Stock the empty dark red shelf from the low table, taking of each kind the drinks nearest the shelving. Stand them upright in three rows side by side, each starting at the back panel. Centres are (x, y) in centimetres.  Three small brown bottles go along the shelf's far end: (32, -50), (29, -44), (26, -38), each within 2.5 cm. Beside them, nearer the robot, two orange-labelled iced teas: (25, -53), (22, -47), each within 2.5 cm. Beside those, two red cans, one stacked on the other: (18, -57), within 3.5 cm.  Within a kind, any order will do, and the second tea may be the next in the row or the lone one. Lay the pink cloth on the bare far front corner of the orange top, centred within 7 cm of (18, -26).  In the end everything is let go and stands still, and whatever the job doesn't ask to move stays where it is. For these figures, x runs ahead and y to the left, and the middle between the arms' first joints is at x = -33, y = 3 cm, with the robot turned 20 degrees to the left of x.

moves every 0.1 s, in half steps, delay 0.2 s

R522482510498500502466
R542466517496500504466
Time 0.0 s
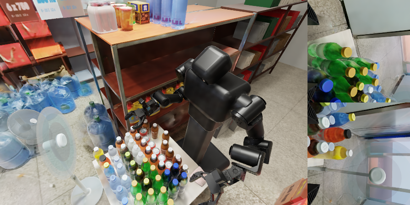C542 R450697413423528442440500580094e569690493 L541699308421559484479498598095e647686367

R557454525496500506470e539470561
R563450529496500506484e538462575
R540470517
R512492506
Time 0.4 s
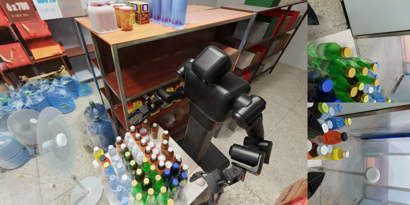C542 R458690416422524442440500580062e574687499 L541699308421559484479498598095e647686367

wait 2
R498502502e502500500
R496508504498502500500e506498500
R496516508496502500500e512496500
R496528514494502500500e518494502
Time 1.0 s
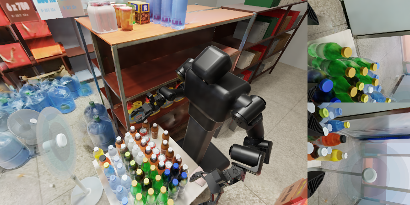C542 R462687418422523441440500580061e577684504 L541699308421559484479498598095e647686367

R496536520494502502500e522492502
R499544526494504502500e526490501
R503550532492504502500e528488499
R509554538492504502500e532486499
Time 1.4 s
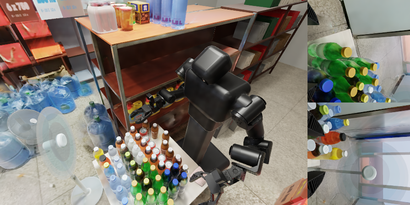C542 R461692420421518441441503580061e581683504 L541699308421559484479498598095e647686367

R515560546494504502500e532486499
R521558552496504504500e534484501
R529560555496506504500e534482501
R537558557496506506500e534482499
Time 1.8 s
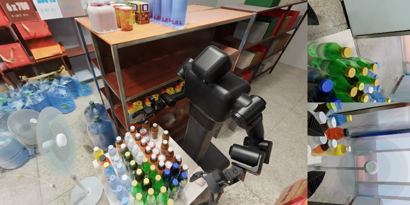C542 R463701428419511442442506581061e587680504 L541699308421559484479498598095e647686367

R545554559498504506500e534482499
R551550559500502506500e532480499
R555544557502502506500e530480499
R555538553502504504500e528482499
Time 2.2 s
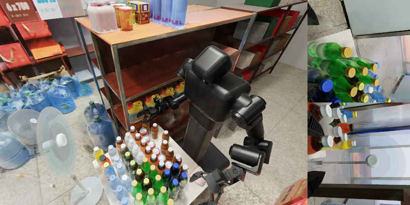C542 R470710439417505444444505583061e593676504 L541699308421559484479498598095e647686367

R555532547502502504500e524484500
R551526539502500504500e520486498
R543520533502502504500e516488498
R533514525e512492498
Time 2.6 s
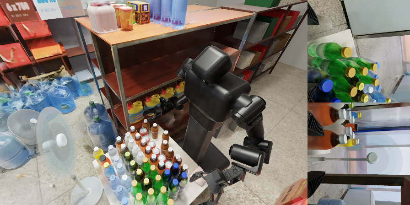C542 R481716449416501445445502584061e598673503 L541699308421559484479498598095e647686367

R522510514e508494500
R510504506e504498500
R504502502
hold
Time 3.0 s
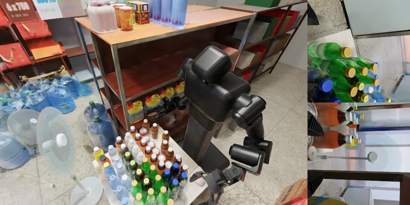C542 R486718453416500446446500584061e600672503 L541699308421559484479498598095e647686367

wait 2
R484518490e484518490
R451548471e451550473
R441550461e441556467
R465526473e466532481
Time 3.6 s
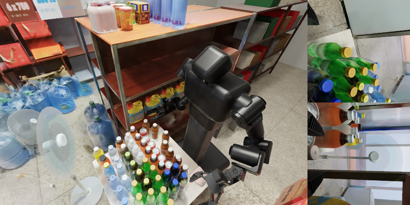C542 R484721452416501446446500584061e599673502 L541699308421559484479498598095e647686367

R492508490
hold
hold
hold
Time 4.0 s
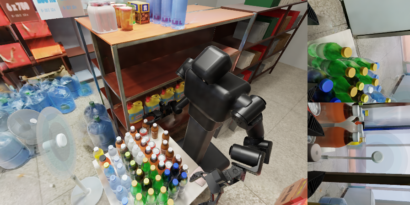C542 R478726448416501446446501584061e592679499 L541699308421559484479498598095e647686367

R500500498500500502460
R500498498500500502460
R500500498500500500462e488496522
R500500498500500500481e488496524
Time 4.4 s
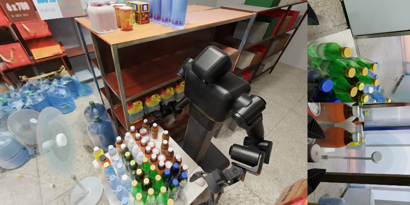C542 R479726448416500446446500584044e592679499 L541699308421559484479498598095e647686367

R502500500500498500487
R500500502500500500487
R504474506502502498487
R508450510504504496490
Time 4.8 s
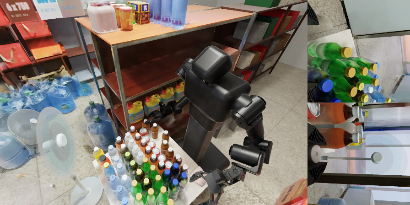C542 R479726448416500446446500584029e592678501 L541699308421559484479498598095e647686367

R520414516506508494490
R527398525508512492490e544406587
R539390531508514488490e538384599
R548394523506510484490
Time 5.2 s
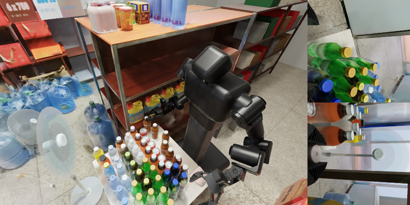C542 R481716452413507451451500587029e600669507 L541699308421559484479498598095e647686367

R551394525504510484490
R543394531506510486490e521360560
R541396531506508490490e497352564
R542394521504500492490
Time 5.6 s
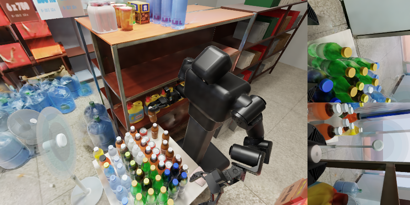C542 R490697459410520460459500591029e608644520 L541699308421559484479498598095e647686367

R534394519498494498490
R526390515496488504490e466350525
R514414510496488508490e449386531
R508438500496486508490
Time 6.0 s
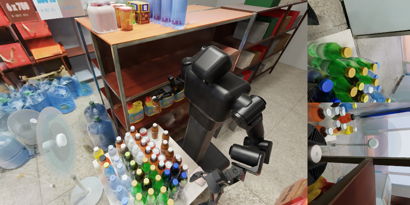C542 R497675464412523460459500591029e609616527 L541699308421559484479498598095e647686367

R502470500496492504490
R500490500e484488508
hold
R500498498
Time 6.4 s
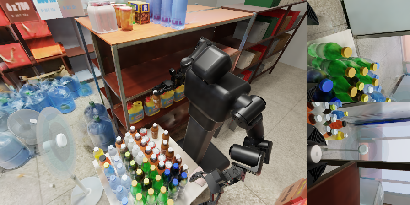C542 R498665465414519453452499588029e603601530 L541699308421559484479498598095e647686367

hold
R498496496
R500498498
R500498498
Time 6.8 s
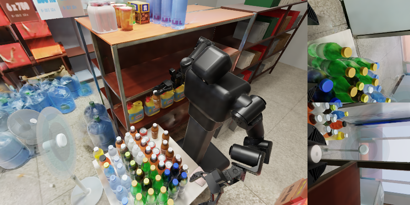C542 R498665465414519453452500588029e602601531 L541699308421559484479498598095e647686367

hold
hold
R484480488498494506490
R468458477494486510490
R453430461490476516490e445512541
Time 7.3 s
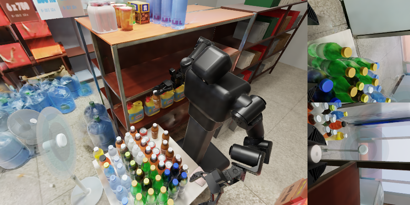C542 R498664465414518452452500588029e600602532 L541699308421559484479498598095e647686367

R445418455488472520490e429518545
R443406449486472522490
R445404451486472522490
R449400455486476520490
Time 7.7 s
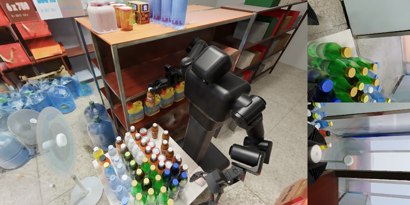C542 R488651457421505439439502579029e590605539 L541699308421559484479498598095e647686367

R451396461486480520490
R452394479488492518490
R450394499490502516490
R452422523494510510490
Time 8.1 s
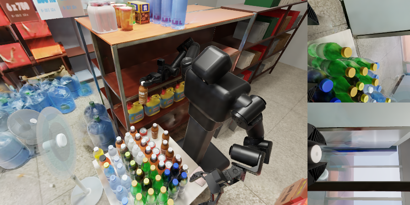C542 R477631449431489428428501569029e578610545 L541699308421559484479498598095e647686367

R455450537498516506490
R469478531500514502490
R469486535502512502490
R457490547502516500490e496488500
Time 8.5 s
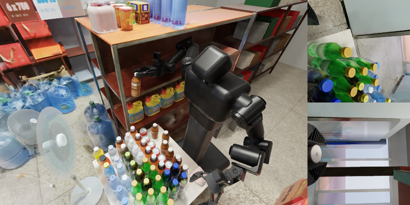C542 R468618454427482434433501574029e575610546 L541699308421559484479498598095e647686367

R447488557502522500490e494488500
R451492555502520500490
R451496555502518498490
R449498555502518498490
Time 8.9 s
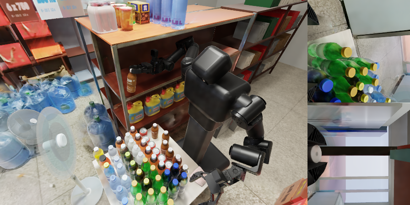C542 R460615463419483444443500582029e574609546 L541699308421559484479498598095e647686367

R451498555504518498490
R451498557504516498490
R451498557502516498490
R449502557502516498490
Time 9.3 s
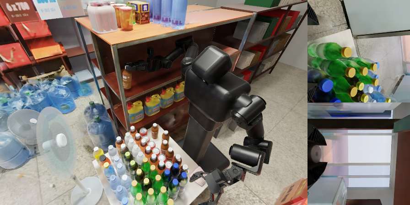C542 R450616474412485454453500589029e572608546 L541699308421559484479498598095e647686367

R449502557502516498490
R451500557502516498490
R451500557504514496490
R451500557504512496490
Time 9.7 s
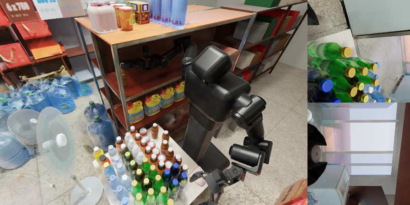C542 R440617485407488464464501593029e569608547 L541699308421559484479498598095e647686367

R451500557502512498490
R451500557502510498490
R449500559502508496490
R449498559502506496490e480510502
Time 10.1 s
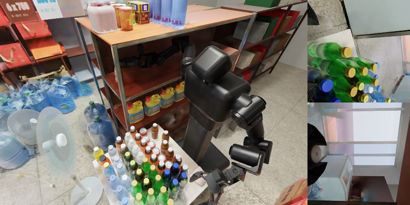C542 R430618496405491472472500596029e564609547 L541699308421559484479498598095e647686367

R449498559502504496490e478512502
R449494561502504496490
R449494559
R449494557502500498490
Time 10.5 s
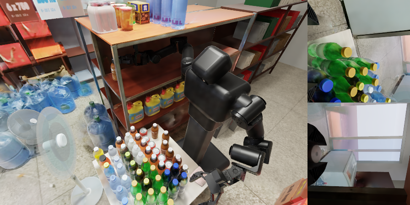C542 R420619507403496474474500597029e559610548 L541699308421559484479498598095e647686367

R447498557502498496490
R449496557502500496490
R469496537
R475500529
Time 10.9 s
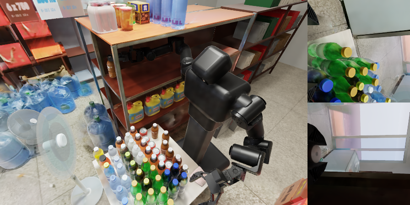C542 R410619517404499473473500596029e553610548 L541699308421559484479498598095e647686367

R472506525500498500490
R473508527
R477506526
R480504520
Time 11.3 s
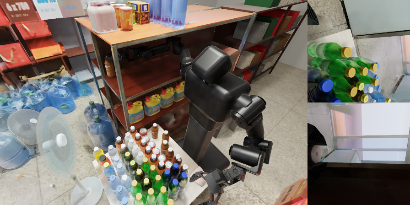C542 R404621522404500472472500596029e548611548 L541699308421559484479498598095e647686367

R484502516
R490500512
R494504508
R496508506
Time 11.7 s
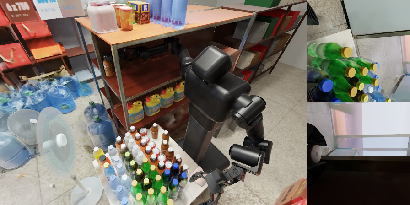C542 R401622525404500472472500596029e544612547 L541699308421559484479498598095e647686367

R496510506
R496508506
R498504506
R500498504
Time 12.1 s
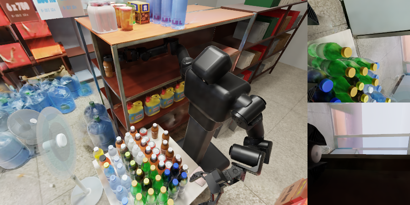C542 R400624526404500472472500596029e543612547 L541699308421559484479498598095e647686367

R500494504
R500494504
R500494504
R500494504
R500496504
R498496502
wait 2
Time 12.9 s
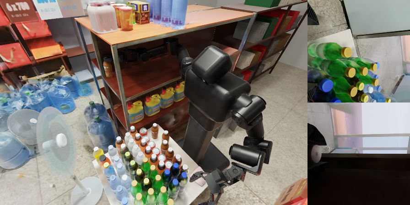C542 R400625526404500473473500596029e543612547 L541699308421559484479498598095e647686367

hold
hold
R500500500500500498519
R500500500500500498519
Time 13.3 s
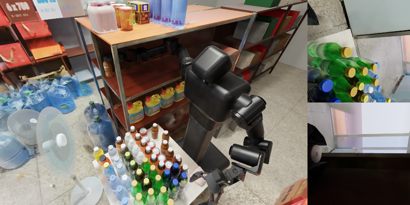C542 R400625526404500473473500596029e543612547 L541699308421559484479498598095e647686367

R500502500500500500515
R502510500500500498506
R518508504
R532500507
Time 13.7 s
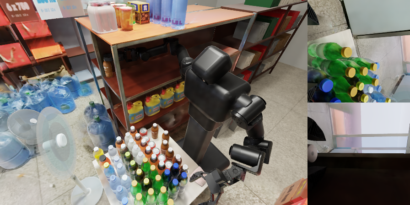C542 R400623526404499473473500596046e544612547 L541699308421559484479498598095e647686367

R552496507
R568496499500500500500
R570498499500502502500
R568502487
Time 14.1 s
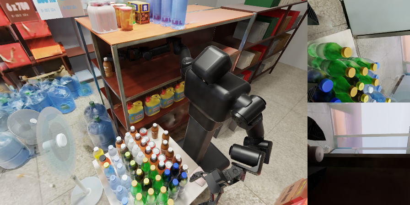C542 R410622528404499473473500596046e553611548 L541699308421559484479498598095e647686367

R568504477500498500500
R567504473500496502500
R565508469500494500500e560506493
R565512463498492500500
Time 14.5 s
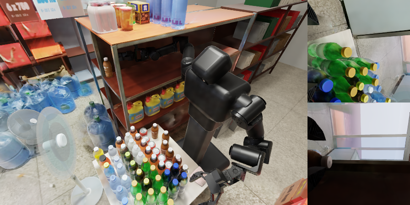C542 R422622525404498473473499596047e564609547 L541699308421559484479498598095e647686367

R563510461498492500500
R559516459500492498500
R559516457500490498500
R559518457500490498500
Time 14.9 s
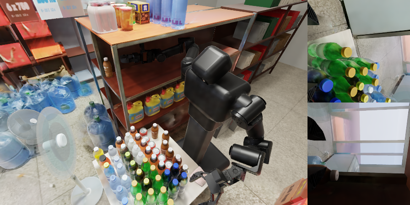C542 R435624518405497468468500595047e576610545 L541699308421559484479498598095e647686367

R557518457500488498500
R557520453500488498500
R555520455502488498500
R555522453502488496500
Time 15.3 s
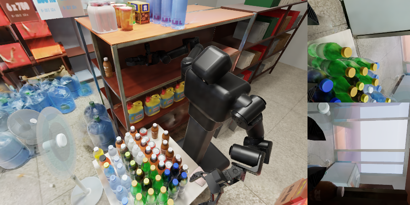C542 R446626509408498461461500592047e585609542 L541699308421559484479498598095e647686367

R553522455500488496500
R553522453500486498500
R553524455500488496500
R553524455502488496500
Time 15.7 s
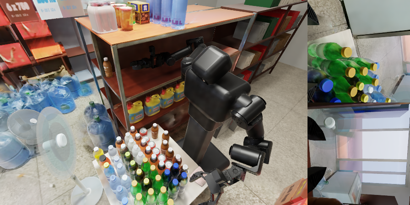C542 R458630500412500452452499588047e592608538 L541699308421559484479498598095e647686367

R553524453502488496500
R551526455502488496500
R551528453502488496500
R549528455502490494500
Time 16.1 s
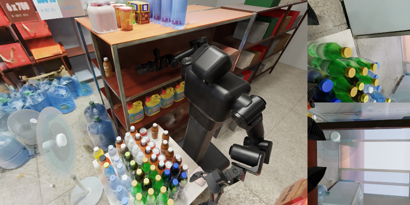C542 R468634491417502445445499583047e599607535 L541699308421559484479498598095e647686367

R549530455502490494500
R549532455502492494500
R549534457502492494500e502468490
R549536457502492494500e494460494
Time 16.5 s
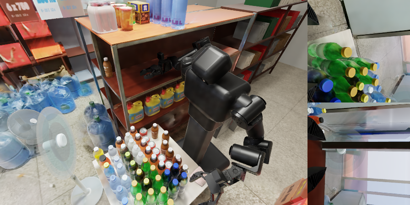C542 R478640481421506438438499579047e603605531 L541699308421559484479498598095e647686367

R547544457504494492500
R545540459504496492500
R543542461504498492500e492472498
R543546461504500492500e480468506
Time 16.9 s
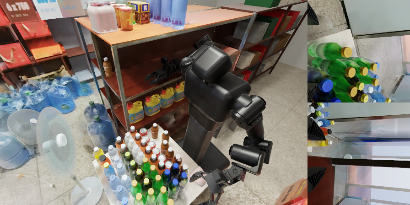C542 R488647472425510435434499575047e604601529 L541699308421559484479498598095e647686367

R545550461504498490500
R539550465506502490514
R535554469508506488514e488492508
R533552469506508490510e476494516
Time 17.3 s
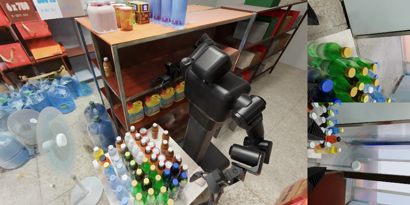C542 R497657465426517435433499575048e603598529 L541699308421559484479498598095e647686367

R533560471506510488500
R530564477506514486500
R524556480506514488500e492524512
R514534486502508492500e480514518
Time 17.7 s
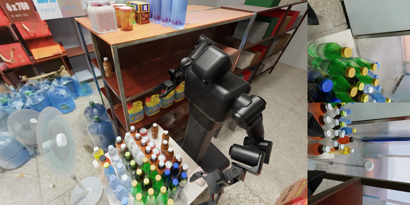C542 R503669459424526441439499579059e602599530 L541699308421559484479498598095e647686367

R512530488502506492500
R508534494504510492500
R508530492502512494500
R506524494502510496500e492522510
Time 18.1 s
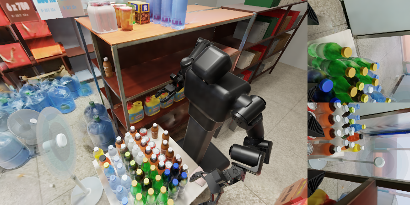C542 R506677457421533448445500583059e601603532 L541699308421559484479498598095e647686367

R504520496502506496500e488514512
R506518494502504496500
R504516498502506496500
R502514498500506496500
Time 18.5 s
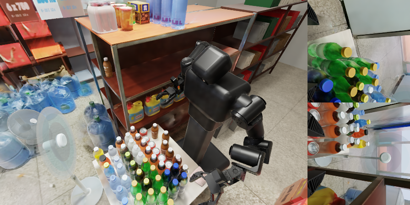C542 R507682456419537453450500586059e600607533 L541699308421559484479498598095e647686367

R500512500502506496500
R502512500502506496500
R502506498e494508506
Re490504506
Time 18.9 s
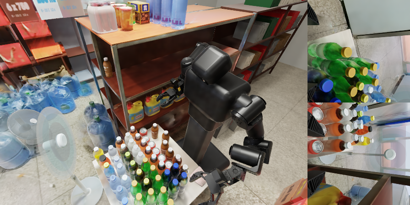C542 R507685456419540457453500588059e601610533 L541699308421559484479498598095e647686367

hold
hold
hold
R500504502500500502500e502506500
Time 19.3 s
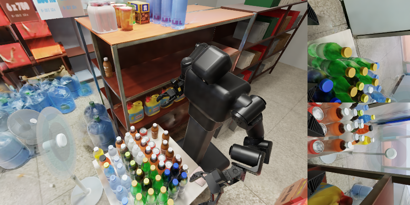C542 R507686456418540458454500589059e601611534 L541699308421559484479498598095e647686367

R496512508500500506500e508518496
R492524514498500510500e518536490
R490536520496500512500e526554481
R488546522496498516500e530570475
R490554518496498518500e529584467
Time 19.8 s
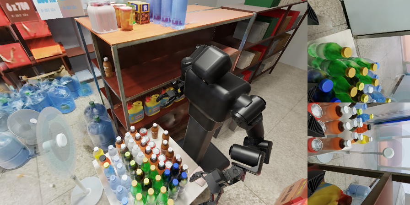C542 R506689458417535457454499589059e603617532 L541699308421559484479498598095e647686367

R492562510494498518500e525594461
R494566498492496516500e519602454
R498568486492496516500e513604448
R499566472490494516500e505604442
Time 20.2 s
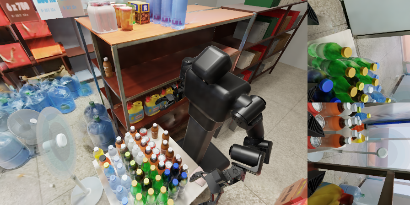C542 R505699460414522454452497588059e608633525 L541699308421559484479498598095e647686367

R503562458488492514500e497598440
R505554450488492512500e491588442
R507546444488490510500e487576446
R505538446490490508500e485562452
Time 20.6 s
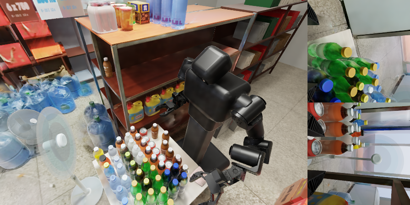C542 R505711453415508448448497585059e609653514 L541699308421559484479498598095e647686367

R503526456492494506500e487544462
R503516472496496502500e494524478
R502508486e498508492
R502502496
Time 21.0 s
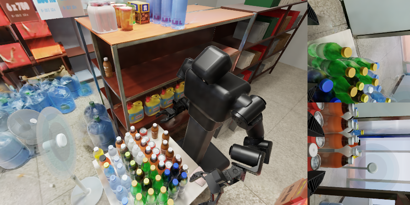C542 R506717444418500443443500582059e606664506 L541699308421559484479498598095e647686367

hold
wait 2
R484520486e484522490
R447556463e451560471
R435560453e441570465
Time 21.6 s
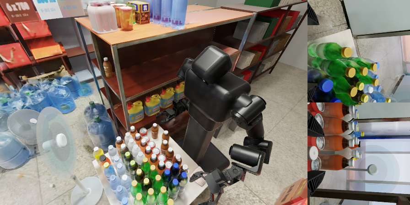C542 R506719442418500442442500582059e605666504 L541699308421559484479498598095e647686367

R461528471e466538479
R490508492
hold
hold
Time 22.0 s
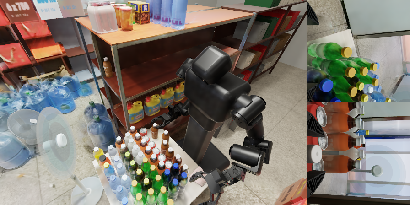C542 R498726436418500442442500582059e598675500 L541699308421559484479498598095e647686367

hold
hold
R500500500500500500460
R500500500500500500460
R500500500500500500464e486500520
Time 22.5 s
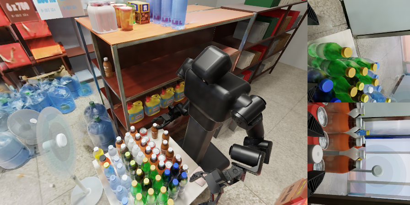C542 R498727436418500442442500582055e598675500 L541699308421559484479498598095e647686367

R500500500500500500483e486500520
R502500498500498500486
R500500500500500500487
R498474500500502498487
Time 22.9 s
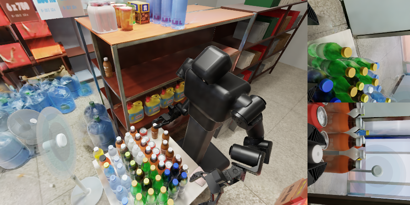C542 R498727436419500442442500581029e597674502 L541699308421559484479498598095e647686367

R498448500502504498490
R498408502504506496490e523438564
R492386504506510492490e522422580
R496370504506508490490
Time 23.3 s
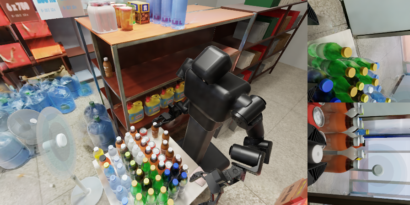C542 R497722437417504444444500583029e601670505 L541699308421559484479498598095e647686367

R498370510506508488490
R497374528504508490490e503402572
R499376538504506494490e486394582
R505386542504500496490
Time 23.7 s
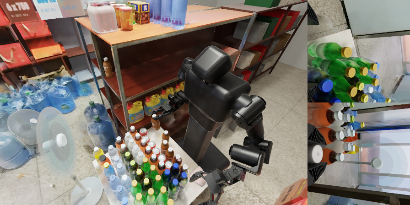C542 R496700440414516451450500587029e606652517 L541699308421559484479498598095e647686367

R507390552
R505396558500496502490e483358544
R505400560498494504490e471348537
R503420544498492504490
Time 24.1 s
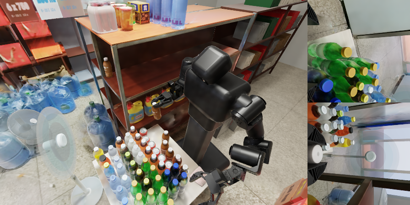C542 R496679450414520452451500587029e606629528 L541699308421559484479498598095e647686367

R499442530500492504490
R498466514
R498484502e484482508
R500492496e486496510
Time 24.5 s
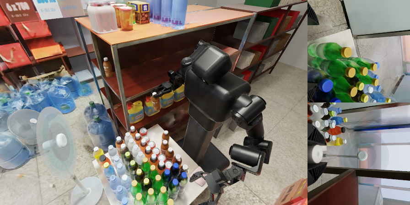C542 R497665459416518448447500585029e602608532 L541699308421559484479498598095e647686367

R500492494
R500494496
R500494496
R500494496
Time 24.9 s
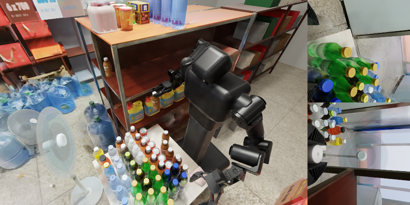C542 R497664460416518448447499585029e601606532 L541699308421559484479498598095e647686367

R500496498
hold
hold
hold
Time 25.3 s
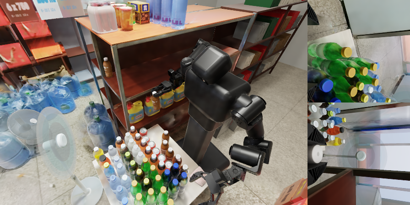C542 R497664459416517448447500585029e600606533 L541699308421559484479498598095e647686367

R488482490496492504490
R478464482494484508490
R465440475492476514490
R459428469490472516490
R455412465488470518490e427502539
R453404463486472518490e421504538
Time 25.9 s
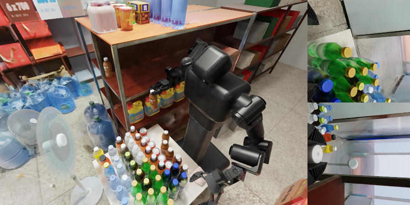C542 R492655455423509437437502577029e594607537 L541699308421559484479498598095e647686367

R453400465488478518490
R451396471486486518490
R444400491488498516490
R438404511490508514490
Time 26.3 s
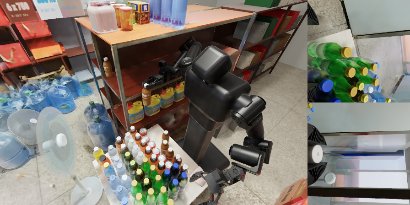C542 R481634447435492424424502565029e580609544 L541699308421559484479498598095e647686367

R439434531494514510490
R445460541498516506490
R445476547500516504490
R447480549500516504490
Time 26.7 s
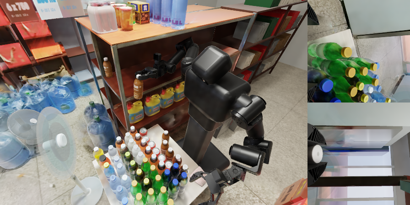C542 R470621451431484429428501570029e575611546 L541699308421559484479498598095e647686367

R447488555502518500490
R449490555502516500490
R451492557502516500490
R447496559502516500490
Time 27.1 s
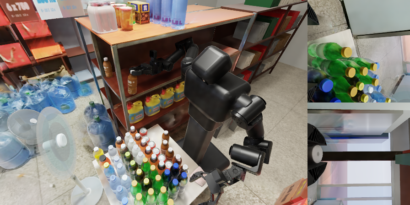C542 R460618461423484438437501577029e573611546 L541699308421559484479498598095e647686367

R449496557504516500490
R449498559504516498490
R451498559502516498490
R451500559502516498490
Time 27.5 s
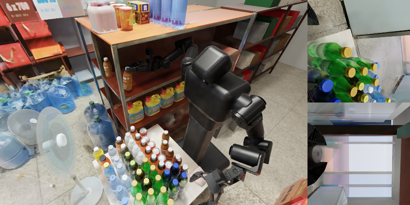C542 R450618472417486446446500584029e572611546 L541699308421559484479498598095e647686367

R451502557504514498490
R449500559504514496490
R451500561502516496490
R451498559504514498490
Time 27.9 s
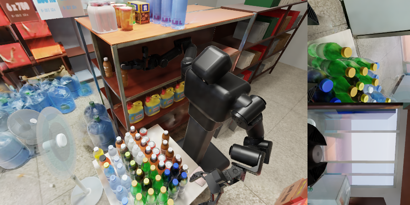C542 R441619483412489455454500589029e569610547 L541699308421559484479498598095e647686367

R447500559504514496490
R447498559504514496490
R449496555502512496490
R445496555502510494490
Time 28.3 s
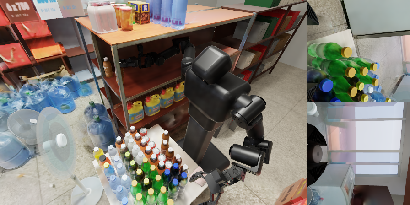C542 R431620494407494463463500593029e565610547 L541699308421559484479498598095e647686367

R445496555504510494490
R449496549504508498490
R455498541502506498490
R461502535
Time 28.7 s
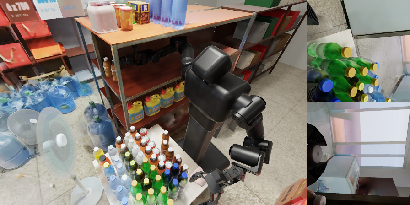C542 R420620504405498469469500595029e559609548 L541699308421559484479498598095e647686367

R469498529
R474498525500504500490
R484496516
R490502512
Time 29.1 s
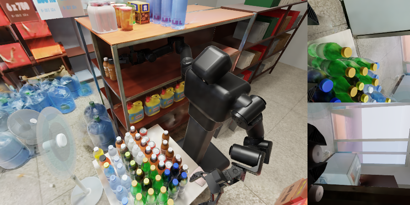C542 R413622509404500471471500596029e554610548 L541699308421559484479498598095e647686367

R492506510
R492510510
R492508510
R492508510
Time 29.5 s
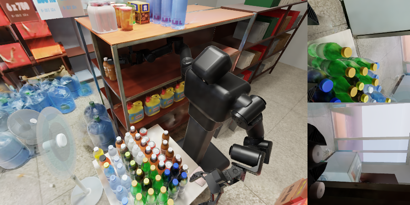C542 R411623510404500472472500596029e552610548 L541699308421559484479498598095e647686367

R492508510
R494502508
R496496506
R498496506
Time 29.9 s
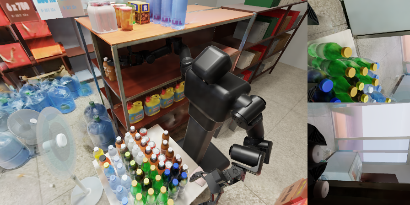C542 R410626511404500472472500596029e551611548 L541699308421559484479498598095e647686367

R498496506
R498496506
R498496506
R498496504
hold
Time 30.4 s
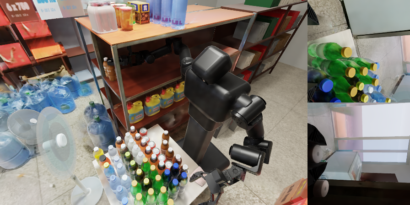C542 R410626512404500472472500596029e550611548 L541699308421559484479498598095e647686367

hold
hold
R500498500500500500519
R500500500500500500519
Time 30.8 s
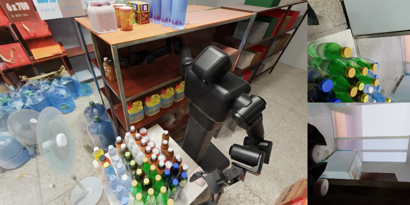C542 R410626512404500472472500596029e550611548 L541699308421559484479498598095e647686367

R500500500500500500516
R500508500500500498506
R516504504
R532500509
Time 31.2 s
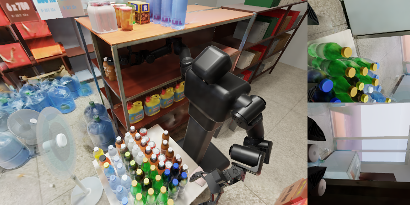C542 R410624512404499472472500596046e551611548 L541699308421559484479498598095e647686367

R554494507500498500500
R568492501500496502500
R568490499498496504500
R566494487498494504500
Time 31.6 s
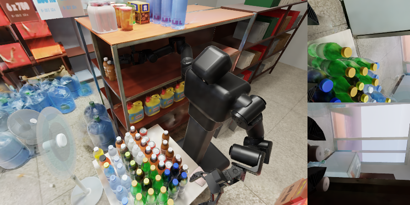C542 R418623513404499471471500596047e558610548 L541699308421559484479498598095e647686367

R568500477498490502500
R567502473498490502500
R563504471498490502500
R563510463498488502500
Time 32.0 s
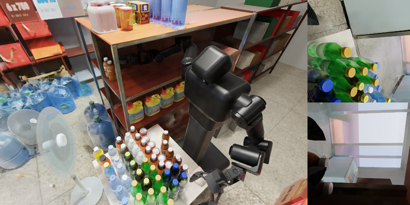C542 R431622510406496466466500594047e571609546 L541699308421559484479498598095e647686367

R561512463500488500500
R561514461500488500500
R561516461500488500500e548508483
R557520461498488498500e546510483
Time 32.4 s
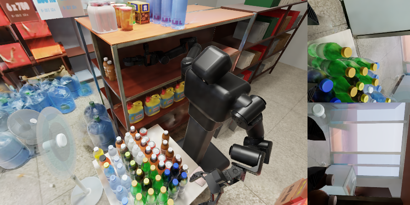C542 R444623503409494459459499591047e581609544 L541699308421559484479498598095e647686367

R555518461498488498500
R557520459500488498500
R557522461500490496500
R555526459500490496500
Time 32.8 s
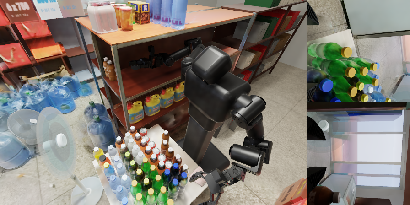C542 R456626495413495450450499587047e589609540 L541699308421559484479498598095e647686367

R555528457502488496500
R555528461502490496500
R553528463502492496500
R553532461500492494500
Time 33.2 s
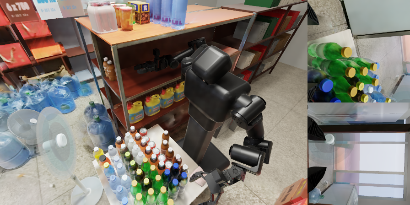C542 R467631487418497443443499582047e597608536 L541699308421559484479498598095e647686367

R551532461500492494500
R549534461502494494500e512470484
R549538461504494494500e506462488
R549542463504494492500
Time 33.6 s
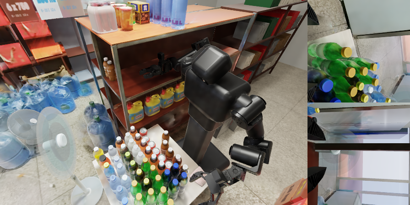C542 R478637479421500439439499579047e603607531 L541699308421559484479498598095e647686367

R547542467504498490500
R545544467504500490500e500470492
R543546467504500492500e486468502
R541552467504500490514
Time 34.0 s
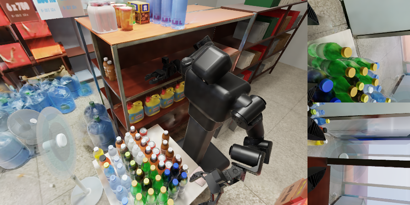C542 R488645471423507436436498577047e605602529 L541699308421559484479498598095e647686367

R539554469504504488514
R537552471506506488510e488486504
R531554473506508488500e476488514
R531562473506508486500
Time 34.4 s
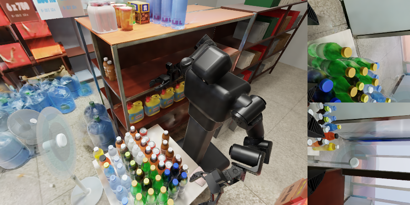C542 R496657465422515439438498578059e604600528 L541699308421559484479498598095e647686367

R530560475506510488500
R524560480506514488500e490522514
R516558484506516486500e480522520
R516550482504512486500
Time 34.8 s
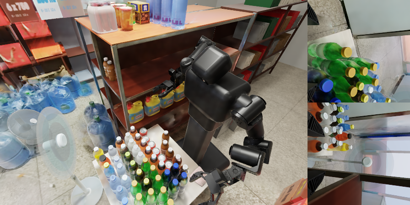C542 R502668461420524445443499582059e603601530 L541699308421559484479498598095e647686367

R512536486502510492500
R506520492502506496500
R504518496502506496500e486512512
R504520496502506494500e484514514
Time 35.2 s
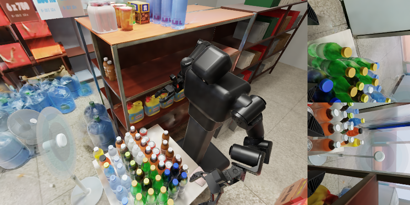C542 R504678458418532452449499586059e602606532 L541699308421559484479498598095e647686367

R504520494500506494500
R502516496500506496500
R502514496500504496500
R502514496502504496500
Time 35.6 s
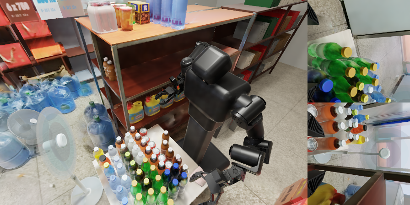C542 R505682458417536456453500588059e600609534 L541699308421559484479498598095e647686367

R502512496502506496500
R502510496
R500506498e492510508
Re490504508
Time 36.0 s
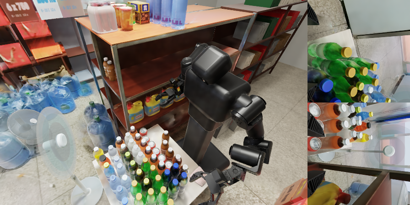C542 R505685457417539459456500590059e601611534 L541699308421559484479498598095e647686367

hold
hold
hold
R500502502e504504498
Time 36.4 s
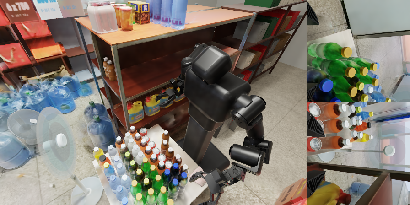C542 R505685457417539460456500590059e600613534 L541699308421559484479498598095e647686367

R500512504498500504500e510516494
R500524506498498510500e520536488
R502538506498494512500e526552481
R506548504496492514500e529566473
R512558498494488516500e529580467
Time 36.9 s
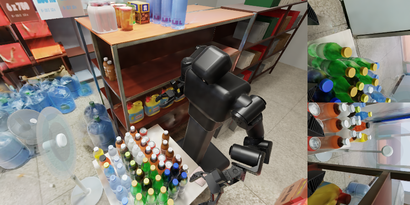C542 R505688458416534458455499589059e603618532 L541699308421559484479498598095e647686367

R520566484492486516500e527590459
R527570467492484516500e523596452
R535572449490480514500e515598446
R543570435488478512500e507596444
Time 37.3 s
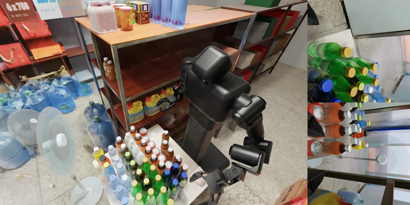C542 R509699455417522448446497584059e608633525 L541699308421559484479498598095e647686367

R548566423488476512500e501592440
R550556415488474510500e495584440
R546546415488476508500e491572444
R542534423488480506500e489558452
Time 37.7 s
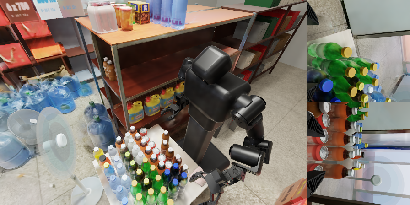C542 R518712441426509433433498574059e610652514 L541699308421559484479498598095e647686367

R535524437492484504500e489542464
R521514462496490502500e494524478
R508504484e498510490
R502502496
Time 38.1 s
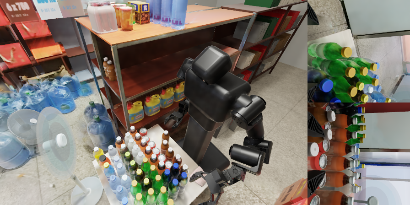C542 R526718427436501423423500564059e608662506 L541699308421559484479498598095e647686367

hold
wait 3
R488518482e484524490
R461554449e455562473
R451560439e445570465
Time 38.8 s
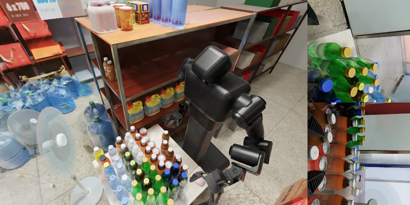C542 R526719425436501423423500564059e607664504 L541699308421559484479498598095e647686367

R469530463e468540479
R492508490
hold
hold
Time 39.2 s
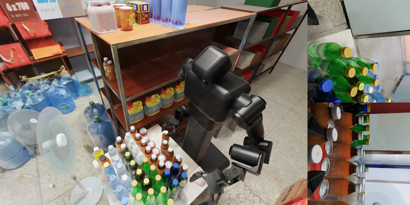C542 R519727417437500423423500563059e600673500 L541699308421559484479498598095e647686367

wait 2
R500500500500500500460
R500500500500500500460
R500500500500500500464e484502520
R500500500500500500483e484502520
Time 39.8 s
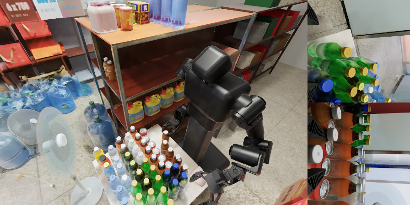C542 R519727417437500423423500563042e600673500 L541699308421559484479498598095e647686367

R502500498500498500487
R500500500500500500487
R492474504502502500487
R486450508502504498490
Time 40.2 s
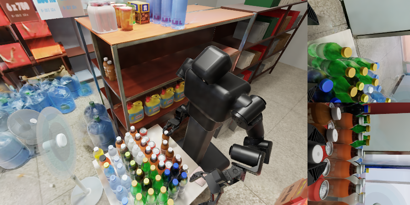C542 R520727417437500423423500563029e599673502 L541699308421559484479498598095e647686367

R468414519504512498490e515448560
R452400525506518494490e511436570
R451388529506518494490
R449392533506518492490
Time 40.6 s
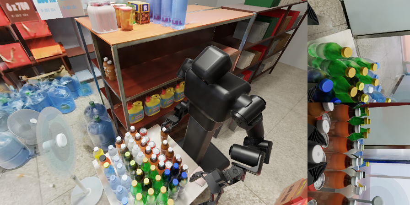C542 R514718420432507427427500568029e602666509 L541699308421559484479498598095e647686367

R445396549506520494490e499436558
R447396553506520494490e483436566
R463398555504514496490
R471396561502512498490
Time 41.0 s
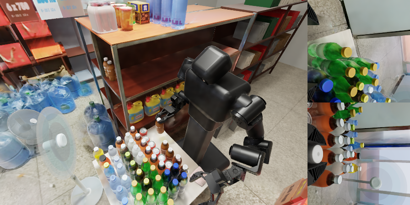C542 R504700429423517438437500578029e606652519 L541699308421559484479498598095e647686367

R481404570502510498490e489396554
R489404572500506500490e481378554
R499406568498500504490
R501408570
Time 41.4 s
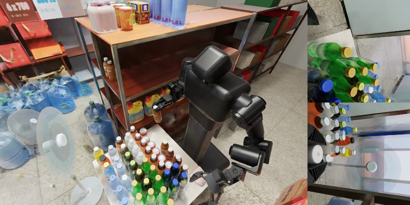C542 R498681443419520445444501583029e605634528 L541699308421559484479498598095e647686367

R501428558500500506490e480384514
R499444540498498506490e466412517
R500474516
R500490504
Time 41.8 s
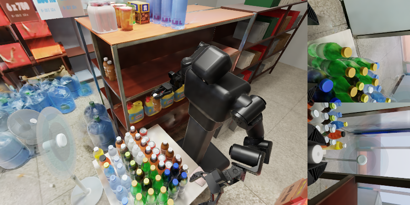C542 R498665456418517445444500583029e604611531 L541699308421559484479498598095e647686367

R500496498
R500494496
R500494496
R498494496
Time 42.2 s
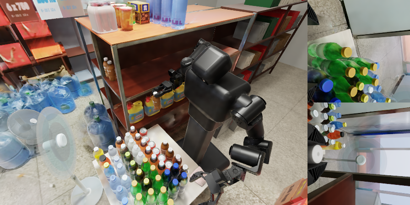C542 R498664458419517444443500582029e602606532 L541699308421559484479498598095e647686367

R498494496
R500496498
hold
hold
hold
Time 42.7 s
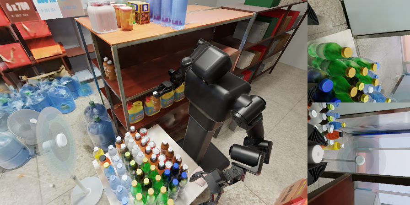C542 R498663457419516444443500583029e601606532 L541699308421559484479498598095e647686367

R484476496498492506490
R466452495494484510490
R454424485490478516490
R450410477488476520490
R449398469484478522490e431514539
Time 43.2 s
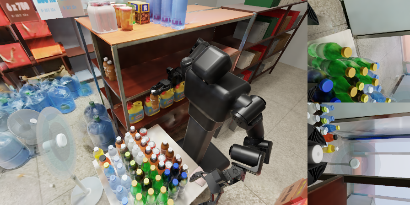C542 R494657456422511438438501578029e597606535 L541699308421559484479498598095e647686367

R451396465482480522490e425520538
R449396469484486520490
R446396477484494520490
R442412499488504516490
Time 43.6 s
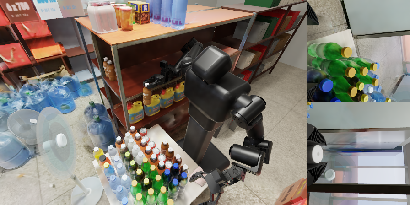C542 R483637450431493428427501569029e584610543 L541699308421559484479498598095e647686367

R436430519492512510490
R437456539498520504490
R445470545502520502490
R447478547504520500490
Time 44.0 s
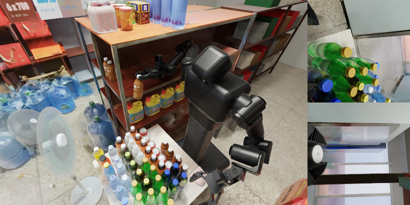C542 R471621452429481432431501572029e575614546 L541699308421559484479498598095e647686367

R449484551504522500490
R451490555504522498490
R449494555504520496490e494482500
R449496557506520496490e490482500
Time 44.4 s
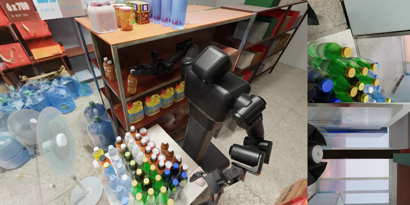C542 R460617461419483443442501582029e575613546 L541699308421559484479498598095e647686367

R449500555506520494490
R449500555506520494490
R449500553506518494490
R447502555504516494490
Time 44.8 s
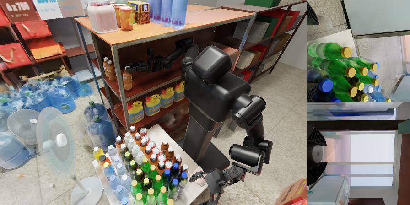C542 R450617472411488455455501589029e573611546 L541699308421559484479498598095e647686367

R447500555504514494490
R445502553504512494490
R443502551504512496490
R443506551504510494490
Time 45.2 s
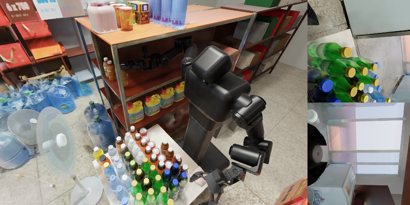C542 R439618483407494465465501594029e569609547 L541699308421559484479498598095e647686367

R445506545504508496490
R451504539502506498490
R461506531
R469504527502504498490
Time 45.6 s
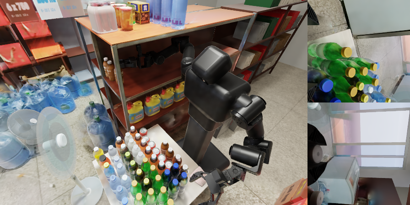C542 R429620491405498470470500595029e562609548 L541699308421559484479498598095e647686367

R472504523
R484500514
R490504510
R492510508
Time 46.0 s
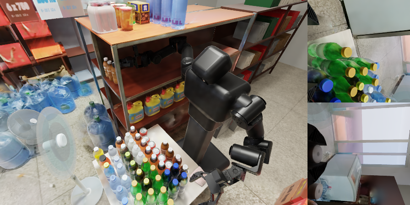C542 R423621496404500472472500596029e558609548 L541699308421559484479498598095e647686367

R492514508
R492512508
R492510508
R492510508
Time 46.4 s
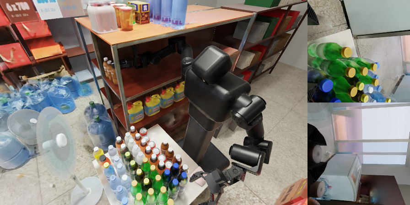C542 R422624496404500472472500596029e557610548 L541699308421559484479498598095e647686367

R494508506
R496502504
R498498504
R498496504
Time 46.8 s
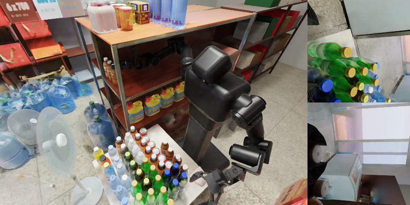C542 R421626497404500472472500596029e556610548 L541699308421559484479498598095e647686367

R498496504
R498496504
R498498504
hold
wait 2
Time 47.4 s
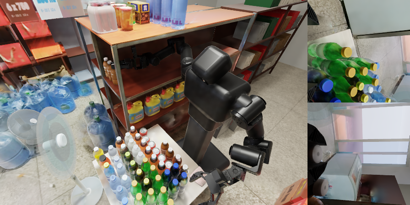C542 R420626498404500472472500596029e556610548 L541699308421559484479498598095e647686367

hold
R500500500500500500519
R500500500500500500519
R500500500500500500516
R500506500500500498507
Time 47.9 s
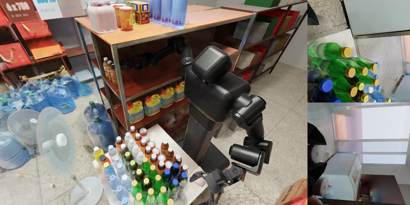C542 R420625498404499472472500596036e556610548 L541699308421559484479498598095e647686367

R516504506
R532500509
R554506513500498498500
R568512509500494498500
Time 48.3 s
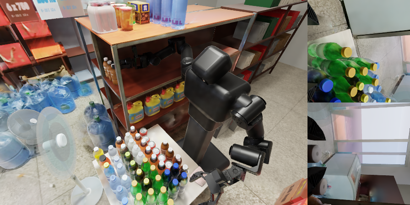C542 R422625498404499472472500596047e558610548 L541699308421559484479498598095e647686367

R566518511
R564522497500490498500
R566528483500484498500
R566530483500486498500
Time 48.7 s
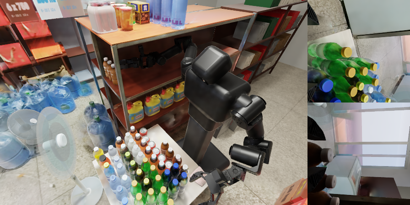C542 R435626500405499468468500595047e571608546 L541699308421559484479498598095e647686367

R564528475500486496500
R563526469500484496500
R561522467500484498500e544502483
R559522469500484496500
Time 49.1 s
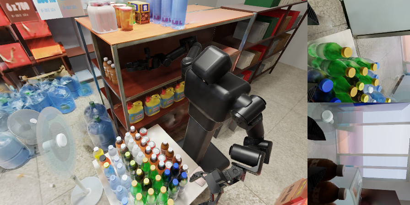C542 R448631495410500457457499590047e581607543 L541699308421559484479498598095e647686367

R559520465500484496500
R559520465500486498500
R559522463500486496500
R559524463502486496500
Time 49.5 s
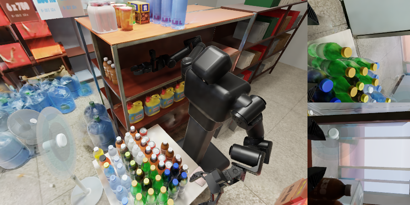C542 R460634488416502447446499584047e589606540 L541699308421559484479498598095e647686367

R557524465502488496500
R555528465502490494500
R557530463502492494500
R555530463502492494500
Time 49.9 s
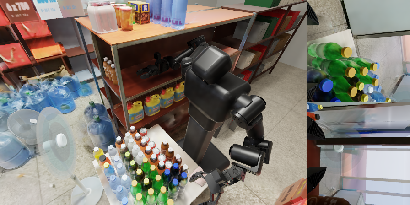C542 R472639480421504439438499579047e596605536 L541699308421559484479498598095e647686367

R551534463502494494500
R551538463502496494500e508474488
R549536465502498492500e500466490
R547546467504500490500
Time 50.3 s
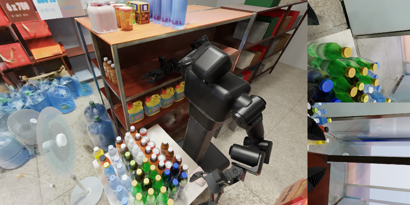C542 R483645472425508434434498575047e601603532 L541699308421559484479498598095e647686367

R545548467506502492500
R543546469504504492500e496484498
R539546469504508490500e484482506
R539556469504508488500
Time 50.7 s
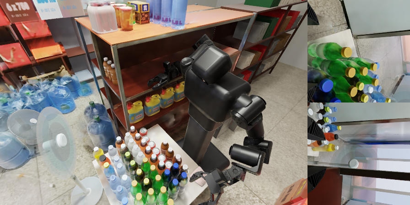C542 R493654466426515435434498575047e603600530 L541699308421559484479498598095e647686367

R537556469504508490500
R531556473504512490500e494518510
R530558475504514488500e486520516
R531560471504512488500
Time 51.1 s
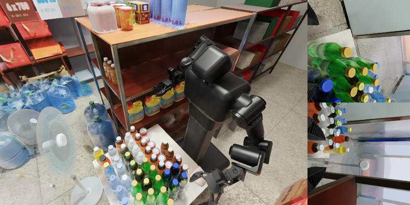C542 R500665460423522440438498579047e602601530 L541699308421559484479498598095e647686367

R526560475504516488500
R520556478504518488500
R516546482502516490500e500546506
R512534484500512494500e494538510
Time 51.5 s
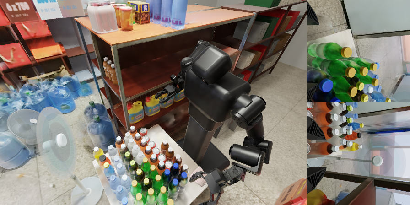C542 R506678455419531450447499585047e602607532 L541699308421559484479498598095e647686367

R510522490500504496500
R506520494500506496500
R506522494502508494500
R506522494502506494500
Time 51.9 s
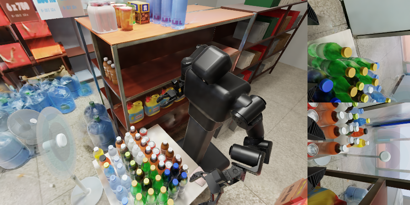C542 R508684453417535456453499588047e603614532 L541699308421559484479498598095e647686367

R504514494500506496500
R502514496500506498500
R504514496e492518506
R504516498502504498500e490516506
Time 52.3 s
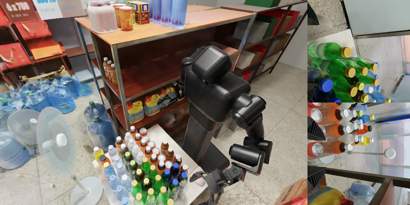C542 R508688452417538460457500590047e604618531 L541699308421559484479498598095e647686367

R506514496502504496500
R504508496
hold
hold
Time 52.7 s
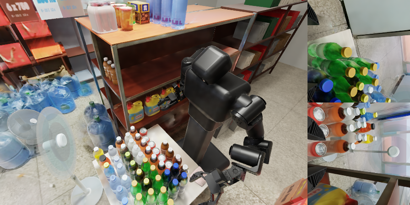C542 R509691451416540463459499591047e604621532 L541699308421559484479498598095e647686367

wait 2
R496504500e502508498
R488510498498500506500e506528492
R474520493498498512500e512554484
R462532489498496516500e511580474
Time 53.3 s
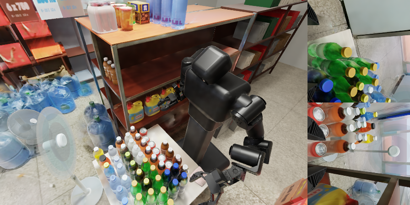C542 R508691451416539463459499591047e604624531 L541699308421559484479498598095e647686367

R446536483496496518500e507600466
R432540479494496520500e499616456
R419538470492496522500e489626444
R413536462492498522500e479628434
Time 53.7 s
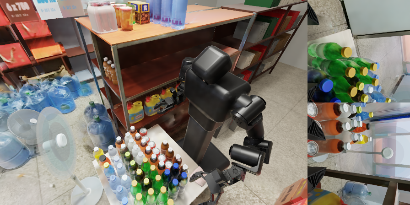C542 R500698448413529459457497590047e606640525 L541699308421559484479498598095e647686367

R407530454490498520500e467624427
R405524446488496518500e454614423
R407514442488496516500e448600421
R417506442488496514500e448582425
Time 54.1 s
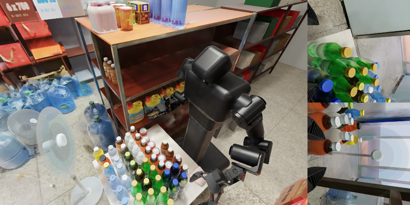C542 R483704439412513455454497589047e601664512 L541699308421559484479498598095e647686367

R431500447490496510500e453562435
R447498459492496508500e461544451
R467498475496498504500e475526470
R486502492e490510488
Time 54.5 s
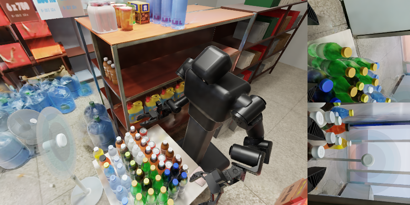C542 R468705427413502451451499587047e592680498 L541699308421559484479498598095e647686367

hold
hold
hold
hold
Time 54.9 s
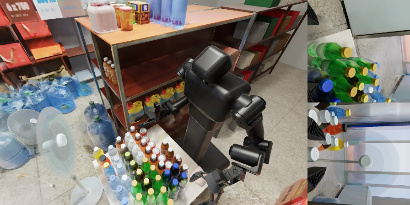C542 R465705425413501451451500587047e588683495 L541699308421559484479498598095e647686367

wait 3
R488512494e488510492
R462536479e457528475
R439552465e433538463
R447542469e439532467
R476518482e470514485
R494504494
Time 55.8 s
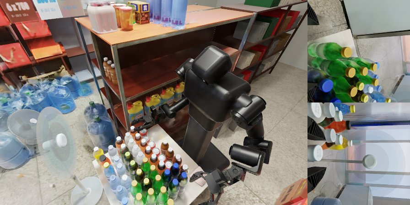C542 R457713421413501451451500587047e582687491 L541699308421559484479498598095e647686367

hold
hold
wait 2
R502500498498500500468
R502500500498500500468
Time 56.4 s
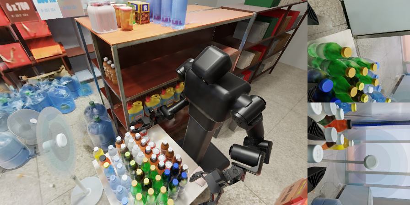C542 R455714420413501451451500587047e578688489 L541699308421559484479498598095e647686367

R500500500500500500476e486498522
R500500500500500500487e486498522
R500464500500502500487
R498428504500504500487
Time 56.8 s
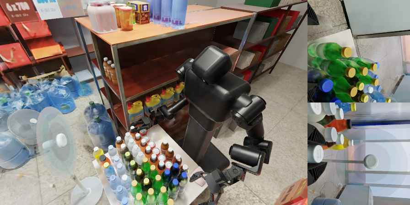C542 R455714420413500451451500587029e578688491 L541699308421559484479498598095e647686367

R496386506498508504490e495484552
R494370506498510506490e483486558
R504370494498508506490
R506372494496510504490
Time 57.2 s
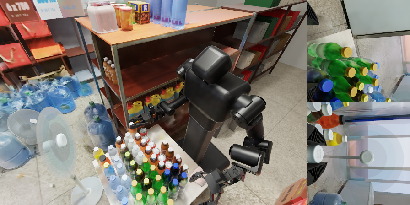C542 R454702421410503456456500590029e579687496 L541699308421559484479498598095e647686367

R504414496496506504490e480498520
R504456494496502506490e476498524
R502490494
R502490494
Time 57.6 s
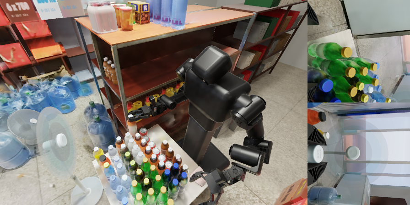C542 R454684421408502461461500592029e577686500 L541699308421559484479498598095e647686367

R502488496
R502486496
R502490498
R500492498
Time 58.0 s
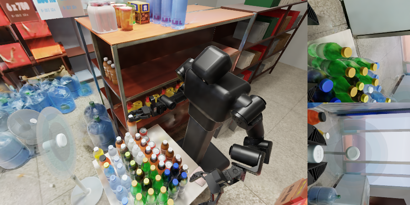C542 R455684421408501461461499592029e576685501 L541699308421559484479498598095e647686367

hold
hold
hold
hold
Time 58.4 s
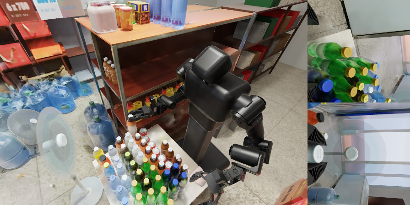C542 R455683421408500461461500592029e577685502 L541699308421559484479498598095e647686367

R504498508e508496504
R515492526498498500490e526486511
R529484549498498502490e552472521
R541474573498498504490e577454528
R554462587502496506490e591436534
R564450591508494508490e599420536
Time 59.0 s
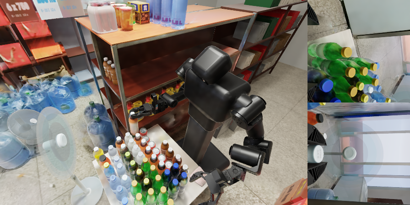C542 R459680426409498459459501591029e583681504 L541699308421559484479498598095e647686367

R572438585512492508490e599404534
R575432570516488510490e591392530
R577432550520484510490e579388524
R575438530524482510490e566390517
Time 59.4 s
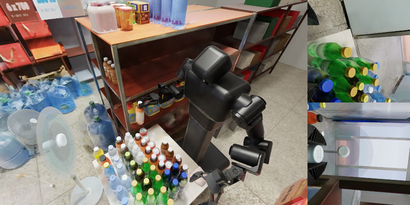C542 R473668442412495452453494588029e601665511 L541699308421559484479498598095e647686367

R564448515522482508490e550400511
R550462505518486504490e534420507
R530480501512492502490e520448504
R512494502506498500490e508478500
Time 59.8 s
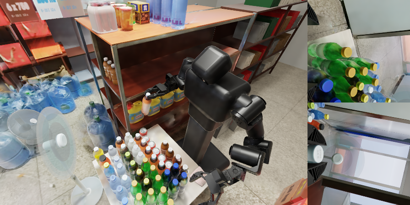C542 R487656447420497441443478579029e613646514 L541699308421559484479498598095e647686367

R502502502
R500504502
R500504504
R500504504
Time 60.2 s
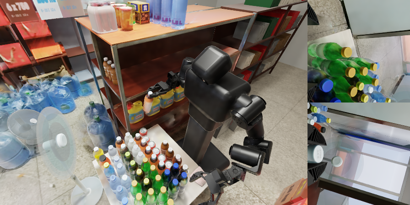C542 R489654446421498438441475577029e616640514 L541699308421559484479498598095e647686367

R500504504
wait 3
R500490510496492496490
R502478520492484492490
R503462526490478492490e457440573
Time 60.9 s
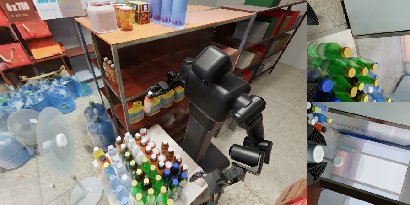C542 R490654447422499438440476576029e615639516 L541699308421559484479498598095e647686367

R501452528488474490490e442422587
R494434514486470490490
R486418506484472492490
R476404490484478498490e425458560
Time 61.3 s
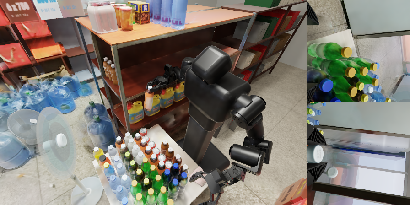C542 R490644452433496426427490567029e607629527 L541699308421559484479498598095e647686367

R468402481484484502490e419470558
R460400479484492508490
R452400483484498510490
R446414507488504510490
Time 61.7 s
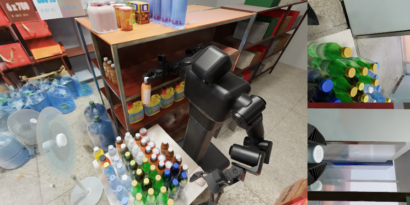C542 R484624450443486419418500558029e593622538 L541699308421559484479498598095e647686367

R445428531492510510490
R447454553496514506490
R459470557498512502490
R461480559500510500490
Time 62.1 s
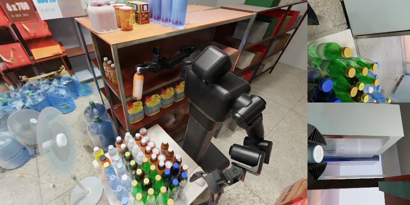C542 R473608453440476423421500561029e583623543 L541699308421559484479498598095e647686367

R465486563502510500490
R465492567504512500490
R467494567504512500490
R467496569502510498490
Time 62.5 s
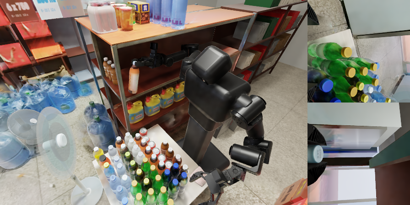C542 R466604465435476428425501567029e583622543 L541699308421559484479498598095e647686367

R467500571502512498490
R467500571504512498490
R469502569504510496490
R469502573504512496490
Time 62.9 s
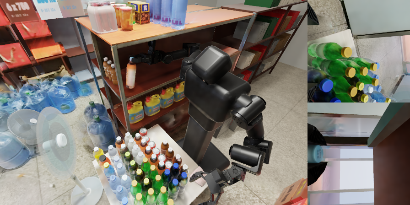C542 R460604478430478432431500572029e585621543 L541699308421559484479498598095e647686367

R469502571504512496490
R469502571504512496490
R469502569504512496490
R469504569504512496490
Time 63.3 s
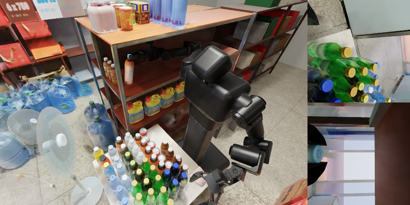C542 R454604492424481437436500577028e585618543 L541699308421559484479498598095e647686367

R467504567504512496490
R463504569504514496490
R465502567504514496490
R461502565504514494490
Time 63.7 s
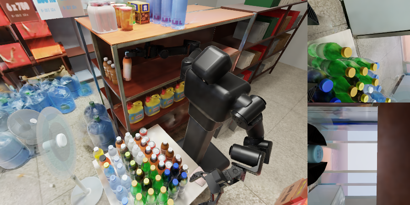C542 R448605505419485444443500582028e583616543 L541699308421559484479498598095e647686367

R457500565504516494490
R459500563504516494490
R455500559504516494490
R447500555504518492490
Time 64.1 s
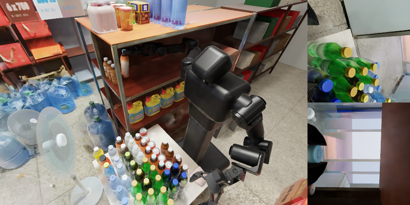C542 R440606517413490452452500588028e579614545 L541699308421559484479498598095e647686367

R447498551504518492490
R445498547504516494490
R445498541504516496490
R451498535502512496490
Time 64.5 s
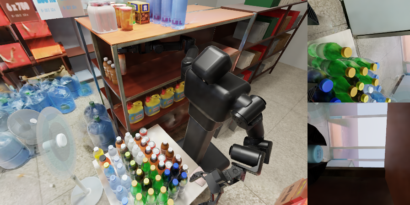C542 R429607528407497463463500593028e572611546 L541699308421559484479498598095e647686367

R465496527502508498490
R470502523502506498490
R476508516
R480508514500504500490
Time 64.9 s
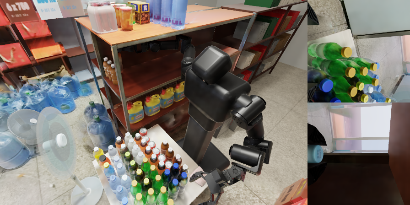C542 R421608534405500470470500595028e565609547 L541699308421559484479498598095e647686367

R484508516
R488506512
R492506510
R494508506
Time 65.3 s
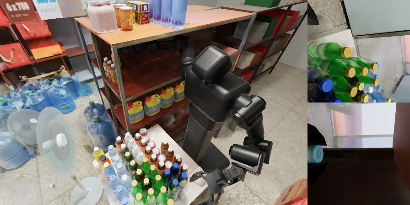C542 R417610536404500472472500596028e562610548 L541699308421559484479498598095e647686367

R496510506
R496508506
R498502506
hold
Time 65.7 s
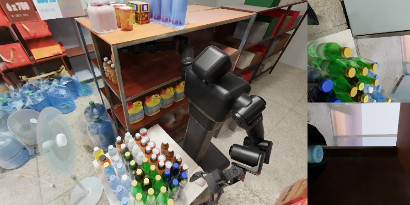C542 R416613536404500472472500596028e561610548 L541699308421559484479498598095e647686367

R500496504
R500496504
R500496502
R500496502
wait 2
R500498502500500500519
R500498500500500500519
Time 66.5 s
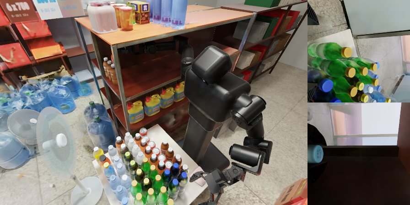C542 R416613537404500472472500596028e560611548 L541699308421559484479498598095e647686367

R500500500500500500516
R500514500500500496507
R516512504
R532504505
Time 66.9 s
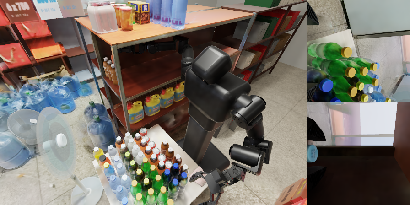C542 R416611537404499472472500596046e561611548 L541699308421559484479498598095e647686367

R554506501500504498500
R566510491500506498500
R568512485500506498500
R561516471
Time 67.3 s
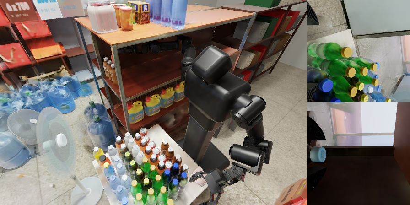C542 R424612538403500474474500597047e569610547 L541699308421559484479498598095e647686367

R559522461
R557524459500500500500
R553524455
R551526449500496500500
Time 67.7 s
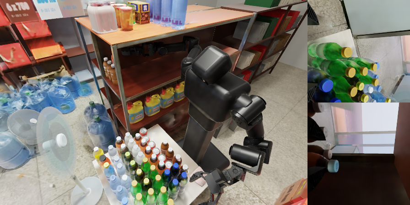C542 R437615533403500477477500597047e582610543 L541699308421559484479498598095e647686367

R549526447500494498500
R549526447498492498500
R547524443500490500500
R545526445500490500500
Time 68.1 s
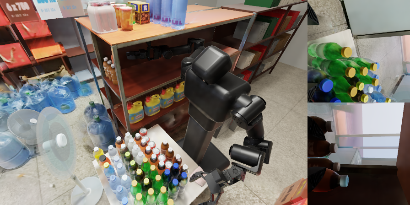C542 R447619523403500475475500597047e592612539 L541699308421559484479498598095e647686367

R545526445498488500500
R545524443498488500500
R543524443500488498500
R543524441500486498500
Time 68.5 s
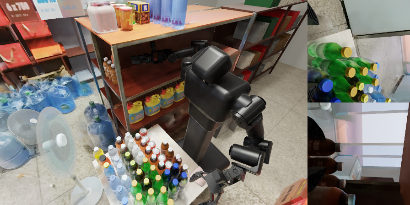C542 R456624512405500467467499595047e599614535 L541699308421559484479498598095e647686367

R543526443500484498500
R541528445498486500500
R541528447498486500500
R543528443500486498500e516480486
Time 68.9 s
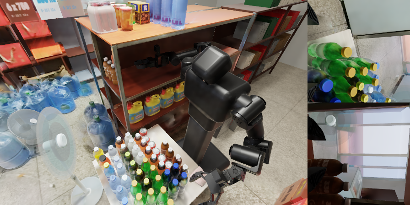C542 R465628501409500458458499591047e605614531 L541699308421559484479498598095e647686367

R541528445500486496500e510468488
R541536445500486494500
R541536447502488496500
R541534447502488496500e502470494
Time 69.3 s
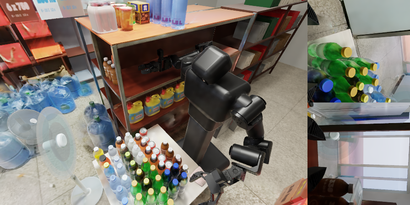C542 R474634490414501449449499586047e608612528 L541699308421559484479498598095e647686367

R541536449500490494500e494458500
R541546451502490492500
R539542451502490494500
R539542453502492494500e488472506
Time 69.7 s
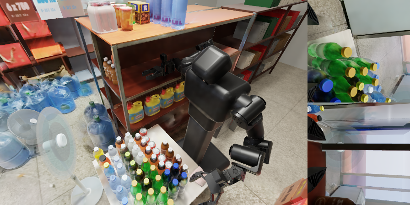C542 R482641479418504442442499582047e609608526 L541699308421559484479498598095e647686367

R539544453502494492500e480464512
R541550455504494490500
R537548457504496490500
R535552461504498490500e480484512
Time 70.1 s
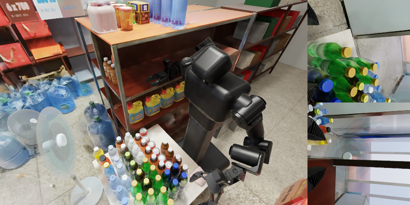C542 R491650469422510438437499578047e607604527 L541699308421559484479498598095e647686367

R535550461506498492500e470480523
R539558463506500488500
R537558467506502488500
R533556467506502488500e476502520
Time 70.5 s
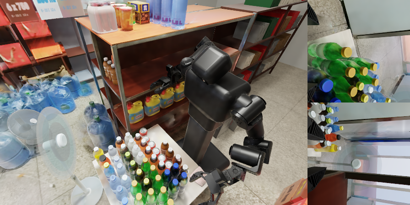C542 R497659462424516437436498577047e605603529 L541699308421559484479498598095e647686367

R531556469506504488500e469504527
R537564467508504486500
R533562471508508486500
R529558473506508486500e494530510
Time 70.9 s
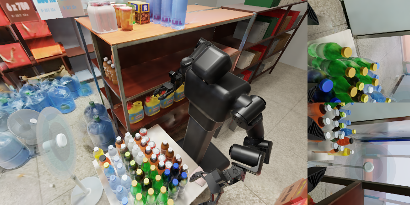C542 R504671456424526441438499579047e602605531 L541699308421559484479498598095e647686367

R526554477506508488500e488530514
R524548482506508490500
R520540486504506490500
R512524490502504494500
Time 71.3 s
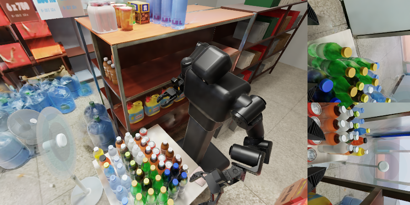C542 R509683451423535447443499582047e602610532 L541699308421559484479498598095e647686367

R510518494502504496500
R510522496502504494500e496514504
R510524496502504494500e494516506
R508518494502502496500
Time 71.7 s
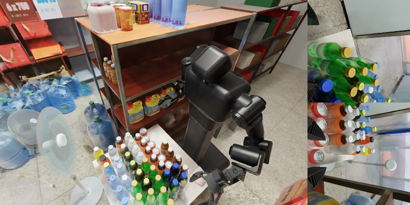C542 R511688450422540451446500584047e603614532 L541699308421559484479498598095e647686367

R508516494502502496500
R508516496
R506516496502502496500
R506516498504504496500
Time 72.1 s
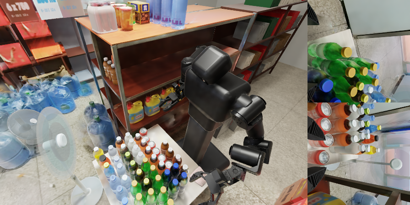C542 R513692449423542453448500585047e603617532 L541699308421559484479498598095e647686367

R504506496
hold
hold
hold
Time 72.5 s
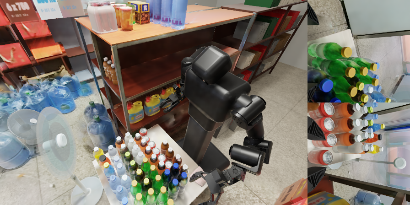C542 R514694448423545455450500586047e604619532 L541699308421559484479498598095e647686367

hold
R498502498500498502500e502506500
R490510494498496504500e506524494
R480520488496494508500e510550488
R468528483494494514500e512574480
R455532475492492518500e511596470
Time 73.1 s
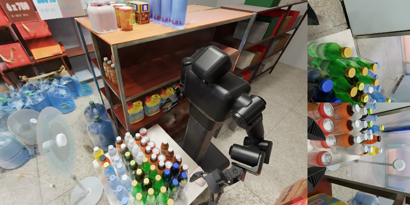C542 R512695447423542453448500585047e604623531 L541699308421559484479498598095e647686367

R447536465490490518500e505610460
R435538457488490518500e495622452
R427534449488490518500e483628442
R421528440486488520500e471626433
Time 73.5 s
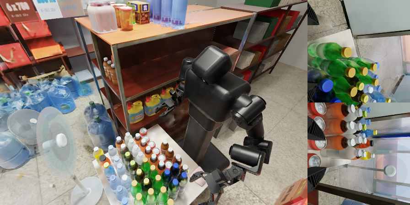C542 R504702441422530445442499582047e606642524 L541699308421559484479498598095e647686367

R419520430486488518500e461622427
R418514426486488516500e450610423
R424502424484488514500e446594423
R435496427486488512500e447578429
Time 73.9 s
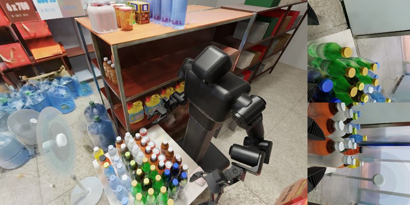C542 R489707427425515436435499576047e600666511 L541699308421559484479498598095e647686367

R445492435488490512500e451558439
R459490451490492508500e461542453
R475496470494496504500e477522472
R490500490e490508490
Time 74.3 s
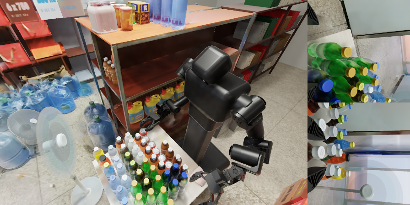C542 R477706413430502429429500570047e591681498 L541699308421559484479498598095e647686367

hold
hold
hold
hold
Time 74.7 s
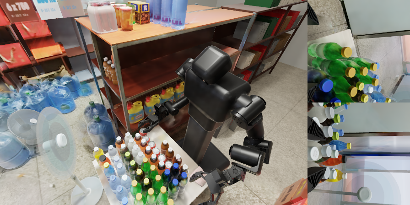C542 R475705410431500428428500569047e587684494 L541699308421559484479498598095e647686367

R490512490e488508494
R469538469e460524477
R453552451e437536461
R459544455e445528465
R480520476e472514483
R494506494
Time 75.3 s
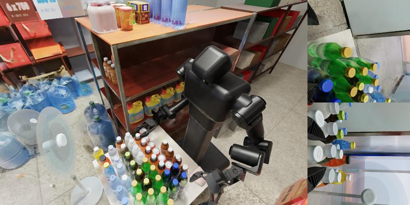C542 R468713404431500428428500569047e581687490 L541699308421559484479498598095e647686367

hold
hold
hold
R500498500500500500468
R500498500500500500468
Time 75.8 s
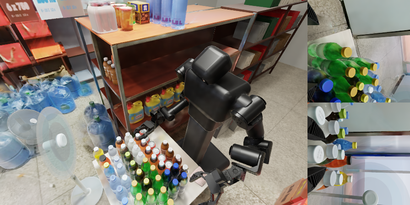C542 R467714402431500428428500569047e577689489 L541699308421559484479498598095e647686367

R500498500500500500475e484498524
R500500500500500500487e484498524
R500464500502500500487
R496428504500504500487
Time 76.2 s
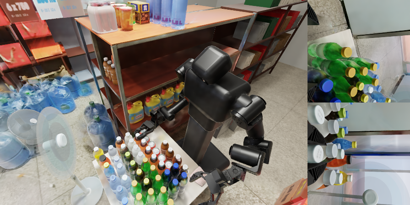C542 R467714402430500428428500570029e577689491 L541699308421559484479498598095e647686367

R494388506498508504490e499484550
R494374504496510504490e487486556
R506370494496508504490
R508372492496510504490
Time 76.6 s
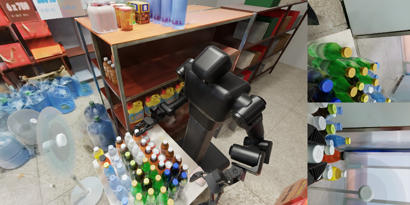C542 R465702404427503432432500573028e578687495 L541699308421559484479498598095e647686367

R504414496496506504490e484496522
R504458496e478496524
R504492494
R504490494
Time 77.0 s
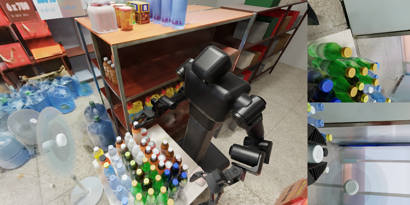C542 R465684404423501436436500577028e577686499 L541699308421559484479498598095e647686367

R504488496
R502488496
R502490496
R502492498
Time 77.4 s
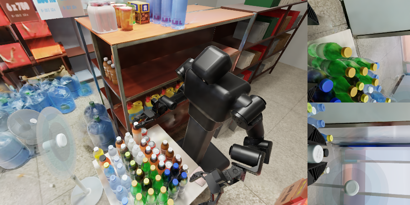C542 R466684403424501435435500576028e576685501 L541699308421559484479498598095e647686367

R502496500
hold
hold
hold
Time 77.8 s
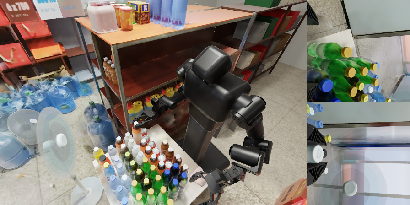C542 R466683403424500435435500576028e576685501 L541699308421559484479498598095e647686367

R502500508e506498502
R509498526498502500490e524490510
R513494554498506498490e544476517
R522490580498508498490e567462525
R530482599498510500490e581446532
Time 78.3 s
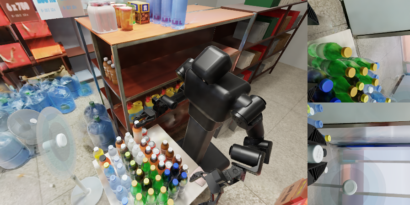C542 R467682406423500436436501577028e580683503 L541699308421559484479498598095e647686367

R536476613502510500490e591428536
R544470615506508502490e593414534
R550458613510506506490e591400532
R554452601514504506490e585388528
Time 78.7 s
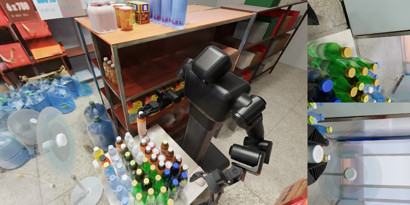C542 R474678426420499440440501580028e595672509 L541699308421559484479498598095e647686367

R556448585518500506490e573384525
R555446563520496506490e560384517
R549450545520494504490e546392511
R541458529518494504490e534406505
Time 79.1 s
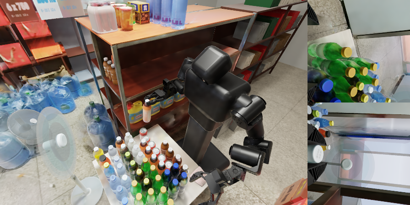C542 R485667444420501441441491580028e610651514 L541699308421559484479498598095e647686367

R532468515514494504490e522428504
R520484508508496500490e512456500
R506496504e506482500
hold
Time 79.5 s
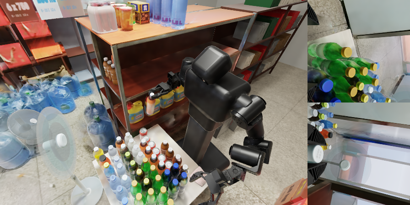C542 R493659449422505437438481576028e617634515 L541699308421559484479498598095e647686367

hold
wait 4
R496480508494492500490
R490460516488486500490
R480436518484480502490e442472577
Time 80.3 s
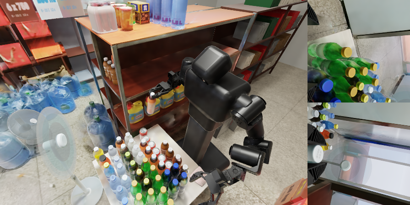C542 R493658449423505436436482575028e616632517 L541699308421559484479498598095e647686367

R474420517480476502490e420460594
R472408505482474502490
R466402501482476502490
R464396489486482504490e421476558
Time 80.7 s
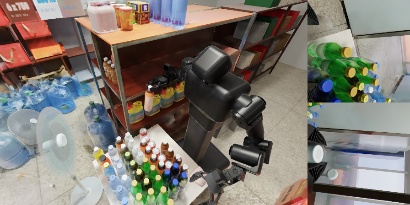C542 R489643452433495426426493567028e605627529 L541699308421559484479498598095e647686367

R460396483488488506490e419476552
R456398481490494506490
R450400485492500506490
R448416511496508506490
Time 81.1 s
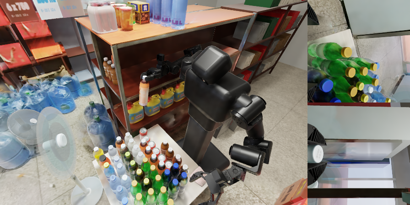C542 R481622450442484420419501559028e590623540 L541699308421559484479498598095e647686367

R445432537500514506490
R447460557502518502490
R457476563502516502490
R461486565502516500490
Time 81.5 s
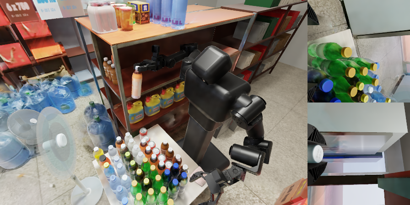C542 R470606454437480425423501564028e582621544 L541699308421559484479498598095e647686367

R461490569502516500490
R465496571504516500490
R465498573504516498490
R467500573502516498490
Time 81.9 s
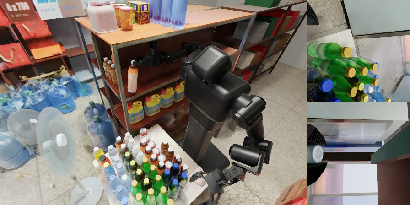C542 R463604466430481431430500571028e584619543 L541699308421559484479498598095e647686367

R468502575502516498490
R470502575502516498490
R470502575504518498490
R470504575504518496490
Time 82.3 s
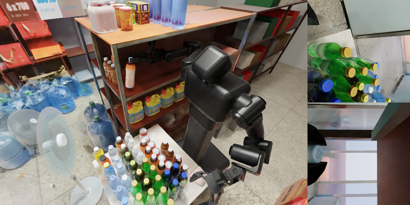C542 R457604479423483438437501578028e586618542 L541699308421559484479498598095e647686367

R470506575504516496490
R468504575504516496490
R466504575504518496490
R465504571504518496490
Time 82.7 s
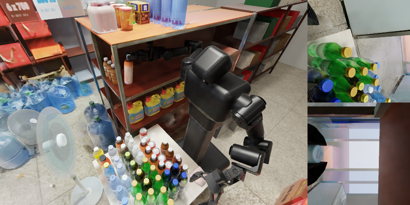C542 R451605493416487447446500584028e587616542 L541699308421559484479498598095e647686367

R463502569504518494490
R457500569504520494490
R457500567504520494490
R451500557504518492490
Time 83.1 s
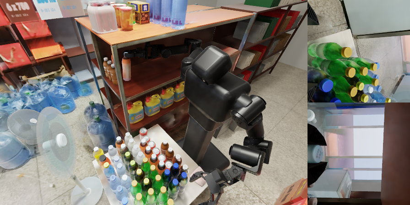C542 R444607506410492457457501590028e584613543 L541699308421559484479498598095e647686367

R449498549504516492490
R453496541504512494490
R463496535504510496490
R471502527502506500490
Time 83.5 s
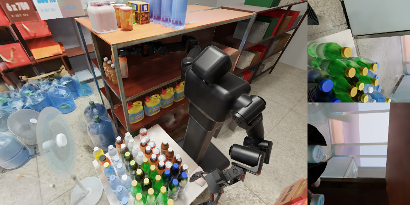C542 R434608517405499469469501595028e578610545 L541699308421559484479498598095e647686367

R476506520502504500490
R480508518
R484506518
R486506516
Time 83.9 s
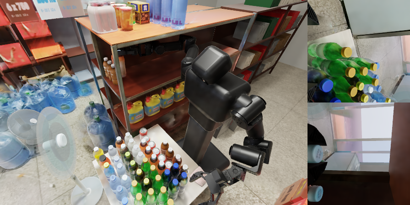C542 R429609520404500471471500596028e573609546 L541699308421559484479498598095e647686367

R490508512
R494510510
R496510510
R496506510
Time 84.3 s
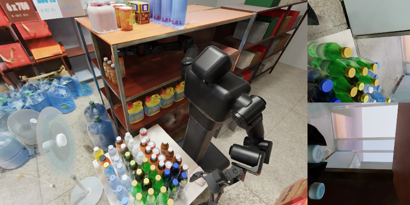C542 R427611521404501471471500596028e571609546 L541699308421559484479498598095e647686367

R496502508
R498498506
R498494506
R498494506
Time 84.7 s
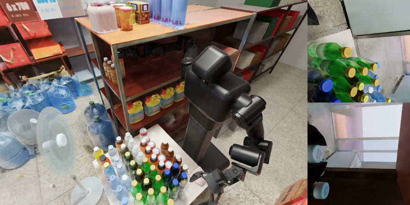C542 R427613521404501471471500596028e571610547 L541699308421559484479498598095e647686367

R498494506
R498494506
R500494506
R500496504
R500496502
hold
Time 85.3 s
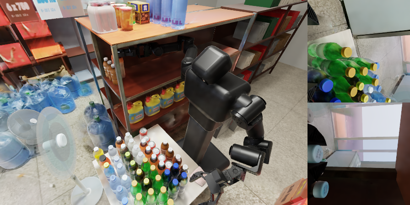C542 R427613522404500472472500596028e571610547 L541699308421559484479498598095e647686367

R500498502500500500520
R500500502500502500520
R500504500500500500516
R500514498500500496506
R516510504
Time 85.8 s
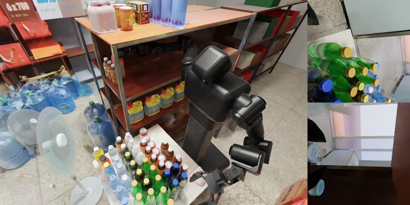C542 R427611522404499472472499596043e571610546 L541699308421559484479498598095e647686367

R532502507
R552508503500502500500
R566514495500504502500
R566520491498506500500
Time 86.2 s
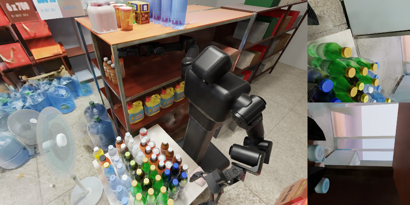C542 R431612523404500473473500596046e576610545 L541699308421559484479498598095e647686367

R558526477498502500500
R555532461
R551534457498496500500
R549532451498492500500
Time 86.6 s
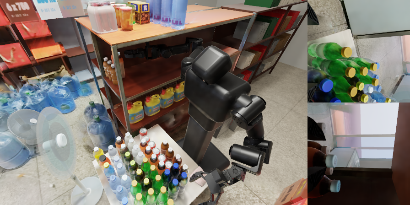C542 R444615520403498475475499597046e588612541 L541699308421559484479498598095e647686367

R547532447500488500500
R545530447500486500500
R543528447498486498500
R543526445498484498500
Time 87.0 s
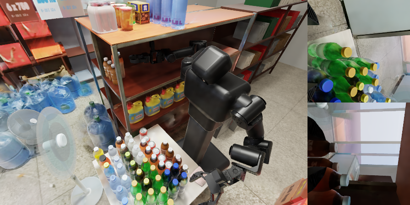C542 R454621510405498469469499595046e597614537 L541699308421559484479498598095e647686367

R543526445500484500500
R543528447500484498500
R543528445498482498500
R543526447500482498500
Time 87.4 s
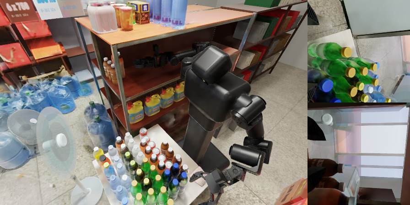C542 R463626499409498458458499591046e602616533 L541699308421559484479498598095e647686367

R541530447500484496500e512476488
R543532447500484496500e508468492
R543538447502484494500
R541538453502488494500
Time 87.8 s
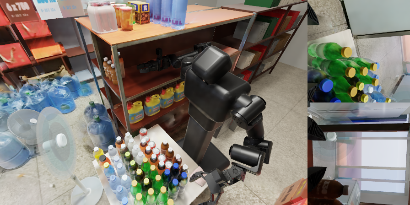C542 R471631488415499447447499585046e606615530 L541699308421559484479498598095e647686367

R543538453502488494500
R543538453502488494500e496460498
R541542455504490492500e488448504
R543552457504492490500
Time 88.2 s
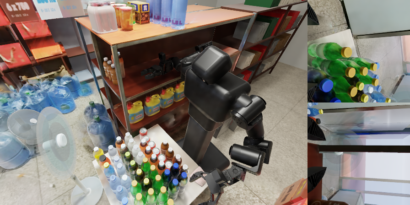C542 R480638478421503439439499579046e609612527 L541699308421559484479498598095e647686367

R543546459504494492500
R541546461504496492500e488466502
R541550463506496490500e476458512
R543556465506496488500
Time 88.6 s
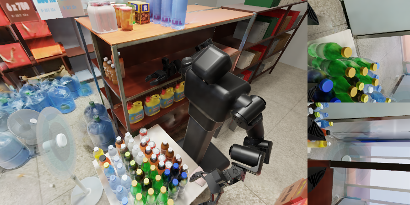C542 R488647470425509435434498575046e608607526 L541699308421559484479498598095e647686367

R539554469506500488500
R537556471506502488500e482482510
R537556471506502490500e470478521
R539562473508504488534
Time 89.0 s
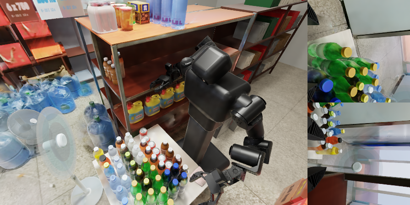C542 R496658463427517434433499574046e607602527 L541699308421559484479498598095e647686367

R538562479508506486534
R536558477506508486526e482500514
R534558479508510488510e476506520
R540564479508508486500
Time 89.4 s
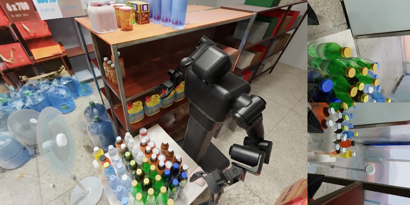C542 R504670458426527438435499576074e604601529 L541699308421559484479498598095e647686367

R536562481506510486500
R530558485506510488500
R526548489506510488500e492524510
R520540492504508490500e488520512
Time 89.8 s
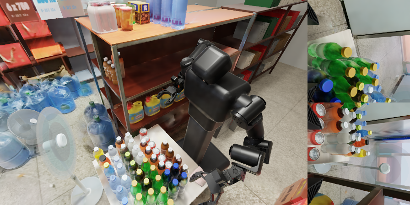C542 R511682455425537445440499580080e603604531 L541699308421559484479498598095e647686367

R514522490502502494500
R510520496502504496500
R510520496502506496500
R510520498502506494500
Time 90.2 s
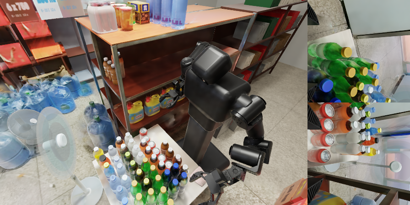C542 R514689453425543450444500583080e602608532 L541699308421559484479498598095e647686367

R510518498502504496500e494510506
R508514498502502498500e492510508
R508514496502502496500
R508514498
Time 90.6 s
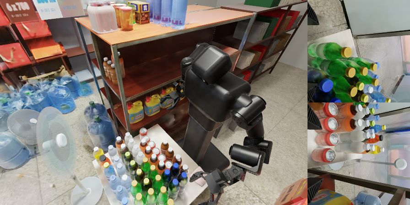C542 R516693453425546453447500585080e603610532 L541699308421559484479498598095e647686367

R506512496502504496500
R504510498
hold
hold
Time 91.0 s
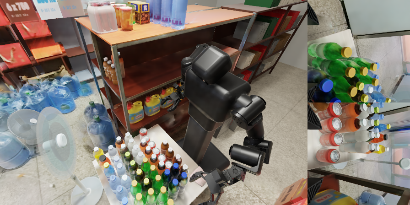C542 R517696453425549455448500586080e603612532 L541699308421559484479498598095e647686367

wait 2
R498504500498498502500e502506500
R494514502498496506500e508524496
R486532506498496510500e514546490
R474546507496494512500e518572484
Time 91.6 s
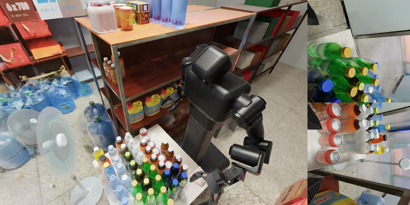C542 R517696452425547454448500585080e603614532 L541699308421559484479498598095e647686367

R464556507494492516500e518592476
R452562507494492518500e515608468
R444570503494492518500e507620460
R436568499492492518500e495626450
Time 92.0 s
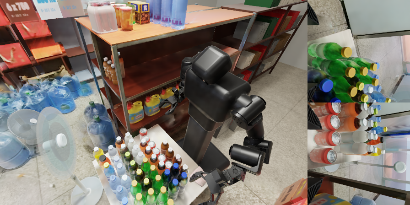C542 R512705453424538448443498582080e606629528 L541699308421559484479498598095e647686367

R434568493490494518500e485628442
R432562485488494516500e475624436
R433556475486494514500e465614433
R435546469486494512500e459600433
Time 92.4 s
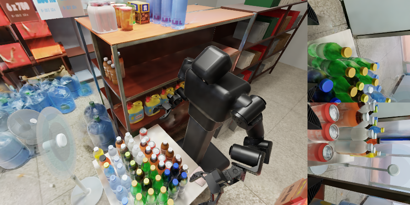C542 R500719451423525441438496579080e606653517 L541699308421559484479498598095e647686367

R443538465486494510500e457584437
R453528467488496508500e459566445
R465520473492498506500e469546459
R480510484494498502500e479526474
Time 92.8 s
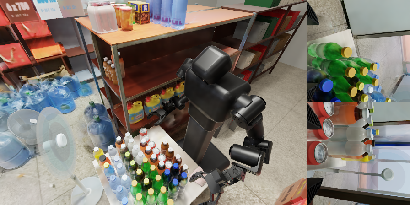C542 R489727443425512435434499575080e598672505 L541699308421559484479498598095e647686367

R490504496e492510490
R496502502
R500502502
R500502502
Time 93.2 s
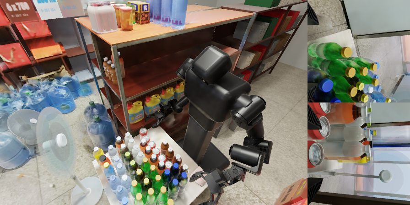C542 R485729440426509433433500574080e594678500 L541699308421559484479498598095e647686367

R500502504
R500502504
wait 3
R496508498e494504496
R488524492e482516488
R478542484e464530479
R469558475e447540471
R465564465e437542465
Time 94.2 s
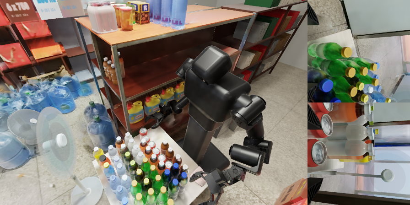C542 R483733440426509434433500575080e592680498 L541699308421559484479498598095e647686367

R463560463e433540463
R465552463e437532463
R471540469e447524469
R482522476e466514481
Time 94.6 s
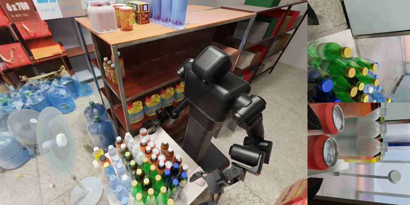C542 R476746433426509434433500575080e580687491 L541699308421559484479498598095e647686367

R494508488e486506492
R500502494
hold
R500498496
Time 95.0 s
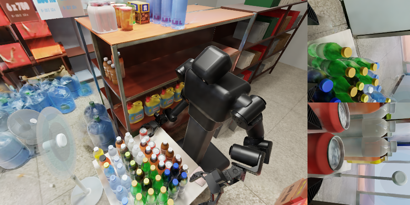C542 R474749431426509434434501575080e575690488 L541699308421559484479498598095e647686367

R500498496
R500498496
hold
hold
hold
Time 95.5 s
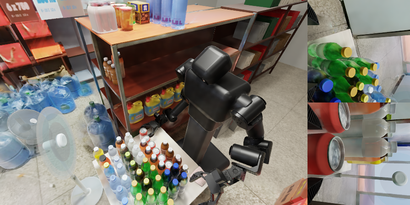C542 R474749431426509434433501575080e574690488 L541699308421559484479498598095e647686367

hold
R500498500500500502468
R500498500500500502468
R500502500500500500473
R500502500500500500484e494498518
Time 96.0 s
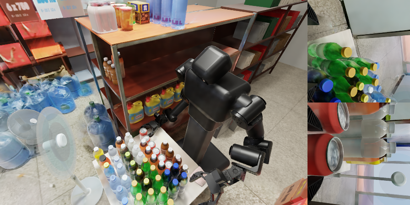C542 R474748430426508433433500574065e574690489 L541699308421559484479498598095e647686367

R504474506502502498484e519484542
R508448508502504498484
R516408518502510498490
R519388526502516498490e572438583
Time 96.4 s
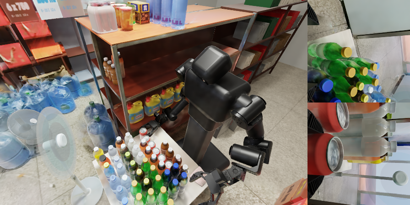C542 R474747431425511435434500575065e577687493 L541699308421559484479498598095e647686367

R525376536502518498490e566426591
R535380527504516494490
R537382531502518494490
R533380537502518496490e543412569
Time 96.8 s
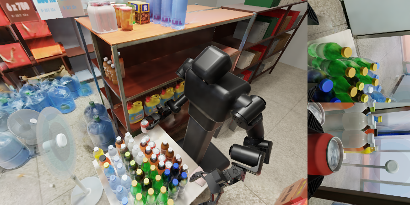C542 R478727438419517444443500582065e590676507 L541699308421559484479498598095e647686367

R535384541502516496490e526402579
R541386531502510494490
R541390535500508494490
R541386537500504496490e513374560
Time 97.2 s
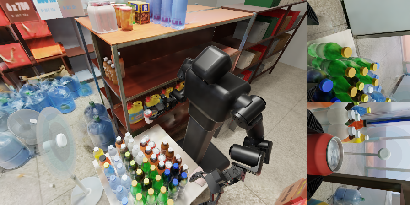C542 R485706446413522455454499589065e600657519 L541699308421559484479498598095e647686367

R543390537500498498490e497354566
R547390529500490500490
R545394529498482504490
R541392527496476508490e476328514
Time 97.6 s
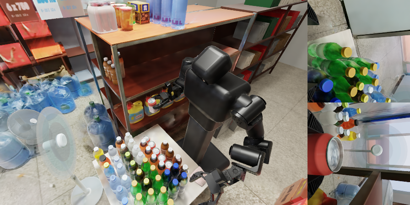C542 R493684454414525456454500589065e604631529 L541699308421559484479498598095e647686367

R524418522496480508490e460376517
R512444508494482506490
R502470504496492504490
R498490504
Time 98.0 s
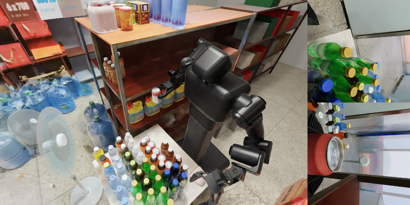C542 R500665458421519442441500581065e602604532 L541699308421559484479498598095e647686367

R498496502
R498496500
R498496500
R498496500
R500496500
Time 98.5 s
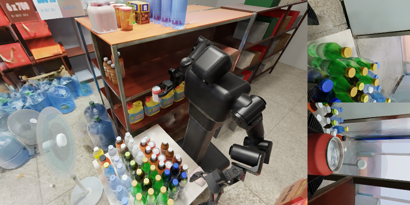C542 R500663458422519440439499579065e600601532 L541699308421559484479498598095e647686367

R500496500
hold
hold
R486478490494494506490
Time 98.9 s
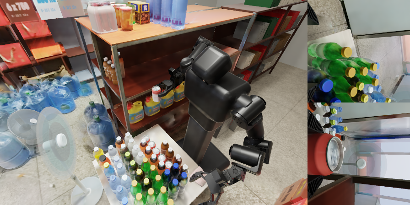C542 R500663458422518441440500580065e600602532 L541699308421559484479498598095e647686367

R472456481490488510490
R452432477488486516490
R438418479486486520490
R430422495490494518490e447524533
R428436513494506514490e456512525
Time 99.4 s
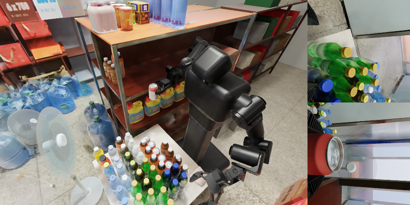C542 R493653455425507435434502576065e595605536 L541699308421559484479498598095e647686367

R437456531498514508490
R445470541500518504490
R451476545502520502490
R455482551502522502490
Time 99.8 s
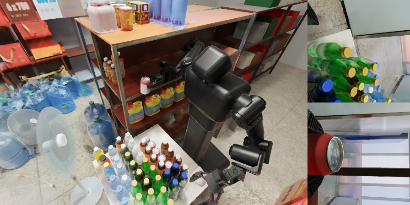C542 R479642459421499439439501579065e587608541 L541699308421559484479498598095e647686367

R459486555502522502490
R459492559502522500490
R463494563502520500490e496490500
R465496567502518500490e496488500
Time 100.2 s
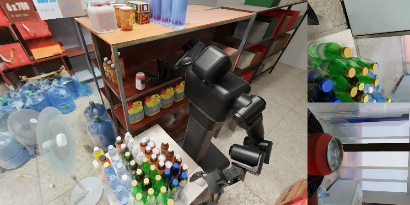C542 R470639470412499452452501588065e588608541 L541699308421559484479498598095e647686367

R467500567502518500490
R469500567502516502490
R471498569502512502490
R473498571502512502490
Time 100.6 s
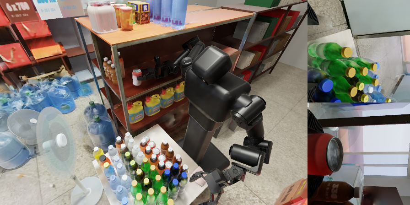C542 R463639483407500464464501593065e587606541 L541699308421559484479498598095e647686367

R475498571502512502490
R477500572500510502490
R477500572500508504490
R478502574502508502490
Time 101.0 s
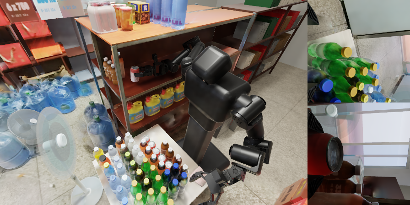C542 R457639498404500472472501596065e588607541 L541699308421559484479498598095e647686367

R477504572502506502490
R479502570502506502490
R477500572
R475500573502504500490
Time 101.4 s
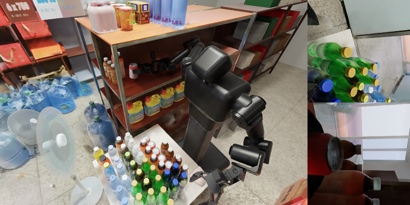C542 R454641510403499476476501597065e587608541 L541699308421559484479498598095e647686367

R475500573
R473500569502504496490
R469500571504504494490
R469498567504504494490e486504506
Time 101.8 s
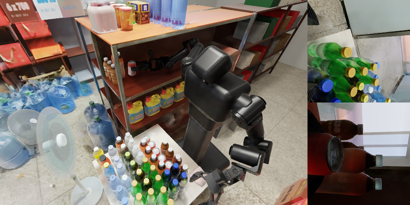C542 R449642524402500478478501598065e585609542 L541699308421559484479498598095e647686367

R463500567504504494490e478508508
R461494559504502496490
R463496551504500496490
R473498541
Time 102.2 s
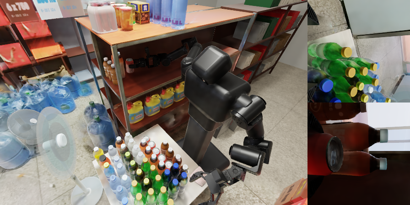C542 R443643537402506480480501598065e581609544 L541699308421559484479498598095e647686367

R479502532502502498490
R480506524
R482506518
R486506516
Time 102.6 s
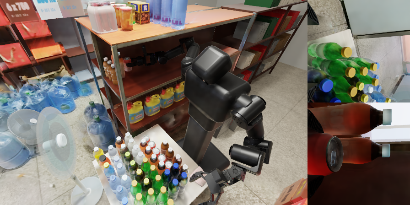C542 R437644544402509480480500598065e576609545 L541699308421559484479498598095e647686367

R488504514
R492506510
R496508506
R498510506
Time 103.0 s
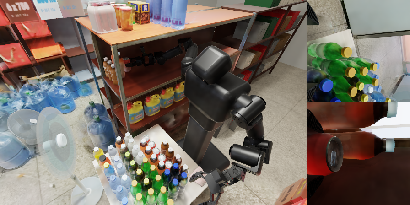C542 R435646546402509480480500598065e573611546 L541699308421559484479498598095e647686367

R496508506
R498504506
R500502504
hold
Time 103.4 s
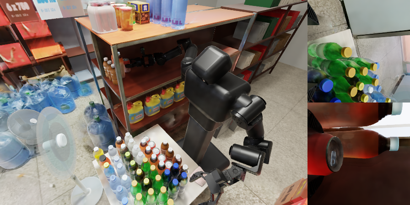C542 R434648546402508481480500598065e571612547 L541699308421559484479498598095e647686367

hold
R500502504
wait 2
R500502502500500498516
R500502500500500498516
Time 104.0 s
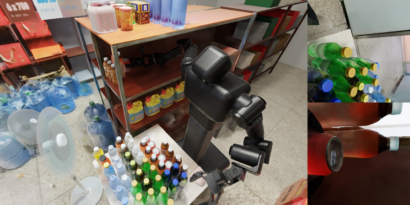C542 R434648546402508481481500598065e571612547 L541699308421559484479498598095e647686367

R500500500500500500514
R500498500500500500507
R516496504
R532492507
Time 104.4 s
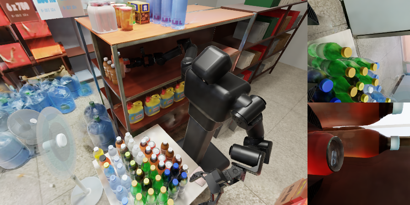C542 R434648547402509481480500598079e572612546 L541699308421559484479498598095e647686367

R550484507500496502500
R560476501498492504500
R556474481498486506500
R547474457498482506500
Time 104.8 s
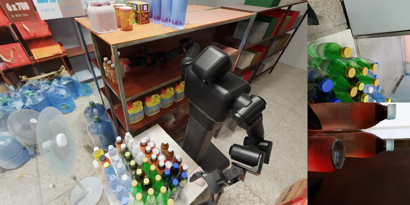C542 R442645548403508478478500598080e578610545 L541699308421559484479498598095e647686367

R541476451498482506500
R537480445498482506500
R531484437498482506500
R529486433498484504500
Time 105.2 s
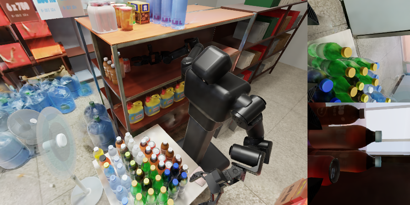C542 R451640540406503467467500594080e585609542 L541699308421559484479498598095e647686367

R529488433498484504500
R529490431498484502500e524508490
R527492433498486502500e522508490
R525486431498486504500
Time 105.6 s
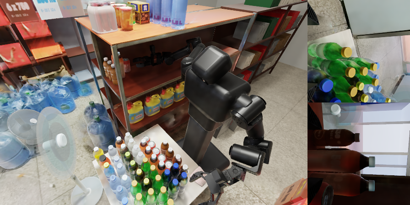C542 R458638525411500455455500589080e590609540 L541699308421559484479498598095e647686367

R527490429498486502500
R529494431498488502500
R529498431498488502500
R531500431498488500500
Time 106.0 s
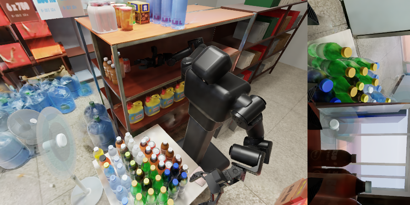C542 R462635513415498448448500585080e593609538 L541699308421559484479498598095e647686367

R531500433500488500500
R531504435500488500500
R531506433500490498500
R531508435500492498500
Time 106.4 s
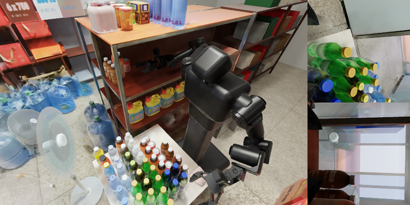C542 R468635500420497441441499580080e596608537 L541699308421559484479498598095e647686367

R535512435500490498500
R537516437502492496500
R535514439502492496500
R537520439502492496500
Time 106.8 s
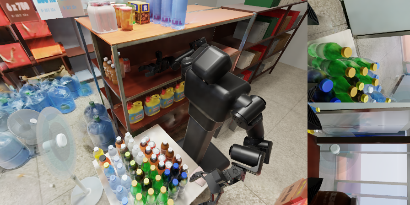C542 R475637487424499436436499576080e598608535 L541699308421559484479498598095e647686367

R539526443504494494500
R539528445502496494500e502478494
R539530449504498494500e498474496
R541538449504498492500
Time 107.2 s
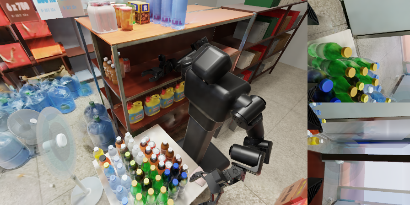C542 R482642475427503432432499573080e601606533 L541699308421559484479498598095e647686367

R539536453504498492500
R539540457506500490500e496478498
R541544459508500490500e488472500
R543546461506500490500
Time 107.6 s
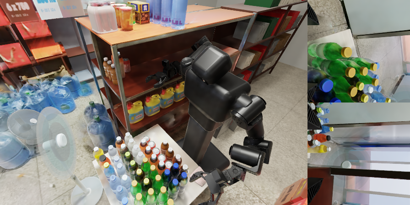C542 R490649465427509432431499573080e602603531 L541699308421559484479498598095e647686367

R541548467506502488500
R539552471508504488500e490486504
R537550473508504490500e480488512
R542554475506504488500
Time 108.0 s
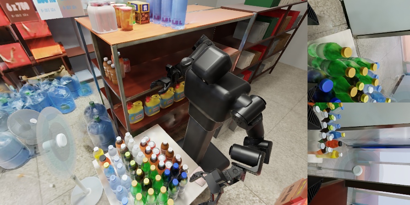C542 R498659458428518433432499573080e602600531 L541699308421559484479498598095e647686367

R542558479508506486500
R538554479508506488500e494506506
R536554483508508488500e490510510
R540560485508508486500
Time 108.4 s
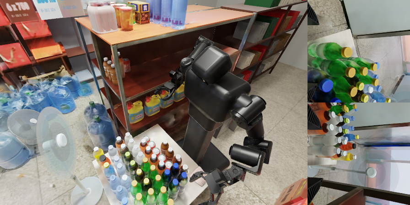C542 R506671454427528438435499576080e601600531 L541699308421559484479498598095e647686367

R538558487508508486500
R536558491508508486500
R536560493508508486500
R536562495508510486500
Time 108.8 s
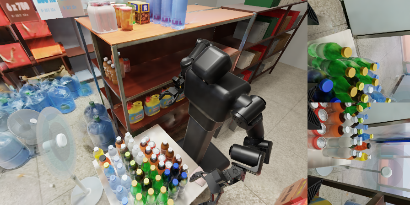C542 R514683452427539444439499579080e601603532 L541699308421559484479498598095e647686367

R532556497508510488500
R526546497506508490500e502526502
R520538498504506492500e498522506
R512520496
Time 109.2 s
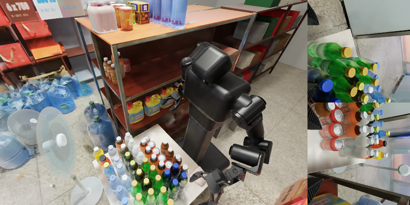C542 R520695451427549452444499583080e604608531 L541699308421559484479498598095e647686367

R510516500502502496500
R510520500502502496500
R510520500502504496500
R508516500502504496500
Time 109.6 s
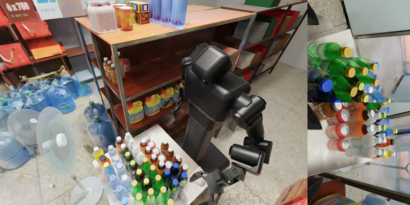C542 R523700451428553454446500584080e604611531 L541699308421559484479498598095e647686367

R508514500e496508504
R508514502502502496500e494508506
R508514500
R506512498502502498500
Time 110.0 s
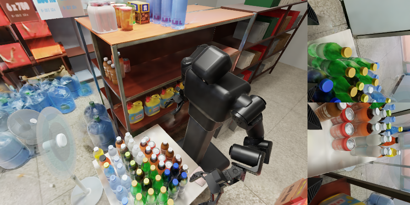C542 R525703452429555457448500586080e604613531 L541699308421559484479498598095e647686367

R504508500
hold
hold
hold
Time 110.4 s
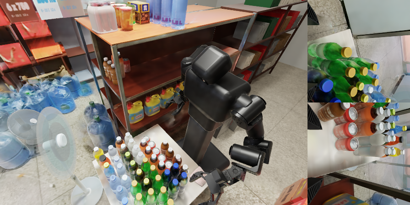C542 R526705452429557458449500586080e604614531 L541699308421559484479498598095e647686367

hold
R498502498e500504500
R494508492498494502500e504516498
R490520484494488506500e508534494
R482530482492486508500e510554492
R474540481492482510500e508570488
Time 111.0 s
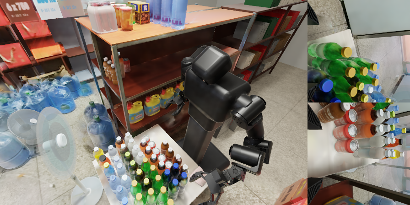C542 R526706450430555455446501584080e605617531 L541699308421559484479498598095e647686367

R464544477490478514500e506586482
R454550477490478514500e502598476
R446552477490476514500e495606470
R438550477488476516500e487612462
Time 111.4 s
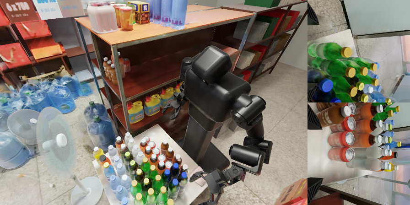C542 R521714445434547441434502575080e606632527 L541699308421559484479498598095e647686367

R430548479488478514500e479614456
R426544480488478512500e469612451
R424534480486478514500e459608445
R424528478486480512500e451602441
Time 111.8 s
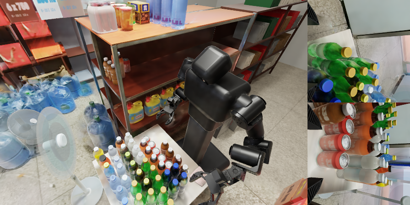C542 R510724439443535426421501561080e603653520 L541699308421559484479498598095e647686367

R426522478486482510500e447592439
R431512473486482510500e443582437
R439506473486484508500e441570439
R447500473486486508500e443558443
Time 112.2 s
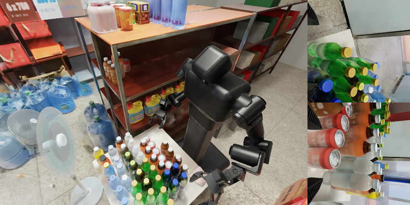C542 R497730433454523414412501547080e594673508 L541699308421559484479498598095e647686367

R456496477486488506500e447546449
R464496481488490504500e455536457
R472494485492492504500e465524469
R482496492494496502500e480514482
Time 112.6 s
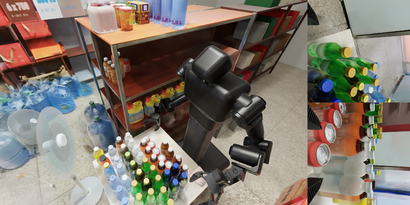C542 R489730427464512408407500536080e584684497 L541699308421559484479498598095e647686367

R492498498e492506492
hold
hold
hold
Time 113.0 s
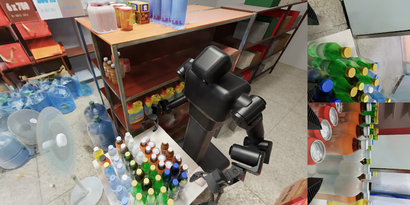C542 R486730425466509406406501534080e580687493 L541699308421559484479498598095e647686367

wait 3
R496506498e496502498
R490522490e482508490
R486544476500502500500e466516479
R483560464e453520471
R485566454e443520465
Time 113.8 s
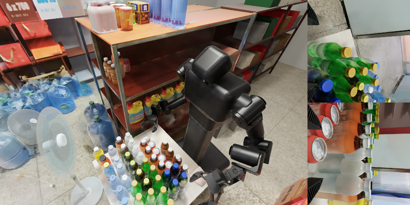C542 R484732424466508406406500534080e577688492 L541699308421559484479498598095e647686367

R485562450e439518463
R491554452e443514465
R495540460e453510473
R499526474502498500500e470506483
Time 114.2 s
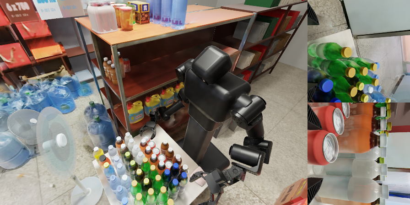C542 R481744416465508407406500535080e567692486 L541699308421559484479498598095e647686367

R502512488e486502492
R500502498
hold
hold
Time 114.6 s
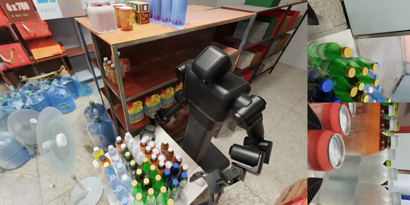C542 R481749412466509406406500534080e562693482 L541699308421559484479498598095e647686367

hold
hold
R502502500500500500468
R502502500500500500468
R500500500500500500473
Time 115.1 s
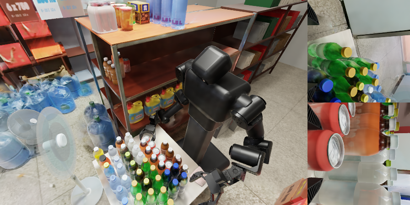C542 R481748412466509406406499534078e561693482 L541699308421559484479498598095e647686367

R500500498500498500483e492498514
R498472502500498500483e515492538
R498444506500500500483
R502418514
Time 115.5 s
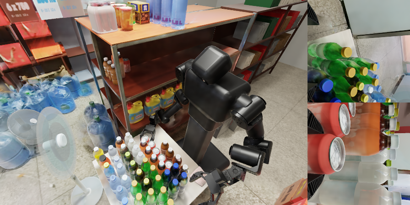C542 R480748412466510406406500534065e562692485 L541699308421559484479498598095e647686367

R506412522e538472577
R502444520e513480564
R508478500
R506496492
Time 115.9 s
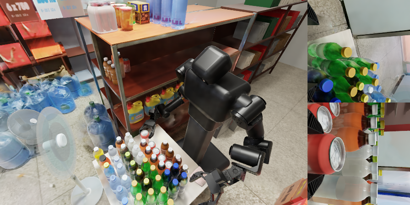C542 R480735416465510407406500535065e570689495 L541699308421559484479498598095e647686367

R500494496
R500494496
R500494496
R498494498
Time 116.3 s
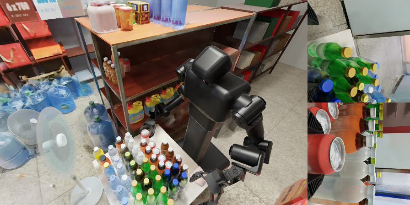C542 R481734416466510407406500534065e570688497 L541699308421559484479498598095e647686367

R498496500
hold
hold
hold
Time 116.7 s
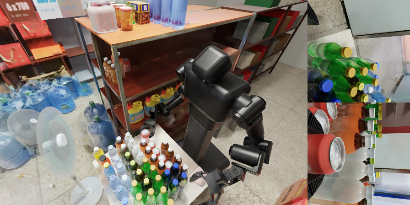C542 R481734416466509406406500534065e570688498 L541699308421559484479498598095e647686367

R502498502e502498502
R508492510498504498490e514494508
R516486520498508498490e534488513
R527480531500512496490e550480521
R529470543500516496490e565470527
R535458553498518496490e575460530
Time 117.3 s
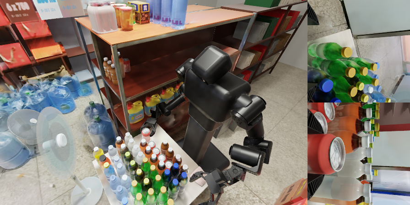C542 R483731418462508408407501538065e574686500 L541699308421559484479498598095e647686367

R537450559500522496490e583448530
R539440565502524496490e589436532
R539428567502524496490e589424532
R537418569502524496490e587412530
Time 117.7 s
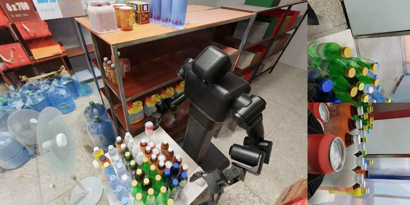C542 R489722428449509414414504551065e589677505 L541699308421559484479498598095e647686367

R535410565504524498490e581402528
R533406561506524498490e575394524
R529402555506522496490e566388519
R523400548506520496490e556388513
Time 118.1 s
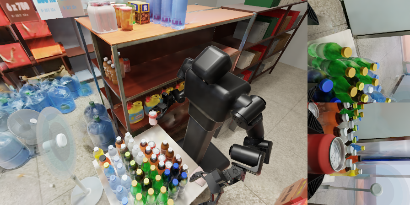C542 R496705442435511425425504566065e606660511 L541699308421559484479498598095e647686367

R517400538506518498490e546390507
R513406528508514498490e534394503
R510416518508512498490e526402501
R506428512506510498490e518416498
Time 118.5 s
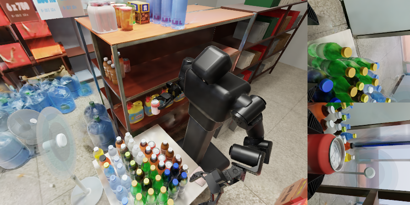C542 R499685451425515436435503576065e616638514 L541699308421559484479498598095e647686367

R504442506506508498490e512430496
R502458504506506500490e506448496
R502476500e504468498
R502492500e502488498
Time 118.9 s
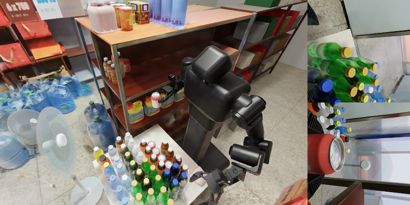C542 R500671453421518442441501581065e620623513 L541699308421559484479498598095e647686367

hold
hold
hold
hold
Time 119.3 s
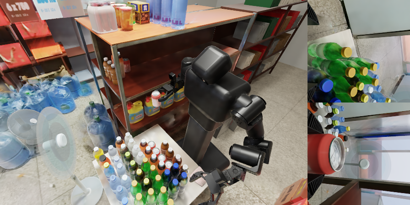C542 R500669453420519443442501581065e620619514 L541699308421559484479498598095e647686367

hold
R500474512496492504490
R500446522494486508490
R487424528492482514490e449444565
R473410527490480516490e428446583
R454424507492484514490
R438440493494492512490
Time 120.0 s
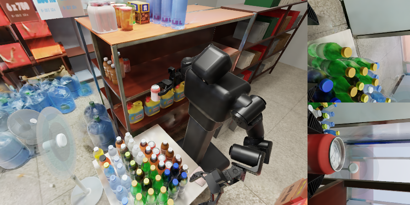C542 R498656457425509434434502575065e614614521 L541699308421559484479498598095e647686367

R432454483494498510490e421526568
R432466481496502508490e417528562
R436476481496502506490
R432478489498508504490
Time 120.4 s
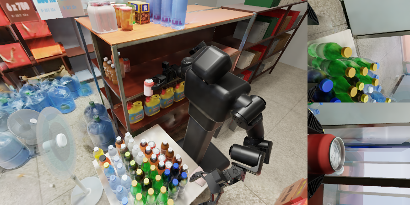C542 R486645456427500431431500573065e600615534 L541699308421559484479498598095e647686367

R430480495498512504490
R432480495498512504490
R434480515500514502490e442514521
R439478533502516502490e460498515
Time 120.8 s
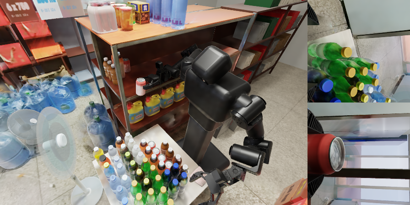C542 R472641454423498436436501577065e586623542 L541699308421559484479498598095e647686367

R443480539504518500490
R455478549502516500490
R467474561502514500490
R469478569502516498490
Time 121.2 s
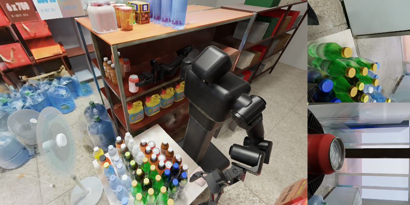C542 R460638461416499446446501584065e578624545 L541699308421559484479498598095e647686367

R475478571504516498490
R479478572504514498490
R482478574504514498490
R486478574504514498490
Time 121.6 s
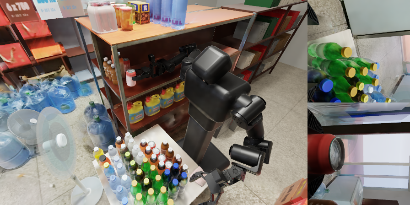C542 R455633473411501454454501589065e583621544 L541699308421559484479498598095e647686367

R490478574502514498490
R490480574502514498490
R490480576504512498490
R492478576504512498490
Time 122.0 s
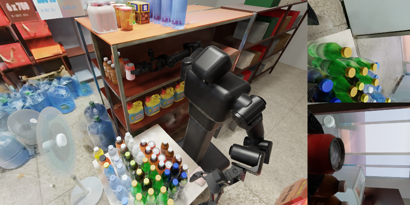C542 R453629487407503463463501593065e589617541 L541699308421559484479498598095e647686367

R492478578502512498490
R492478576502510496490
R490478578502512496490
R492476578502512498490
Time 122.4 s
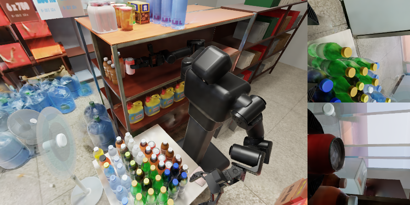C542 R451625501405506469469501595065e593612539 L541699308421559484479498598095e647686367

R490478576502510498490
R488478578502508498490
R488478576502508500490
R484478576502508500490
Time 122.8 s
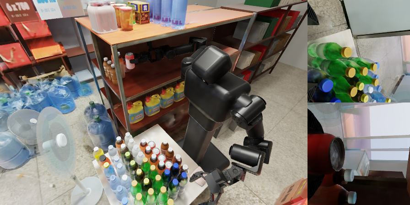C542 R449621518403509475475501597065e594608538 L541699308421559484479498598095e647686367

R480478574500506500490
R478476574500506500490
R469480573
R465484565
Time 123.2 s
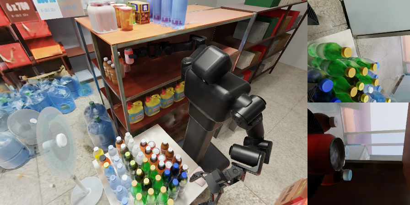C542 R446618530403509479479500598065e591606539 L541699308421559484479498598095e647686367

R467488557
R475488545
R477498534
R479504526
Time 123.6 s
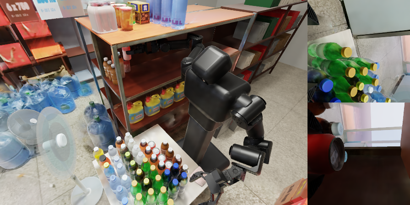C542 R440616541403510480480500598065e585606541 L541699308421559484479498598095e647686367

R482508520
R486506518
R488504516
R492506512
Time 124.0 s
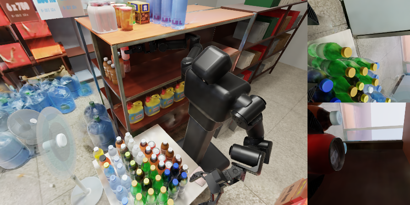C542 R437617545403510480480500598065e581606543 L541699308421559484479498598095e647686367

R496508510
R496510508
R496508508
R498504506
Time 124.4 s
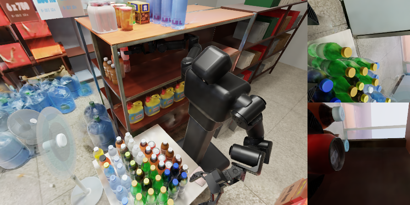C542 R435619546403510480480500598065e580607544 L541699308421559484479498598095e647686367

R500500506
R500500506
R500500506
R500500506
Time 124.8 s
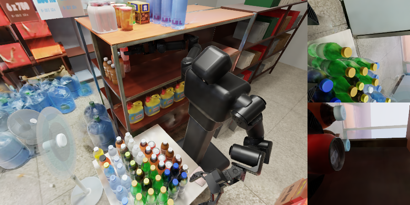C542 R435619546403509480480500598065e579607544 L541699308421559484479498598095e647686367

R500500506
hold
hold
hold
R500502500500502500515 L514502496506500502480
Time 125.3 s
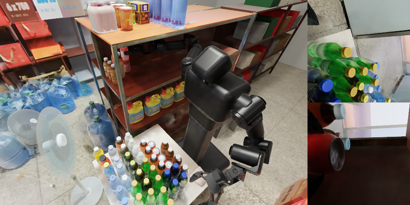C542 R435619547402509480480500598065e579608544 L541699308421559484479498598095e647686367

R500502500500502500515 L526504489514502504480
R500502498500500500513 L544512483522500504483
R500504498500500500506 L554514481526500503492
R516500502 L558518481528500501500e526484487
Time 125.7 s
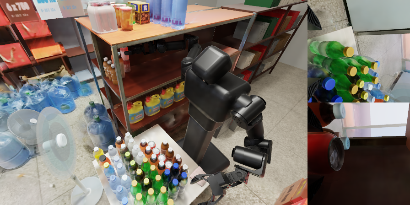C542 R435619547402509481481500598076e580608544 L544700307419558490481490598079e648685367

R532496503 L562522483530500501500e530480481
R552496489500498502500 L558524487528500499500
R561496471500496504500 L550522491524500498500
R557500467498496506500 L540518495520502498500
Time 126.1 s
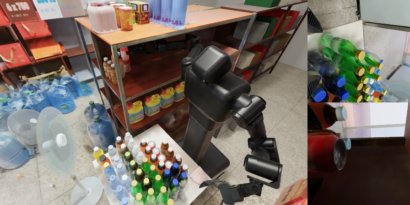C542 R440619547402509481481500598079e584608542 L555703305418557504483470594075e652683365

R543502453498492504500 L538520497520502498500
R533506437498488504500 L538522501522502498500
R529504431498488504500 L538522501522502496500
R525504429498486504500 L538524503520502496500e526476479
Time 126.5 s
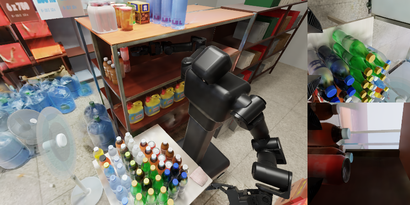C542 R450619539403505476476500597079e594609538 L563707305419556514485456588075e655680362

R523502428500482502500 L538524505520502496500e526476479
R521504428498482502500 L540526503520502494500
R521502430498482502500 L534526507520502494500
R521502428500480500500 L534528509520502492500
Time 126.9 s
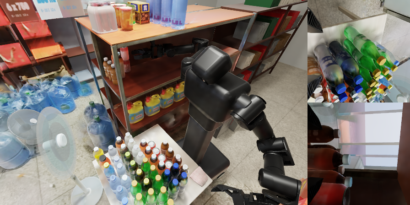C542 R455619525406503466466500594079e598611536 L570711306420556524485443581075e659676359

R521500430500480500500 L532528513520504492500
R521500430500480500500 L530528515520504492500
R521500428500480500500 L530530517520504492500
R521500430500480500500 L530530515518504492500
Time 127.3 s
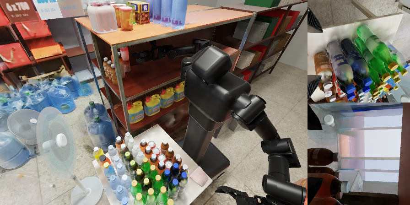C542 R459619510412502452452500588079e599612535 L577716308424556534484434573075e662673355

R521500430500480500500 L528530515518502492500
R521500428500480500500 L526530517516502492500
R523500428500480500500 L524530520516504492500
R523500428500480502500 L526536523518504490500e510480480
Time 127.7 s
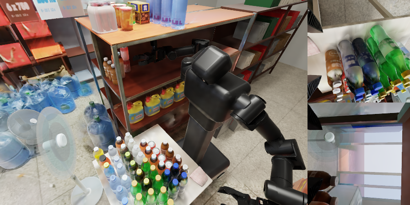C542 R464619496420502441441500580079e599612535 L582722311428555542481426565075e664670352

R525500427500480502500 L529542525518504488500e508482478
R525500427500480500500 L531546525518504488500
R525500429500482500471 L525548530516504488500
R527502427500482500471 L525552532516504488500
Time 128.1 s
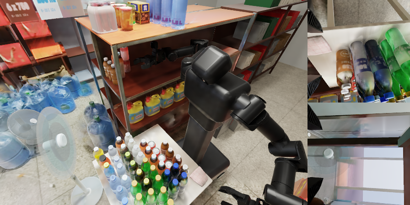C542 R468619482429501430430500571079e597612536 L587729316433554551478420556075e665667348

R527502429500482500476 L521550534516504488500
R527500429500484500490 L517550532514504488500
R529500429500484500500 L513552532512504490500
R531502429500484500500 L511552532510502492500
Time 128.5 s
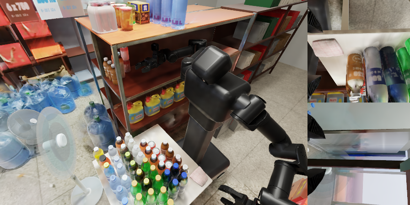C542 R474619468438501422422500562052e594612538 L592739322439554558472417548075e663667346

R529502431500486500500 L507552532508502492500
R527502437498488500500 L501548530506502494500
R525502445498488500500 L499540526506502496500
R521500458500490500500e480492508 L498532520504500496500
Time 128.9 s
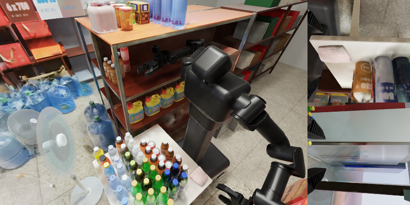C542 R479620454446501416416500554050e591612540 L594749329443553563468416543075e661669345

R512500476e488488504 L500518510
R510502480500496500500 L498516510e496502496
R510500478 L496518510
R512500476500496500500 L498518510502502498500
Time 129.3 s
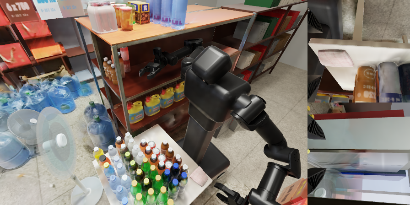C542 R482620447451501413413500549050e588612541 L594755332445553564466415541075e659672345

R510502482 L496514506
R506502486500496500500 L498512504
R506502486 L498510504
R506500488 L498510506
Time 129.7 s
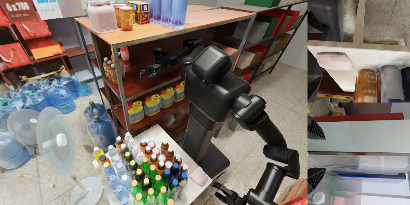C542 R484620443453501412412500547050e586612542 L593758334445553565466415541075e658672345

R506500488 L498510506
R506500488500498500500 L498510506
R506500490 L498506504
R502502496 L500504502
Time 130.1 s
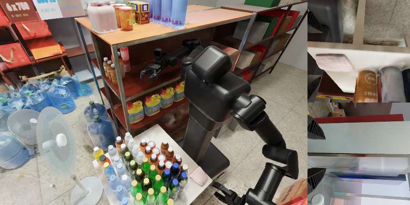C542 R485620441454500411411500546050e585612542 L593759335445553565466415541075e657673345

hold
hold
hold
hold
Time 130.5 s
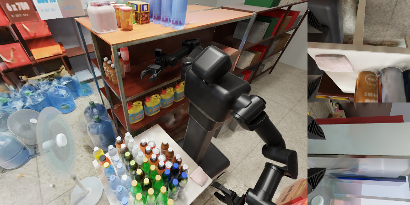C542 R486620440455500411411500545050e584612543 L593760335445553565466415541075e657673345

L496504506e498500496
L484512516502502502500e494500490
L473520531502506504500e490498480
L465528539502506504500e487496474
L467532541e487494472
L475536537500500498500e489492472
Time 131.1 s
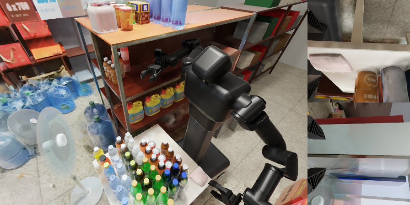C542 R486620440455500411411500545050e584612543 L588763339445551566469414541075e656673343

L485534530500498496500e491492474
L492528522500496494500e494492480
L498518512e496494488
L502506504e498498494
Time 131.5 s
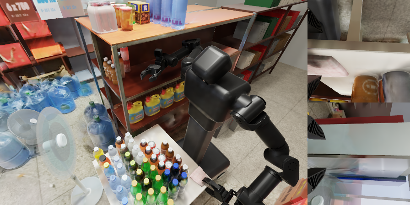C542 R486620440455500411411500545050e584612543 L583770346445552565467415540075e653672338

hold
hold
hold
hold
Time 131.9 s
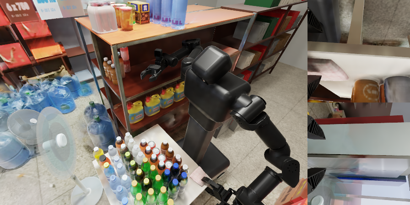C542 R486620440455500411411500545050e584612543 L583771347445553565466415540075e653671337

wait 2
L498510502
L496518502
L496516504
L500516502
L508512496
L514508488
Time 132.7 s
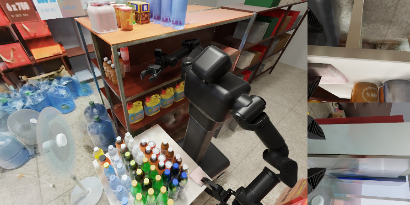C542 R486620440455500411411500545050e584612543 L582773347445552565466415540076e651673337

L522506480
L527508471
L529508471
L529506471
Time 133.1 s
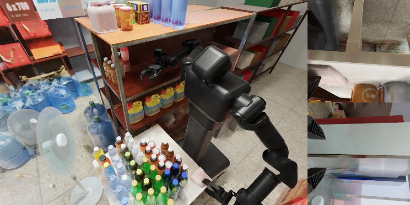C542 R486620440455500411411500545050e584612543 L584773345444551565467414539076e651672336

L528506475
L524506478
L514496488498500498483
L508488494498500498483
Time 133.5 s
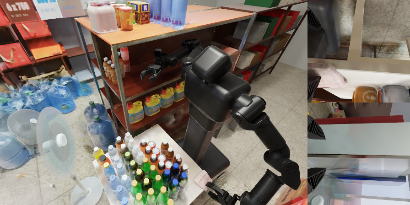C542 R486620440455500411411500545050e584612543 L588774340444552565467414540076e651671334

L504482498498502498471
L502484500498502498479
L500484502500500498470
L500484504500500498479
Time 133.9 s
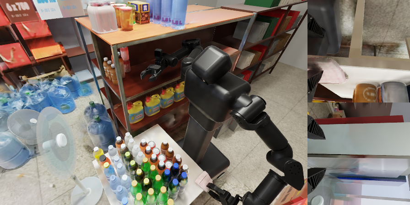C542 R486620440455500411411500545050e584612543 L589771338445552565466415540054e652669333

L500486506498502498473
L500488506498502498482
L500488506498500500479
L500486504498500500486
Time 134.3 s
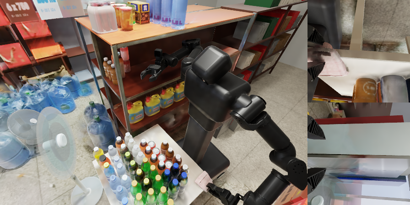C542 R486620440455500411411500545050e584612543 L589767339445552565466415540025e655667333

L500484506500500498484
L500484508502502500487
L498486508502502502491
L500492502500500500492
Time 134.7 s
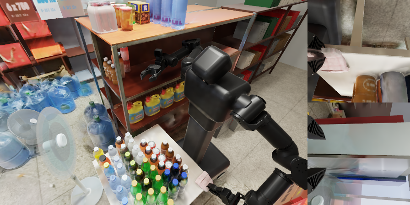C542 R486620440455500411411500545050e584612543 L589764339445554564465416541010e657664333

L498476502502500502492
L498458502506500504492
L492432506510500508492
L488416514512500512492
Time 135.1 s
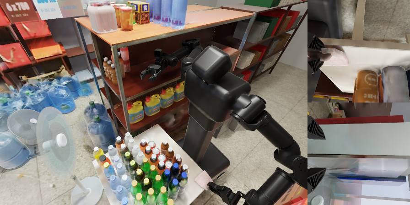C542 R486620440455500411411500545050e584612543 L589760340445552565466414539009e659662333

L482408522514502514492
L479408528516502514492
L482432522512502512492
L488458516508500508492
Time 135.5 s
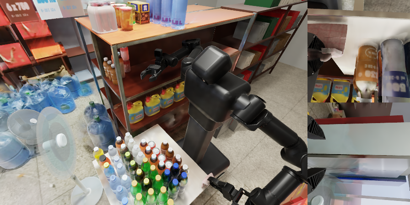C542 R486620440455500411411500545050e584612543 L585744343441541570473409531009e663657332

L494480510
L496492504
hold
hold
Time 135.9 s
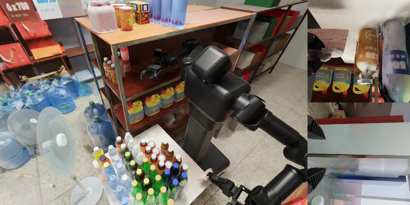C542 R486620440454500411411500545050e584612543 L583736346439534572478406526009e665654332

L492472510502500502492
L486448520506498506492
L477422532508496508492
L469408541508496508492
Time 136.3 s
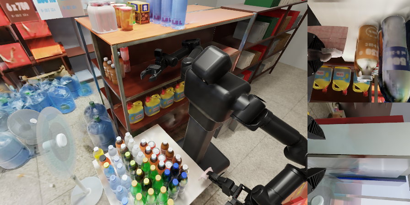C542 R486620440454500411411500545050e584612543 L582732347439533572479406525009e666653333

L459400543508496510492
L453402543508496510492
L445406543506496508492
L439412543506496508492
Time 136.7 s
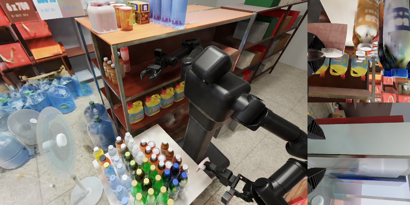C542 R486620440454500411411500546050e584612543 L575714355434524571483403518009e670651338

L433414543506498508492
L431418543504498508492
L427420545504498508492
L425424548504498506492
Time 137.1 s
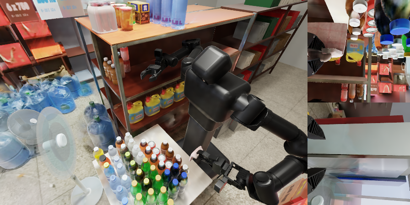C542 R486620440454500411411500546050e584612543 L562696364431518570487402512009e671653340

L423426550504500504492
L423426552504500506492
L421428552502500506492
L419428552502500504492
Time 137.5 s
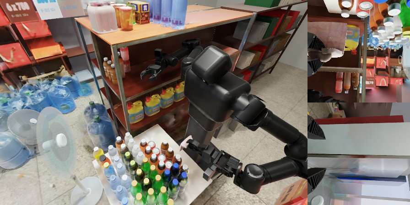C542 R486620440454500411411500546050e584612543 L545681372428514568489401509009e666653333

L421428550502500504492
L421428550502500506492
L421428552502498506492
L421426552
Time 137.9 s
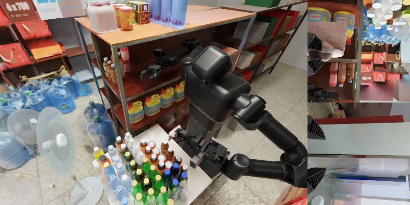C542 R486620440454500411411500546050e584612543 L528667381427511567491401507009e655657324

L421422552502500506492
L419418552502498506492
L421416554502498506492
L421414554502498506492
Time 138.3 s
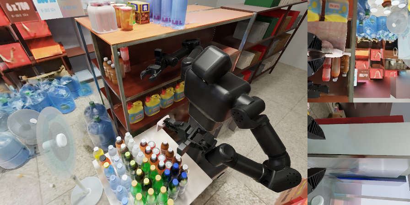C542 R486620440454500411411500546050e584612543 L511654390425510565492401506009e635668322

L421418552502496506492
L423418552502496506492
L427416551
L427416551500496504492
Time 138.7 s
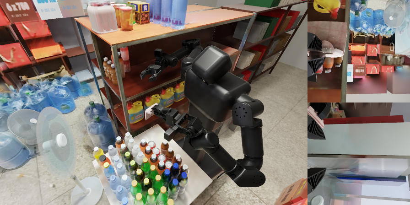C542 R486620440454500411411500546050e584612543 L493637401422508562494400504009e604679329

L429414549500494504492
L435414553502496502492
L439414549502496502492
L443416549500494504492e396430512
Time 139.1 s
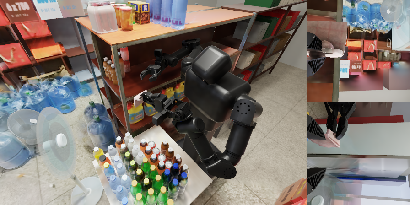C542 R486620440454500411411500546050e584612543 L480623409420507559494400504009e581678337

L467450529e440446491
L492482512
L498500502
hold
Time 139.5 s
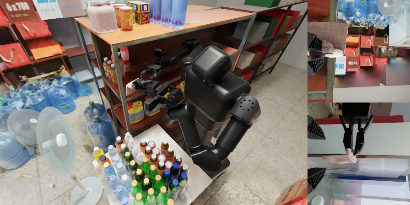C542 R486620440454500411411500546050e584612543 L471610416418505557496400503009e565669341

hold
hold
hold
R490498486
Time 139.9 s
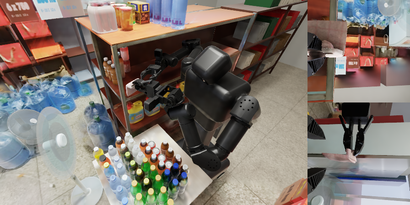C542 R486620440454500411411500546050e584612543 L471610417418505557496400503009e565669341

R479496474
R473496461500500500493
R471496457500502500493
R477496458500500500495
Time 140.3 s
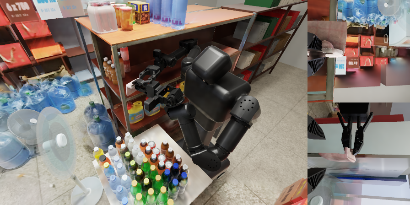C542 R482620437454500411411500546050e577613545 L471610417418505557496400503009e565669341

R481496468
R486498478
R490498482500500500480
R492498484500500500480
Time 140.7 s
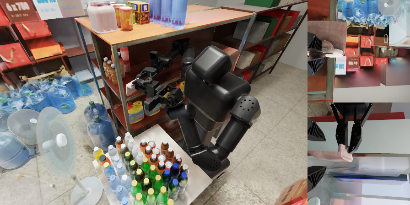C542 R478619430453501412412500547044e563614548 L471610417418505557496400503009e565669341

R492498486500500502484
R492498488500500502494
R494498486
R494498486
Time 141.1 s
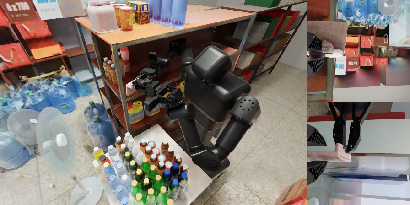C542 R476619426453501412412500547025e557614548 L471610417418505557496400503009e565669341

R494500490
R496498496500500500476
R498498498500500500476
R500498500498500500483
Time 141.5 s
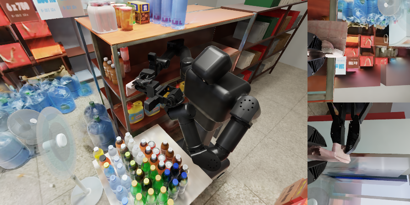C542 R475619424453500412412500547021e553614548 L471610417418505557496400503009e565669341

R502498498498500500488
R502498500500500500488
R502498498500500500488
hold
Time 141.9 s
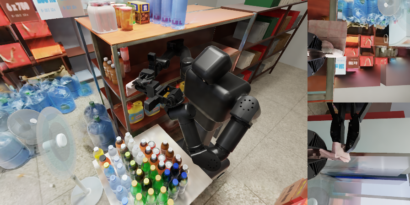C542 R474619424453500412412500547013e552615548 L471610416418505557496400503009e565669341

hold
hold
R498500502506500510490
R494500502510500522490
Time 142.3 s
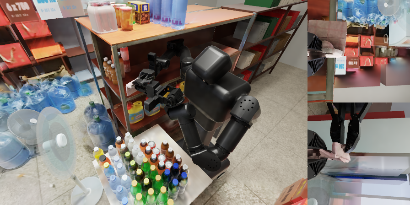C542 R474619424453500412412500547013e552614548 L471610416418505557496400503009e565669340

R490498504515500530490 Le497478472
R490498506517500532490 Le497472466
R490496506519500532490
R488496506519500534490
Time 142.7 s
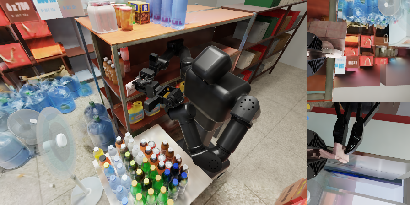C542 R473619425453500412413481546013e552615548 L471610416418505557496400503009e565667338

R488494506519500536490
R490492504517500534490 Le497472468
R492490504517500534490 Le497468464
R492490504517498534490
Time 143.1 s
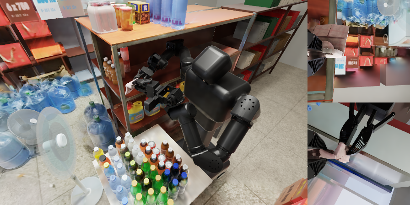C542 R471619426453501412422454542013e552615548 L471610416418505557496400503009e564666337

R492488502519498536490
R492486502519500536490
R494486502517500536490 Le500478478
R496486502517498536490 Le500476476
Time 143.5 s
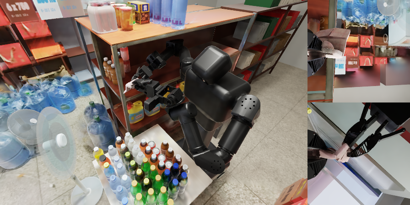C542 R469617427453501412436431534013e551615548 L471610416418505557496400503009e564663333

R498484500517498534490
R498482498517498536490
R500482498517498536490 L502500502500502498540
R502482498517498536490 L502500502500502498540
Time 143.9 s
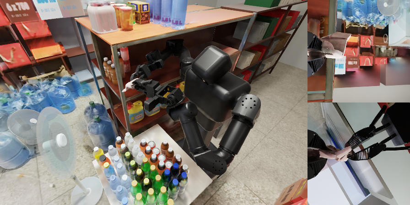C542 R467616428452501412456413523013e551615548 L471610416418505557496400503009e564660331

R502484498515498532490 L506498494500500500540e506482478
R494488504513502526490 L508496482500498502528e511484474
R502482512504504514490 L525500471500498502517
R510476518498506502490 L539502463502498500508
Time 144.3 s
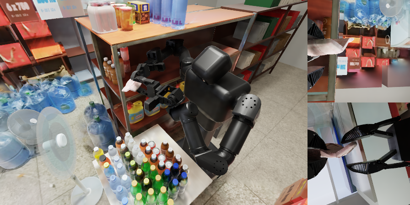C542 R468613427454500411478403511013e551614548 L472611417419506558495400503050e565659329

R525468528494508498490 L549504455
R535460533494510500490 L555506453
R529466527494508500490 L543504461
R531464527494506502490 L537504467
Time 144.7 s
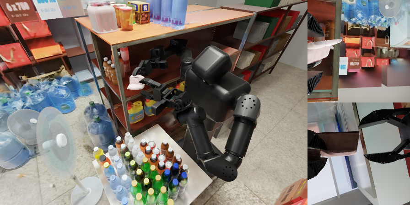C542 R472608431450498413480403513013e558615548 L481612411419506558495400503062e573661323

R537458535492508502490 L537504467
R541452539492510502490 L537504465
R529468525496506502490e566498483 L524502476
R529468525496506504490e564498479 L520502480
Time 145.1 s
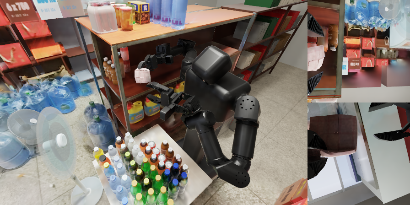C542 R479600438446494416481404519013e573617546 L490614405419506558495400503062e583662318

R535464533494508502490 L522502480
R543454539492510506490 L524502476
R529468525494506504490 L514500482e526510497
R529468525494506506490 L510500486e518510502
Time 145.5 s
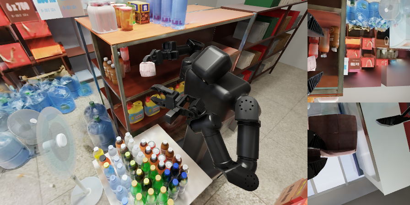C542 R487593443443490419484404524013e588618541 L495615401419506558495400503062e589663316

R539460531494508508490e565514457 L510500486
R545452535494508510490e571520449 L512500486
R526470523496506508490 L506498488
R529466525496506512490 L502498492
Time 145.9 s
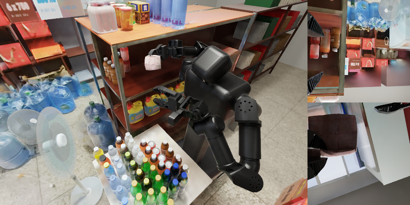C542 R496585450440483422490405529013e602623532 L498615399419506558495400503062e594665315

R541458529494506514490 L498496494
R547450535494508516490 L498496494
R528468523496506512490 L498496496
R530466521496506516490e504554480 L498496494e498510508
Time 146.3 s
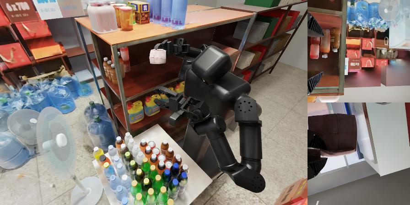C542 R503578453440476424498405532013e609629526 L498616399419506558495400503062e595665315

R542456523496508522490e500570476 L498498496e498510508
R547450525497508526490
R538456515498510524490
R528458513498512520490
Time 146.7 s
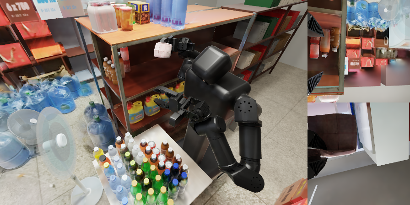C542 R511571457440467427512406533013e612639520 L498615398418505558495400503062e595665316

R522466508500510516490e476546502
R518472506500508514490e462552513
R516480502498504510490
R502484502500504502490
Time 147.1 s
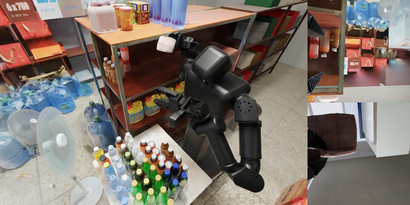C542 R516563459440459431526409532013e610645518 L498615398418505557495400503062e595666316

R492484504500506496490e482502518 Le498512510
R490484504500508496490e474508523 Le498512512
R498486500500506500490
R496488500500506498490
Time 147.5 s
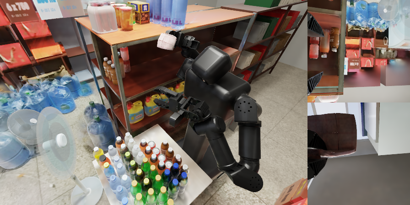C542 R516560460438458433527409531013e607648520 L498615398418505557495400503062e595666317

R494488502500506496490e482498518
R492490502502506498490e472504525
R498488500502504500490
R498494502
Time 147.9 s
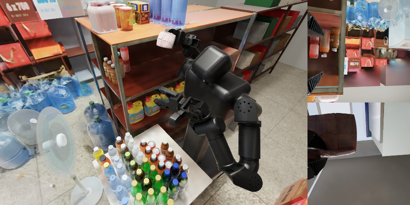C542 R515558460435460435527408530013e604648523 L498615398418505557495400503062e595667317

R498496504e492502504
R498498504e492506504
hold
hold
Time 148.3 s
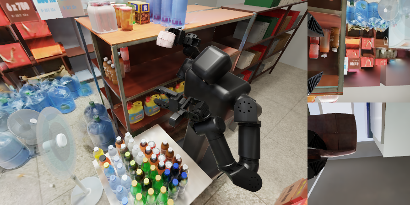C542 R515557459434461436527408529013e602647525 L498615398418505557495400503062e595667317

hold
R486490502500504494490
R470480503500510486490
R452476503504514478490
R440476503505516474490e503386532
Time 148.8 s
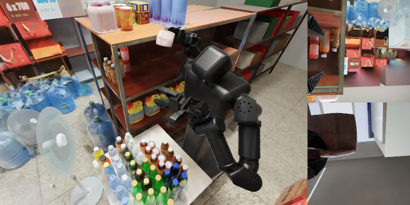C542 R513556460432462437524408529013e603643526 L498615398418505557495400503062e595667317

R434476505505516472490e491382530
R438476503507514474490
R436478507510512476490
R434478509508512476490
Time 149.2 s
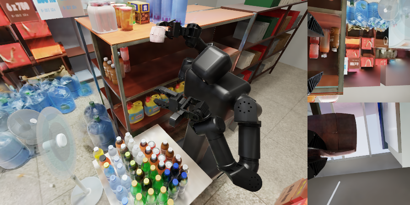C542 R501551461420477445510404525013e604621530 L498615398418505557495400503062e595667317

R430478511508512476490
R430478513510512476490
R434478513508510478490
R434478513510510480490
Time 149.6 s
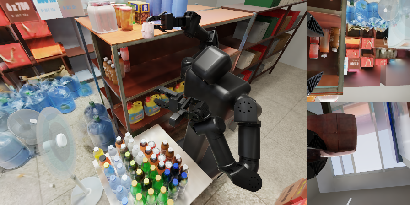C542 R488547463413495451495402519013e602599529 L498615398418505557495400503062e595667317

R430480513510510480490
R432480515510510480490
R432482515512512480490
R430482517512512480490
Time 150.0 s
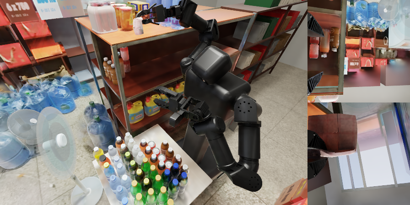C542 R475543466410512458481403514013e596580525 L498615398418505557495400503062e595667317

R432484515512510482490
R432486517512512482490e455428447
R430488517512512480490e453428439
R428492519512514480490
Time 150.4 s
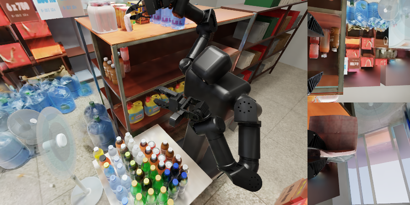C542 R461540469410528466468406507013e586565518 L498615398418505557495400503062e595667317

R426496521514514480490
R428500519516516480490
R428502515516516480490
R432510513516518480490
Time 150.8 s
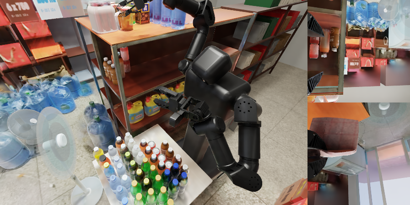C542 R446539473413546479453412502013e573552505 L498615398418505557495400503062e595667317

R432516515516520480490
R446520511514518482490e441476435
R458522507512516486490e453484445
R490522508506508488490
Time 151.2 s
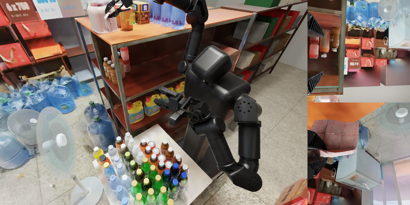C542 R435541476419558493442419500013e561546496 L498615398418505557495400503062e595667317

R514526506502502486490
R538532505500502482490
R550544503500502476490
R544536503500500480490
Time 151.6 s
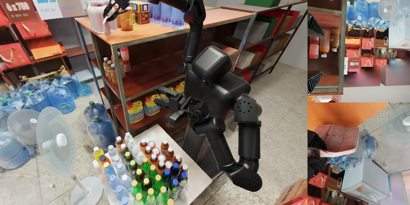C542 R434547476425567500433425500013e556544490 L498615398418505557495400503062e595667317

R546540505500500480490
R550542503500500480490
R548538503500502484490
R530526503500502490490
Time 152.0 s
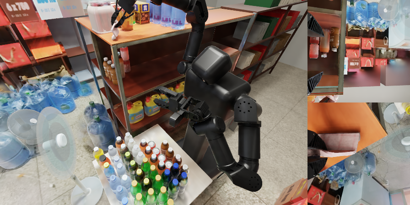C542 R444555476437577499423437499013e560544490 L498615398418505557495400503062e595667317

R526524503500500490490
R526528503500500490490
R526532503500500488490
R520532502500502488490e502504516
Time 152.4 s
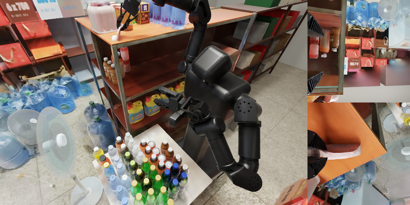C542 R451559476441581500419441500013e564545491 L498615398418505557495400503062e595667317

R510510504e500504518
R510506498
R512508500500500498490
R512508502500500496490
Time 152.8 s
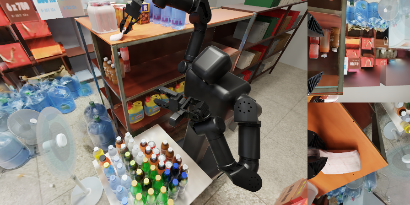C542 R454563476446584500416446500012e565546493 L498615398418505557495400503062e595667317

R512510502
R512510502500500496490
R510506502
R504502502
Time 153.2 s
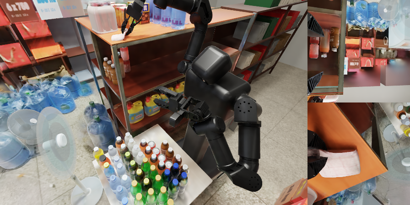C542 R456565476448585500415448500012e566546494 L498615398418505557495400503062e595667317

hold
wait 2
R500498502500500500522
R500492502500500500522
R512492502500500500519
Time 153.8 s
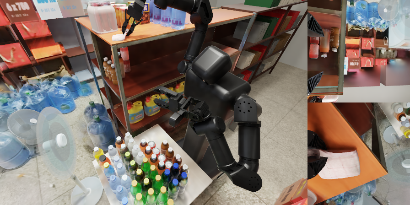C542 R457566476449586500414449500013e567546494 L498615398418505557495400503062e595667317

R524496500500500500508
R538494499
R542492499
R544480499
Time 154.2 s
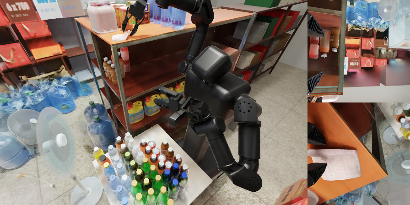C542 R461565477449586500414449500033e569546494 L498615398418505557495400503062e595667317

R542470499e522508510
R534446497e506502504
R526426497
R512426498
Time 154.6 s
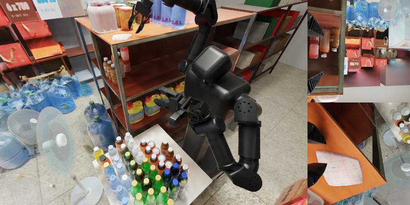C542 R470560477450586500414450500033e574548494 L498615398418505557495400503062e595667317

R504434498
R498464498
R496488498
hold
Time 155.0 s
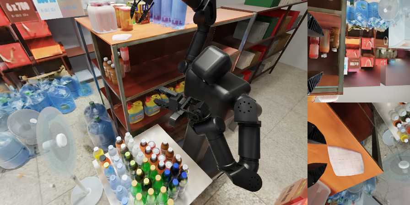C542 R473547477449586500414449500033e571546492 L498615398418505557495400503062e595667317

hold
hold
hold
hold
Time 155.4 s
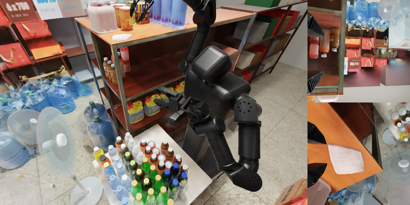C542 R472546477449586500414449500033e571546492 L498615398418505557495400503062e595667317

hold
hold
hold
hold
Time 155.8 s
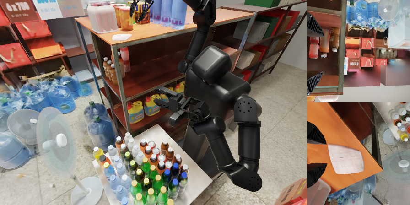C542 R472546477449586500414449500033e571546492 L498615398418505557495400503062e595667317

hold
hold
hold
hold
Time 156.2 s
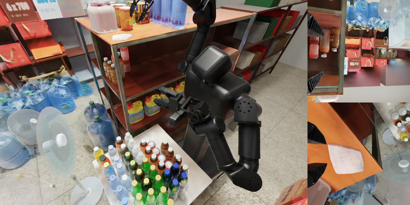C542 R472546477449586500414449500033e571546492 L498615398418505557495400503062e595667317

done
